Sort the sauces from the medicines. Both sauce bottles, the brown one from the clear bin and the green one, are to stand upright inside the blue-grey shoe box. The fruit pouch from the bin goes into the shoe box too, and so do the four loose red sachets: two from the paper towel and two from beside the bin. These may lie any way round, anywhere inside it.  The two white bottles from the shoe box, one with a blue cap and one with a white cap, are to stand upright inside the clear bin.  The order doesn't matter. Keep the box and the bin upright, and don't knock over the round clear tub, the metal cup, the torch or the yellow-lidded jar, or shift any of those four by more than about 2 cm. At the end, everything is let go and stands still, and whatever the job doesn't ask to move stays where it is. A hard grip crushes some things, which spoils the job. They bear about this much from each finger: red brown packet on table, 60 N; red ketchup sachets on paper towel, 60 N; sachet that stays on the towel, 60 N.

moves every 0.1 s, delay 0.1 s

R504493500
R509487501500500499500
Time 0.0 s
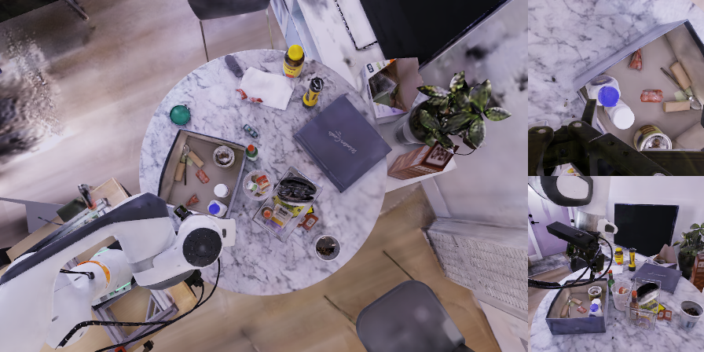C585 R450708236472596505435478573088e366600186

R528497502499500496493
R546508503499500493493
R564524503498500491489
R576536503497499490494
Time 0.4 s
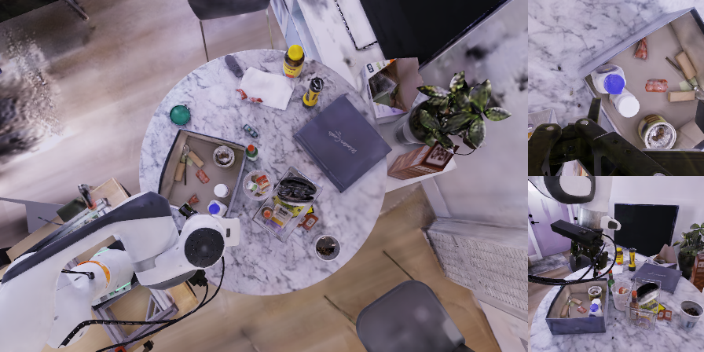C585 R458708237479597506435481574080e371600189

R582543503496499490489
R584545503496498490493
R585544504496498490489
R585542504496498490493
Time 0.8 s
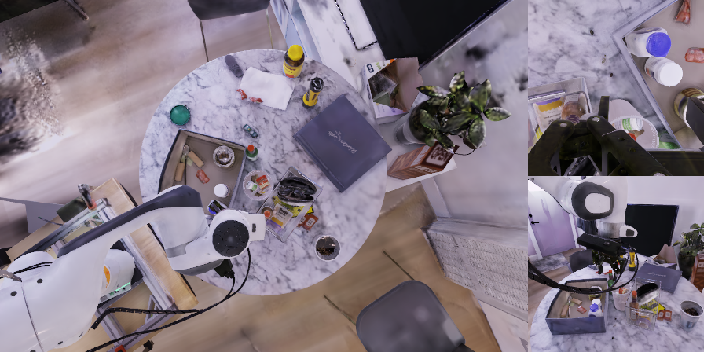C585 R480721238489599503434490574066e385603199

R580541505497498490490
R575541505497499491495
R555537504499499494500
R538532504500499496500
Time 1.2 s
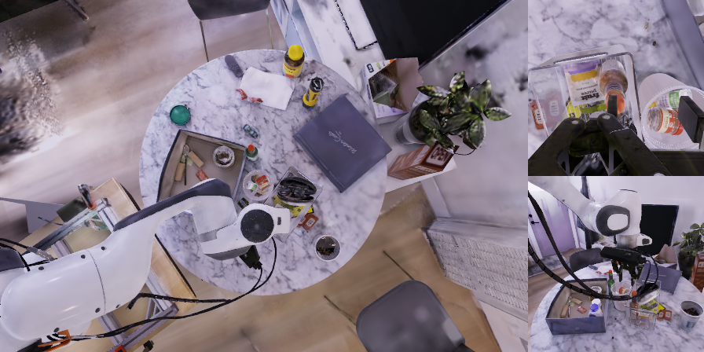C585 R499734239498600499433499574057e399609208

R523519503
R515508502
R511499502
R509495502
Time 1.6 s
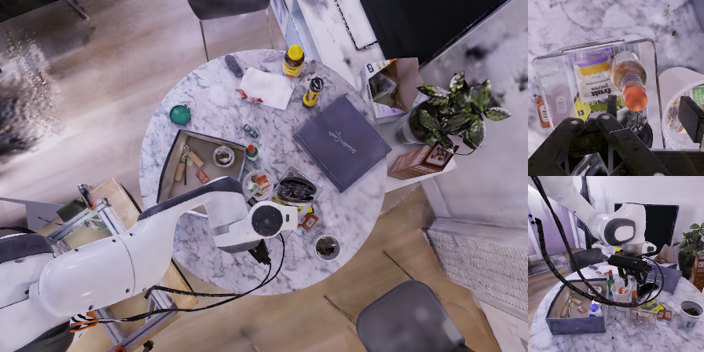C585 R503740239499600498433501574057e405613212

R508495502
R507496502
R505498501
R503499501
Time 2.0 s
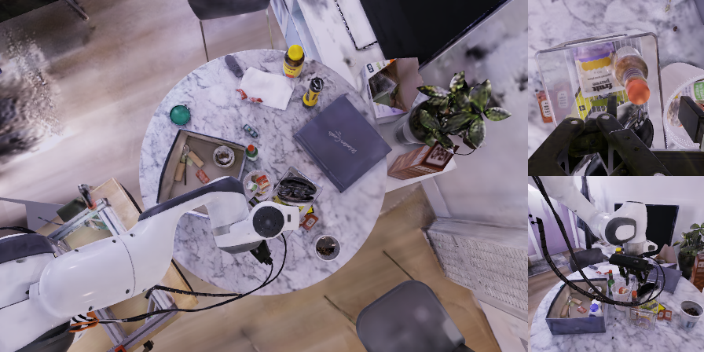C585 R505738240500600500433500574057e405613212

hold
hold
hold
hold
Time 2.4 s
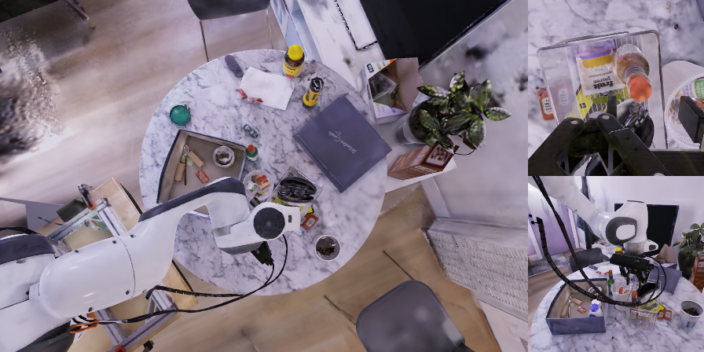C585 R505738240500600500432500574057e405613212

hold
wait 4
R501511500
R501521499
R501533499
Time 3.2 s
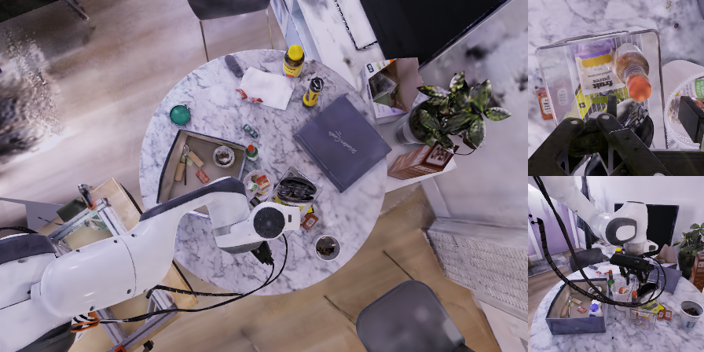C585 R505740240500600500432500574057e406615213

R500541498
R499540498
R498536498
R498522499
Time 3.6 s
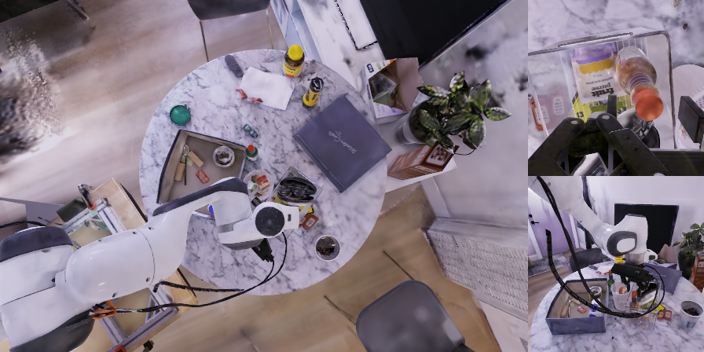C585 R506752240500600500433500574057e410618215

R499510499
hold
R499497500
R499497500
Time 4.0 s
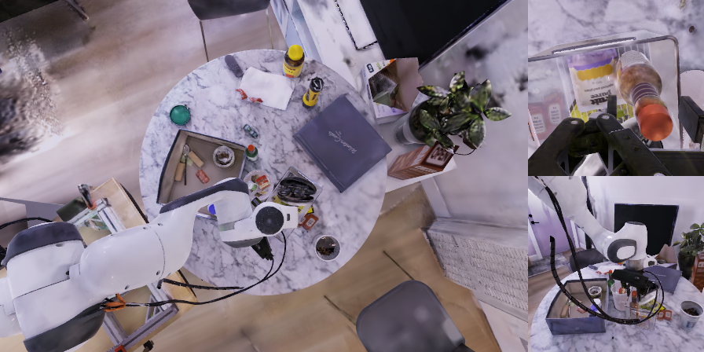C585 R506755239500600500433500574057e412620216

R499497500
R498497500
R498497500
R498497500500500501460
R498497500500500501460
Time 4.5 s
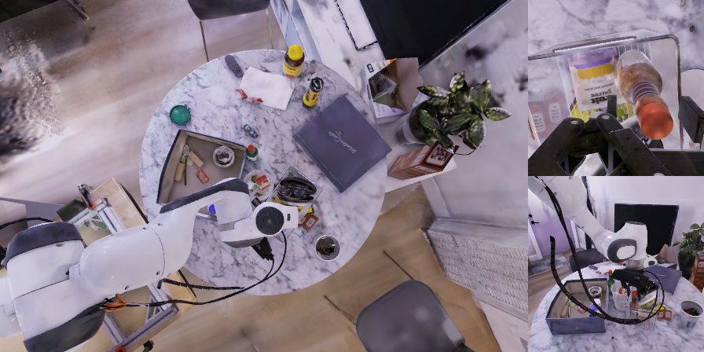C585 R506755240500600500432500574053e412620216

R498497500500500501460
R498498500500500501460
R497499500500500501465
R497500499500500501474
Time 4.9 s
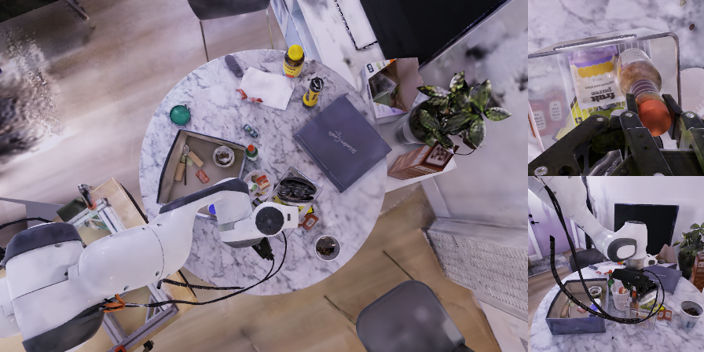C585 R506755240500600500432500574026e412620216

R497500499500500501474
R497500499500500501474
R497500499
R497500499
R498500500
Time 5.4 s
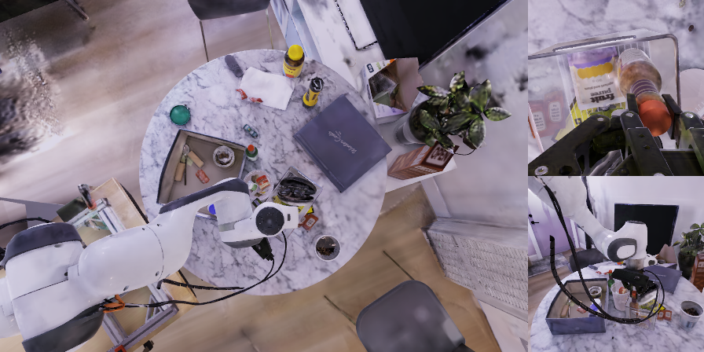C585 R506755240500600500432500574026e412620216

hold
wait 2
R499489500
R499478500
R500453500
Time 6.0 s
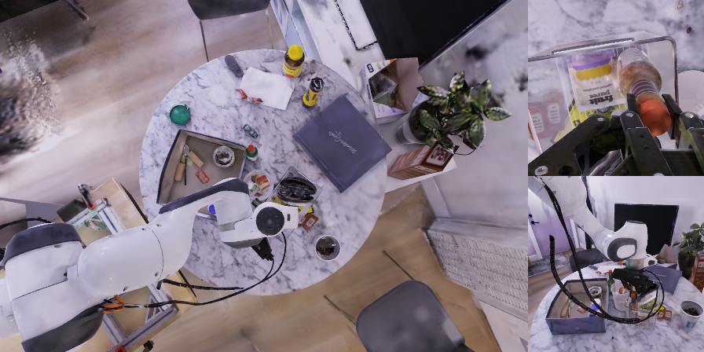C585 R505754240499600500432499574026e411618215

R501431500
R502412499
R503402498
R497401499498501498490
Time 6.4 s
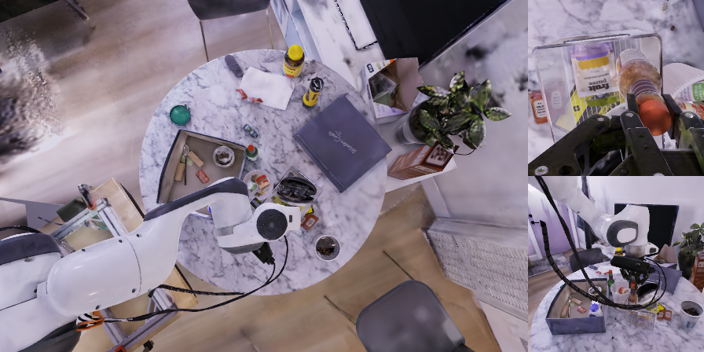C585 R504733240498600502431497572026e403612210

R492404500497502498490
R468430507497503498490
R447454512497503498490
R428482516497503498490
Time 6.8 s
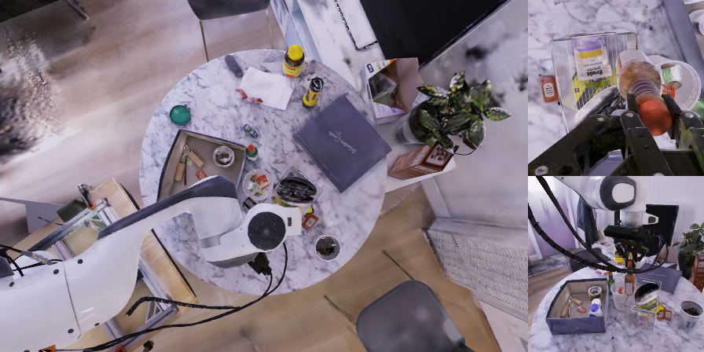C585 R497708242497600503431496572026e390605203

R416501518497502498490
R411509517497502497490
R413511517498503495490
R415510517500503494490
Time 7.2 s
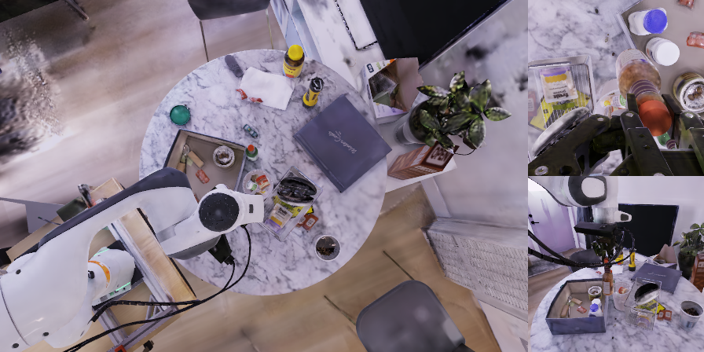C585 R470710249494600499430496572026e376601195

R417509517501503494490
R418508517501503494490
R419507518501503493490
R421511519502503493490
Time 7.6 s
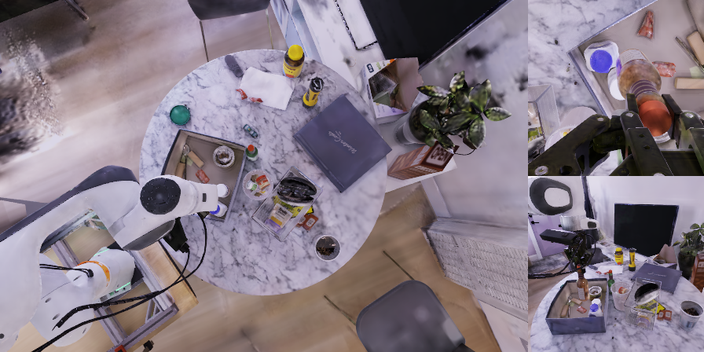C585 R443714254494600498430498572026e362600186

R422515521502503494490
R437535519503503495490
R452553517504503496490
R475569512504504496490
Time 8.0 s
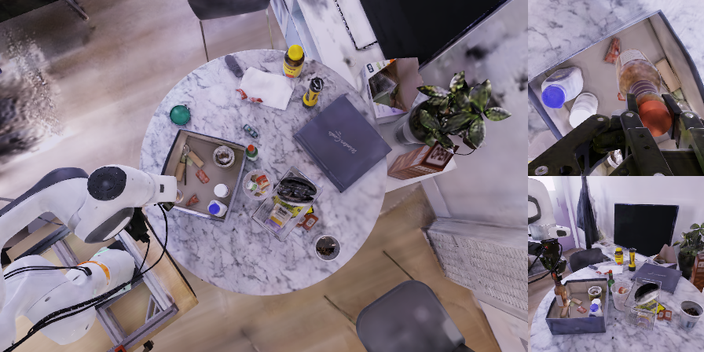C585 R420723258498600497430500571026e354601181

R491577510503504498490
R500567510502503499490
R503555513502503500490
R504538514502503499490
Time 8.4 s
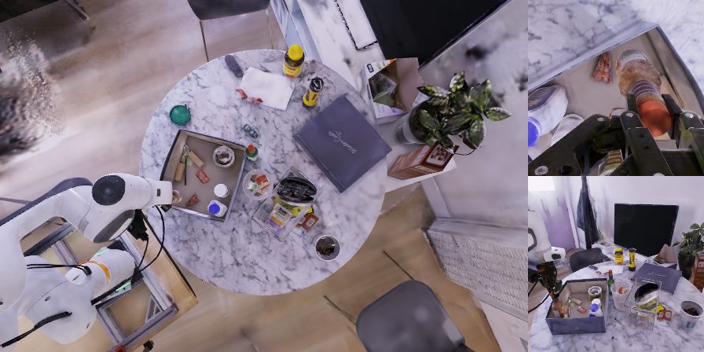C585 R416744257498600498430500572026e360600188

R505526515502503499490
R504518513502503498490
R503514512502503498490
R502513511502503498490
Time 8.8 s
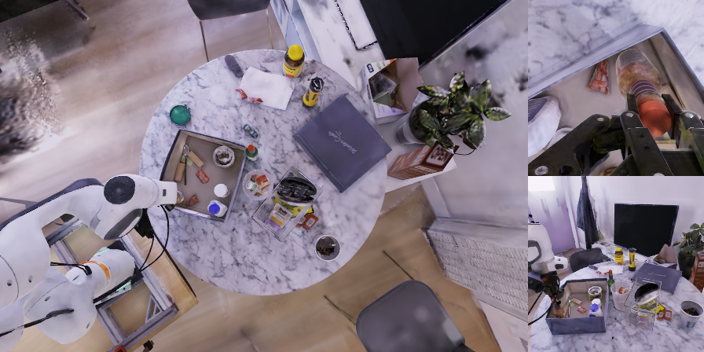C585 R415751257497600498431500572026e367600196

R501514510502502498490
R501514509502502497490
R501515509502502497490
R502511510502502497490
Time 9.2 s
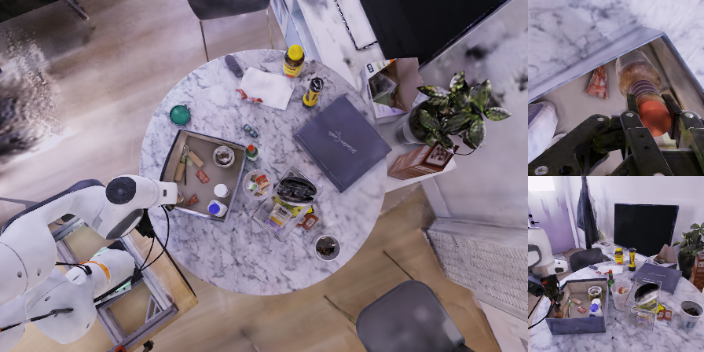C585 R414754257498600498431500572026e369600199

R504507510502502498490
R505504510502502498490
R505504510502502498490
R505504510502502498490
R505504510502502498490
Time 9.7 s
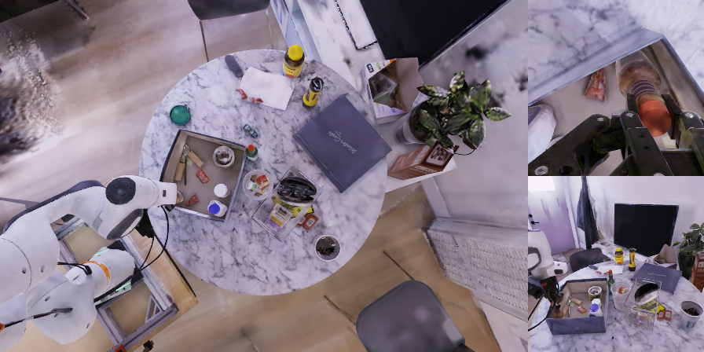C585 R414755257498600498431500573026e370601200

R504504509
R503504507
R501504505
R501504504
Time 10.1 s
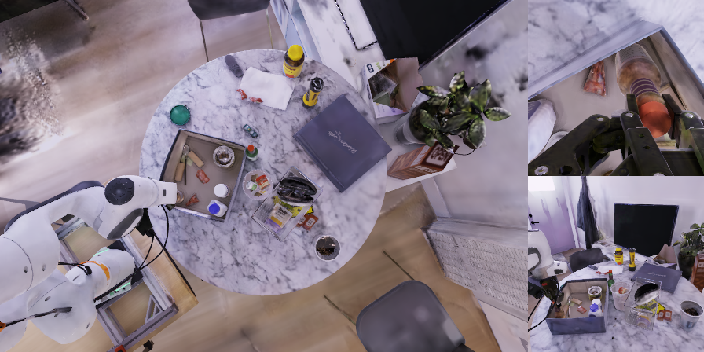C585 R415755258500600500432500573026e370601200

R500504504
R500504504
R500502504500500500522
R500499504500500500522
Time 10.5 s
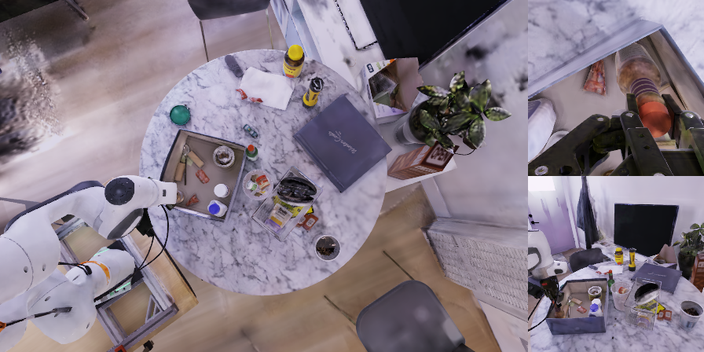C585 R415755258500600500432500574026e371601200

R500499504500500500522
R500499503500500500514
R500499503500500500505
R500499503
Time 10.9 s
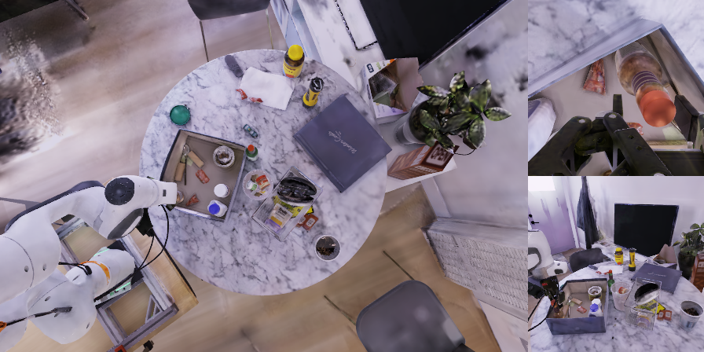C585 R415755258500600500432500574048e371601200

R500488503
R501477502
R510455499
R519435494
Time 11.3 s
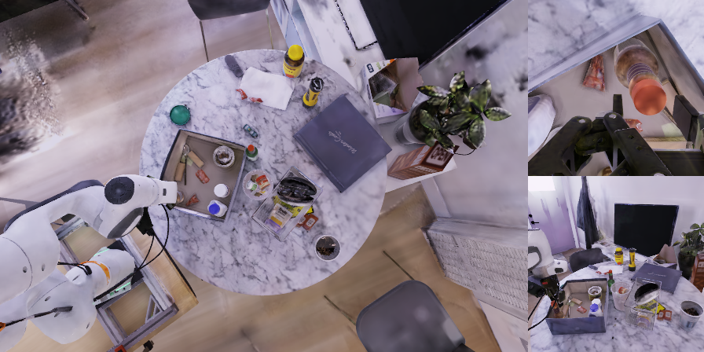C585 R416753259500600500432500574048e369600198

R540431486495491504492
R558436477490480507492
R574456471487475509489
R584476469485474510494
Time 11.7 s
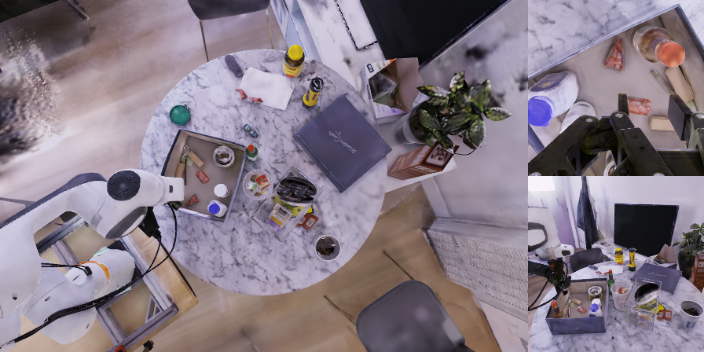C585 R430734255498600494424502565038e366600191

R588493470483474510490
R590503472482474510494
R591506474481474509489
R592506475481474508493
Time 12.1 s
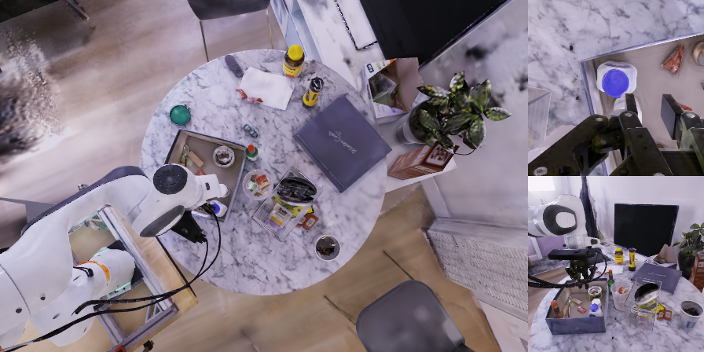C585 R456731246496597478410506543026e378602200

R593503475481475507490
R593500474481475506494
R593499474481475505490
R593498473481475504493
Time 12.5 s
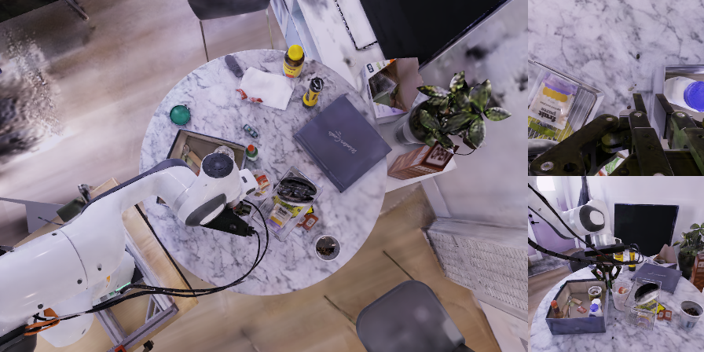C585 R483733238501592460402509518013e394609211

R590508474480474503488
R588517474478472502492
R574540478483479502494
R562559484489486502500
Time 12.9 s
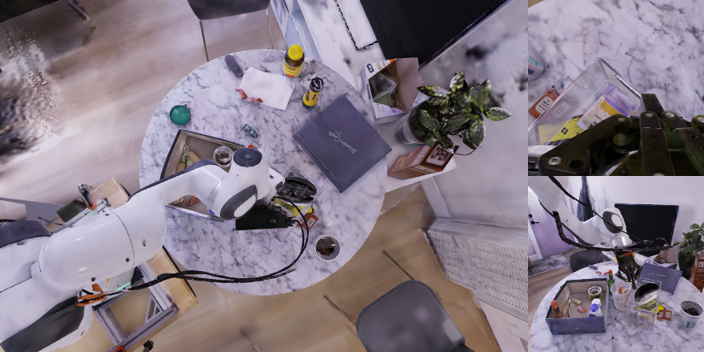C585 R507738230514583445401510491001e408619220

R543572490494493502500
R530576492497496502500
R520561496498497501500
R515545498
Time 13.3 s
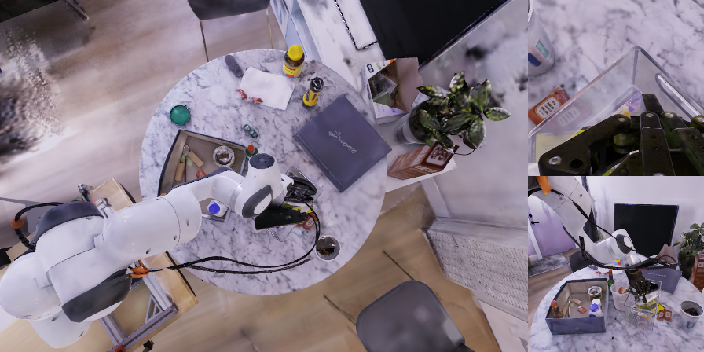C585 R515762228515581443401507484000e419632226

R513520500
R511503500
R510493499
R509490498
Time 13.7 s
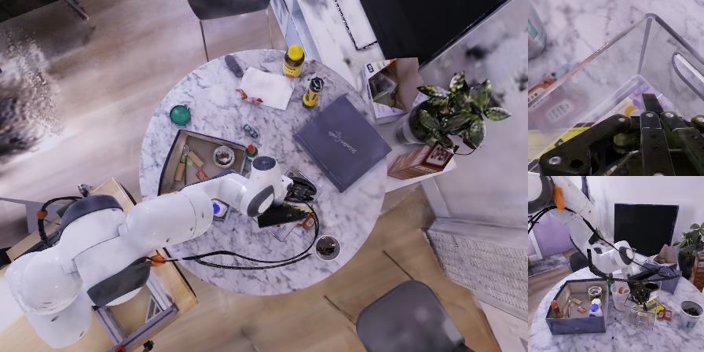C585 R516770228515580443402507483000e423639229

R507491497
R506491496
R504493497
R502494497
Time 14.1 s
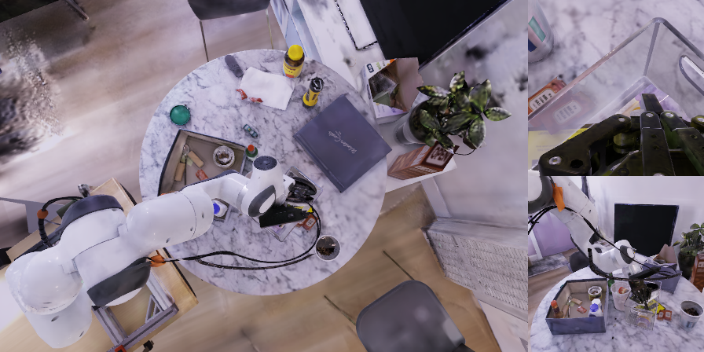C585 R518768228516580443402508484000e423639229

R499496498
R498497499
R497497499
R497497500
R497498499
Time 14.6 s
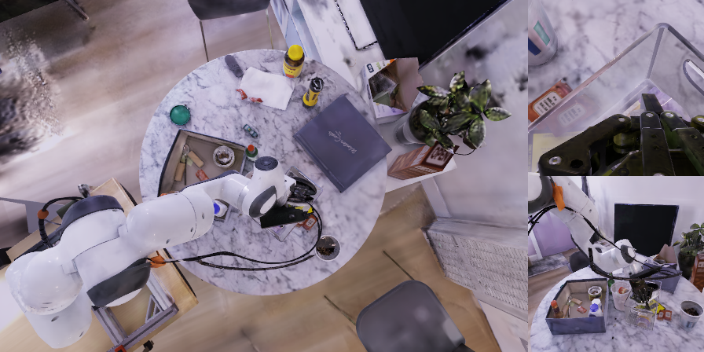C585 R519768228517580443402509484000e423639229

R497499499
R497499500
R497500500
R497500500
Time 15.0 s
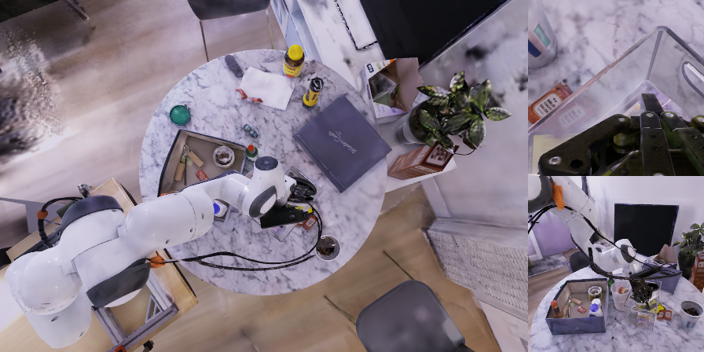C585 R519767227516580442402509484000e423638229

R498500501
R498500500
hold
hold
hold
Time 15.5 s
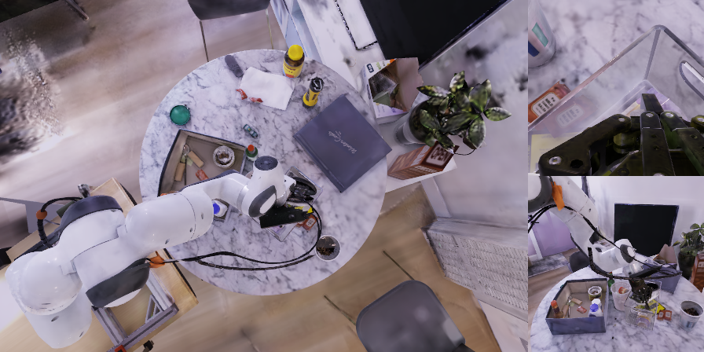C585 R518767227516580442402508484000e423638228

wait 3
R502508498
R504515495
R508527490
R512537487
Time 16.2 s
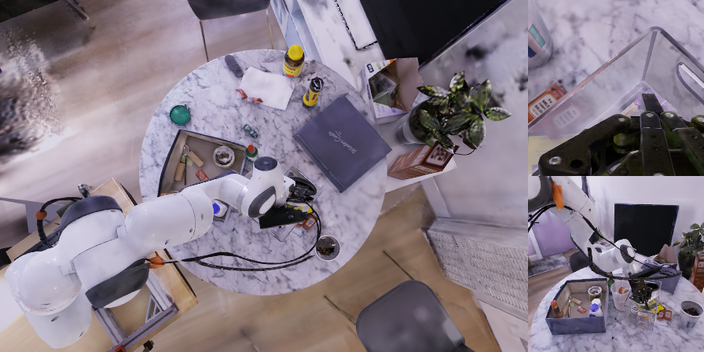C585 R517768226515580442402507484000e424639228

R515540488
R517539491
R517528496
R516519501
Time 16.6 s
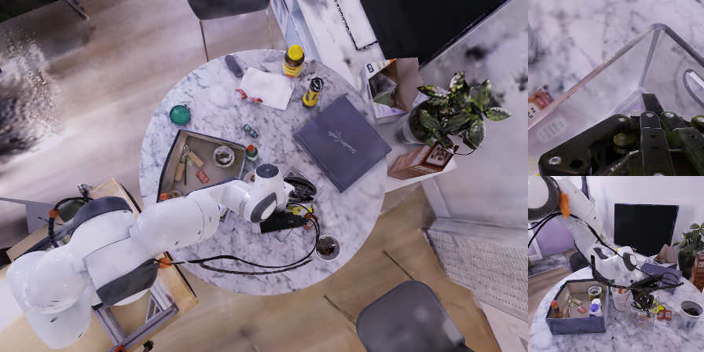C585 R518777222514580442401506484000e426643228

R515512503
R514509504
R513512504
R513517503
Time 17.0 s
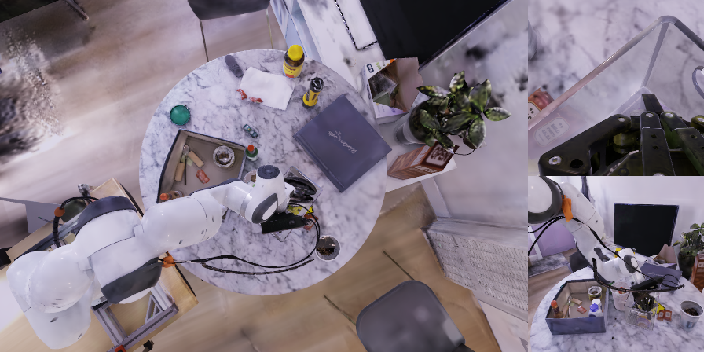C585 R519778222514580442401506484000e428645228

R511522502
R509524501
R509524500
R509523500
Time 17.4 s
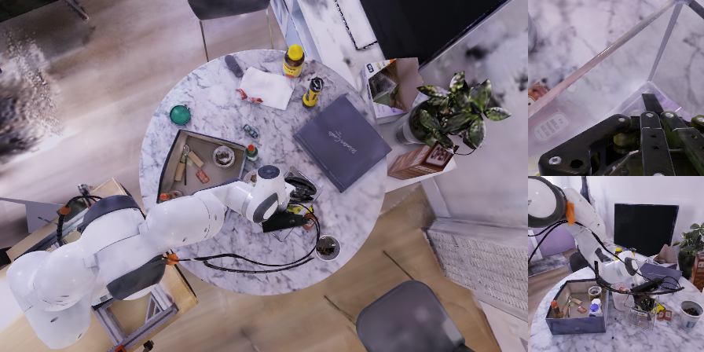C585 R519783222515580442402506483000e429648229

R509517501500501497500
R509513501501501497500
R505512504503502499500
R502511506505503501500
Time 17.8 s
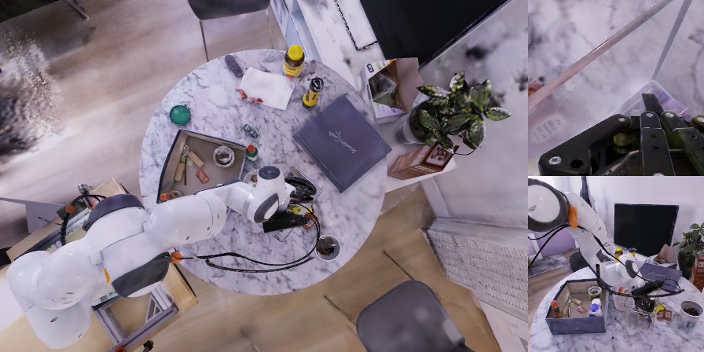C585 R520784222515580442402506483000e430650229

R499511508508503504500
R495511511510504507500
R493510511511503509500
R492508511510503509500
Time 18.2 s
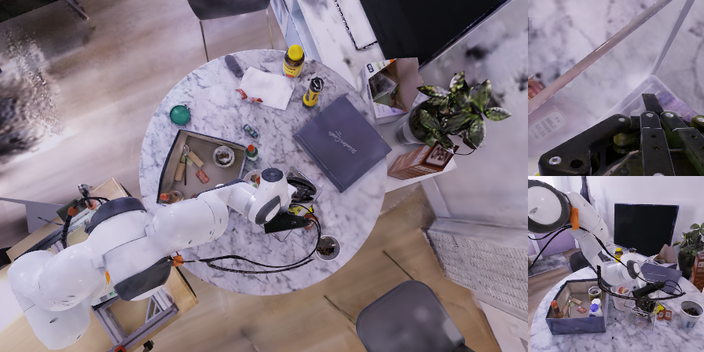C585 R519786223510584446401503485000e431650227

R493505509507502507500
R496502507505502504500
R496501505503501503500
R497500505502501502500
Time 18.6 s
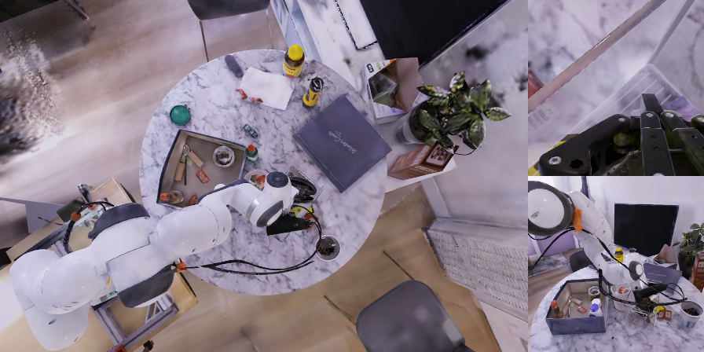C585 R518787224506587451401499486000e432650224

R498490505504501501500
R499480505507501500500
R499472509513508500500
R496469512519515500500
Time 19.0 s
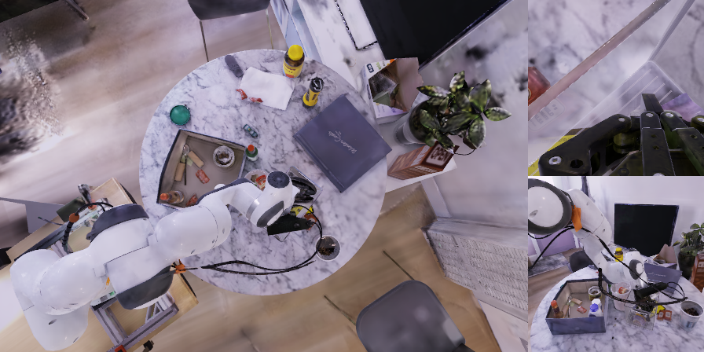C585 R519784226505589454401500489000e432647222

R493472515524523499500
R492476517526529499500
R490480519527532497500
R489483520527534495500
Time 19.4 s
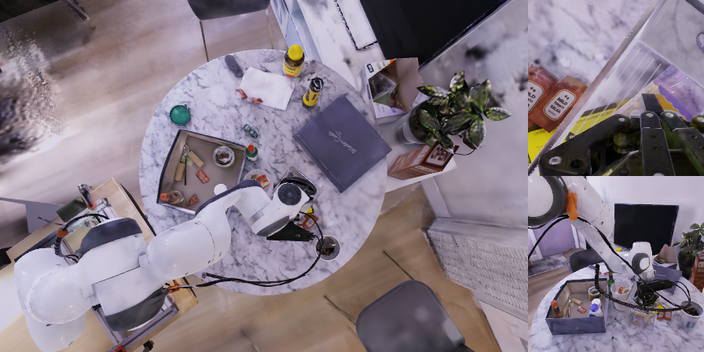C585 R519776232497597478401500515000e431640215

R489486517521537494514
R488488513516540494512
R489490508509543496529
R490491506505545497520
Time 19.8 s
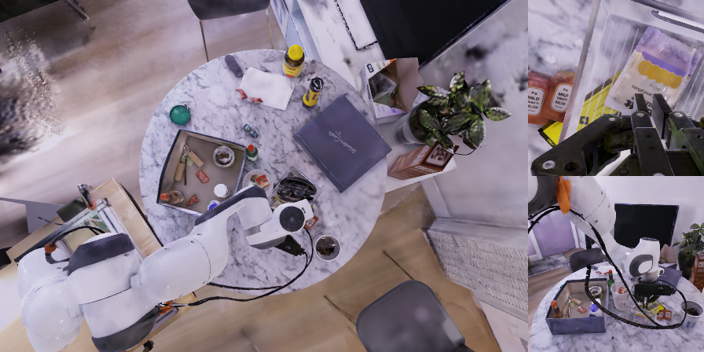C585 R518771236498600498414499550013e429635210

R492492503502546498539
R495493501500546498530
R496493500499544498538
R496494499499542498530
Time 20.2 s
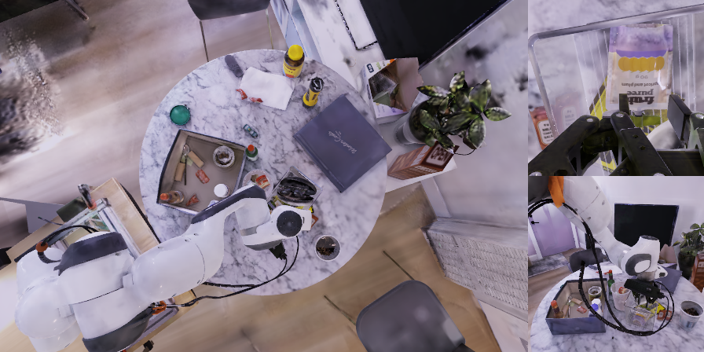C585 R517769237498600501444498583047e427632211

R496495498499534499529
R497496497499528499520
R497497496499519499511
R497498496499512499500
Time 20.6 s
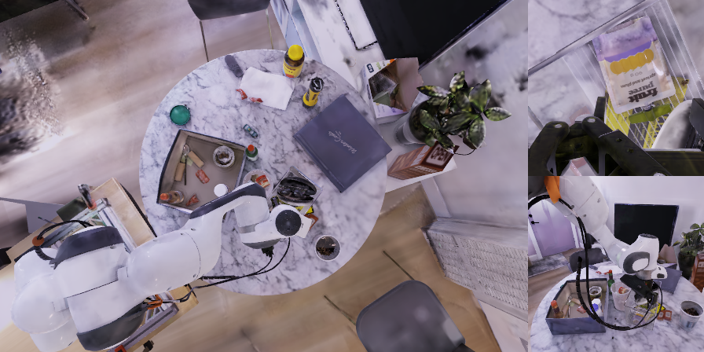C585 R517768238499600501469499595076e426632213

R496499497499507499500
R496499497499505499500
R496499498499504499500
R497499498499504499500
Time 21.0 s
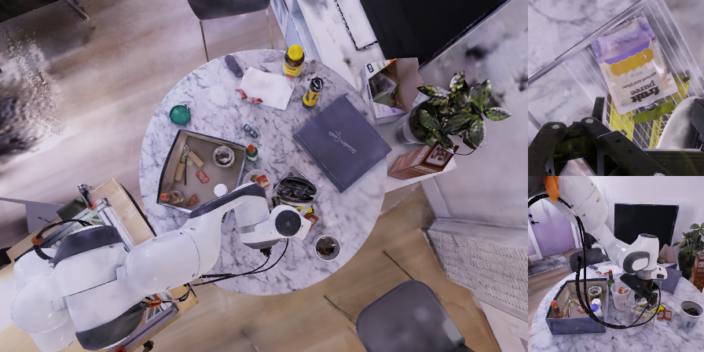C585 R517768237499600501472499596076e425631214

R498499498499503499500
R499500499
hold
hold
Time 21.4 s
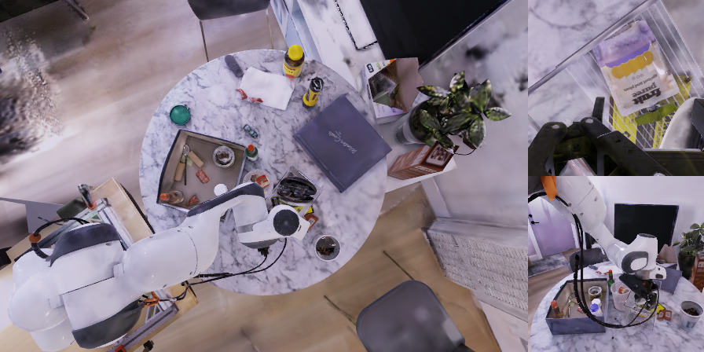C585 R516767237500600500475500597076e424631215

hold
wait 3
R500510500500498501500
R499521500501497501500
R498536499501494501500
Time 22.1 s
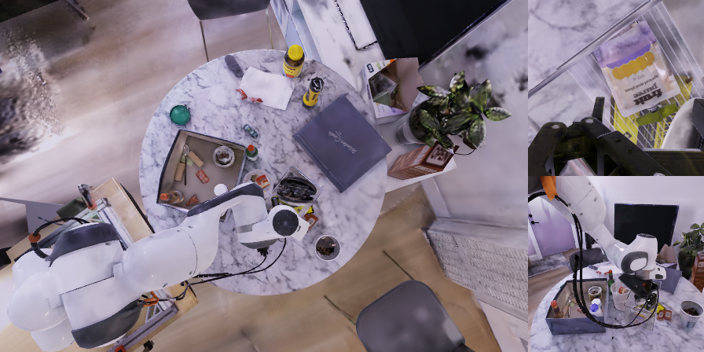C585 R515768237499600500475500597076e425632215

R498549499502492502500
R499553499502492502500
R501550499502492502500
R505540501502494501500
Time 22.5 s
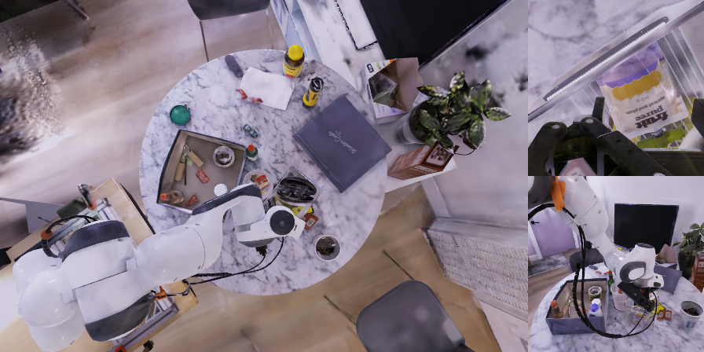C585 R512780235498600499470500595076e428636216

R509531503503495501500
R510525504503496500500
R510523505503497500500
R509518504502497500500
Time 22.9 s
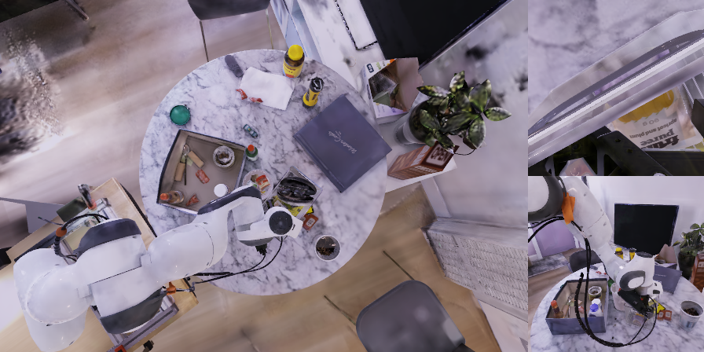C585 R512787235498600500468500595076e431641216

R509514504502498501500
R508510504502498501500
R508508504502498501500
R507508504502498501500
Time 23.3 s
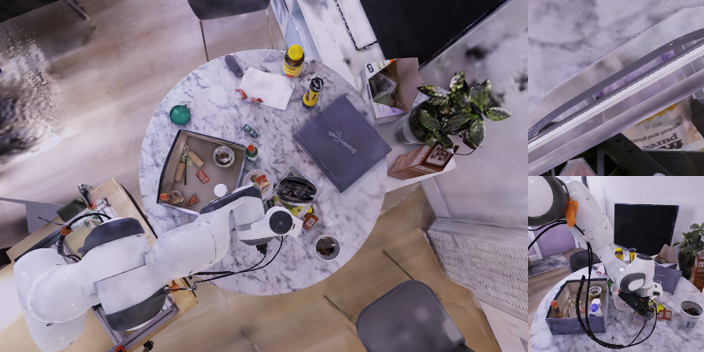C585 R513789235498600500468500595076e432643216

R506508503502498501500
R505508502502498501500
R503506502
R502502501501499501460
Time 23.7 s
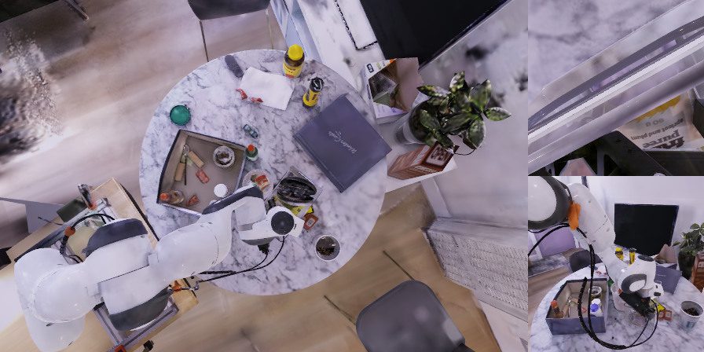C585 R514791236498600501467498594076e433644216

R500497501500499501460
R499495501500500501460
R497496500500500501460
R495498499500500501460
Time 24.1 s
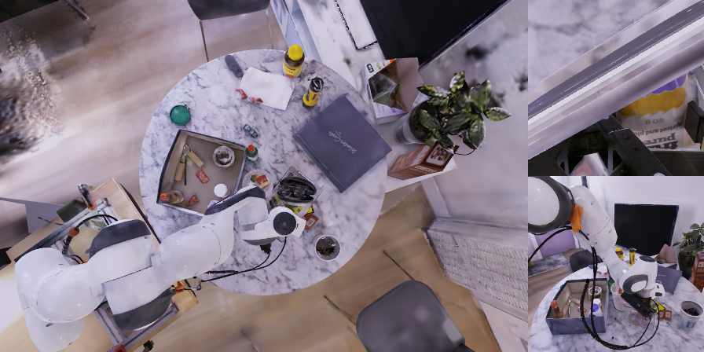C585 R516791236498600502467498594057e434645215

R495498499499500501460
R495498499499500501460
R495498499
R495498499
R495498499
R495498499
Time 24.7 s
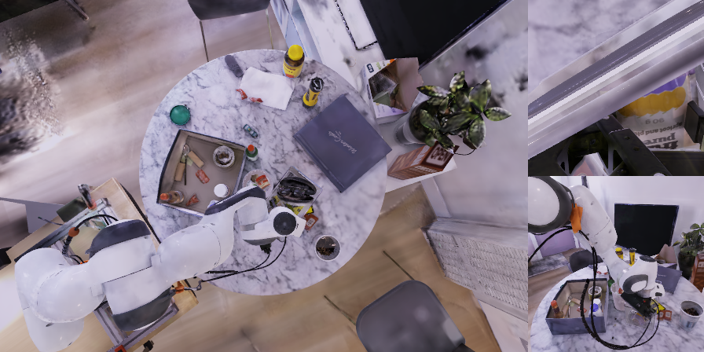C585 R515791236498600502467497594057e434645215

R496498499
R497498499
R498498499
R498498499
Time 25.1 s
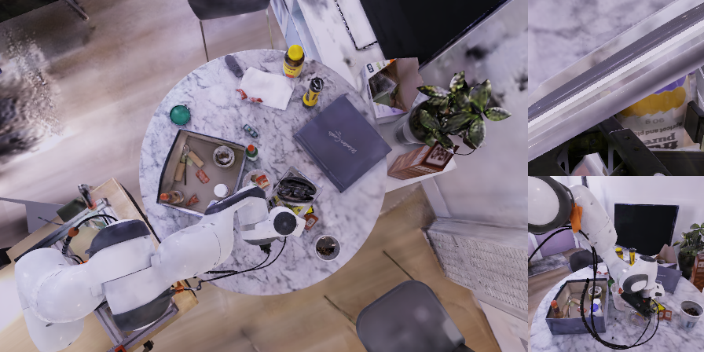C585 R515791236497600502467497594057e434645215

R499498499
R500498499
R501498498
R502498498
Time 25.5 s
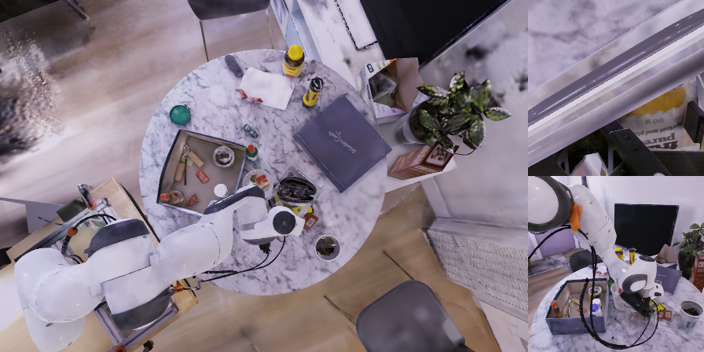C585 R514791236497600501466498594057e433644216

R502498499
R502498499
R502498500
hold
hold
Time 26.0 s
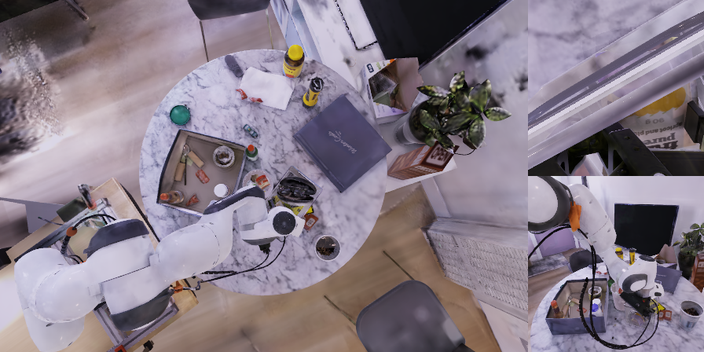C585 R514790236497600501466498594057e433644216

hold
hold
hold
R501498501500504499490
R502495502500508500490
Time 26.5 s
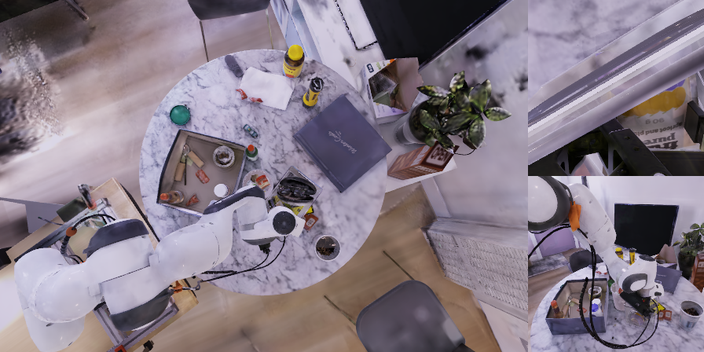C585 R514790236497600501468498595057e433644216

R503492503500512500490
R502490504500515500490
R501489505500517500490
R500489505501518501490
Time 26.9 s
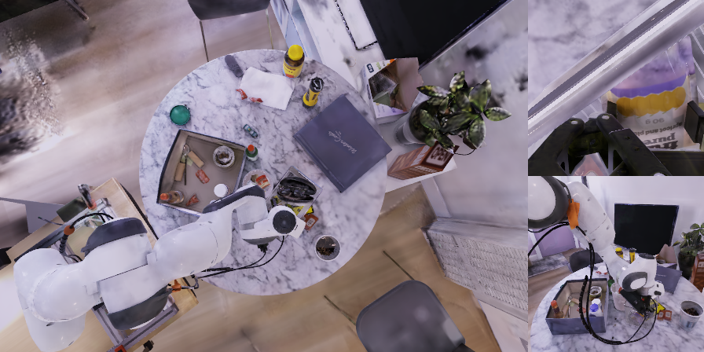C585 R516788236499600500481500598057e432643217

R498487504498515505490
R497485503495511508490
R497481503490508512490
R500478503487505514490
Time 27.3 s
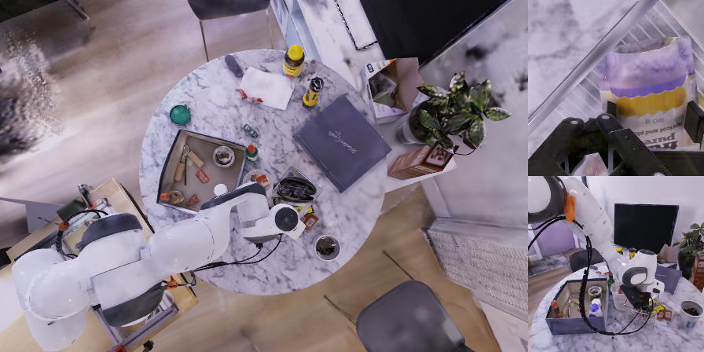C585 R514783236493600496494504600057e430642220

R501477502485503516490
R503479501484502516490
R506478499483502517490
R509478499482502517490
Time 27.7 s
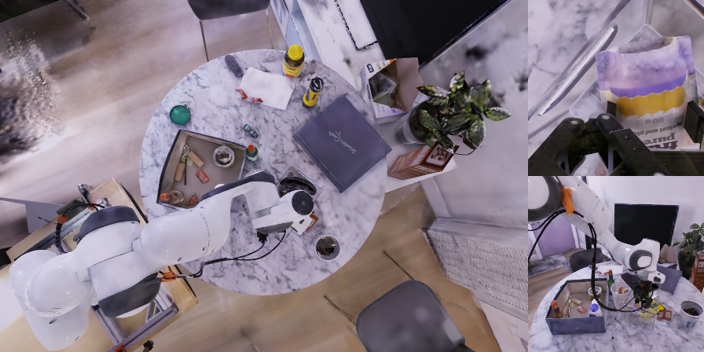C585 R511772236476595482496518598057e430644224

R510476499481502517490
R511476500481502517490
R512471502487507512490
R512467504493511506490
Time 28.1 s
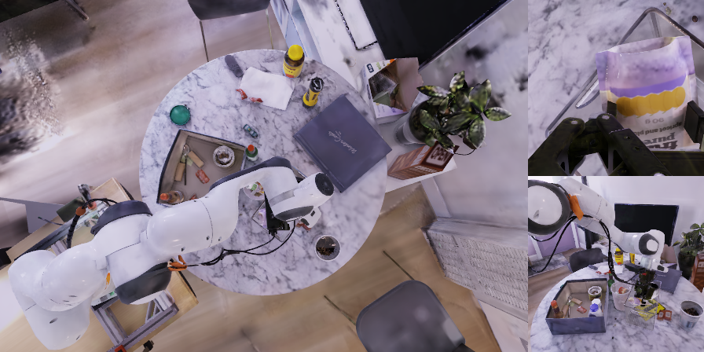C585 R511760235459585467496535594057e432651226

R505455507500521498490
R495442511506530493490
R472447521509534491490
R465461520509526494490
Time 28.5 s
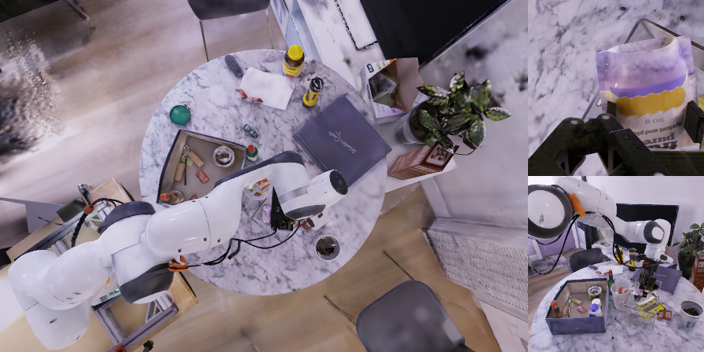C585 R513746237458587475521536591057e431648224

R444473529509527492490
R427486537507529490490
R413492544506533488490
R400491545504535488490
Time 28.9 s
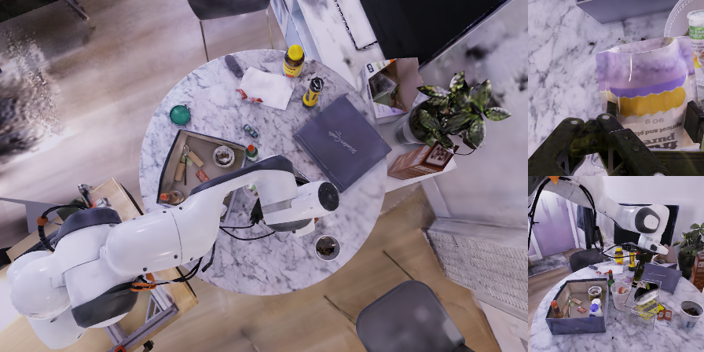C585 R502737248466594492551525582057e417628221

R388494539503536489490
R382500532501536491490
R381505527500537491490
R388505526498537490490
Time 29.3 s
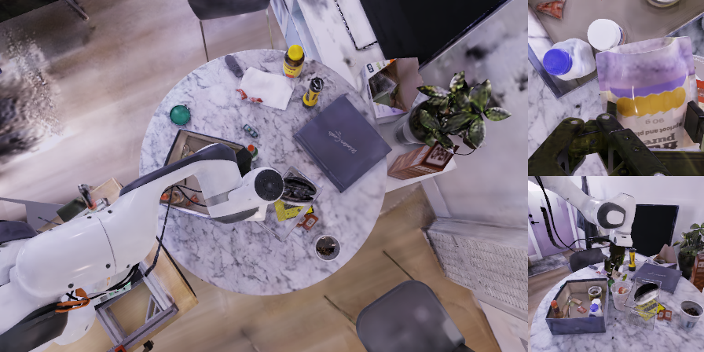C585 R475733263479598503580516557057e396611215

R402497530497536486490
R419498532496536485490
R446497524498527488490
R457504521497527489490
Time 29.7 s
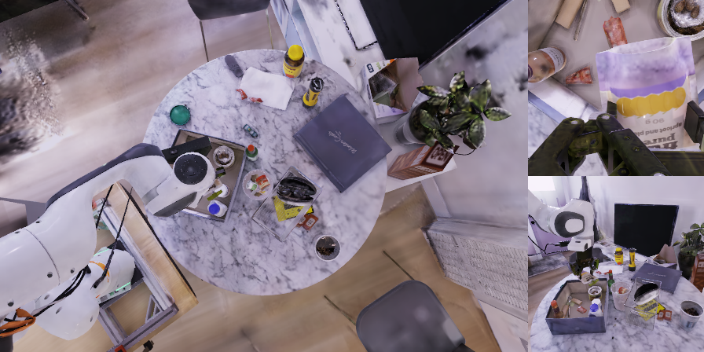C585 R447735272492600501597507525057e381603206

R477505514498521492490
R480528516499514494490
R479550519501507496490
R486572516501503498490
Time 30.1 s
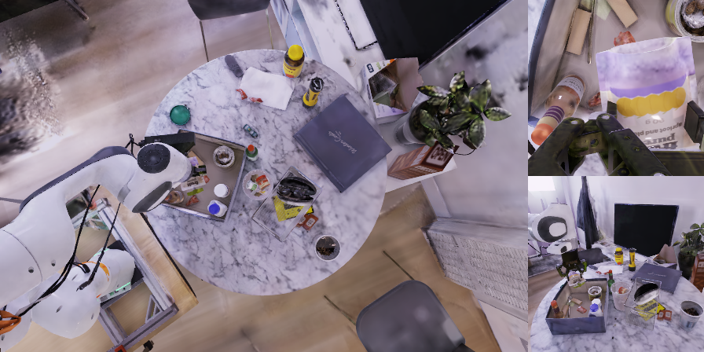C585 R437740275499600500600501507057e379603206

R493588514
R501594512
R507594512
R509578512
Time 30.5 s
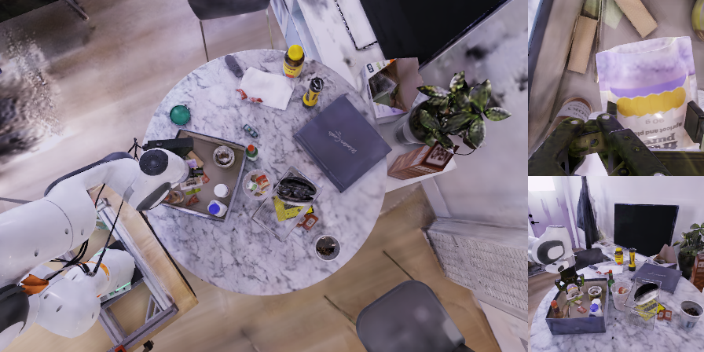C585 R433764275500600500600500505057e385609220

R511562514
R513545515
R513533515
R512527514
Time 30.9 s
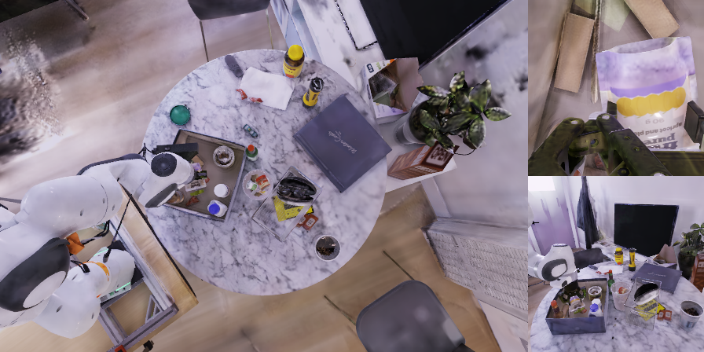C585 R433779275500600498600500505057e393617233

R511524514502498500490
R509519513
R508514512
R508510512502498501520
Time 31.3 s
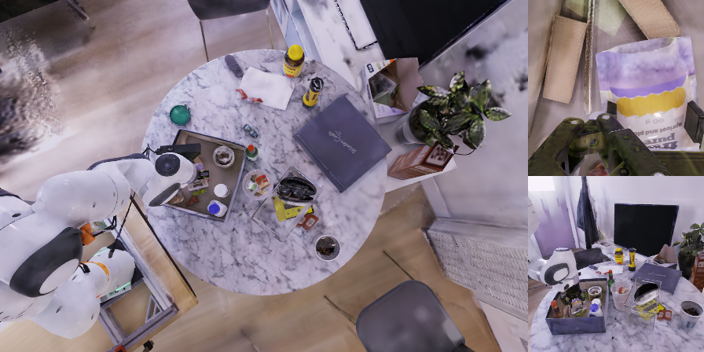C585 R434784276500600498600500505056e395620236

R508507512502498501520
R507506512502498501520
R507506511502498501513
R506507508
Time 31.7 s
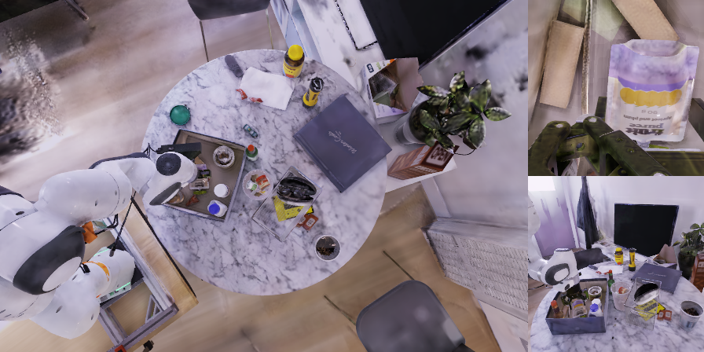C585 R435784277500600499600500506076e396621237

R504507504
R502505502
R500503501
hold
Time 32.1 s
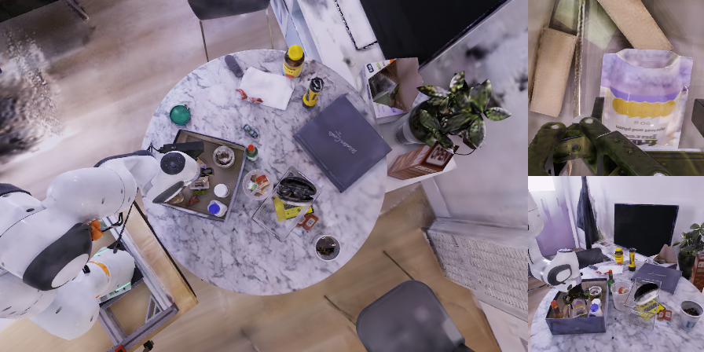C585 R436786278499600500600501507076e397623237

R499498500
R499497500
R500497499
R500497499
R500497499
R499497499
R499498499
R499498499
R499498499
R499498499
R499498498
R499499498
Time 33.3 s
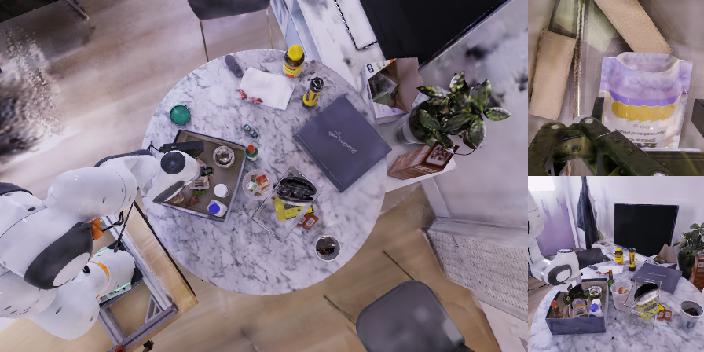C585 R436786279499600500600501507076e397623238

R498499498
R499499498
hold
hold
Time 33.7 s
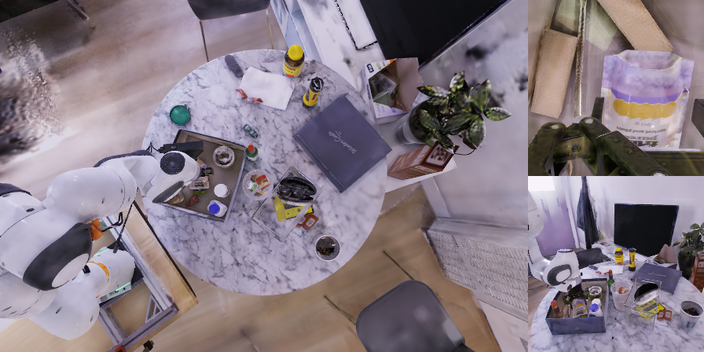C585 R436785279499600500600501507076e397623237

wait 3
R500492500
R500483500
R501463497
R501446494
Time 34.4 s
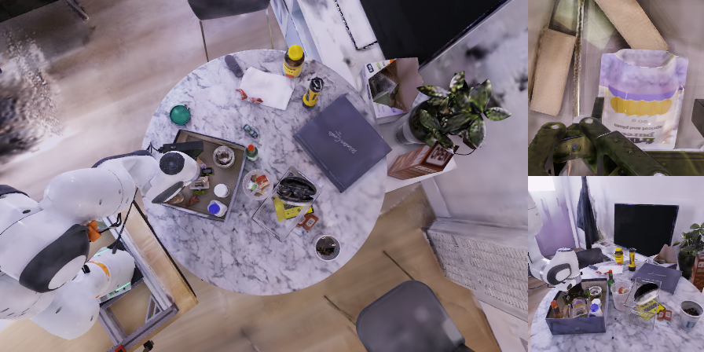C585 R437782279500600500600499507076e395620234

R506432483
R510425473
R517430457
R522438446
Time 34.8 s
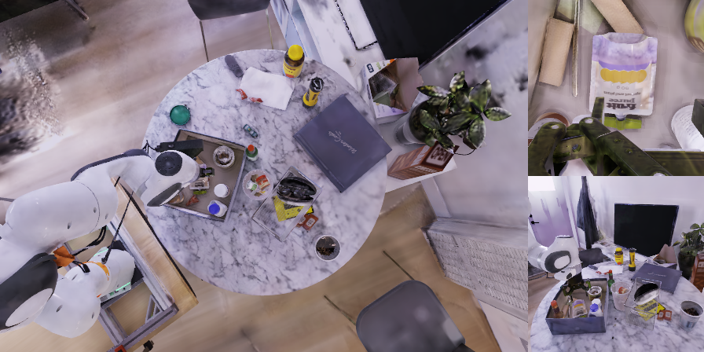C585 R441763274500600501600500506076e388610222

R526450437499499501493
R530459432499499501493
R532467433499499500492
R532473436
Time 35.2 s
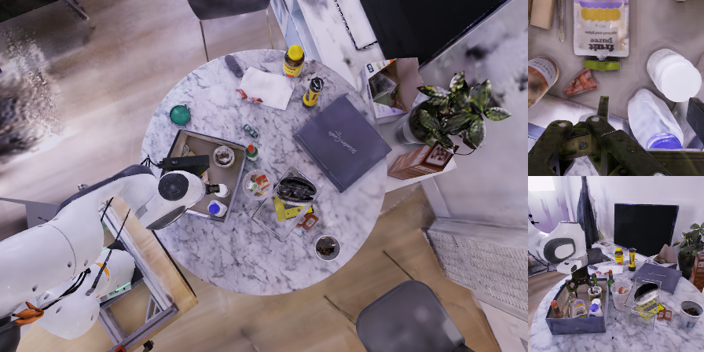C585 R450750256500600501600500505069e383604206

R522489454
R513504470
R506509485497498501500
R504508493497498500500
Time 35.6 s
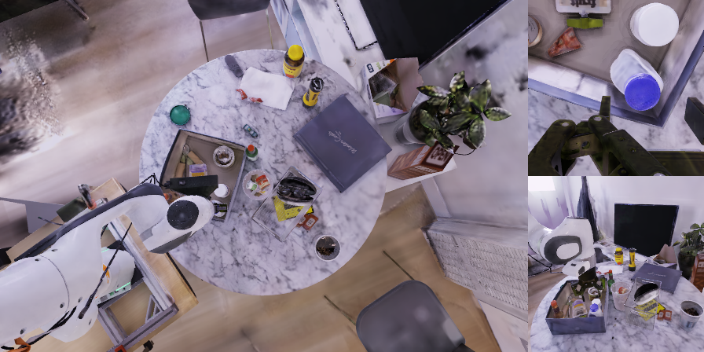C585 R455747245500600502600500505066e381602200

R506506496
R507505497
R508504498
R508504498
R508504498
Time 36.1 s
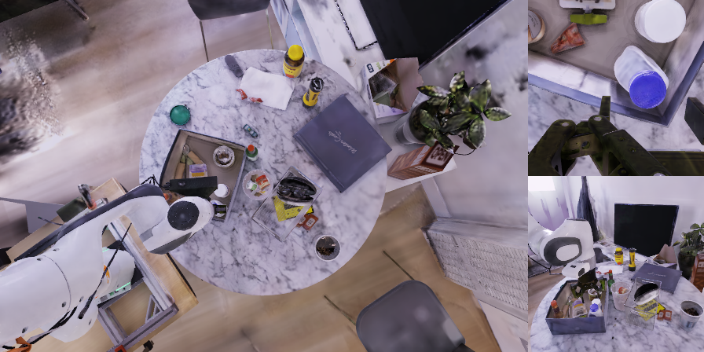C585 R454748244499600501600501506066e382602200

R508502499
R507501499
R505500500
R503500500
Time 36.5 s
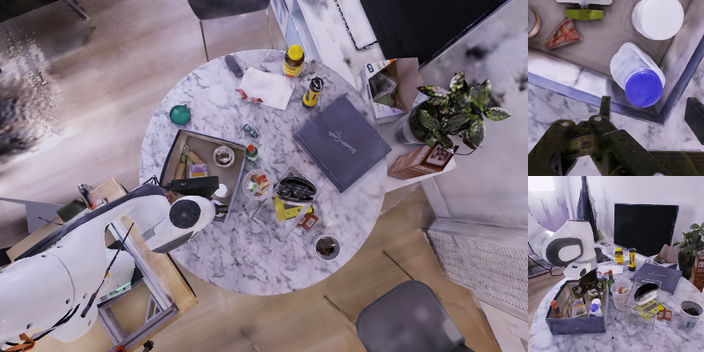C585 R456749244500600500600500507066e383603201

hold
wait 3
R498506500
R498512501
R497522501
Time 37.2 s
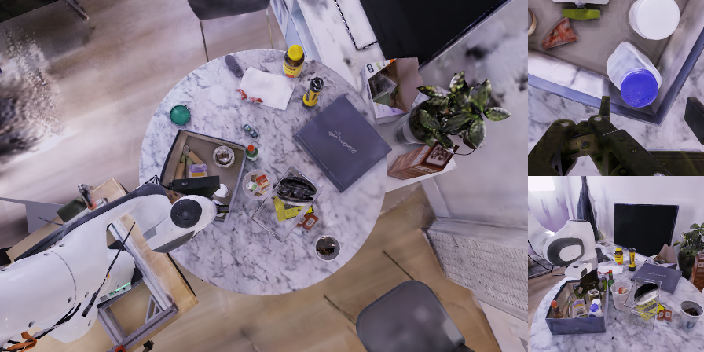C585 R457750244501600499600499507066e384603203

R496531501
R495532501
R496530500
R497520500
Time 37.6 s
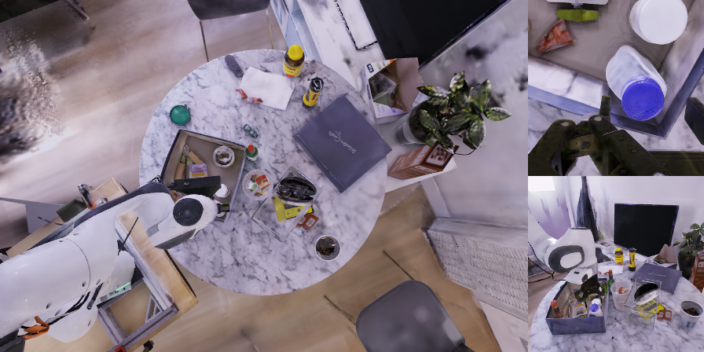C585 R456758244501600499600499507066e388605208

R498510500
R499503501
hold
R500498502
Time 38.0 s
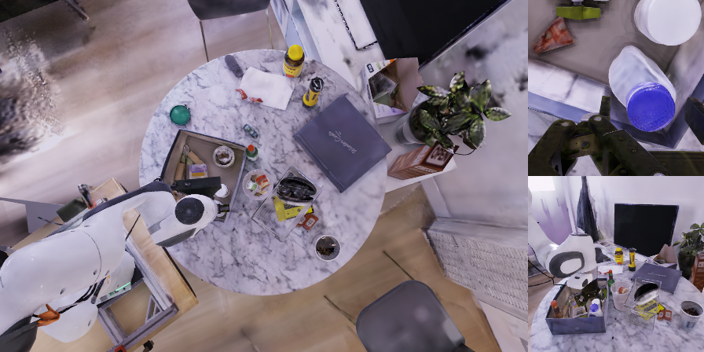C585 R456761244501600498600500507066e390606211

R500498502
hold
hold
R499499500501500501460
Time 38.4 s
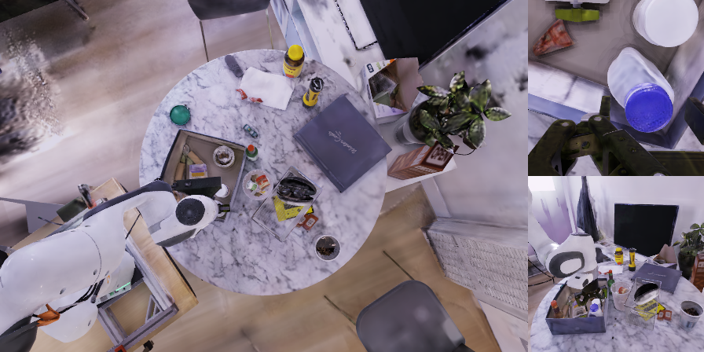C585 R456760244500600499600500506066e390606211

R499499500501500501460
R499499500501500501460
R499499500500500500460
R499499500500500500460
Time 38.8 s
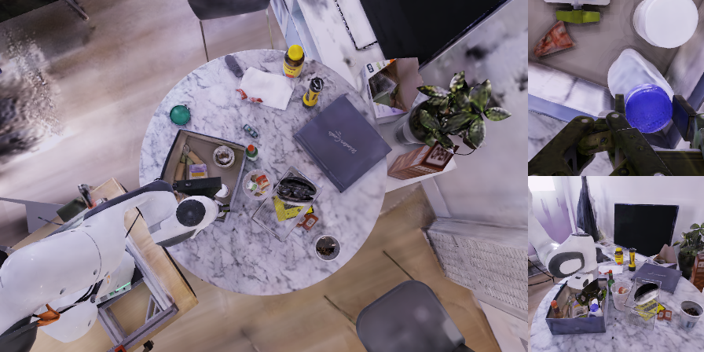C585 R456760244500600500600500506040e390606211

R499499500500500500460
R499499500500500500461
R499499500500500500461
R499488499500495500490
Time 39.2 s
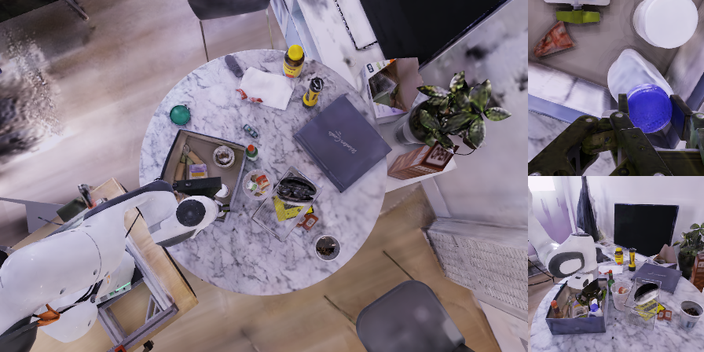C585 R456760244500600500600500507040e389606210

R499477499500491500490
R499452499500482500490
R499430498500474501490
R499411497501469500490
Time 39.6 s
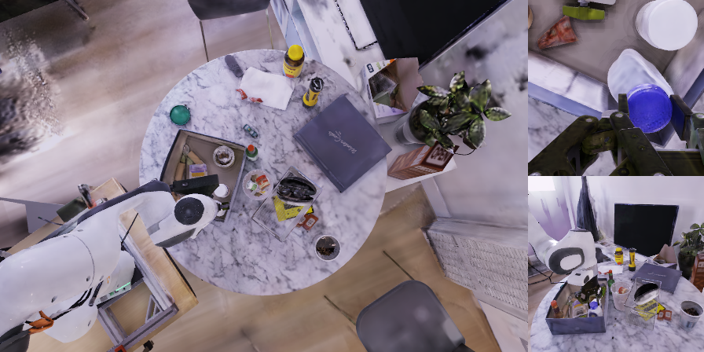C585 R456753245500600499598501522040e385604204

R499401496502466500490
R506400493502462500490
R513404492501459500490
R536422489500458500490
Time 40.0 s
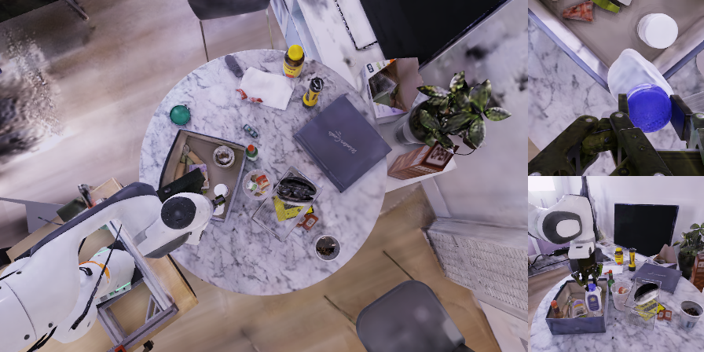C585 R458724245500600501583499556040e373600189

R557440489499458500490
R576462489498459500490
R588477491497460501490
R594487495496461501490
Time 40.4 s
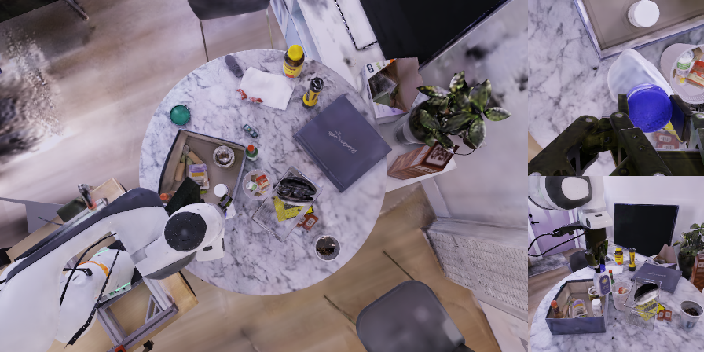C585 R475706240502600504552495586040e373601187

R598490498495462501490
R595504501495463501490
R591516501495463501490
R569547501495474501490
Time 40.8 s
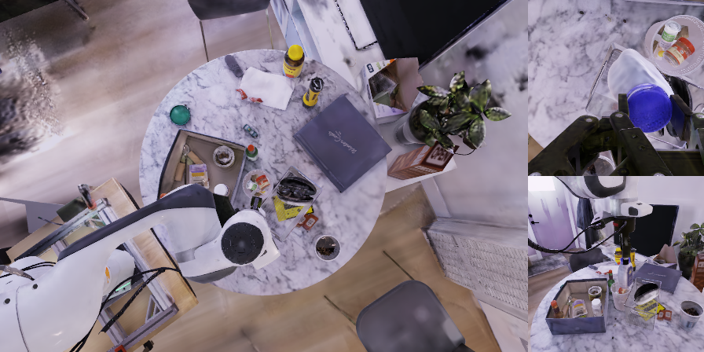C585 R500703238501600505515495599040e388604201

R549571500495485501490
R529589501495493501490
R519595503496496500490
R513591503498498499490
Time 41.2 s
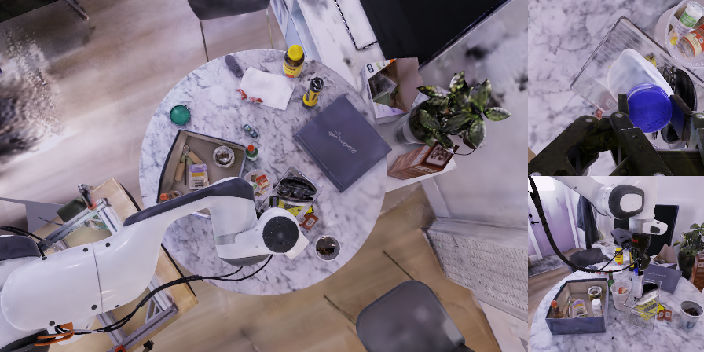C585 R509725238498600501503499600040e402613214

R510587502
R507568501
R506550500
R504531501
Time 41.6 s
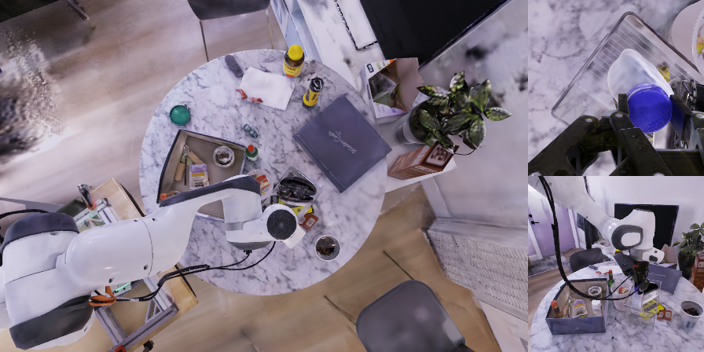C585 R510749238498600500503500600040e410621221

R503519502
R501513502
R499513502
R497514502
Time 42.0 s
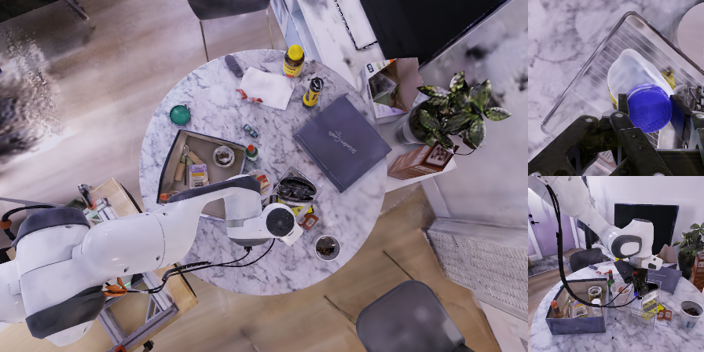C585 R509754239498600500502500600040e412623223

R496516501
R496517501
R496517501
R497516501
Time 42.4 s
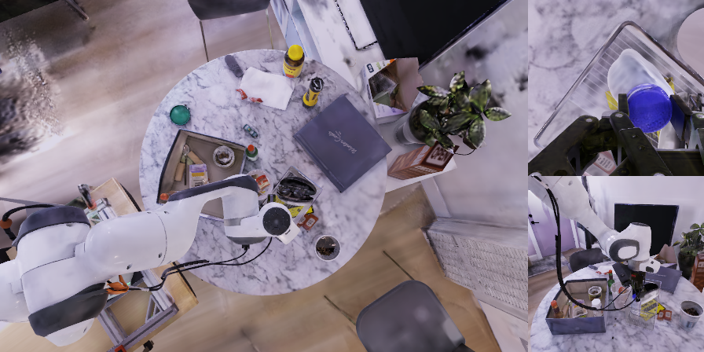C585 R507758240498600501503499600040e413624224

R497516501
R499512500
R501508500
R501508499
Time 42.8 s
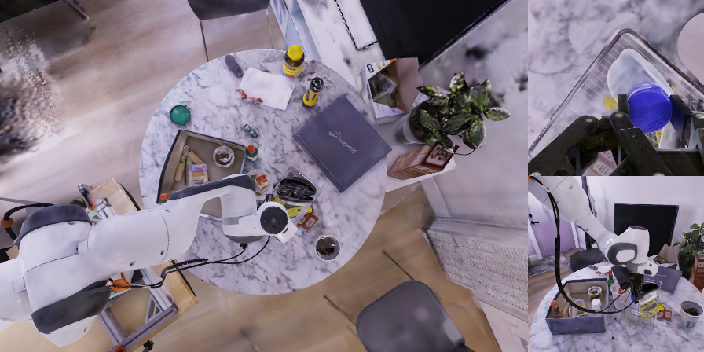C585 R506760240498600501503499600040e413624224

R501508499
R501508499
R501508499
R500508499
R499508499
R499508499
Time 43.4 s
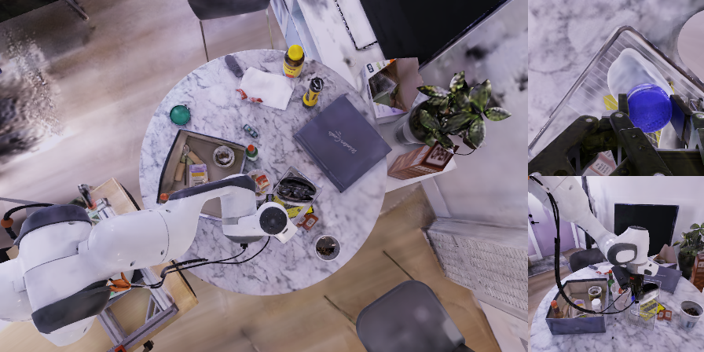C585 R507760240499600501502499600040e413624224

R499505499499500499522
R499503499499500500522
R499503499499500500522
R500502499499500500514
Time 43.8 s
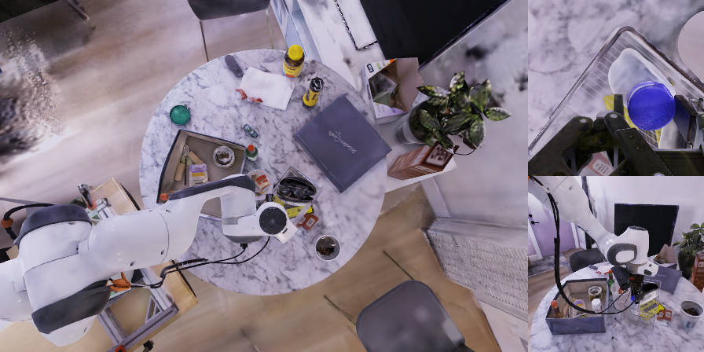C585 R506760240499600501502499600055e413624224

R500501500499500499506
hold
R502492499499503500500
R503483499499507502500
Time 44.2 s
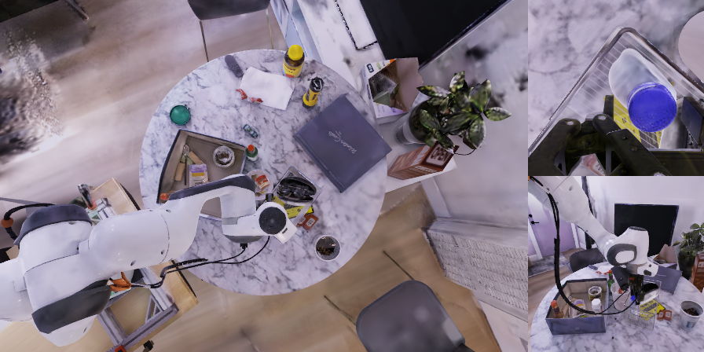C585 R507760240499600501502499600061e413624224

R518468495499515504500
R532455491500522506500
R549447487500526508500
R560446484501529509500
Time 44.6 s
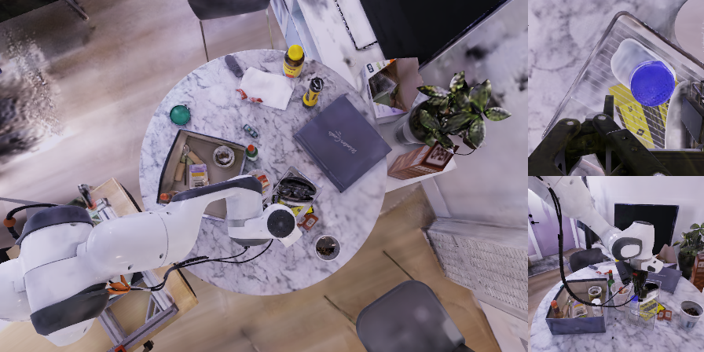C585 R513751238496600502518498598061e415625222

R569452482501531509506
R574459482501532510506
R571485484500530510506
R568508487500528509500
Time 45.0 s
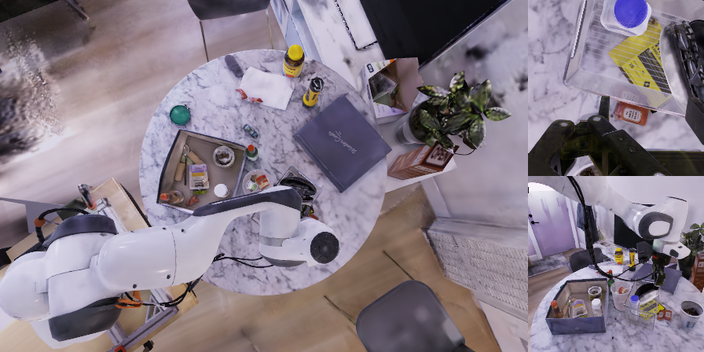C585 R532734232490599510548495588067e424633218

R549545493498518507500
R531572500497510506500
R515587505497505505500
R508588508497503503500
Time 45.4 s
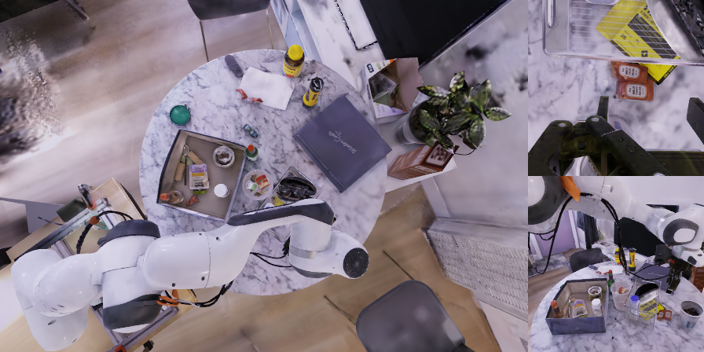C585 R542750228486598513560498580069e435650216

R508580507498503501500
R508571505498503500500
R508553503499503500500
R509538502
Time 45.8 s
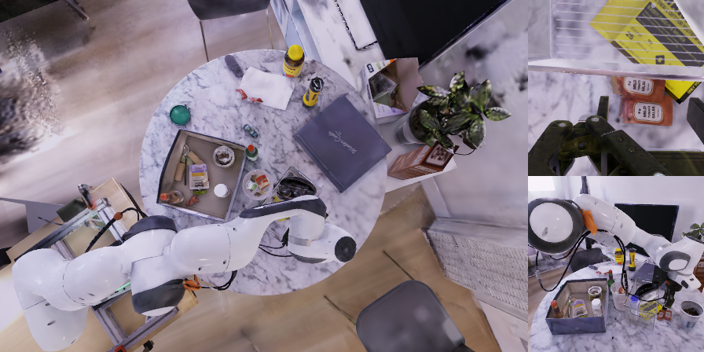C585 R542775229485598512560500580069e440663216

R509520502
R509507503
R508499504
R506497504
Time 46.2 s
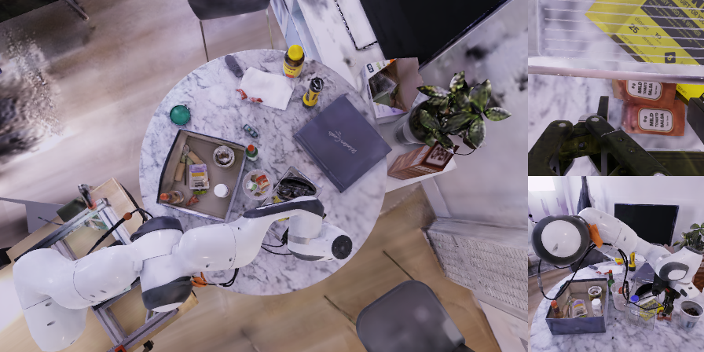C585 R543780229485598512560499580069e442669216

R504498504
R503499503
R502500502
hold
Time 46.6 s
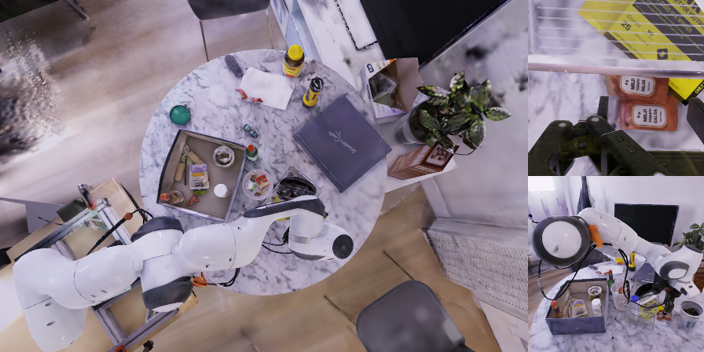C585 R544779230487598512562499579069e442669216

hold
R498500499
R498499499
R498499499
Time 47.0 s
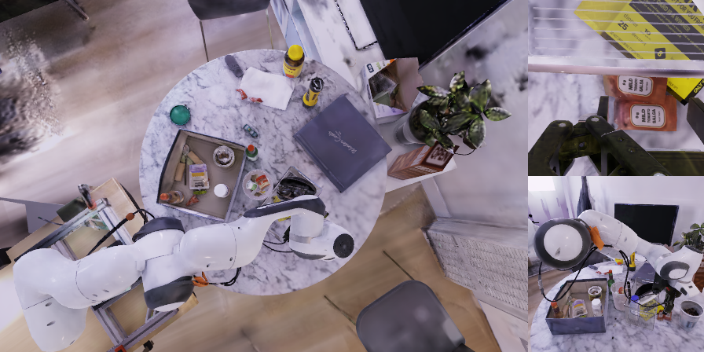C585 R544780230486598512562499578069e442671215

R499499499
R499499499
hold
hold
hold
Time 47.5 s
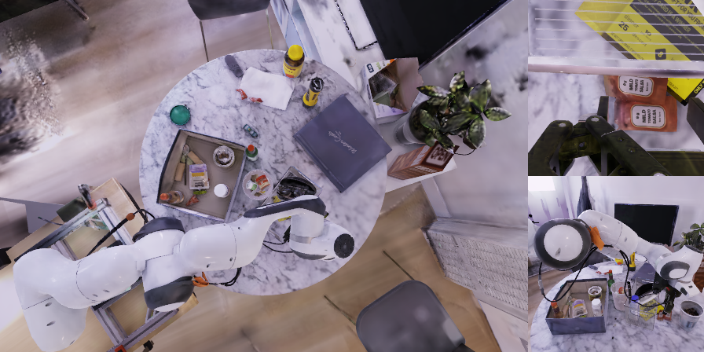C585 R544780230485598512562500579069e442671215

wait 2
R497506500499501500500
R494513501499502500500
R491522502499504499500
R490530503499505499500
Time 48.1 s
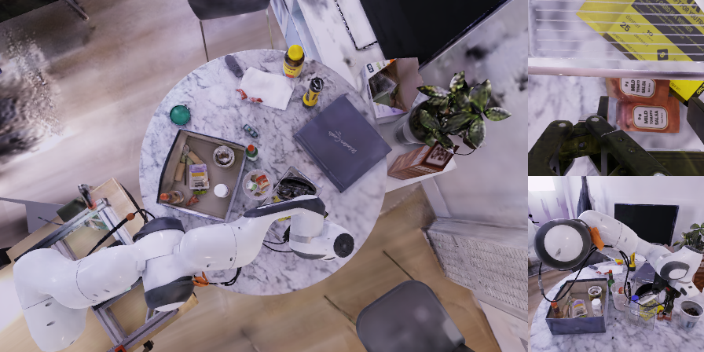C585 R543782230485598511563501578069e442671215

R492529503499504498500
R494525503499503498500
R497520503500502498500
R499516503
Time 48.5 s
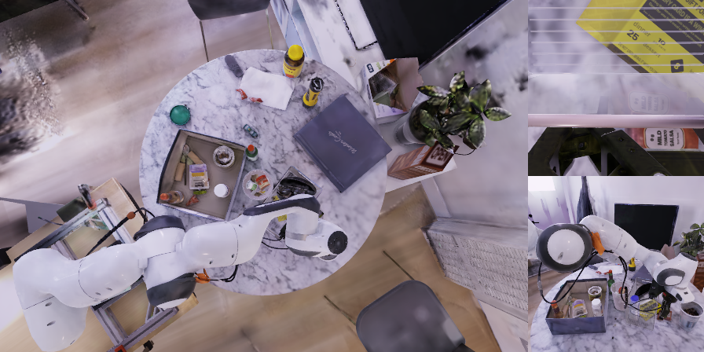C585 R540789230484598511565502576069e442673216

R501511503500501497500
R503507503501501497500
R503505503501501497500
R503503503501501497500
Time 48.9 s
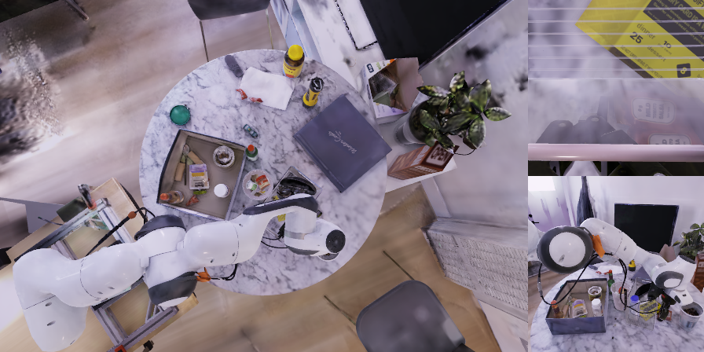C585 R540791230484598510565503576069e442674216

R503503503501501497500
R503503503501501497500
R501503502
R499503501
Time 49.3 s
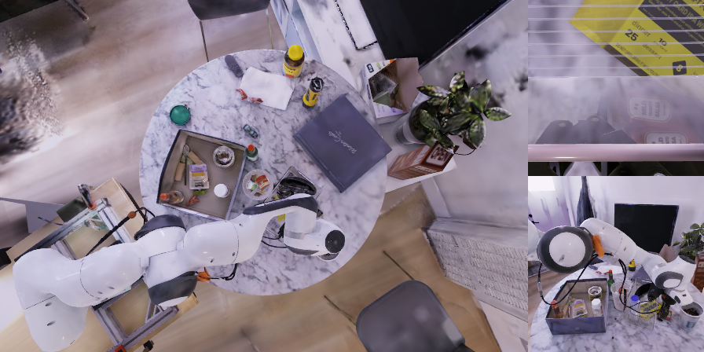C585 R541791231486598511566501575069e442674217

R499501500500500499460
R499500499500499500460
R497500498499499500460
R495502497499499501460
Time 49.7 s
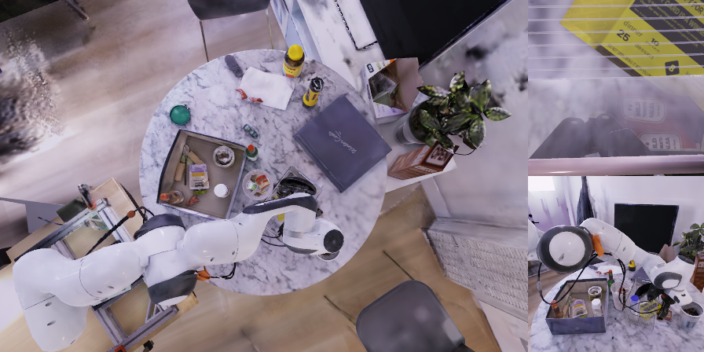C585 R542791232488599512566499575048e442674217

R495503497499499501460
R495503497499499501460
R495503497499499501460
R495503497500499501460
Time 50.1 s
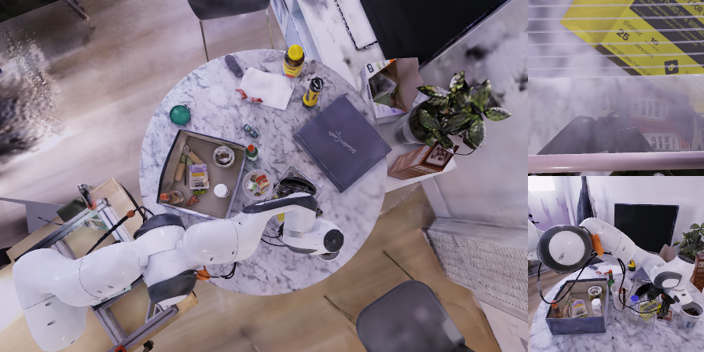C585 R542791232488599512566499575044e442674217

R495503497
R495503497
R495503497
R495503497
R495503497
R496503497
R496503498
R496503498
R496503498
R496503498
R496503498
R496503498
R497492496499495501490
R499481495499492501490
R502457492499485500490
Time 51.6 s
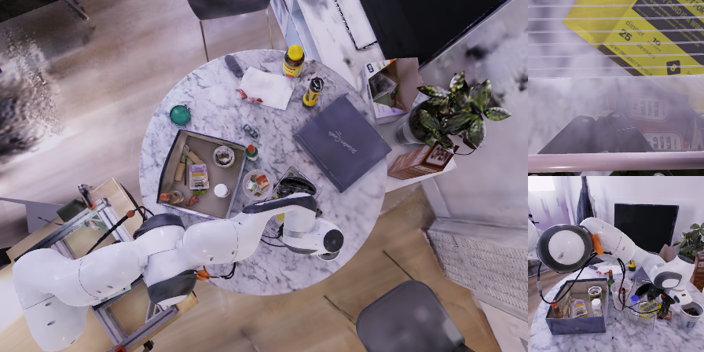C585 R542791231488599511565499576044e442672217

R505433490498478500490
R505411489498473500490
R505399489498471500490
R491397492498466499490
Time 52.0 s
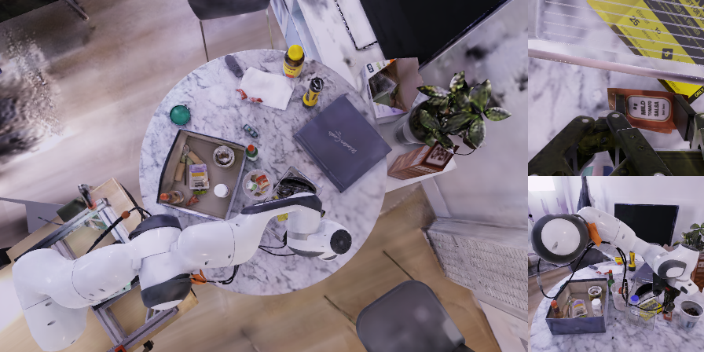C585 R546772229488599507545499589044e440664217

R478402493498462499490
R450422501498460499490
R426439507498459499490
R408462512499462499490
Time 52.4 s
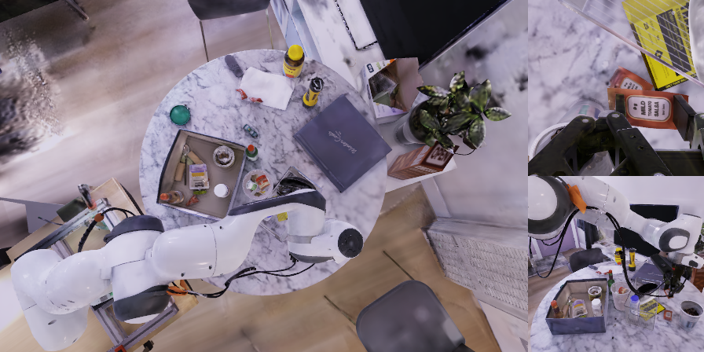C585 R541747230491600501508500600044e431645218

R395479514499465499490
R383495510499467501490
R376507505499469502490
R376512502499469502490
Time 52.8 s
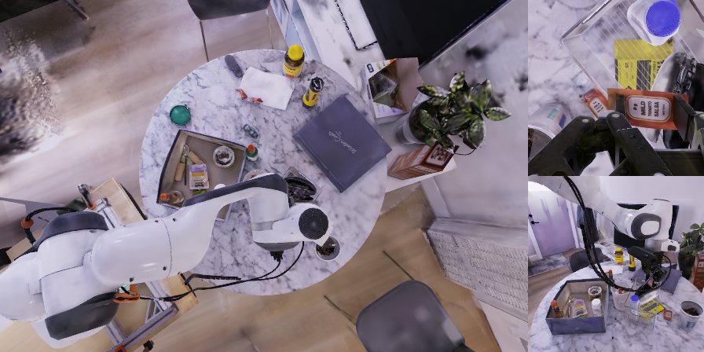C585 R517740239495600498474501597044e414623219

R382507504500469500490
R393496511502468498490
R402487516504468496490
R407483518505468496490
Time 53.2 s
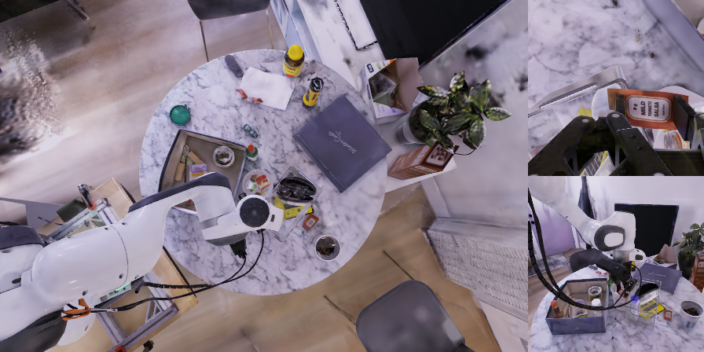C585 R483746242493600495446501584044e397610213

R411482518505469495490
R417495517505468495490
R422507517505467495490
R444533512504476496490
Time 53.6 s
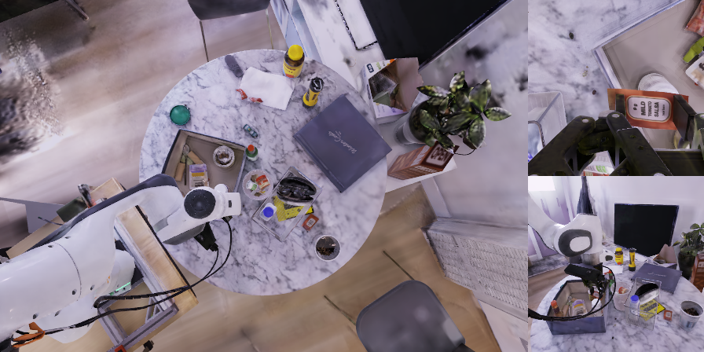C585 R455747248496600497422499563044e385604205

R465555508503486496490
R488569505502493497490
R504578504500497498490
R514569505499498498490
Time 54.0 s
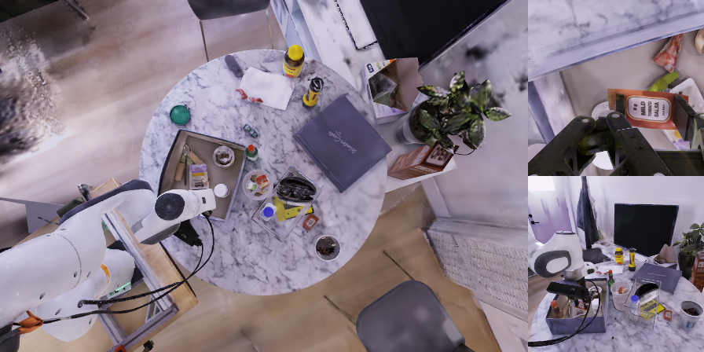C585 R441764249498600501416498555044e387606211

R518558506499498498490
R521542509
R521530512
R521522513
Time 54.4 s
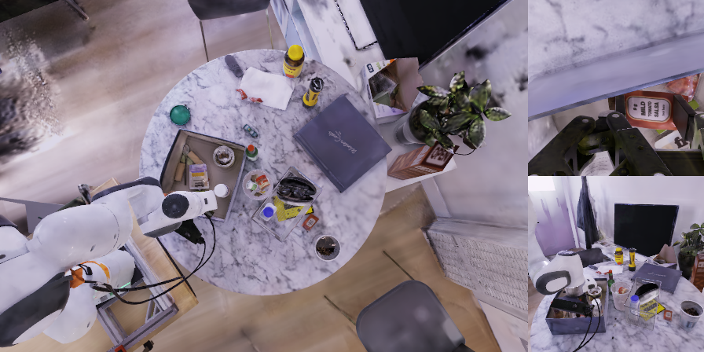C585 R441779247499600498416500554044e397614223

R519519514
R518513514
R516508513
R516504513502499499520
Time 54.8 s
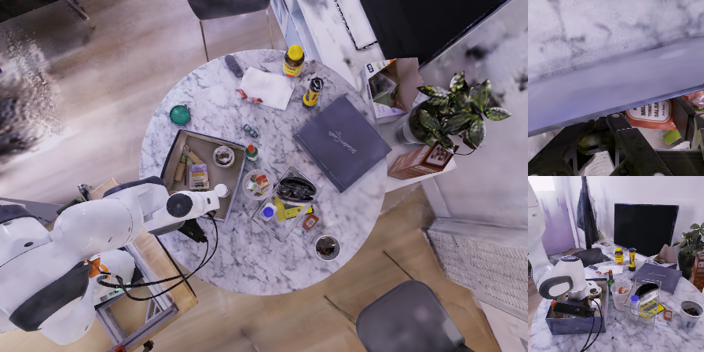C585 R442784247499600498416500554044e401617226

R516501513502499499520
R516500513502499499520
R515500513502499499513
R512501510
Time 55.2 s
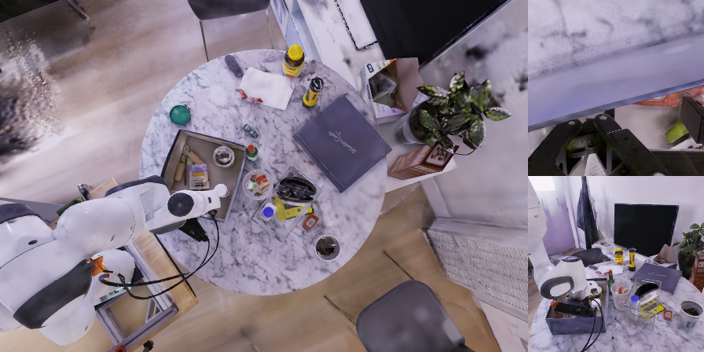C585 R444783249500600499415500553064e402618226

R508502506
R503502502
hold
hold
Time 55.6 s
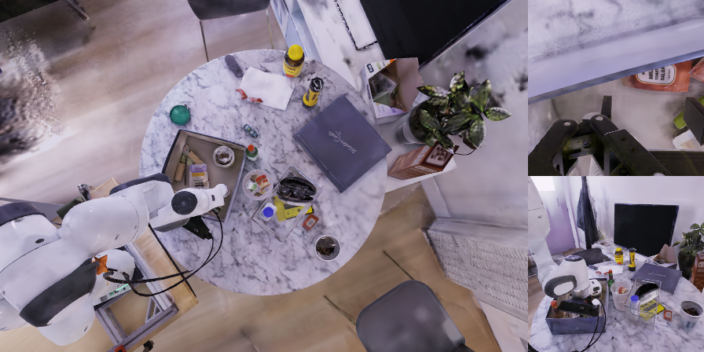C585 R446784250500600500415500553064e404619227

R498499500
R498498500
R498498500
R498498500
R499498500
R499498500
R499498500
R500498500
R500498500
R500498500
R500498500
R500498500
hold
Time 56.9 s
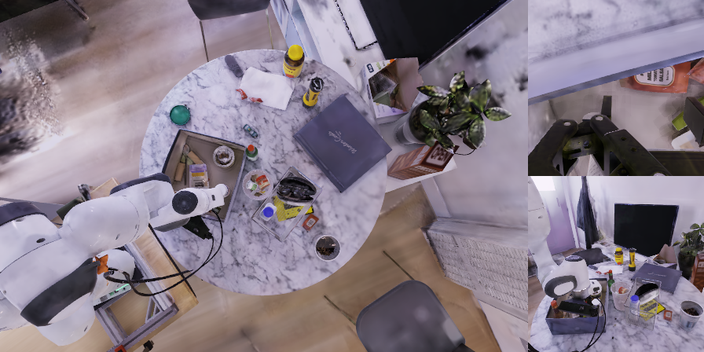C585 R446784251500600500415500553064e404619227

hold
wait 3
R499489499
R499478499
R502454501
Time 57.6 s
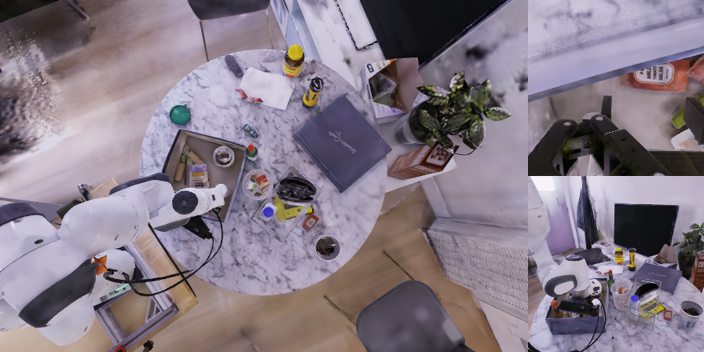C585 R446783251499600499415500553064e401617225

R503434504
R505435509500513499500
R505444511501527499500
R507461512500537499500
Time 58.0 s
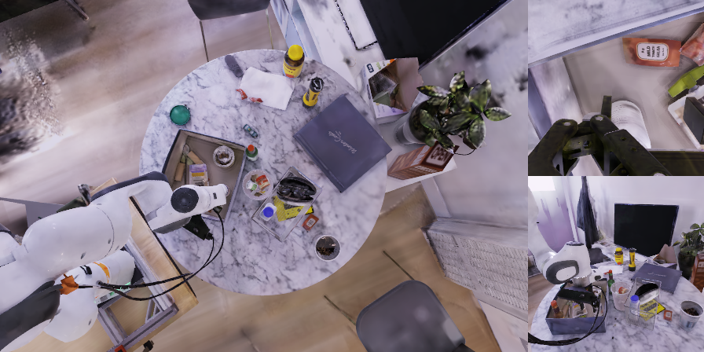C585 R450765253499600500421499561064e392610219

R511475511499542499500
R517483513498544499506
R522486516498545499506
R524490517498544499506
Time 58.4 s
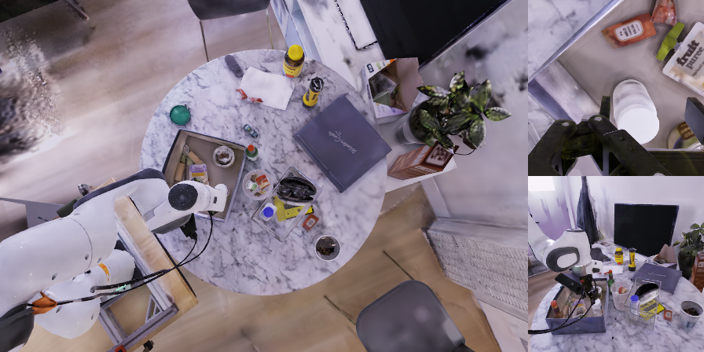C585 R452757257499600501454498589071e387606214

R524494516498543499500
R520506512497532499500
R517517509497521499500
R513520506497512499500
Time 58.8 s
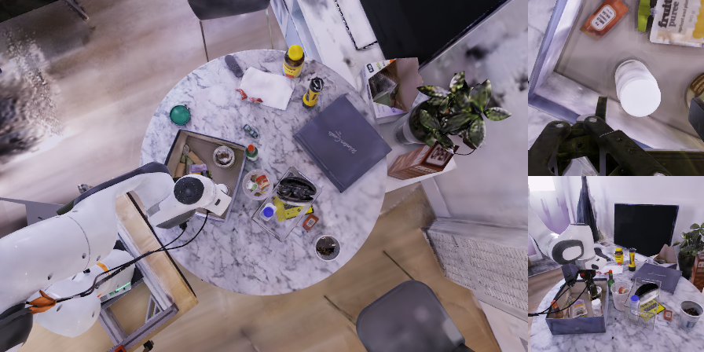C585 R457755260499600502487498599072e388607215

R511518504497507499500
R510513504497504499500
R509509505498503498500
R508507505499502498500
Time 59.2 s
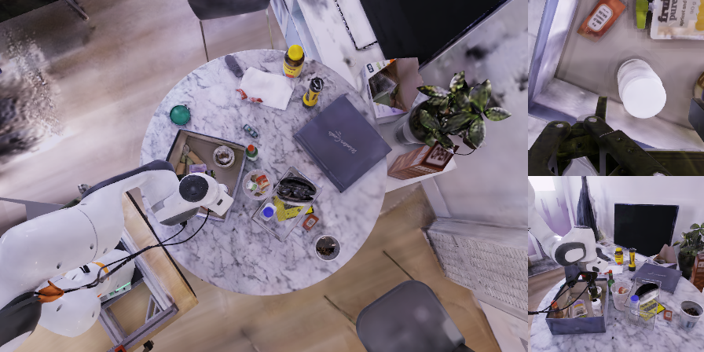C585 R458757260498600501491499600072e389608218

R507507505
R506507504
R505506503
R504504502
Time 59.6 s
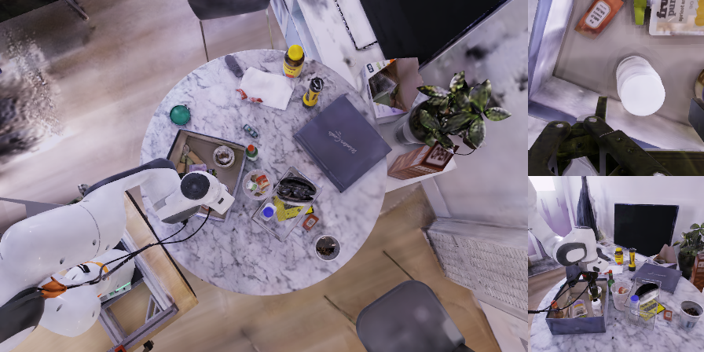C585 R459759261499600500493500600072e390609219

R502502501
hold
hold
R499498500
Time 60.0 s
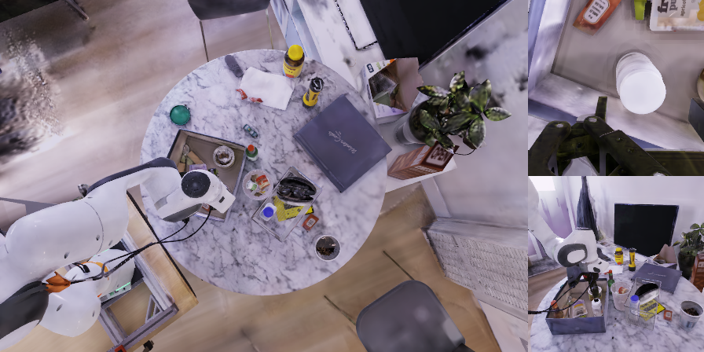C585 R460760261500600500493500600072e390610221

R499498500
R499498500
R499498500
R499498500
R499498500
R499498499
R499498499
R499498499
R499498499
R499499499
R498500498
R498500498
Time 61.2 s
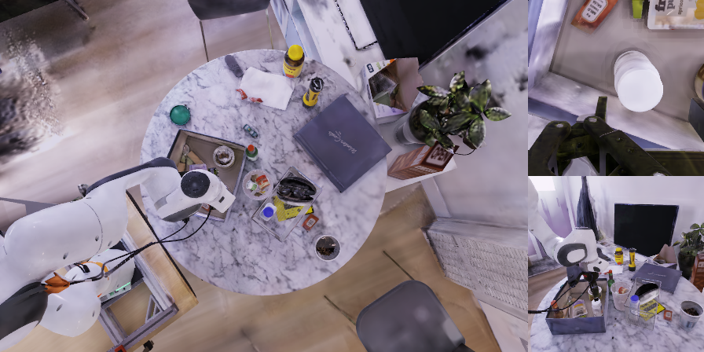C585 R460759262500600500493500600072e390610221

R498500498
R498500498
hold
hold
hold
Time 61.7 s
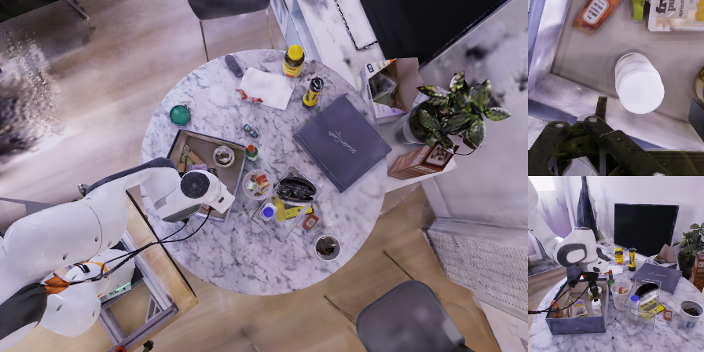C585 R459759262500600500493500600072e390610220

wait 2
R501507499
R501515499
R501525499
R503534500
R505537499
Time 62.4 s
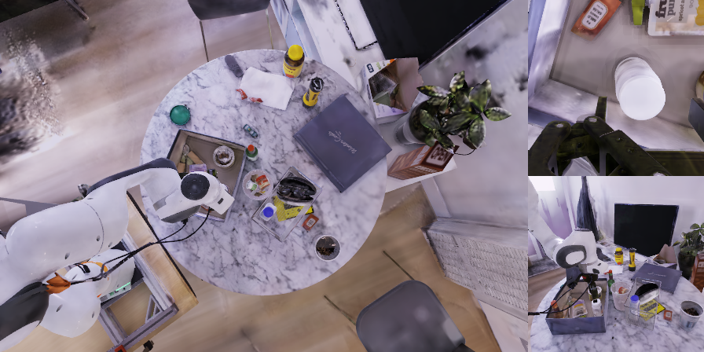C585 R458762261499600501494499600072e392611222

R506536499
R507527501
R508518502
R509511504
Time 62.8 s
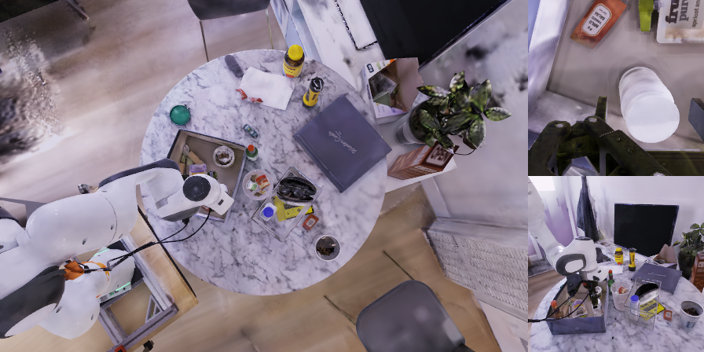C585 R457769260499600500494500600072e394614226

R509507505
R509506504
R508506504
R507507503
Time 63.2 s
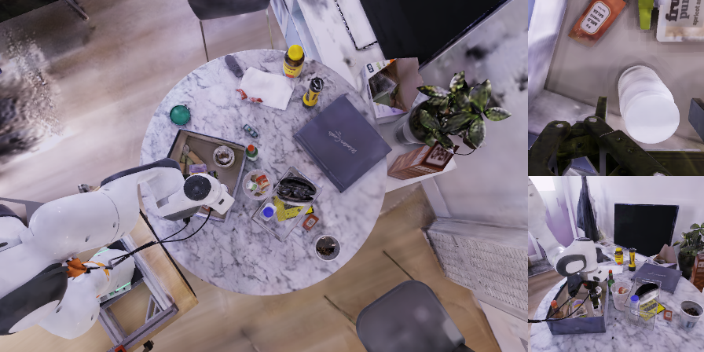C585 R458770261499600500494499600072e395615227

R505506502
R503504501499500500460
R501502500499500500460
R500499500500500500460
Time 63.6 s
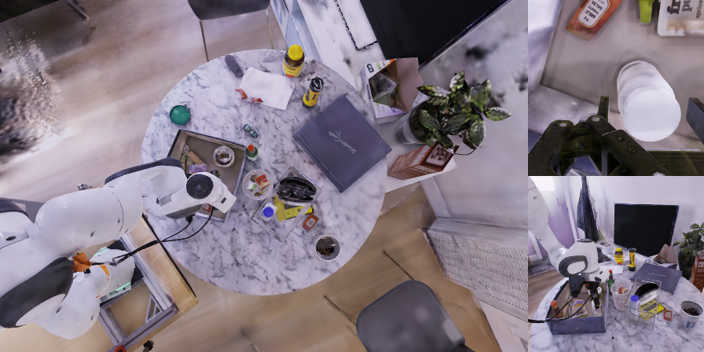C585 R459772261500600500493500600059e396616228

R499498500500500500460
R499497500500500500460
R499498499500500501460
R499498499500500501460
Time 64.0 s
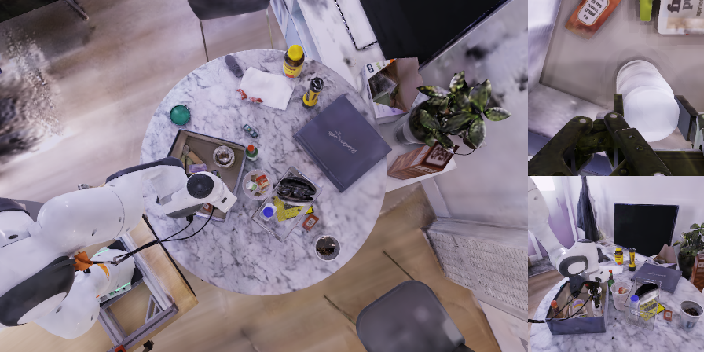C585 R460772261500600500493500600047e396616229

R499498499500500501460
R499498499
R499498499
R499498499
R499498499
R498498499
R499498500
R499498500
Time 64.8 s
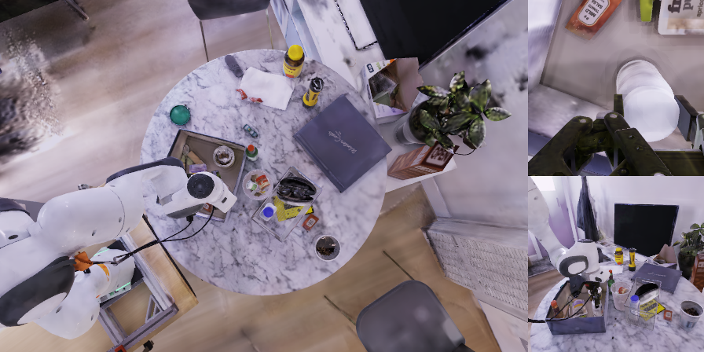C585 R459772261499600499493500600047e396616228

R499498500
hold
hold
hold
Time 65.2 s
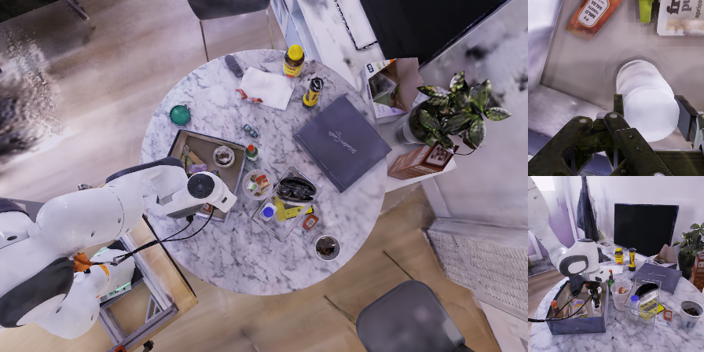C585 R459771261499600500493500600047e396616228

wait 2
R500490499
R500481499
R500459500
R498440501
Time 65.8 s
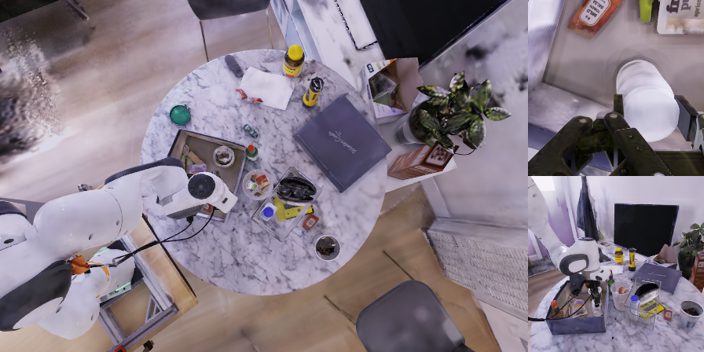C585 R460768261498600500492500600047e394613224

R496424502
R493414503
R494411501
R498412498501503499490
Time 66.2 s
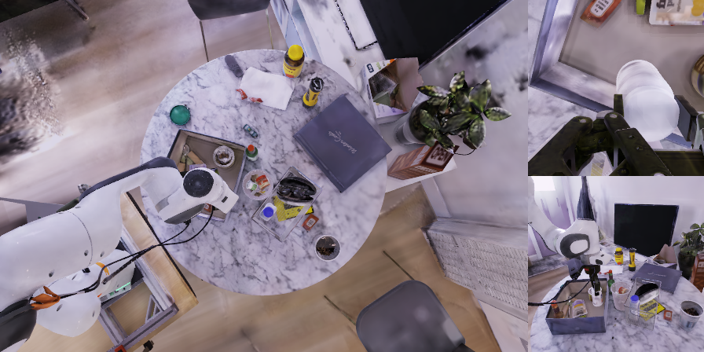C585 R462744261498600499491501600047e386606211

R515420492500506499490
R532429487500508498490
R553452480499513498490
R569472474498516498490
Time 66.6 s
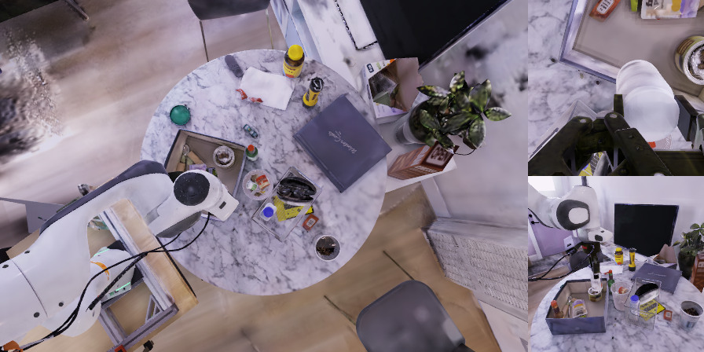C585 R467721257498600503496497600047e381602198

R578493471496518499490
R583507474496518499490
R587516477496516500490
R589520478496515500490
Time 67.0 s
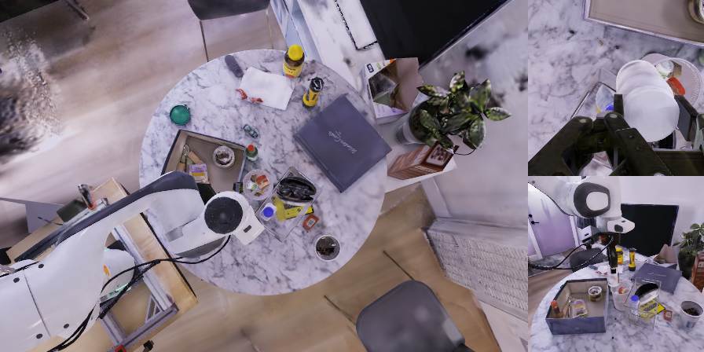C585 R488716246499600504515496599047e386604202

R591523478495515500490
R591524478495515500490
R579538483495512500490
R568551488496509500490
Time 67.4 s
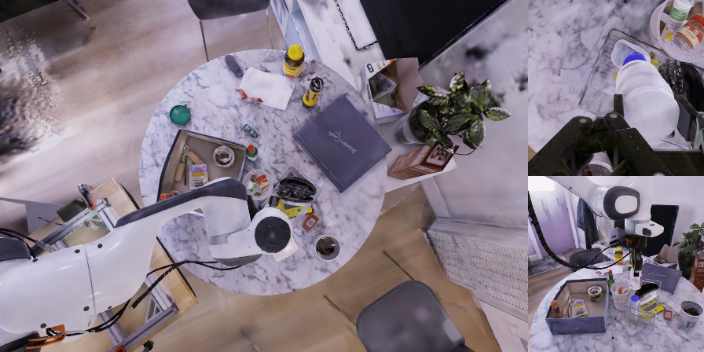C585 R511720236500600503530497595047e400612213

R547554496496505500490
R531551503497502500490
R520535508
R516520510
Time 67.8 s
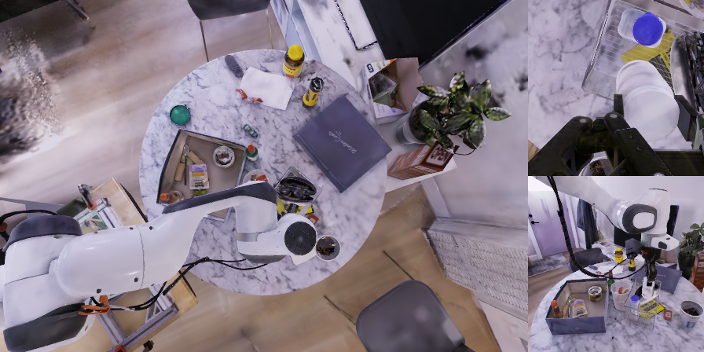C585 R519734233497600500535501594047e410620220

R514509509
R513505508
R511506507
R510507506
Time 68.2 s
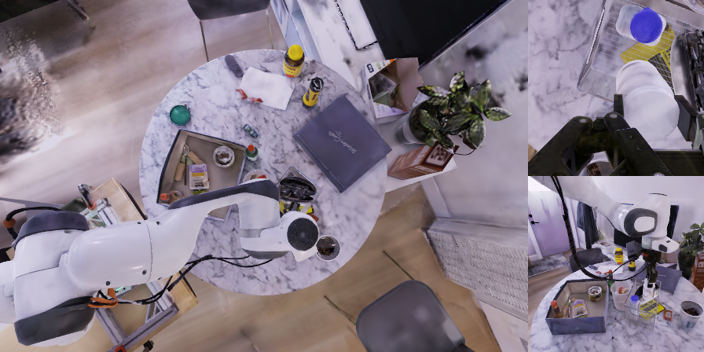C585 R520734234498600500534501594047e412622221

R509518505
R507528503
R504541501
R503551500
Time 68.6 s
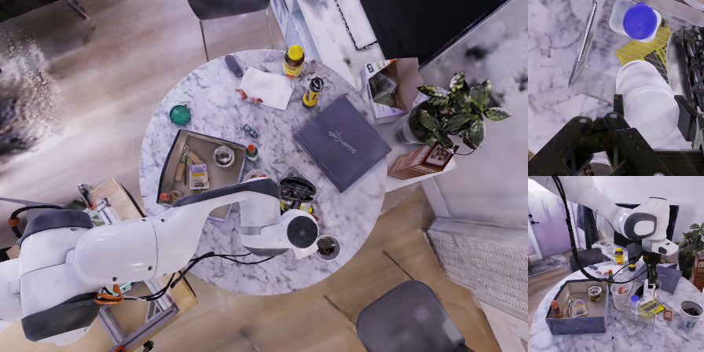C585 R522740235499600500535500594047e414625223

R502556499
R501559498
R501557498
R501554499
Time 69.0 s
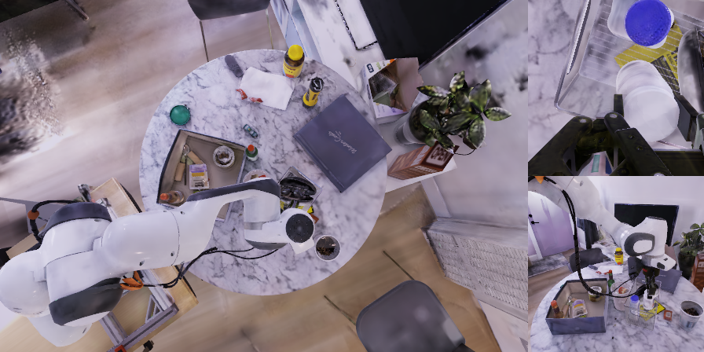C585 R522757235499600500535500594047e419631226

R501542500
R502531500
R504520501
R504514502
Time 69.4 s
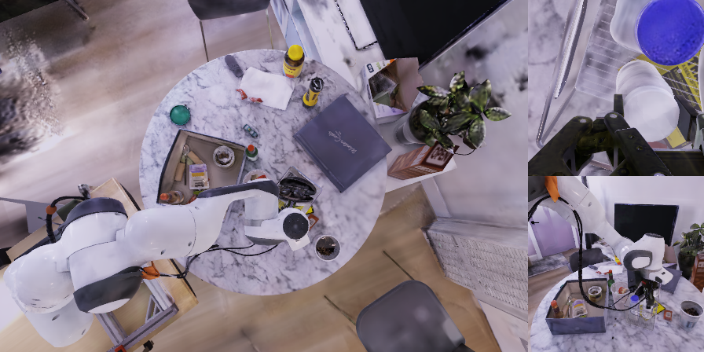C585 R521769234499600499535501594047e423637227

R504511502
R503511501
R502509501
R502508500
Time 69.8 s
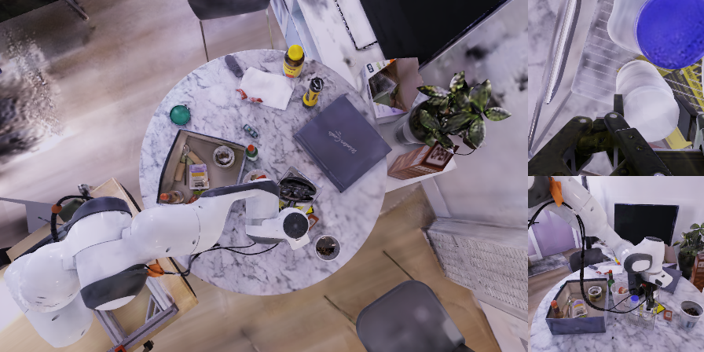C585 R522771235499600500535500594047e424639228

R501508500
R501507500
R501507500
R501507501
R500507500
R500507500
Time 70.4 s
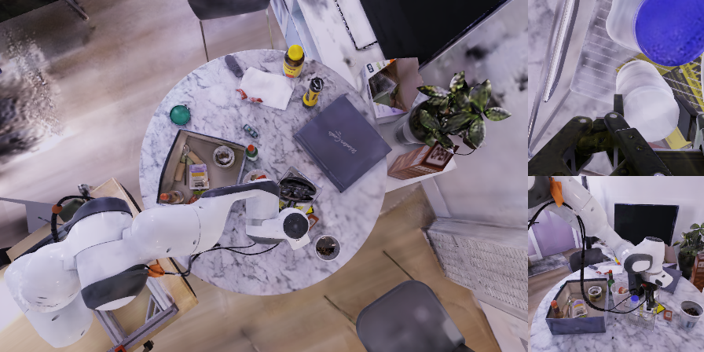C585 R522771235499600500535500594047e424639228

R500507500
R500507500
R500505500500500500516
R499502500500500500516
R499502500499500500516
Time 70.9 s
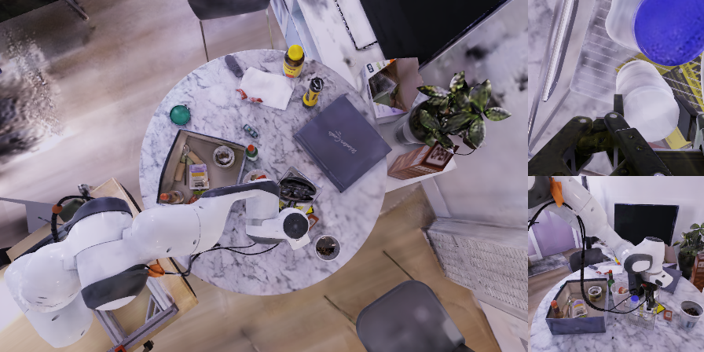C585 R522771235499600500535500594053e424640228

R500501500499500500510
hold
R501497501
R500485501
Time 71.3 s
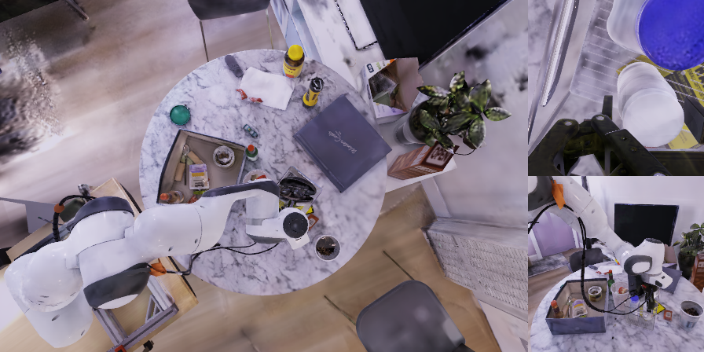C585 R522773235499600500534501594063e425640228

R500475500
R504453499
R506433497
R523426492499510502506
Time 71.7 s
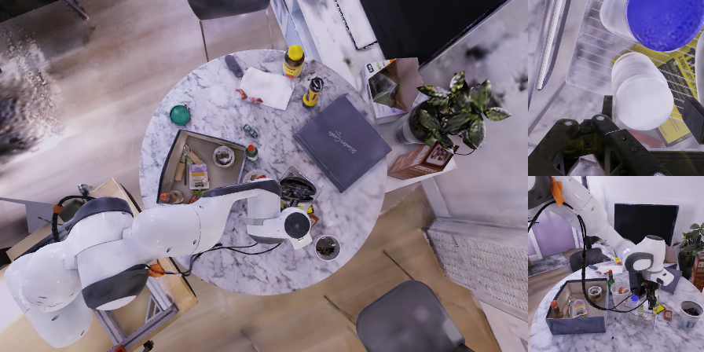C585 R526766235502600500534499594063e424639227

R539428489499520503506
R555455486499529503511
R566484483498533503507
R555531485497525503505
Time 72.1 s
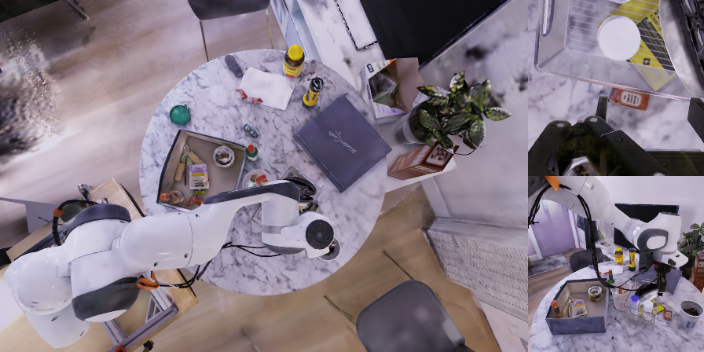C585 R540746232501600503554497584076e427641223

R541567490496515503500
R523587498496508503500
R512590503497505502500
R509568505498503500500
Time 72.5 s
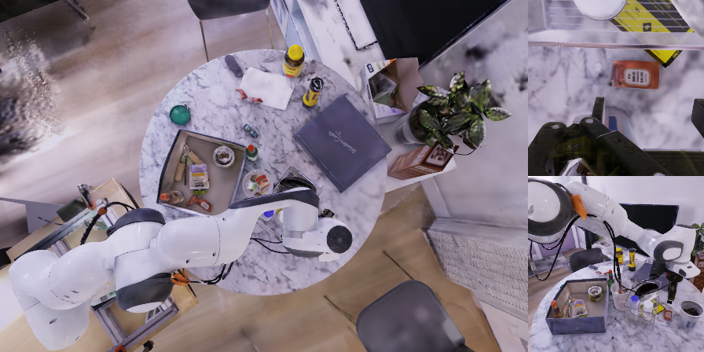C585 R548769228498600501563500578076e436657221

R508545505499503499500
R508518504499503499500
R508501504500503499500
R507492504
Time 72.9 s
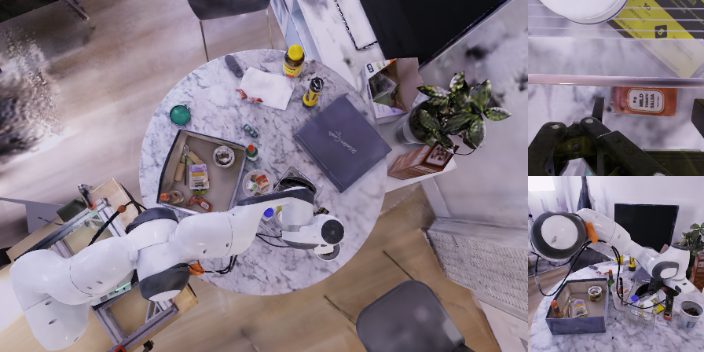C585 R549782229499600500563501578076e439668221

R505491503
R503493502
R501494502
R499496501
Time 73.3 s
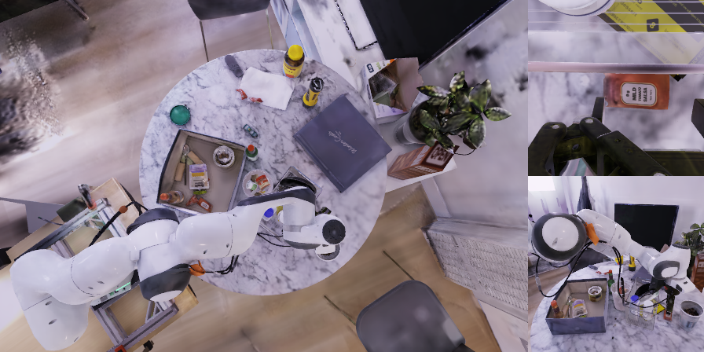C585 R551781229500600500564500577076e440669221

R498497501
R497498500
R497498499
R498499499
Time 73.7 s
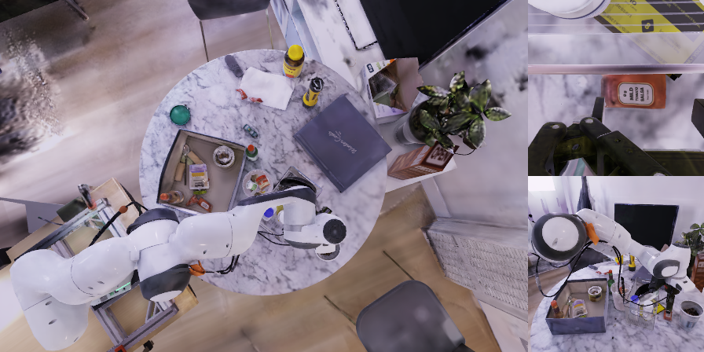C585 R550780230500600500565500576076e440669221

R499499498
R499499498
R499499499
R499499499
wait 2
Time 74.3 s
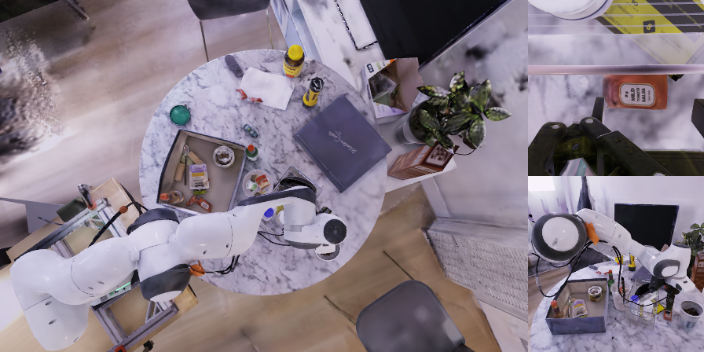C585 R550780230499600500565500576076e440669221

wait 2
R499506499
R499513497500501500500
R500522495
R500530493500503500500
R502531494
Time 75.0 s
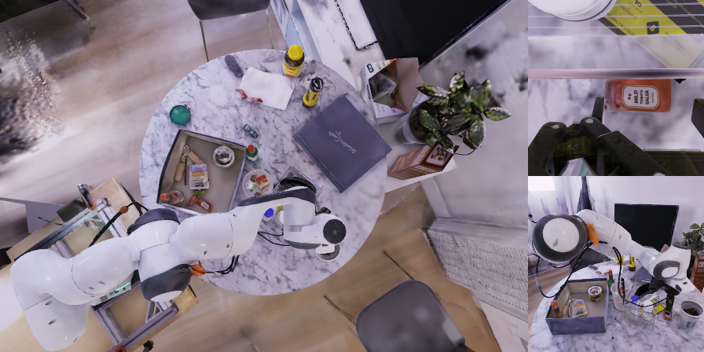C585 R549783229498600500566502575076e440670221

R505528496
R508523499500501497500
R510520501500500496500
R510515502500500496500
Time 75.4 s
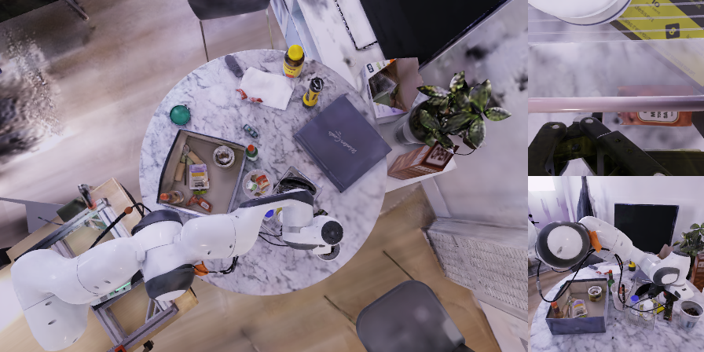C585 R548789227496600499567503574076e441673220

R510512502500500496500
R510509501501500497500
R510507501501500497500
R509507501501500497500
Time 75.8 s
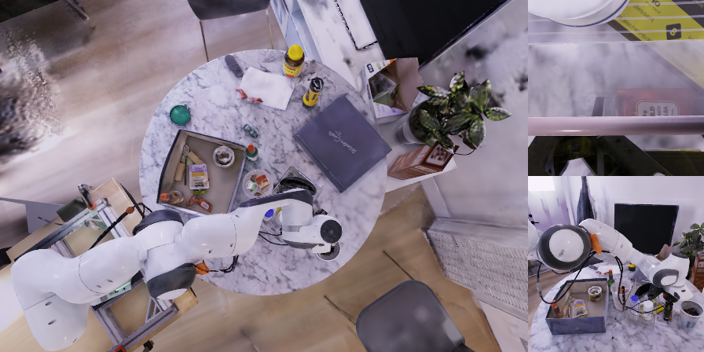C585 R548790228497600499567503574076e441675220

R508507501501500497500
R507507501
R505505501
R503503501500500499460
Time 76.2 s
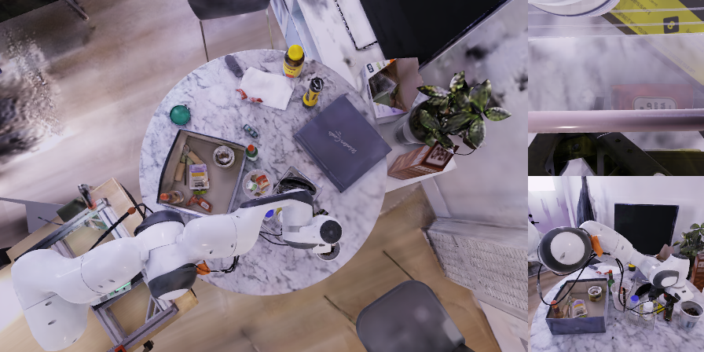C585 R550792227499600499567501575076e441676219

R502500502501500499460
R501499501501501500460
R499499500500500500460
R497501498500500501460
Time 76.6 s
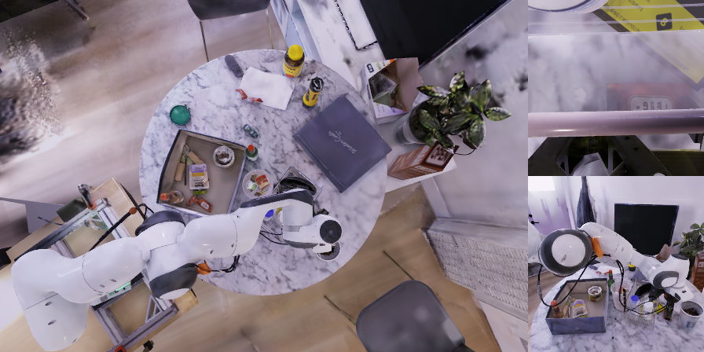C585 R551792228500600500567500574056e441677219

R497501498499500501460
R497501498499500501460
R497501498
R497501498
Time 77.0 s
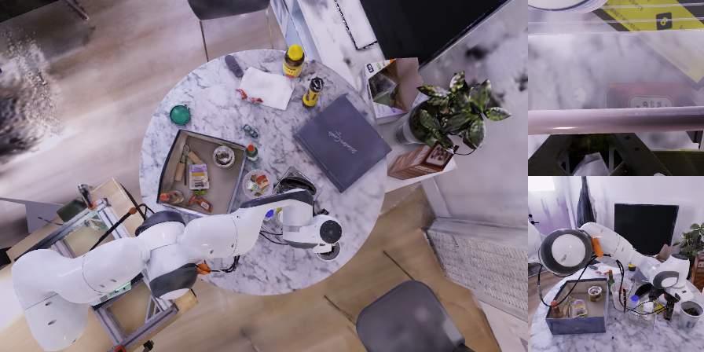C585 R551792228500600500567500574055e441677219

R497501498
R497501498
R497501498
R497501498
R497501498
R497501498
R497501498
R497501498
R497501499
R497501498
R497501499
R498501499
R498501499
R498501499
R498490500
R498479500
R498454500
R499430502
R496407504
R492395505
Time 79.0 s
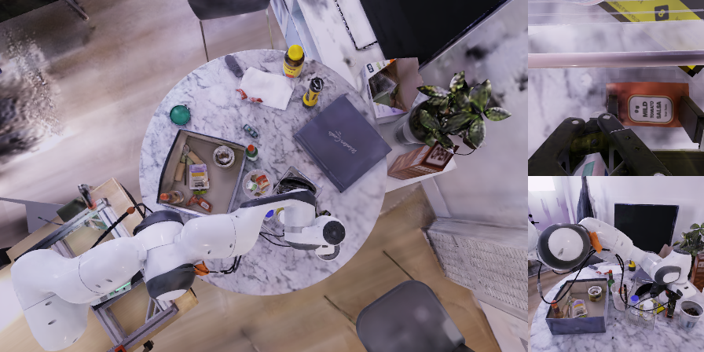C585 R552780227500600498567501574056e440670220

R477395509
R463401512501499501490
R439424518501490501490
R419443524501481501490
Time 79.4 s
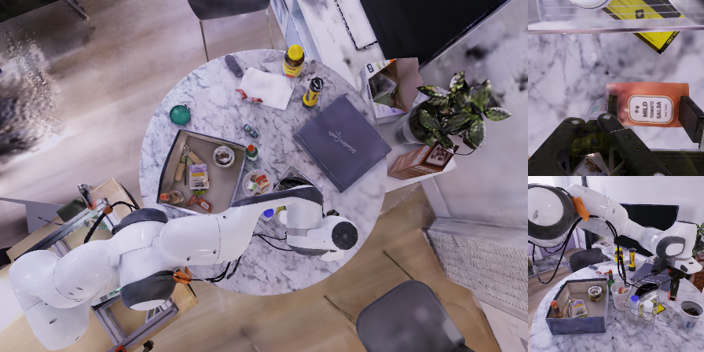C585 R549752229501600498566501575055e433651222

R403468528502476502490
R396484530502474501490
R393494528502474500490
R394496527503473499490
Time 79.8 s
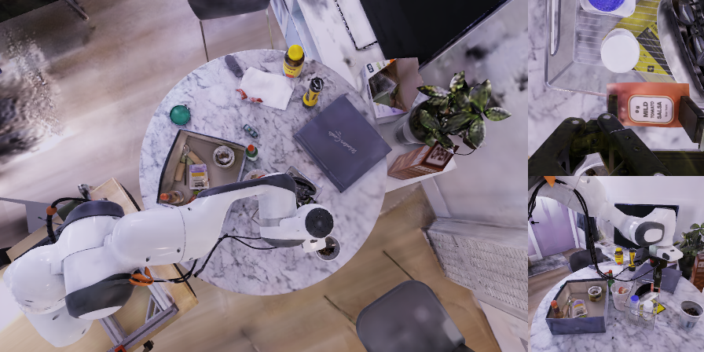C585 R525746238498600497548504587055e418631226

R395496527503473498490
R397493527504473498490
R398492529504473498490
R400491530505473498490
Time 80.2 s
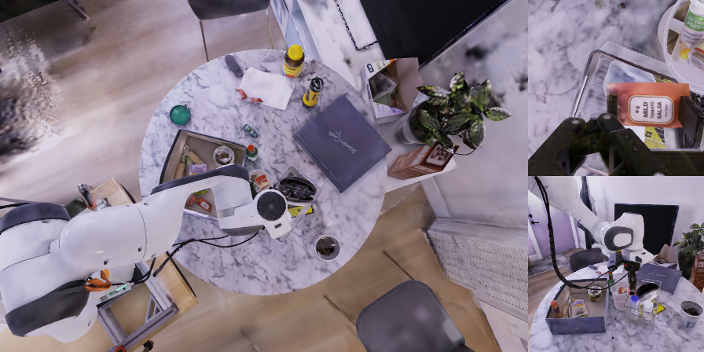C585 R497749246497600495527505596055e403618223

R402491530505473498490
R404491530505473497490
R408498530505472497490
R410505530506471497490
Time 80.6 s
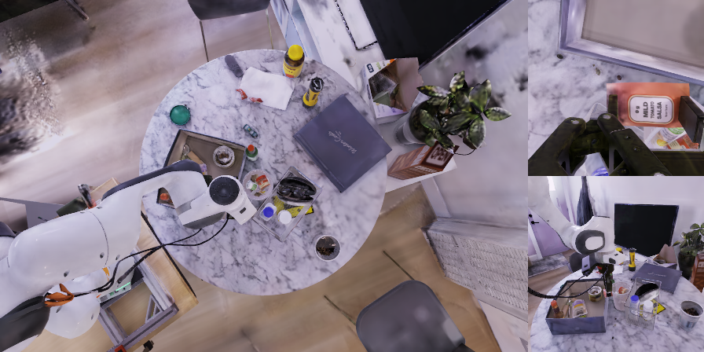C585 R469750255497600495502505600055e392609218

R428529524506478498490
R447549518505485498490
R472565510504491497490
R491575506502494497490
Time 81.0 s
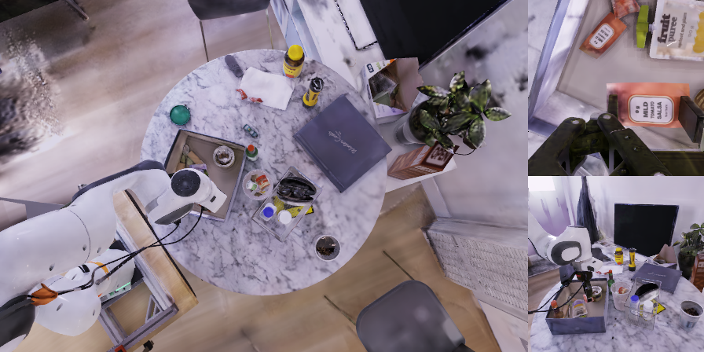C585 R448762261497600499487501599055e389609220

R503567504501495497490
R509556504501496497490
R512539507502496497490
R512525511503497497490
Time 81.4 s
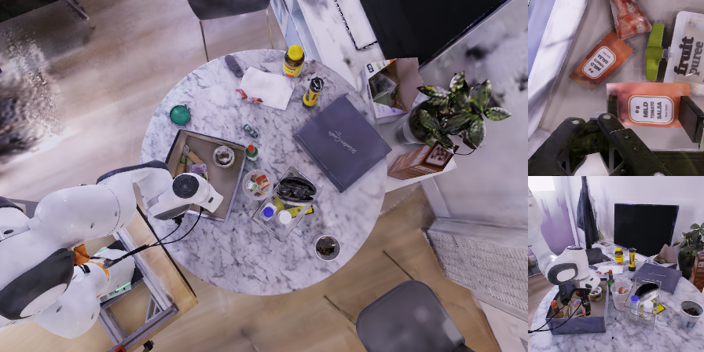C585 R446781259497600497485503599055e396618231

R511517512503497497490
R510514512504497497490
R509508512504497498490
R508504511503497498490
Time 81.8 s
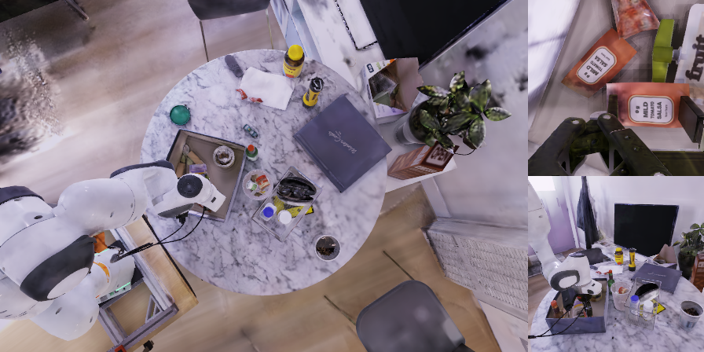C585 R447787259497600497485503599055e400623235

R508499510503497497520
R508496510503497497520
R507496510503497497520
R507496510503497497513
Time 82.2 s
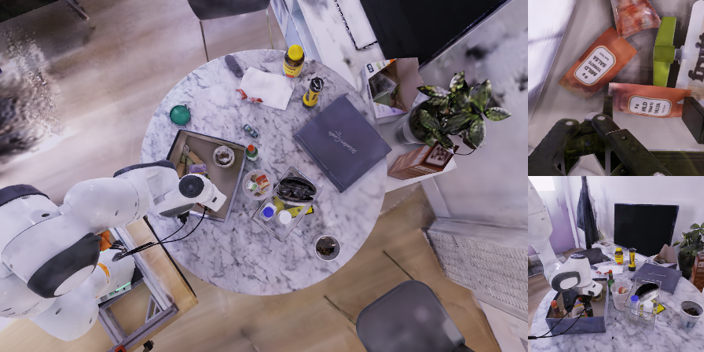C585 R448788260498600497485503599071e402624236

R505496508503497498505
R503497505502498499500
R502498502
hold
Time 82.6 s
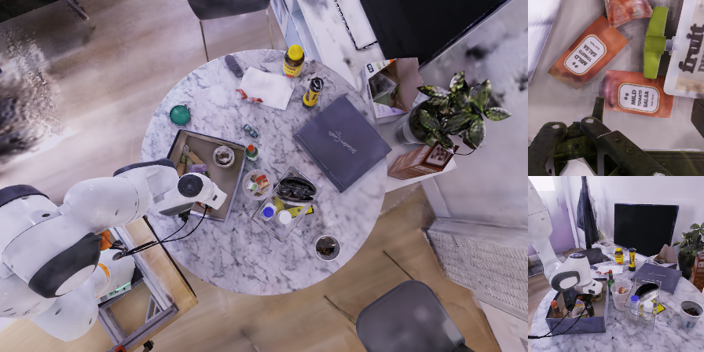C585 R449787262500600499483501599076e402624235

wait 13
R498500499
R498500499
R498500499
R498500499
R498500499
hold
hold
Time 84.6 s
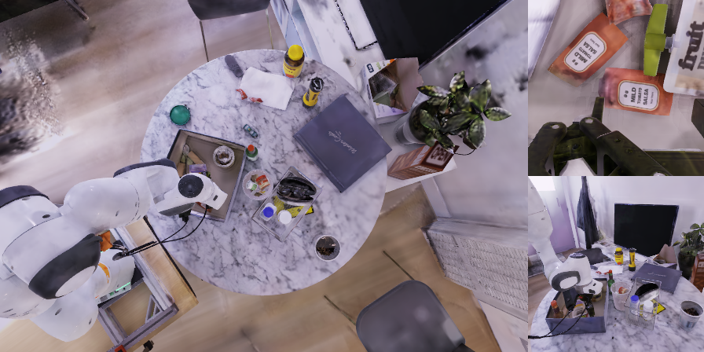C585 R449787262500600499483500598076e402623235

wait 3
R500489500
R500478500
R501455501
R500434502
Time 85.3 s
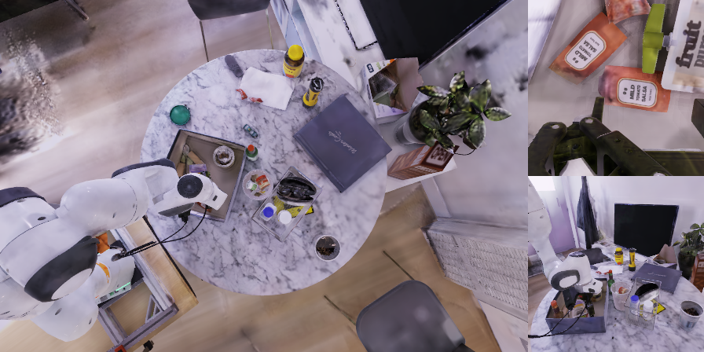C585 R450783262500600500483500598076e398620232

R503420514
R505414524500501500500
R514428543503504496493
R523444556505506493493
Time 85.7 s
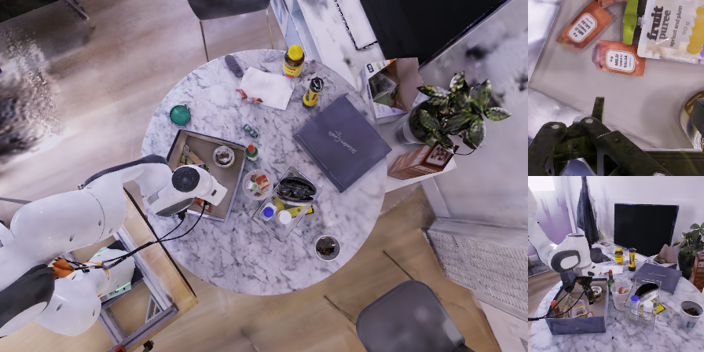C585 R452759269501600502483498598074e389611224

R532470568504506491491
R539489575502506490500
R544503579501506490491
R548512583501506490495
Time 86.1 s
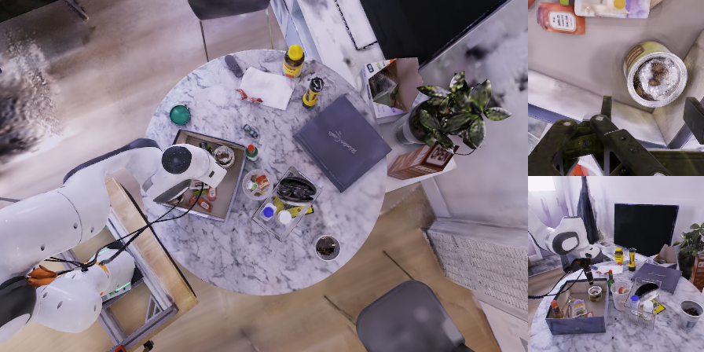C585 R460748290510599511488491599064e386610224

R551516586501507489492
R552518589501507488500
R553517592502507488493
R553516593502506488495
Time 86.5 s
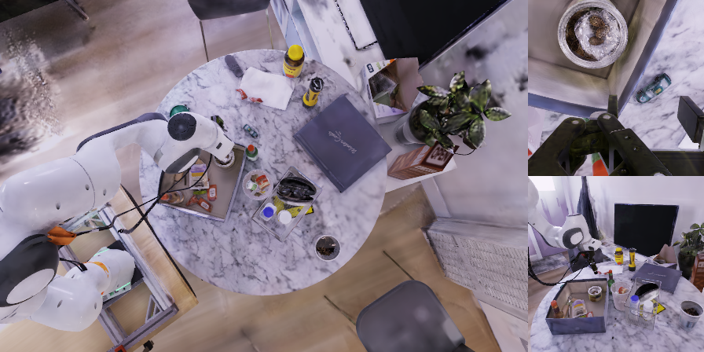C585 R471748314519597514493488599054e389620238

R553516593502506487492
R553515591502506487495
R551525589501506486491
R549535587501507485494
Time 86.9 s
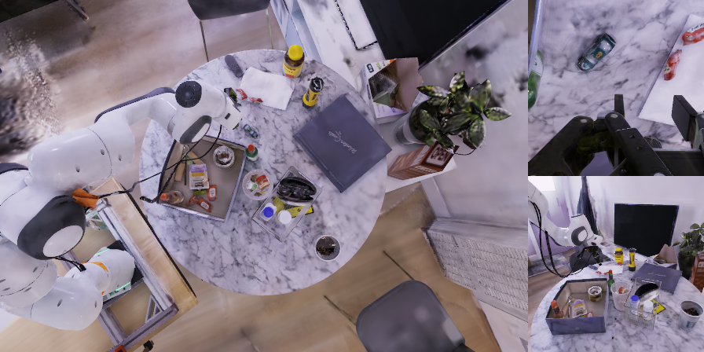C585 R484749338530594518498482598044e392636252

R541555572500505488500
R533572559498502491500
R523571540497501494500
R519562526498500495500
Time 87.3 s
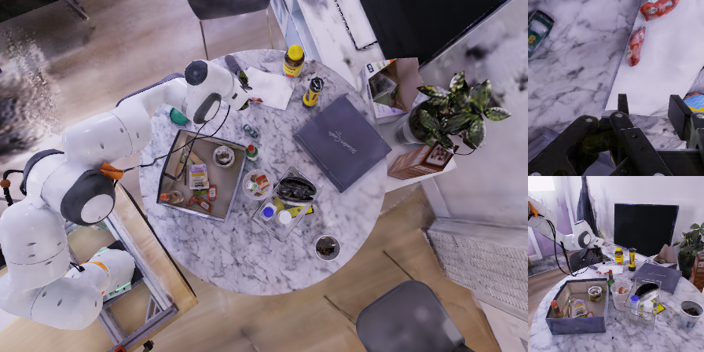C585 R491763355537591517501481598040e396656262

R514541516498500496500
R510522512
R507510510
R505505508
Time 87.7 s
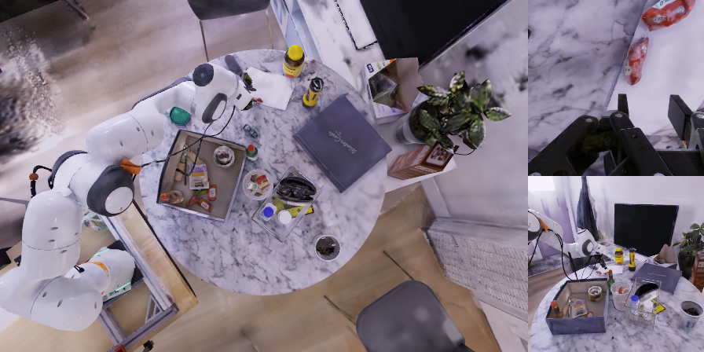C585 R494772358539590517500481598040e399668264

R503506505
R502509503
R502510503
R502508502
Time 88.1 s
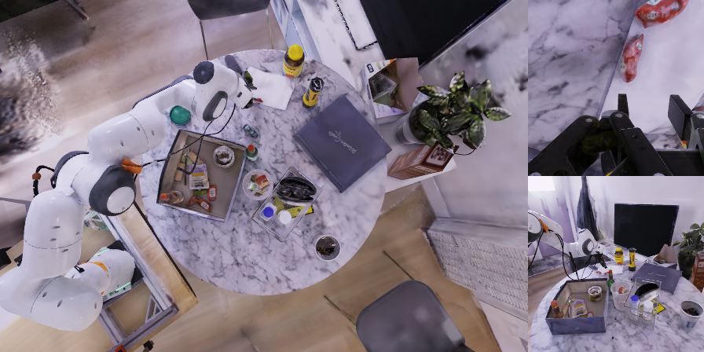C585 R495772358539590516501482598040e399670264

R502504502
hold
R501497500
R500496499
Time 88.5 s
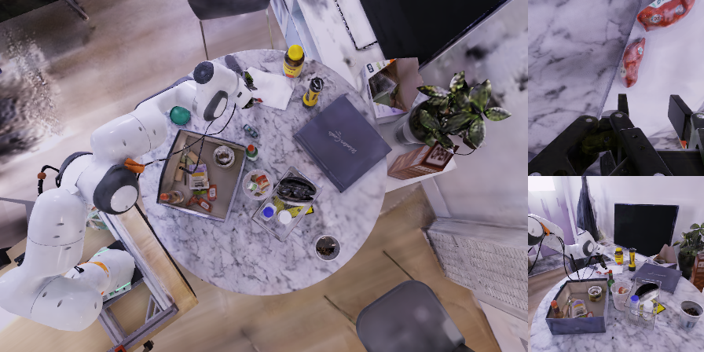C585 R495774359541590516500483599040e399672264

R499497499
R499498498
R498499498
R498499498
R498499498
R498499498
R498499498
R498499498
R498499498
R498499498
R498500498
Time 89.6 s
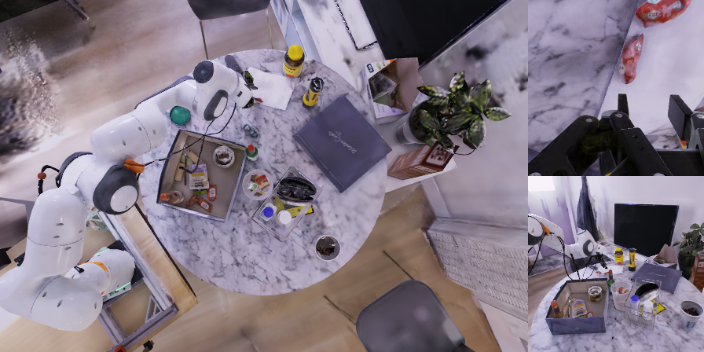C585 R495773359541590516500483599040e399672264

R498500499
R498500500
R498500501
hold
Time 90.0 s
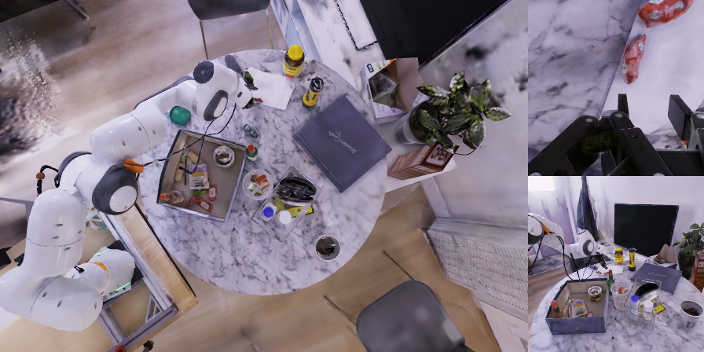C585 R495773359541590515501483599040e399671264

hold
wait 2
R500508501502500503500
R499516501503500506500
R499524501504500509500
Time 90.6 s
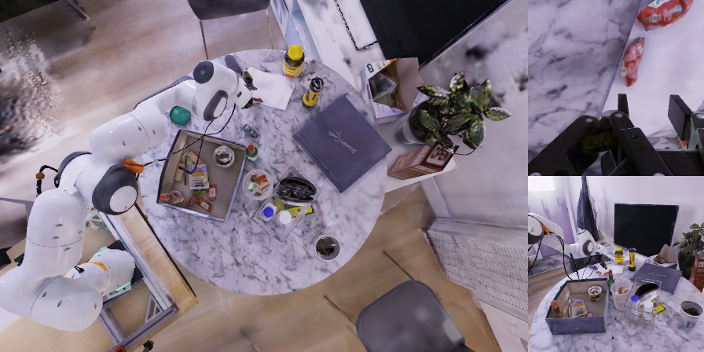C585 R494775359539591516501482598040e400672264

R501528501505500510500
R503526503504500507500
R505524505504499504500
R505522507503499502500
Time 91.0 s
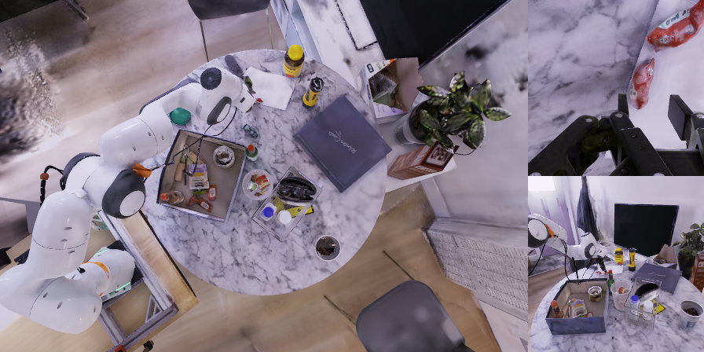C585 R493781357532593517505480598040e403673263

R505522509503498501500
R506521510503498500500
R507520509503498500500
R508516509503498500500
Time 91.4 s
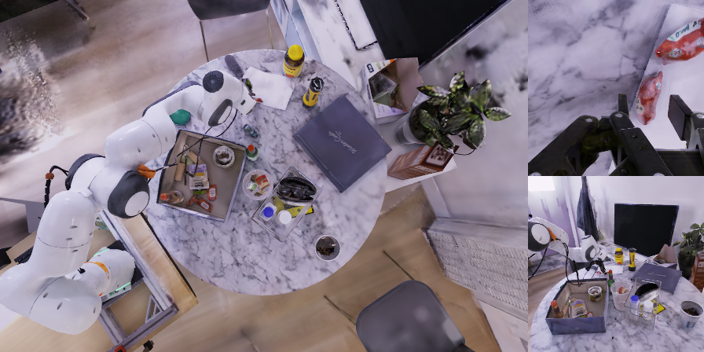C585 R492785357531594517504480598040e404676262

R508512508503499499500
R508508508503499499500
R508506508
R508505508
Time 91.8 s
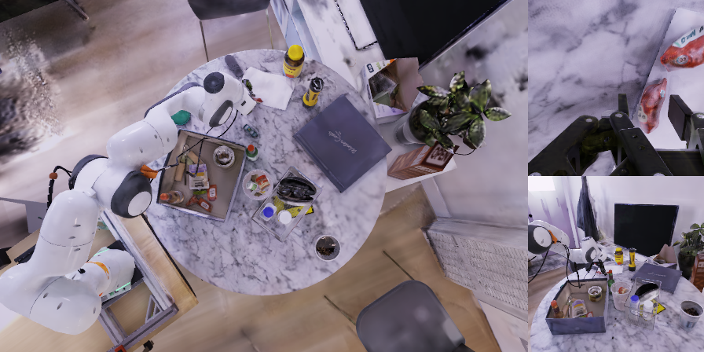C585 R492787357531594518504480598040e404679262

R508505507
R507505507
R506501507
R505497508502498499460
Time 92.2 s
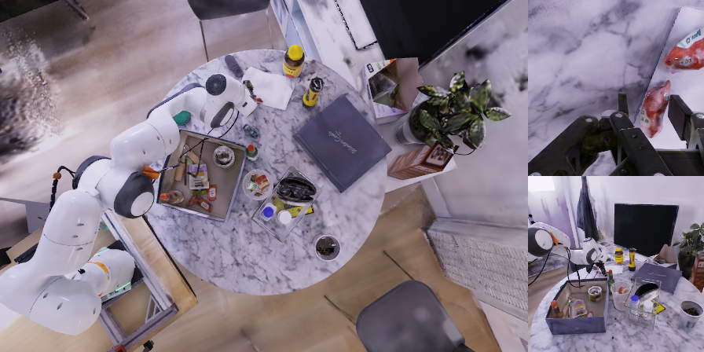C585 R493789357530593519504479598040e405681262

R503495506501499499460
R502495504501499499463
R500497501500500500473
R499499499499500500482
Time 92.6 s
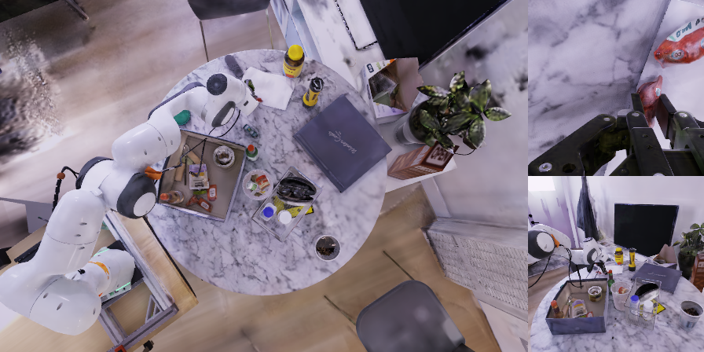C585 R494788359531593521503477597013e405683262

R499500498499500500488
R499500498499500500488
R499500498499500500488
R499500498
R498501498
R498501498
R498501498
R498500498
R498500498
R499500498
R499500498
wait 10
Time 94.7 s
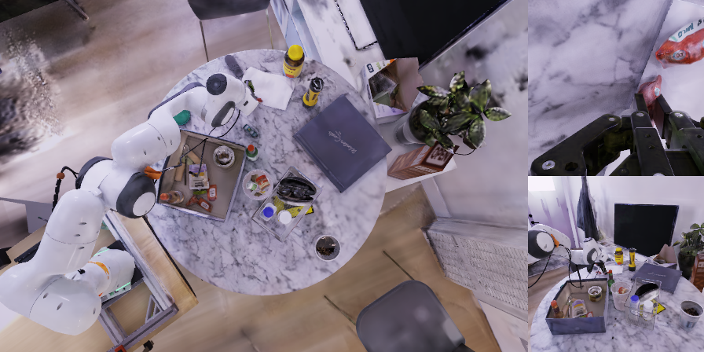C585 R494788359531593520503478598012e405683262

hold
hold
hold
hold
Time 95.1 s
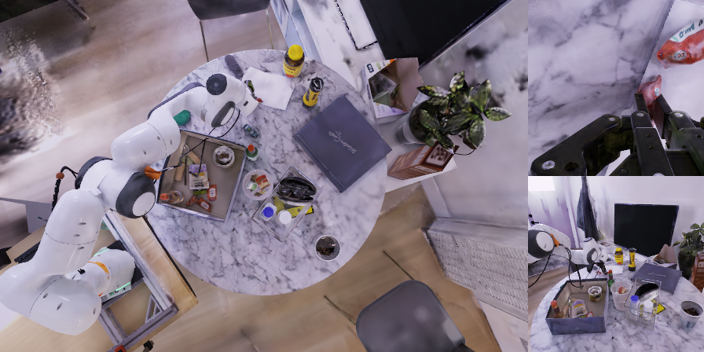C585 R494788359531593520503478598012e405682262

R500489501
R500478501
R500455501
R500435499
R498419496
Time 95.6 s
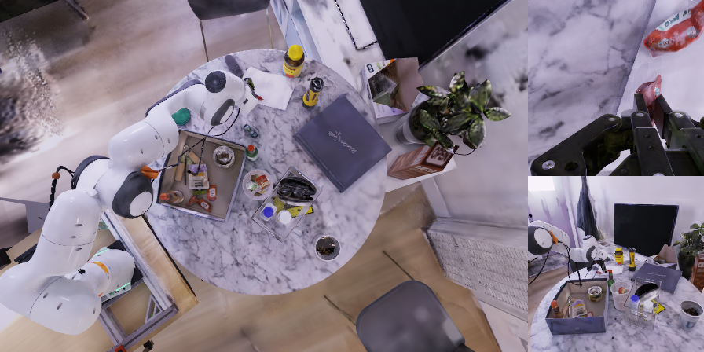C585 R495779360532593521503477597012e404675262

R496411493
R491412480
R487417469
R479433448497503505490
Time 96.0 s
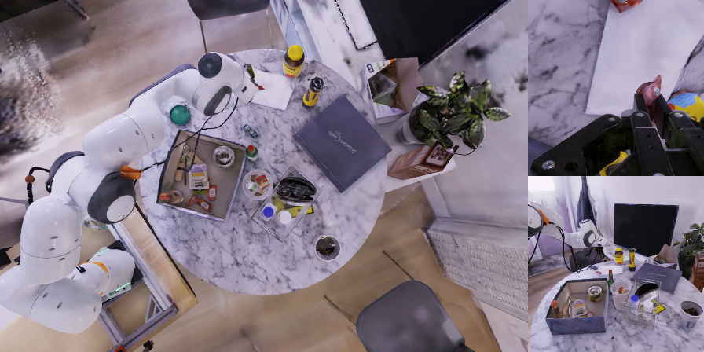C585 R495752359532592521503477597012e400656259

R472447431495507508490
R466466418494509510490
R463479412495509510490
R461488410496510509490
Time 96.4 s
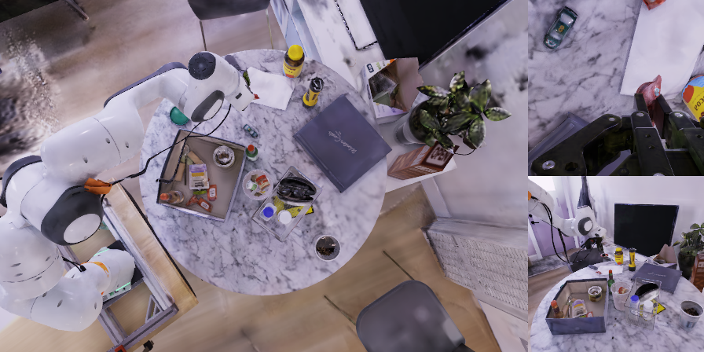C585 R489739339526596513512483598012e394635251

R461491410496510509490
R461491412497510508490
R463489414499510508490
R465487416499511507490
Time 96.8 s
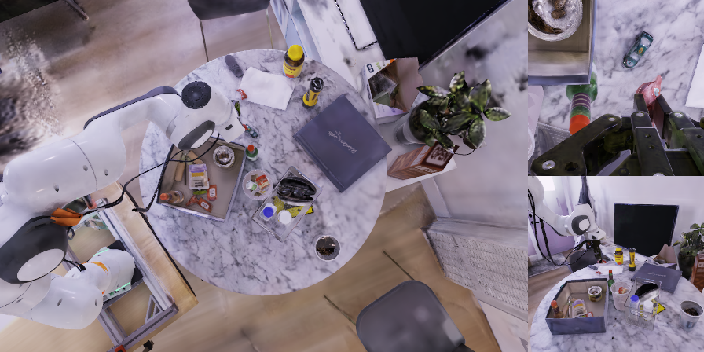C585 R478739311516599505523491597012e389620238

R467485418500511507490
R468484420500511507490
R468484421501511507490
R470493424501512508490
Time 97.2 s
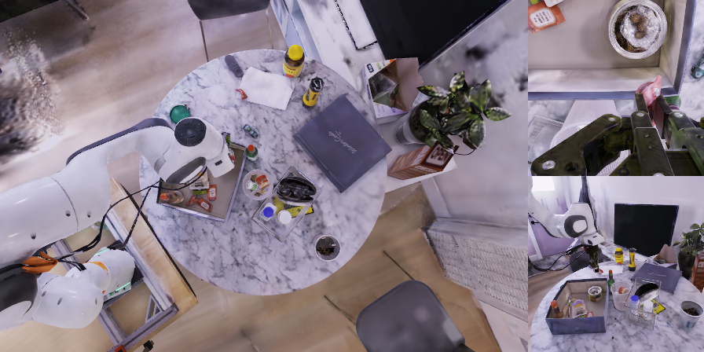C585 R468738284508600500533498594012e385609222

R471502427501513509490
R479525441502510506490
R488545455502507502490
R501564476502504498490
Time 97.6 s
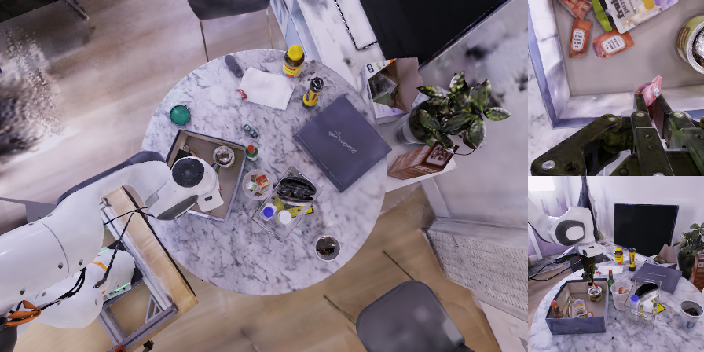C585 R455744262496600498542503591012e384605212

R511577491502503496490
R521582501501502495490
R527585505499501494490
R530572506498500494490
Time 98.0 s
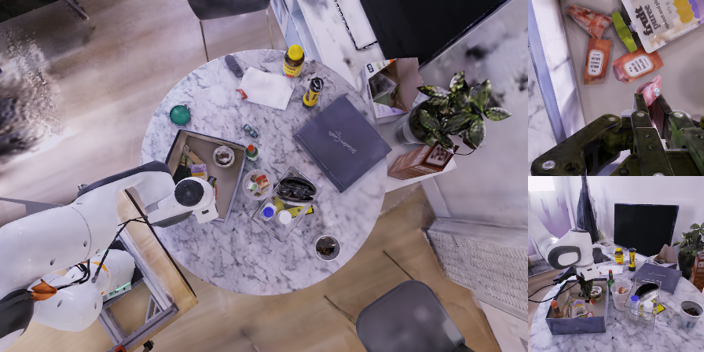C585 R450766257495600501544501590012e388610222

R531557508499500495490
R532541511501500495490
R531529513502500495490
R530523513503501495490
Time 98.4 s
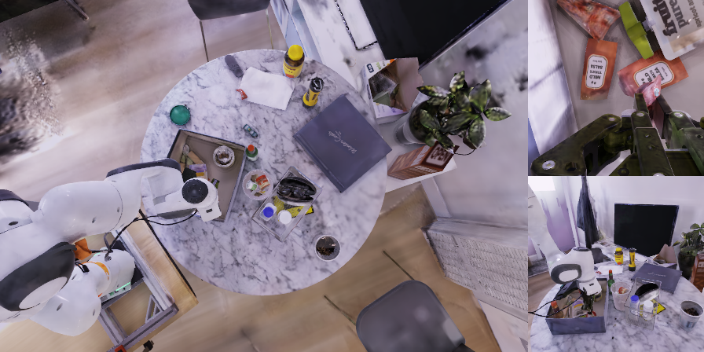C585 R451780256495600498543504590012e395619234

R528521513503501495490
R527516512502501496490
R526512511502501496490
R526508511502501496520
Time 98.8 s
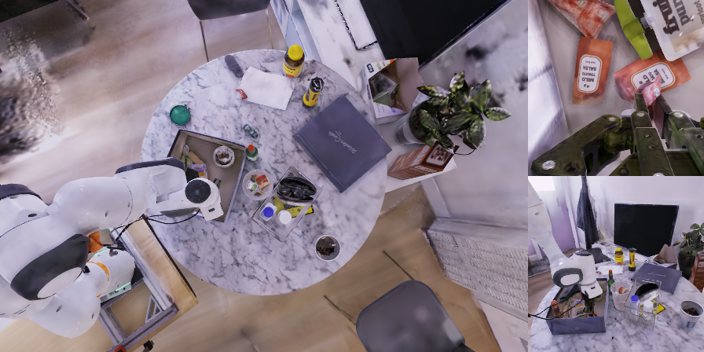C585 R452784257495600498543504590012e398622236

R525506511502501496520
R524505510502501496519
R524505510502501496511
R521505508502501496500
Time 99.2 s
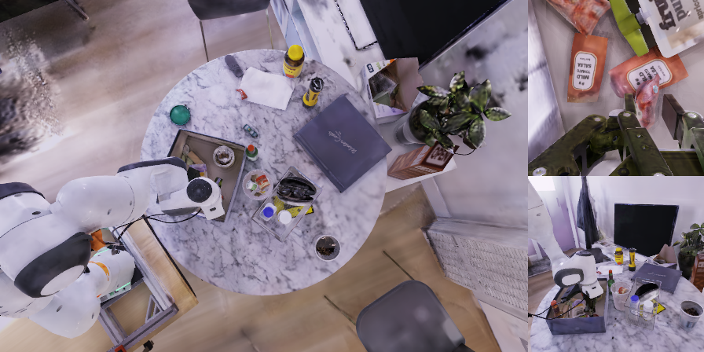C585 R454784258497600499544502590032e399623237

R515505506501500497500
R508503503
R502501502
hold
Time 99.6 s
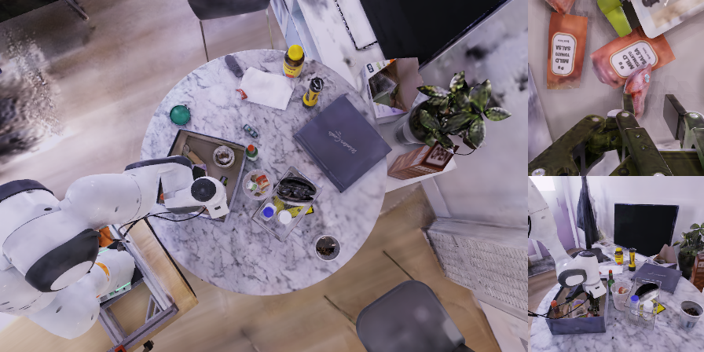C585 R458786259499600500544501590032e401625238

R498498500
R498497500
R498497499
R498497499
R498497499
R498497499
R498497499
R498497499
R498497499
R498498499
R498498499
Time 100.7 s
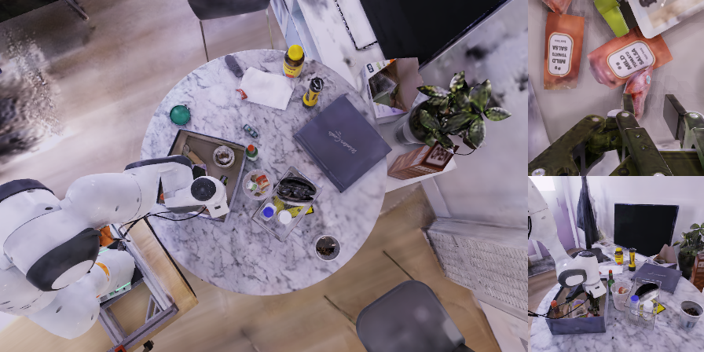C585 R458786260499600500544500590032e401625238

hold
hold
hold
hold
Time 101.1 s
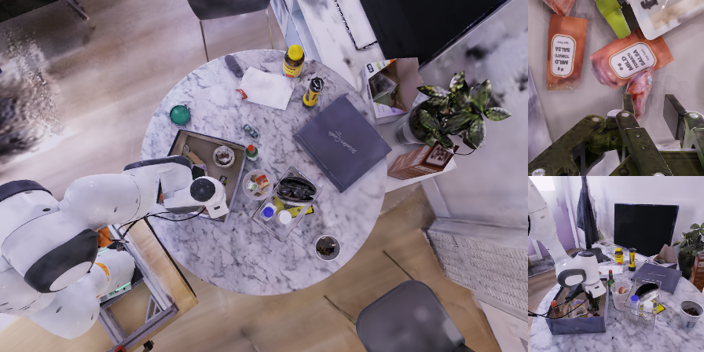C585 R458785259499600500544500590032e400624238

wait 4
R501490500
R501480500
R500457505
R498438510
R499427528500497501500
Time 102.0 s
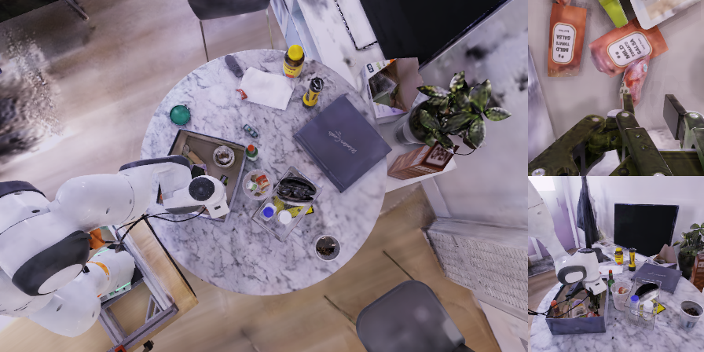C585 R460777260502600499542500591032e396621235

R499425542500493500500
R502440560500486498511
R507457571498481495511
R514477578497478494513
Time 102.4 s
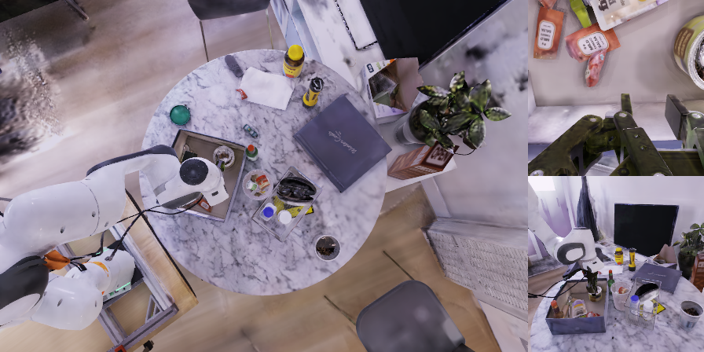C585 R461757276504600502528497596043e387613230

R519491582496478493506
R524501584495478492510
R527506586495477492506
R529509587495476492510
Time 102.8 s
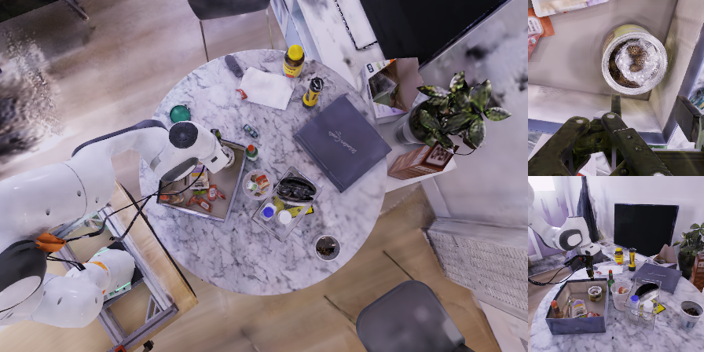C585 R464751301512599505505495600054e386617235

R529509589496475492506
R530509590497475492510
R530508590498475492505
R531510590498475493512
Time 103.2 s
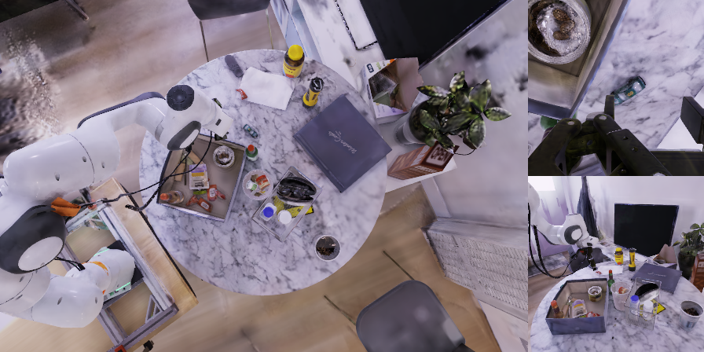C585 R468749328519598509479495598065e388627247

R531512590499475493507
R531526587500474493512
R530541584501474493506
R526563566500482495500
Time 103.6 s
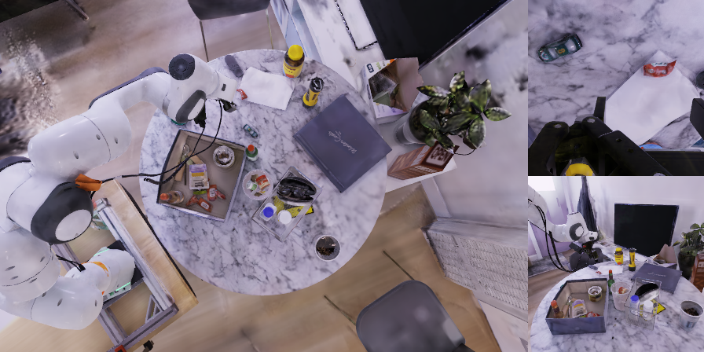C585 R473750353523596517453496588079e393642256

R523578550499490497500
R519574532499495499500
R516562520
R514539513
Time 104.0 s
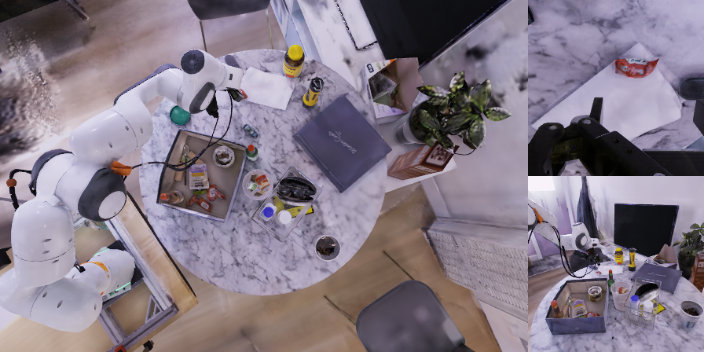C585 R476770364524595518446498584078e398659262

R512520509
R510509507
R507505504
R506507501
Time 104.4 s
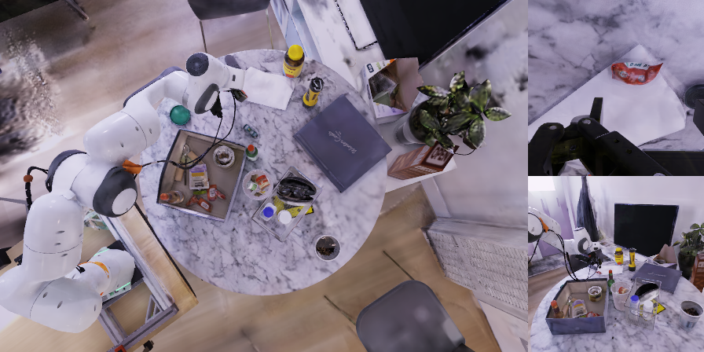C585 R478772366525595519445498583078e400667263

R505509499
R505509499
R504507500
R502503501
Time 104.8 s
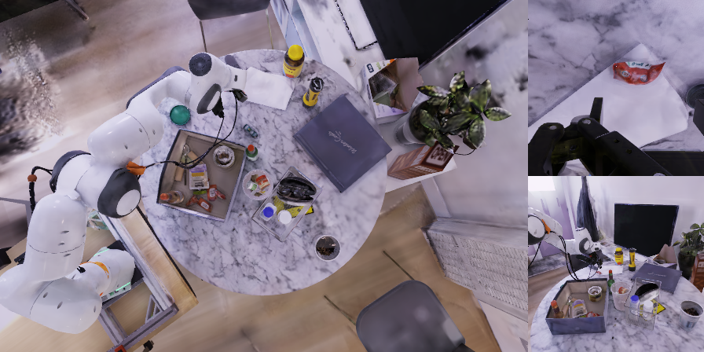C585 R479775365524595519445497584078e401668263

hold
R498498501
R498498500
R499499499
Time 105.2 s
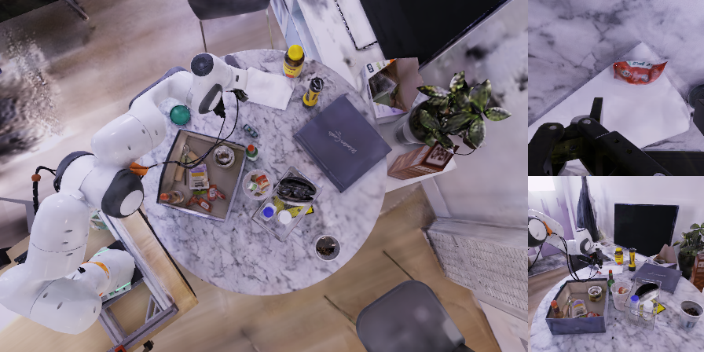C585 R480775366524595519445497583078e401670263

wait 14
R499498500
R499498500
R500506499500502499500
R500515499
R501522499500504499500
R502528501501504499500
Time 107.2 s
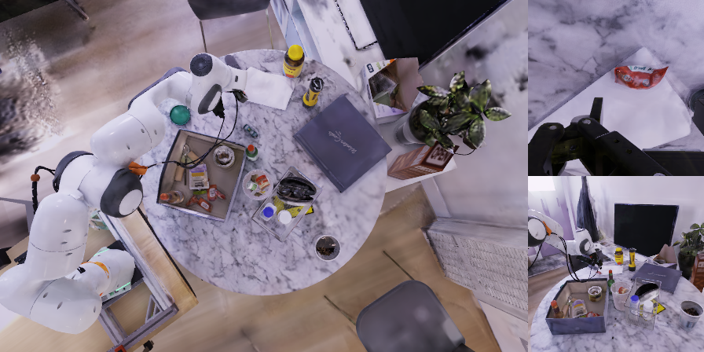C585 R479777365523596517446498584078e401670263

R503528504502504499500
R504526507502502499500
R506522510503502498500
R507520512504501498500
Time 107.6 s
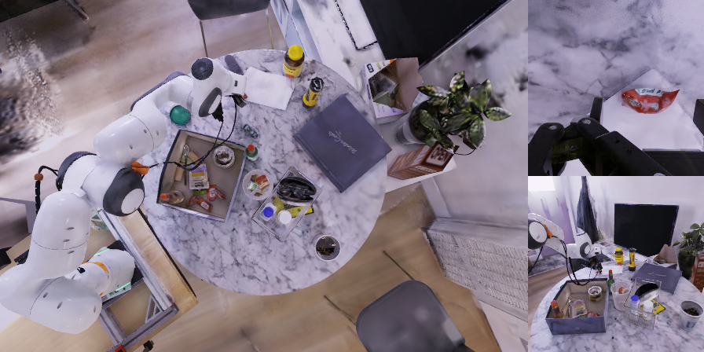C585 R478783363523596515447500585078e401673264

R508519512504501498500
R508520512504501498500
R508516512504501498500
R508512512504501498500
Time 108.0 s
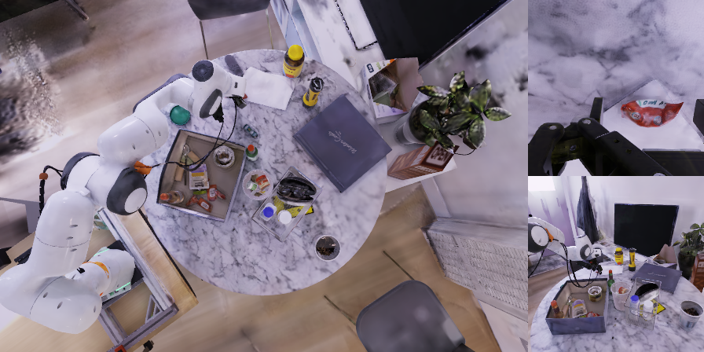C585 R477787363523596514447500585078e401677264

R508508511505502498500
R508506511505502498500
R508505510504501499500
R507505510504501499500
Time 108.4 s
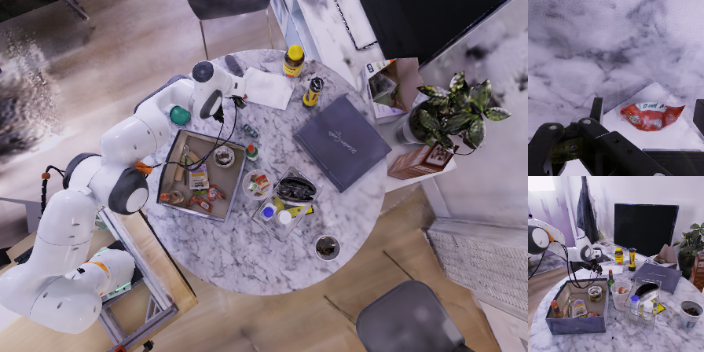C585 R478788363524596515447500585078e401679264

R507504510504501499500
R506502509504501499500
R503499508503500500460
R501497506501500500460
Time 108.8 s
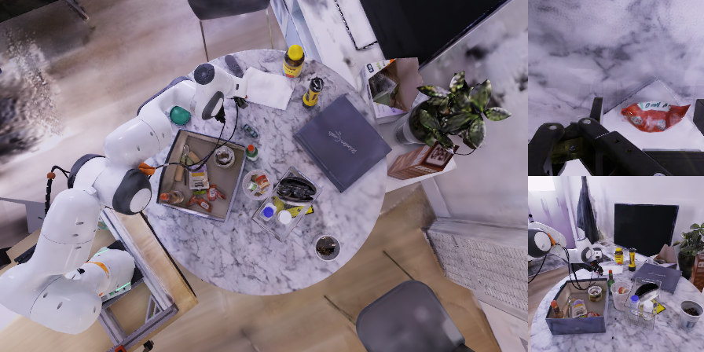C585 R480790365525595517448498586075e402682264

R499496504501500501460
R498497501500500501460
R497499499499500501460
R497500497499500501460
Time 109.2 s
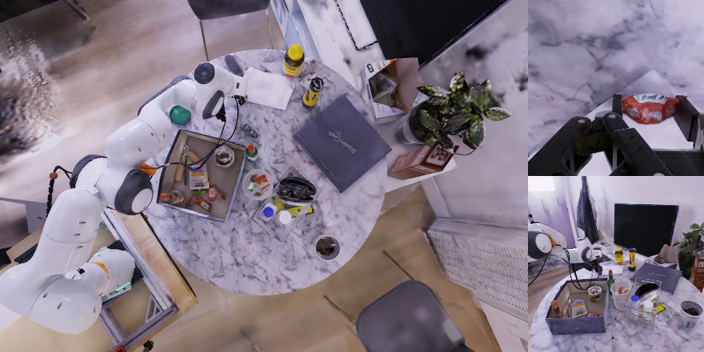C585 R480789366526595519448497585049e402683263

R497501497499500501460
R498501497499500501460
R498500497
R498500497
R498500497
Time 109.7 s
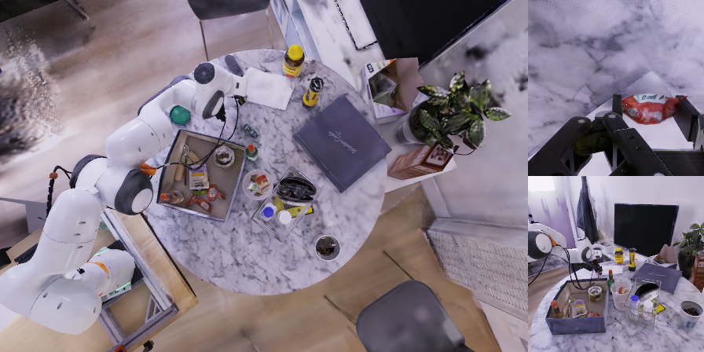C585 R480789366525595518448497585049e402683264

R498500497
R499500498
R499499498
R499499498
R499499498
R499499498
R499499498
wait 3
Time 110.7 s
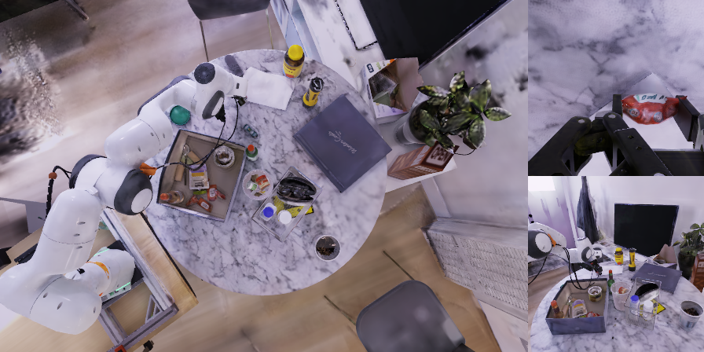C585 R480789365525595518449498586049e402682264

hold
hold
hold
hold
R500489501
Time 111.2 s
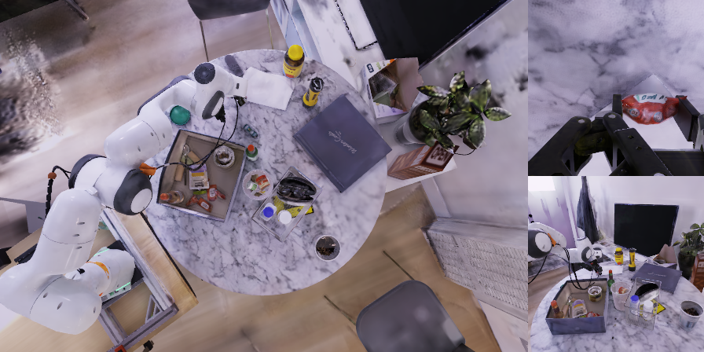C585 R480789365525595518448498586049e402681264

R500479501
R499456500
R498436498
R490427481498502502490
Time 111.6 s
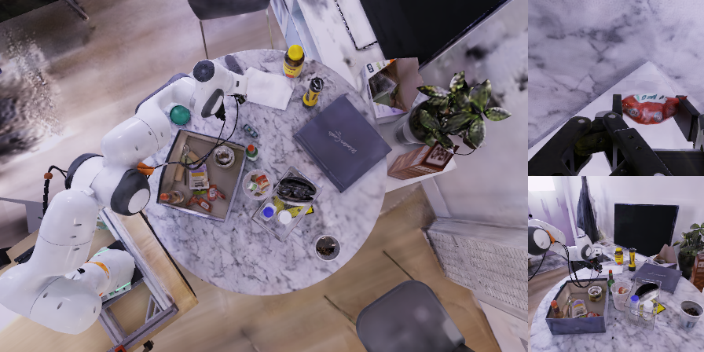C585 R480781367525595519448497585049e401673263

R482424463497505503490
R471440439495508505490
R463456420493510507490
R457470409493512508490
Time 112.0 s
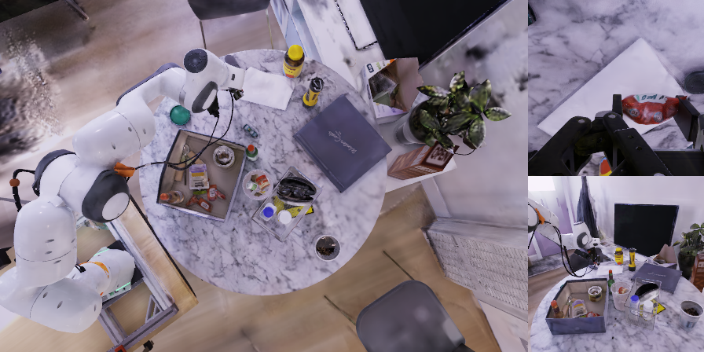C585 R475761358522596516451497587049e397652259

R456477404494514509490
R456478405495515508490
R458476408496515507490
R459474412498515507490
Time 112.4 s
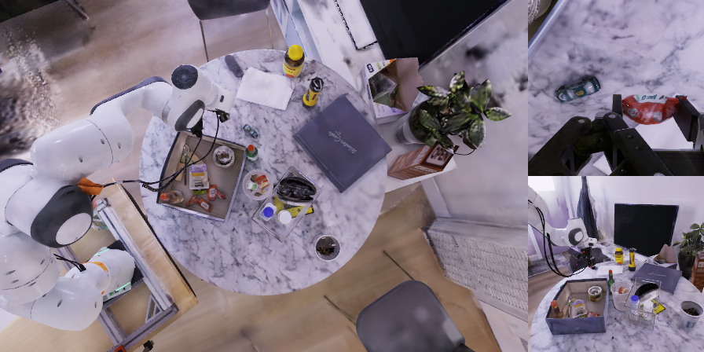C585 R462756331513599505461500592049e390630249

R461473415499515506490
R462473417499515506490
R464473419499515506490
R468495428500514505490
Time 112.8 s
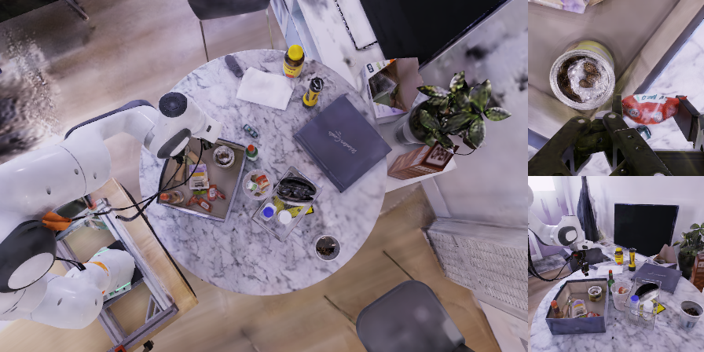C585 R449751305504600500473501596049e385616235

R473516435500513504490
R486545459500510501490
R499567481501507498490
R511575498502505497490
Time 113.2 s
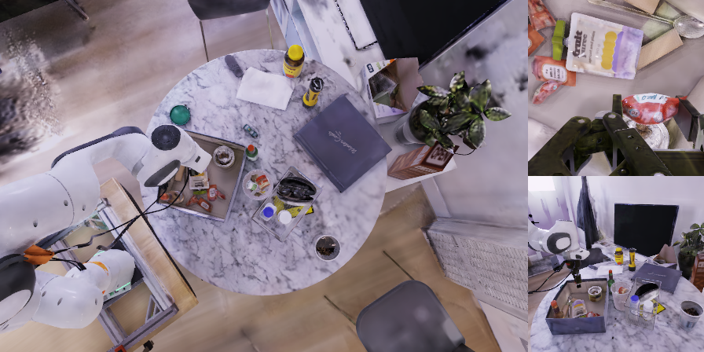C585 R438759287496600499481501598049e384612229

R518579507501503496490
R524566511501502496490
R527551514501501496490
R529536517502501496490
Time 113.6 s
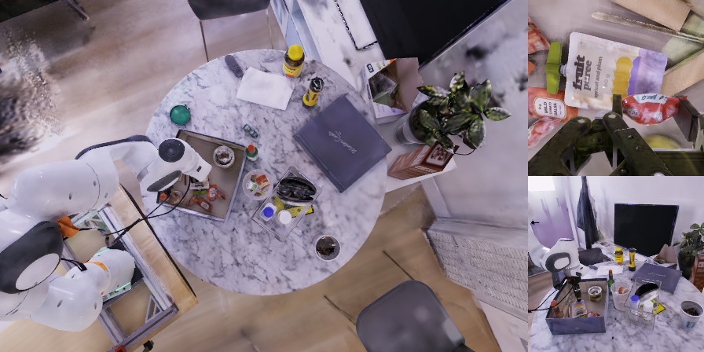C585 R436779284496600497482502598049e388619238

R529527517503502496490
R528525515503502496490
R526528514502502496490
R522526512501501497490
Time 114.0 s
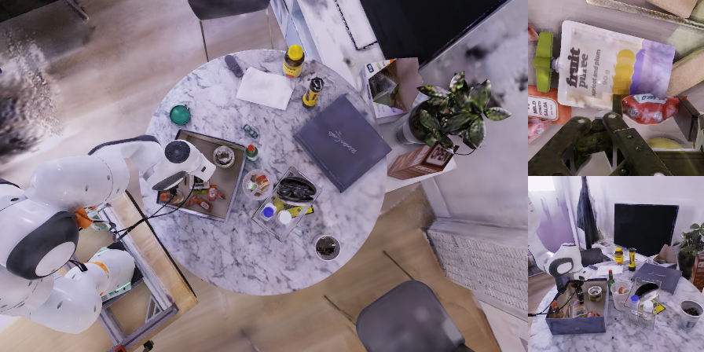C585 R440782286498600499482500598049e392624242

R518524510500501497490
R517519510501501497520
R519513513502502497520
R520508514502502496520
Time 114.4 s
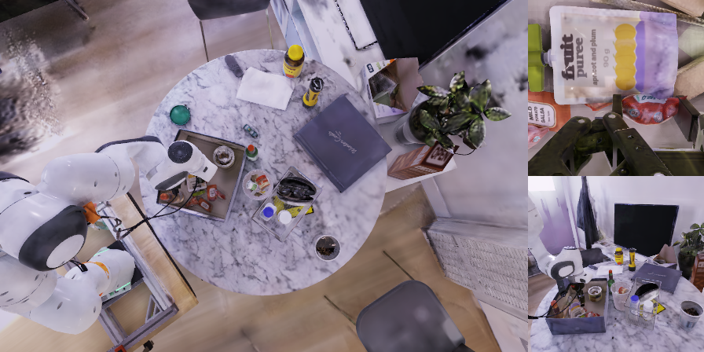C585 R439787285497600497482502598056e393627244

R522505514503502496513
R519505512502502497500
R513504508
R506504504
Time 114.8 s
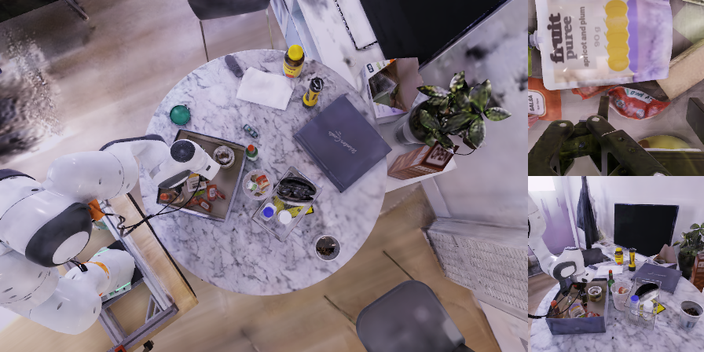C585 R444787288500600500483500599069e394629246

R501502502
hold
R498498500
R498497500
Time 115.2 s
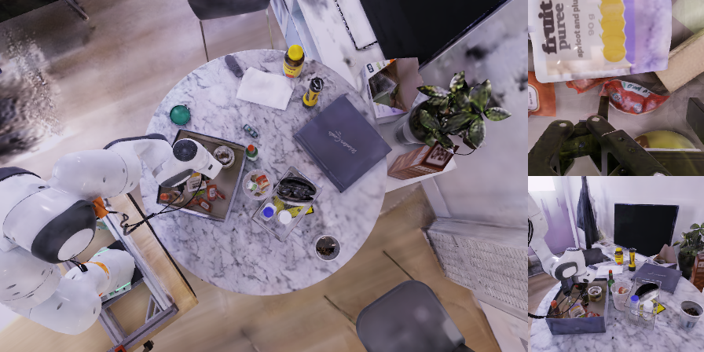C585 R445789289500600500483500599069e395630247

R498497500
R498497499
R498497499
R498497499
R498497499
R498497499
R498498499
R498498499
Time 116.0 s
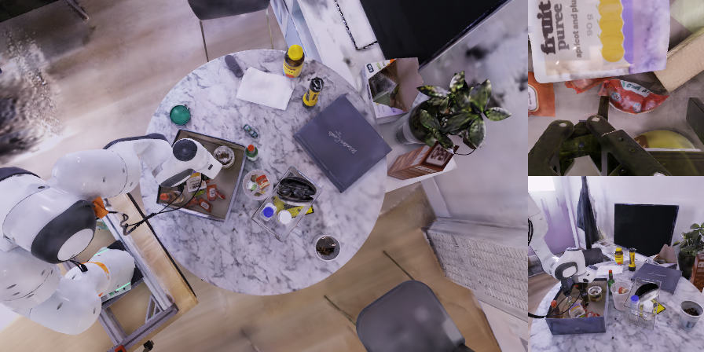C585 R445788289500600500484500599069e395630246

R498499498
R498499498
R498499498
hold
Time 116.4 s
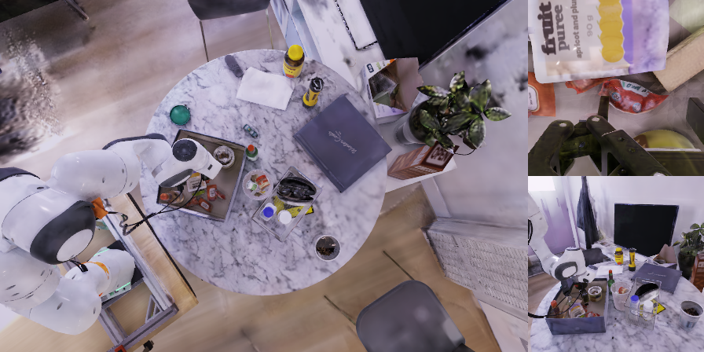C585 R444788288500600500484500599069e395629246

hold
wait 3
R501492500
R501483500
R503462500
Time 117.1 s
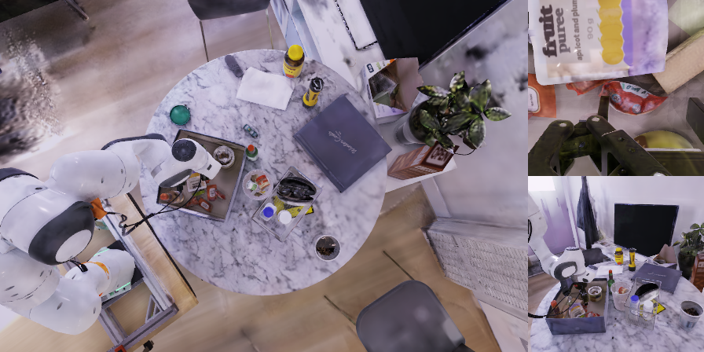C585 R444787289500600500484500599069e394627245

R503445499
R510429500
R516421500
R529422502
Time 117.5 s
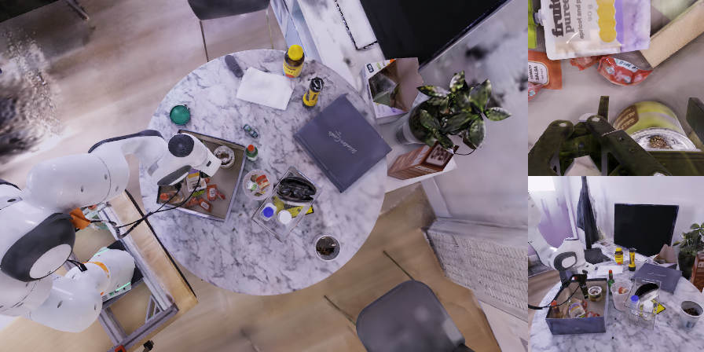C585 R448770291501600500484500599069e390620238

R539428503
R552439507499499501493
R562449511498499500493
R571459514498499500493
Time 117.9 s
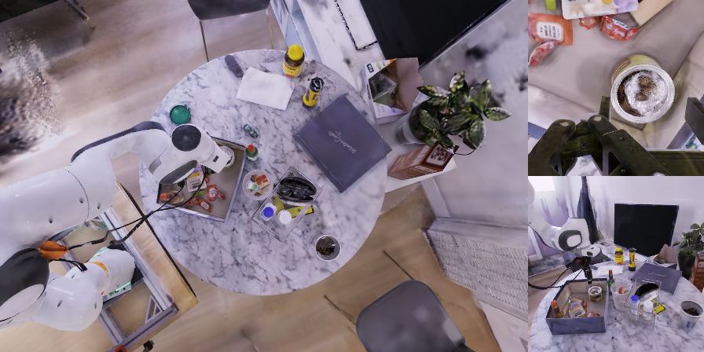C585 R459748293500600502486498599061e388613229

R577465515497498500500
R577473516497497500495
R576479516496496500500
R559499514496496500500
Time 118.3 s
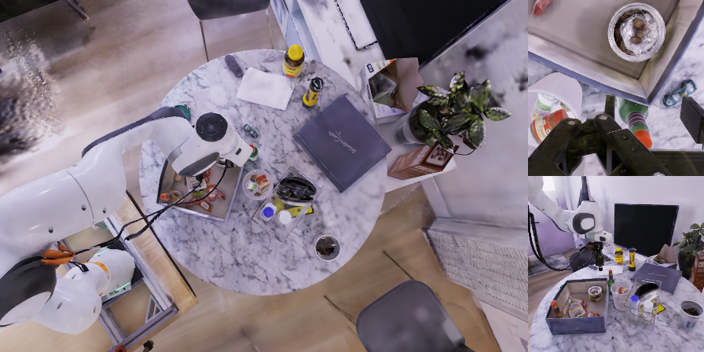C585 R479735296500600503487498599056e392615230

R542516512497496500500
R525522510497496501500
R515520508498496502500
R511513507499497502500
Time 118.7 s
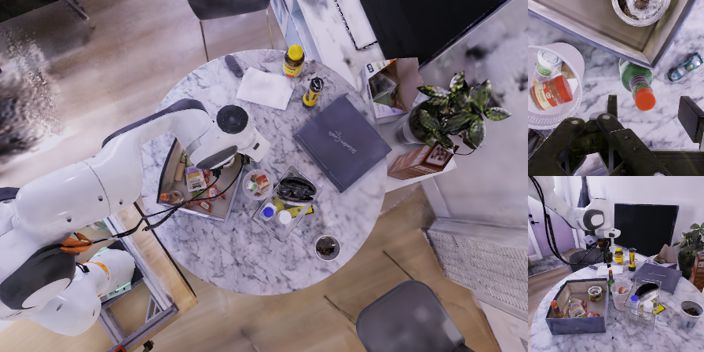C585 R487737297501600500486500599056e397620234

R509507506500497502500
R508504504500497502500
R508504504500497502500
R508504503
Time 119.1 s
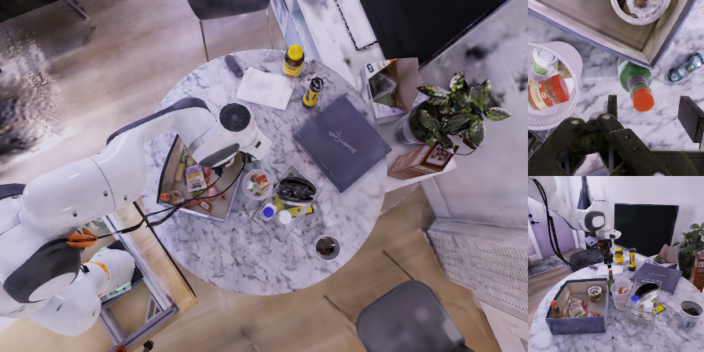C585 R488738298500600500485500599056e398622236

R506505503
R503504502
R500502502
hold
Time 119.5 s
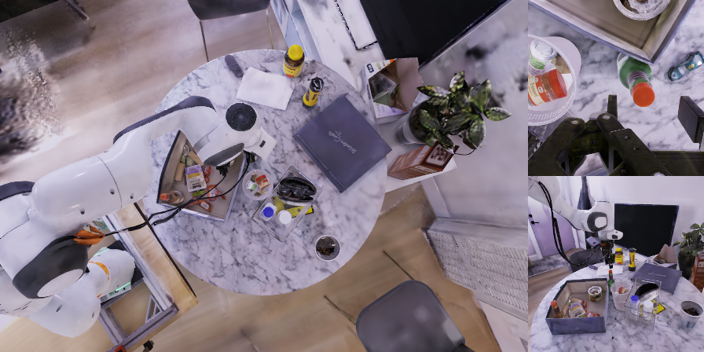C585 R489740299500600500483500599056e400624237

R498498500
R499498499
R499498498
R499498498
R499498498
R499498498
R499498498
R499498498
R499498498
R498498498
R498499498
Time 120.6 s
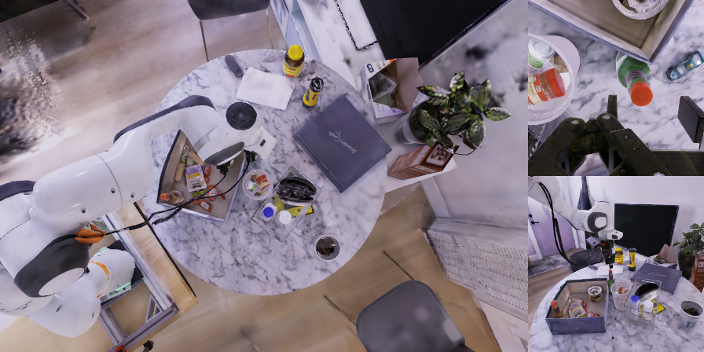C585 R490739299500600500483500599056e400624237

R498500499
R498501499
R498501499
R498501499
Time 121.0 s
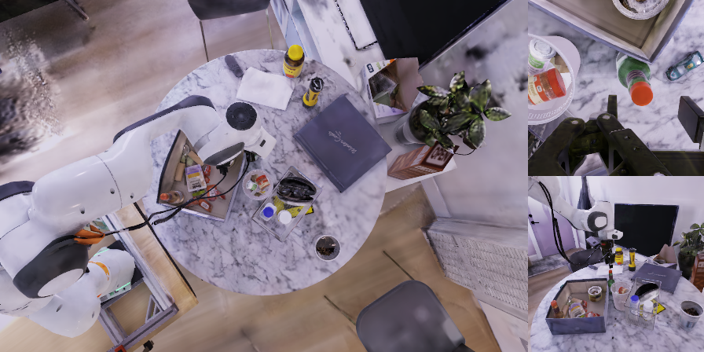C585 R489739299499600500483500599056e400624237

hold
hold
hold
hold
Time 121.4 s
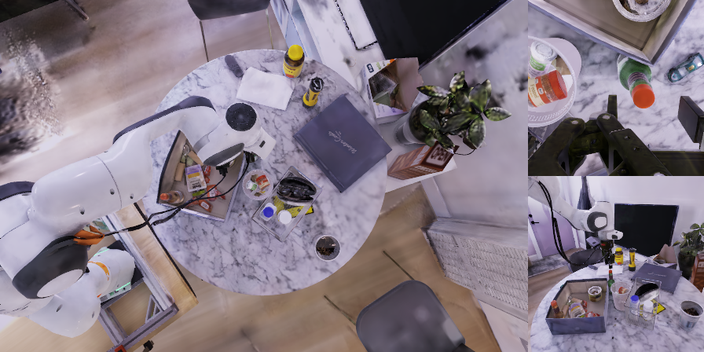C585 R489739298499600500483500599056e400624237

hold
R502510502
R503521502
R505532502
R507542504
R508544505
R508542505
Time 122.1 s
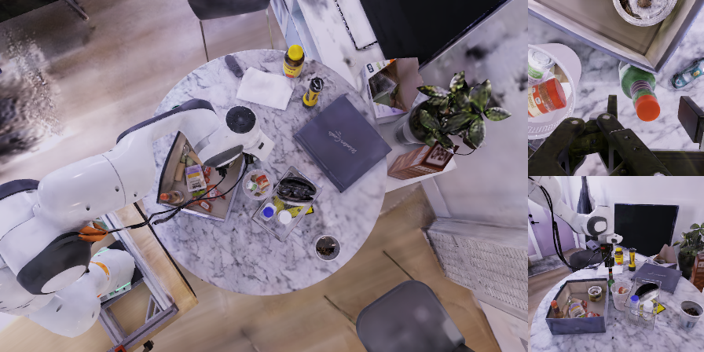C585 R488747298499600499484501599056e401626239

R509530505
R509519504
R510510504
R510505505
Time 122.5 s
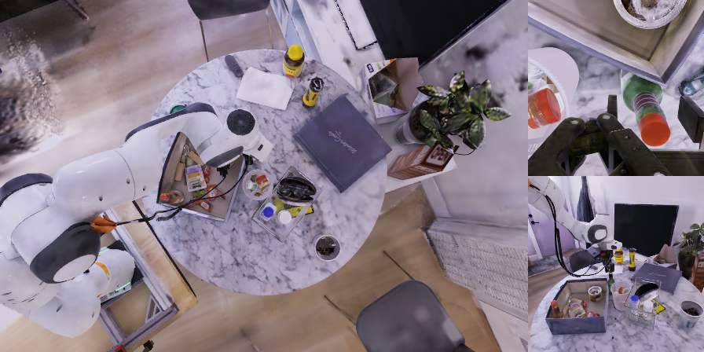C585 R488753298499600498485502599056e402629241

R509504505
R509504505
R508504505
R507504504
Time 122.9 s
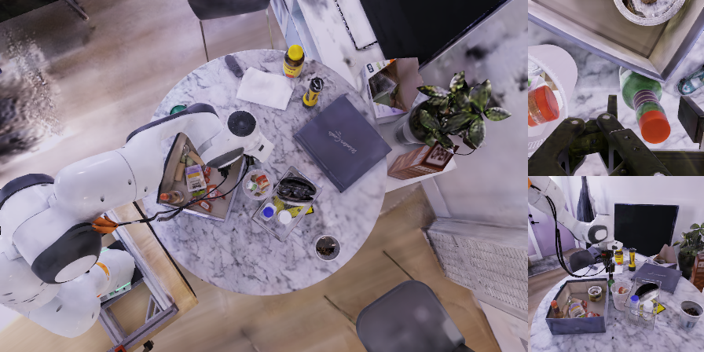C585 R489753298499600500484500599056e403629241

R505504503500500499460
R502503502500500499460
R500502502500500500460
R499500501500500500460
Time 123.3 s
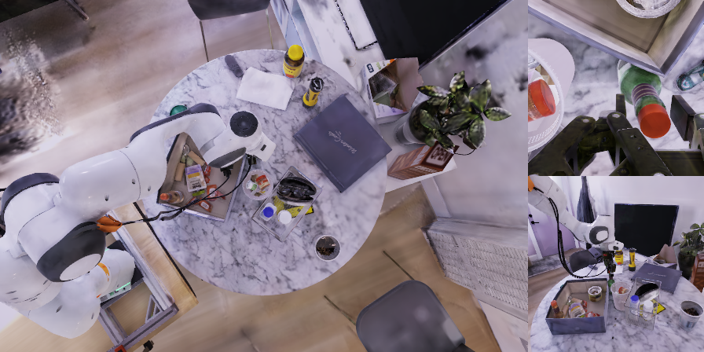C585 R490755299500600500483500599034e403630241

R500499500500500500466
R499498499499500500474
R499499499499500500474
R499499499499500500474
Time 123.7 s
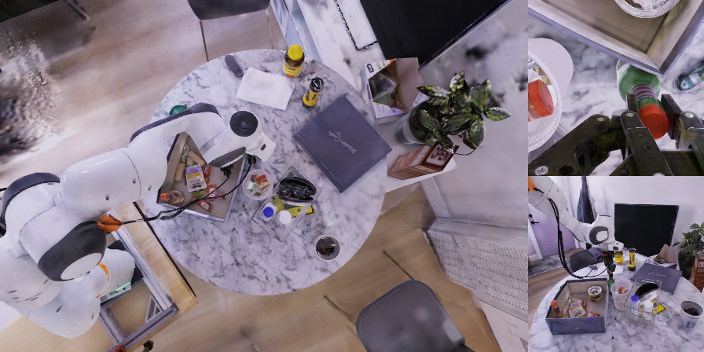C585 R490755299500600500483500599026e404630242

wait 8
R500499498
R500499498
R500499498
hold
hold
hold
hold
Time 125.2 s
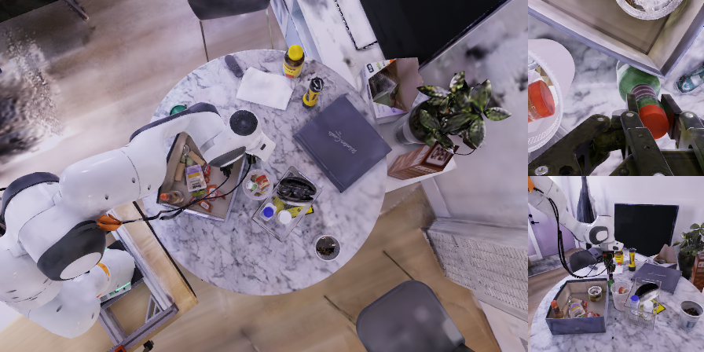C585 R490755299500600499483501599026e403630242

hold
R501488501
R500477501
R500452501
R498430501
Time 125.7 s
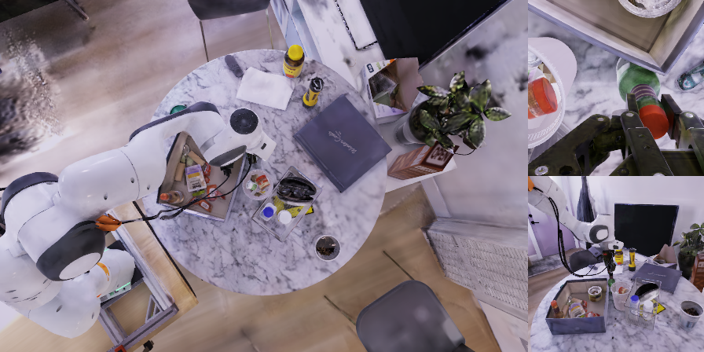C585 R491751299500600498483502599026e402628240

R496412500
R494402500
R478411485
R464424471
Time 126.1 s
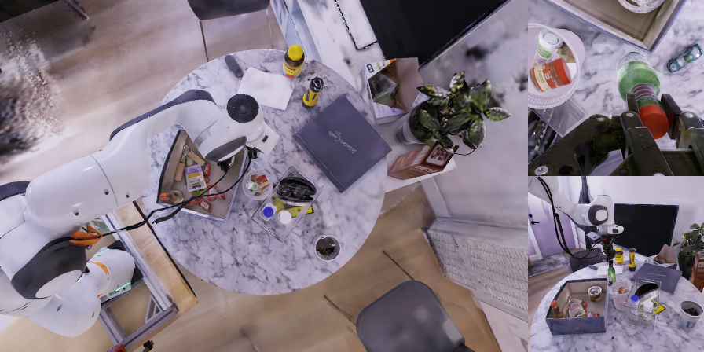C585 R491725299501600498483502599026e397620233

R446446455
R431462444
R421473438503499502490
R415476435504499502490
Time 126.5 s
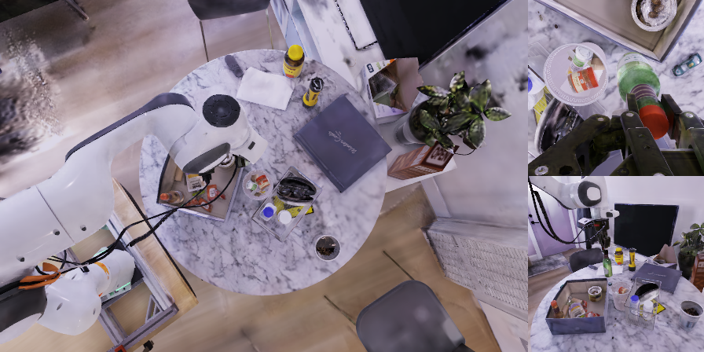C585 R479710285501600495485505599026e388609218

R429508449505498501490
R443538464506498500490
R463569482506498499490
R478588494504498499490
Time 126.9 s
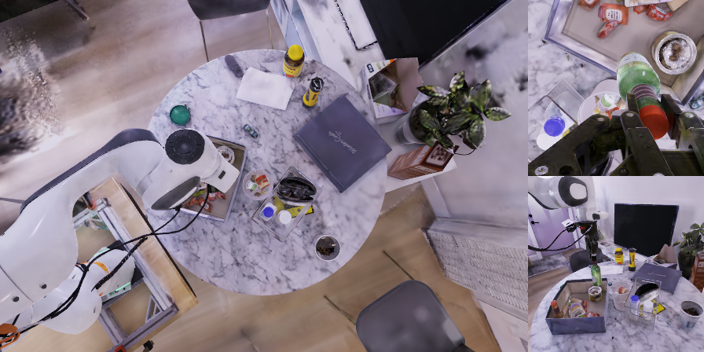C585 R463715271499600497484502599026e381603204

R490590500503499499490
R497586505503499499490
R502566507503498499490
R505548509503497498490
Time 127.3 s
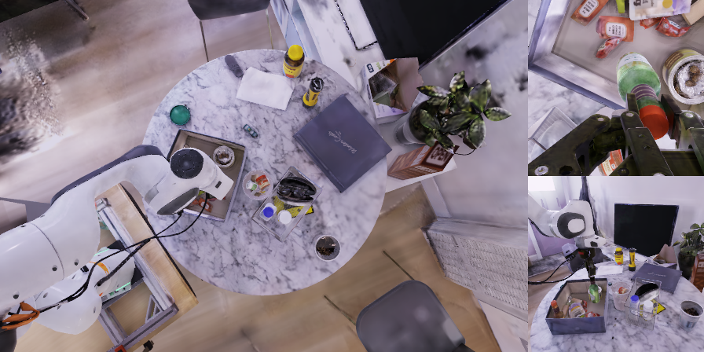C585 R460741269499600497486503599026e384605211

R506530510503497498490
R507519511504497499490
R508513512504498499490
R510511512504498499490
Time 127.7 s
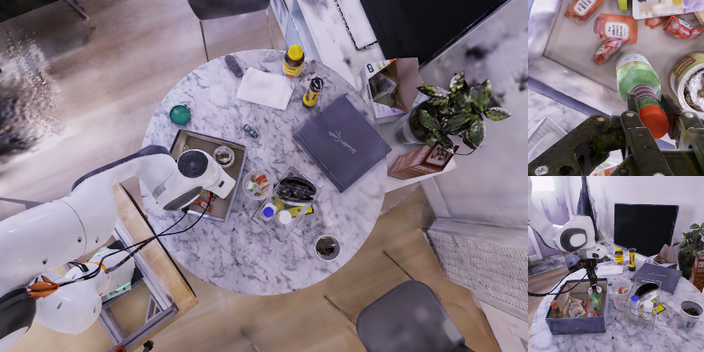C585 R460750270499600496485504599026e388608219

R511512512504498499490
R511513511504498499490
R511514510504498499490
R511515510504498499490
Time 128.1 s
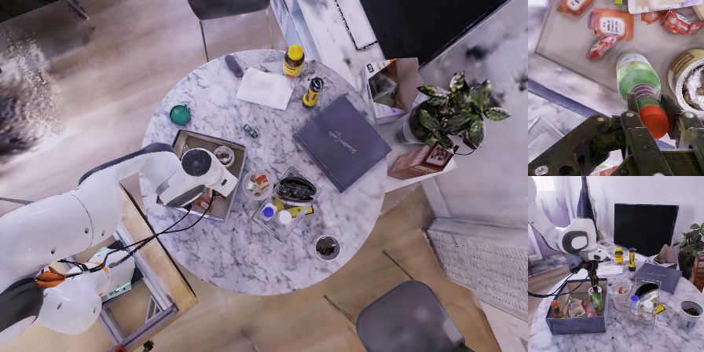C585 R462753272499600497486503599026e389610222

R509511509503497499490
R507507508503497499490
R504505507503498499490
R503505505503498500490
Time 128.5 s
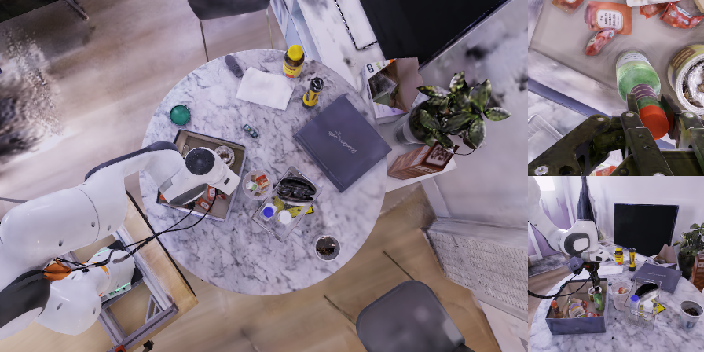C585 R463754273500600497485503599026e390611224

R503505505503498500490
R503505505503498500490
R502505505503498500490
R501505504
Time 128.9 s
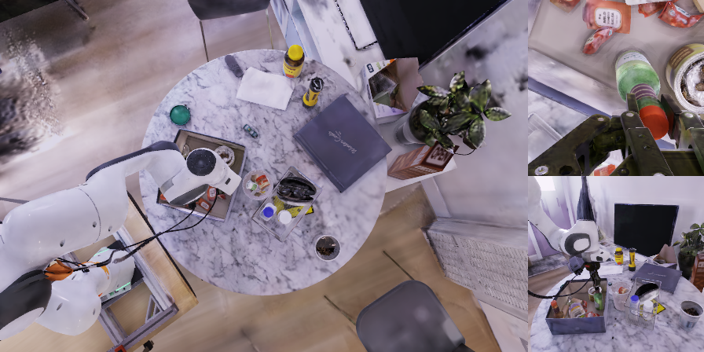C585 R464754273499600499484501599026e391612224

R500505503
R499505502
R498505501
R498505501
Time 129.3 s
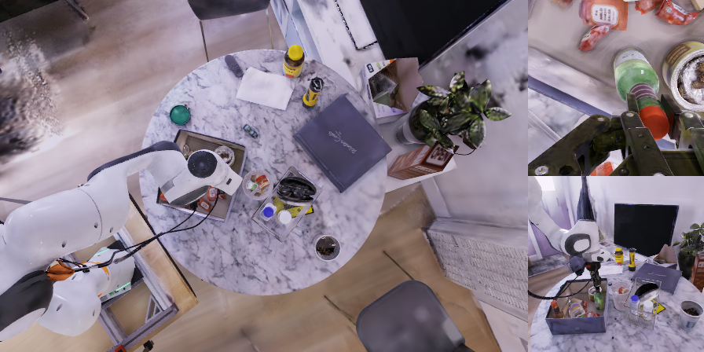C585 R465754274500600500483500599026e391612224

R498505500
R498505500
R498503500500500500522
R498500500500500500522
R498500500499500500522
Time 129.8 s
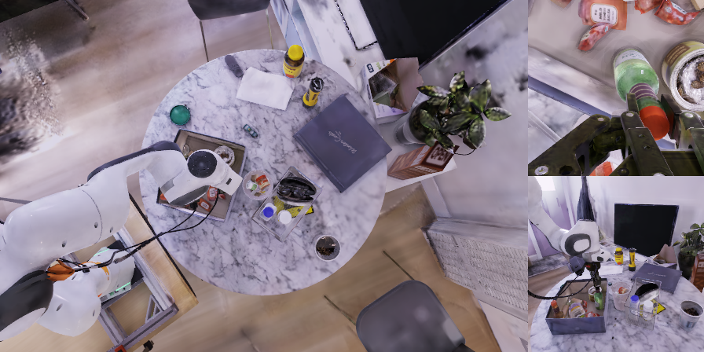C585 R464754274500600500483500599034e391612224

R499499498499500500514
R500496497499501500506
R501494497
R500483497
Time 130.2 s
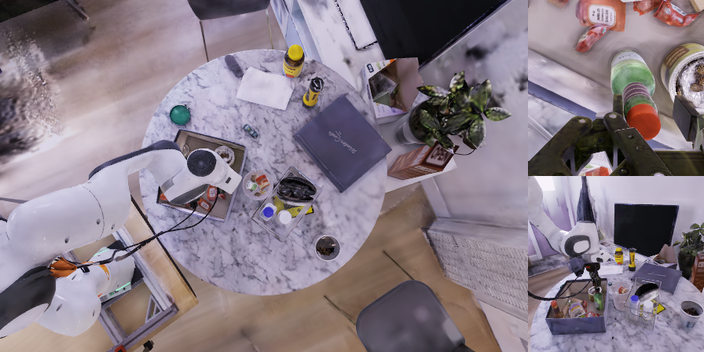C585 R464756275500600500482500598048e391612225

R500473497
R499454496500501500524
R496436493499501501524
R493435492499502501537
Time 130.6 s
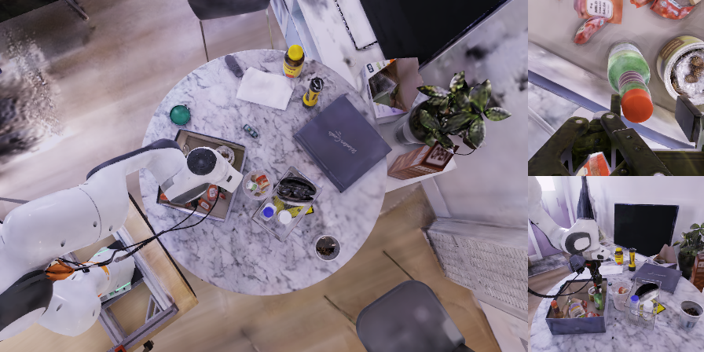C585 R466749276501600501481500598060e390610222

R491440491499502501528
R489460490498502501520
R489477489498502502511
R490490489497502502500
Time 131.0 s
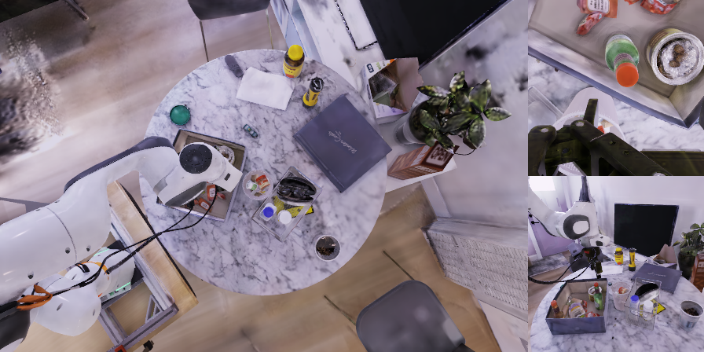C585 R466735277501600503481498598088e386606214

R491495488497502502500
R492496489497502501500
R492496489497502501500
R493495491497502501500
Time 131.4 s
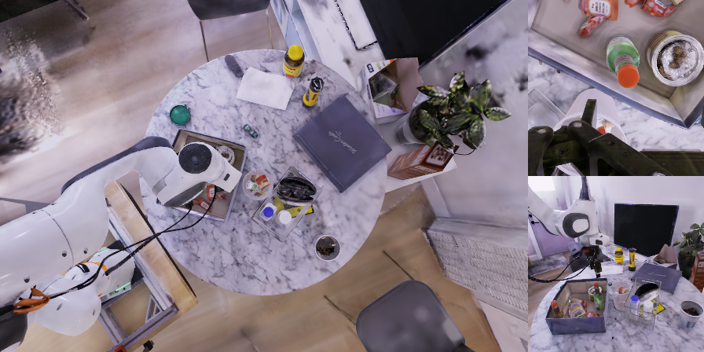C585 R466735276501600501482499598088e386606213

R493495494
R495495496
R497497498
R499499499
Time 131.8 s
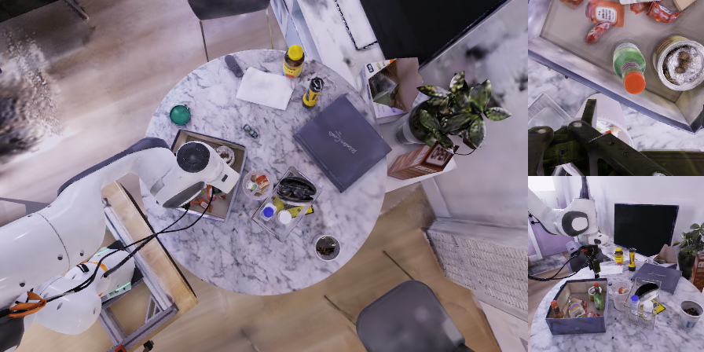C585 R464734274500600499484501599088e385605212

hold
hold
hold
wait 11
R502500501
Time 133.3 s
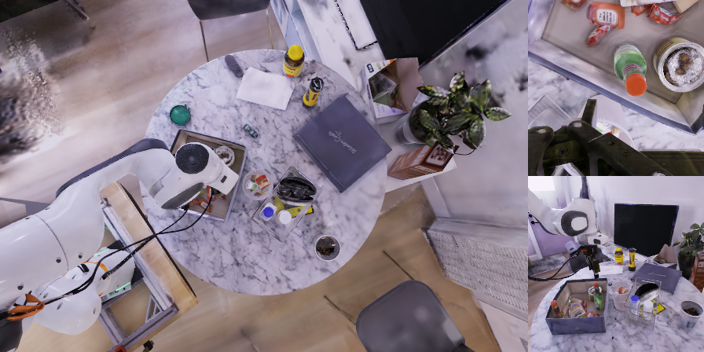C585 R464734274500600499484501599088e385605212

R502499502
R502499502
R501499501
hold
hold
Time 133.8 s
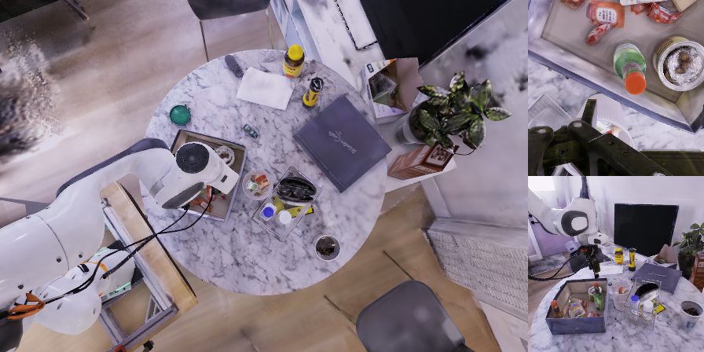C585 R464734274500600499484501599088e385605212

hold
hold
hold
hold
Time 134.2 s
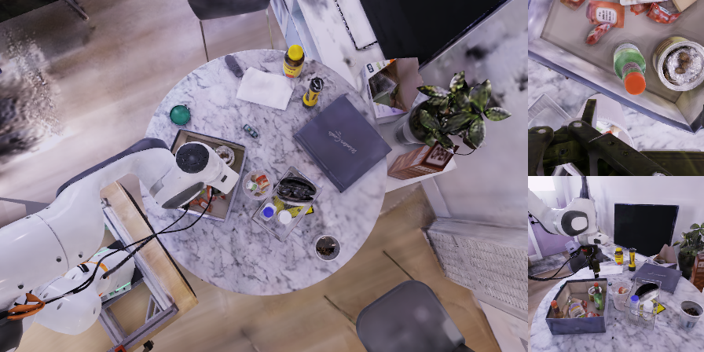C585 R464734274500600499484501599088e385605212

hold
hold
hold
hold
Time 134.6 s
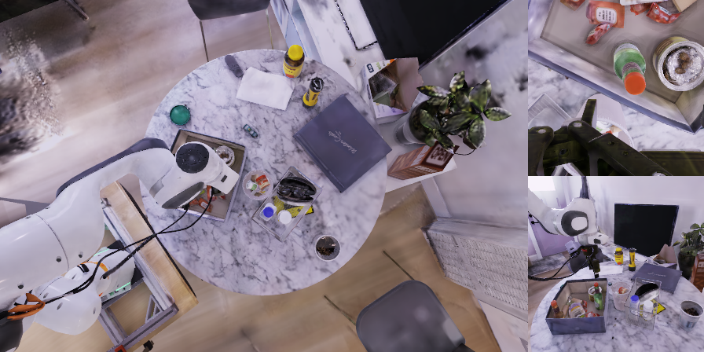C585 R464734274500600499484501599088e385605212

hold
hold
hold
hold
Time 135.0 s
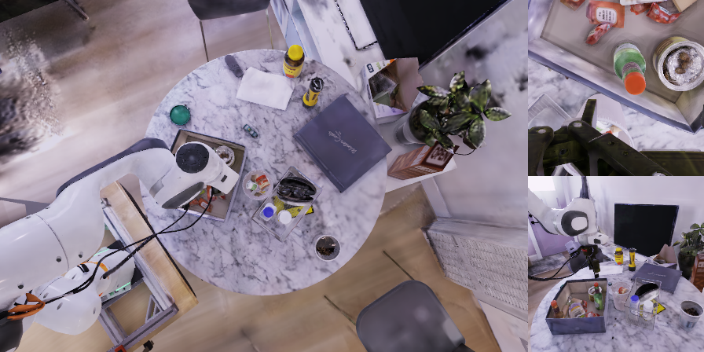C585 R464734274500600499484501599088e385605212

done
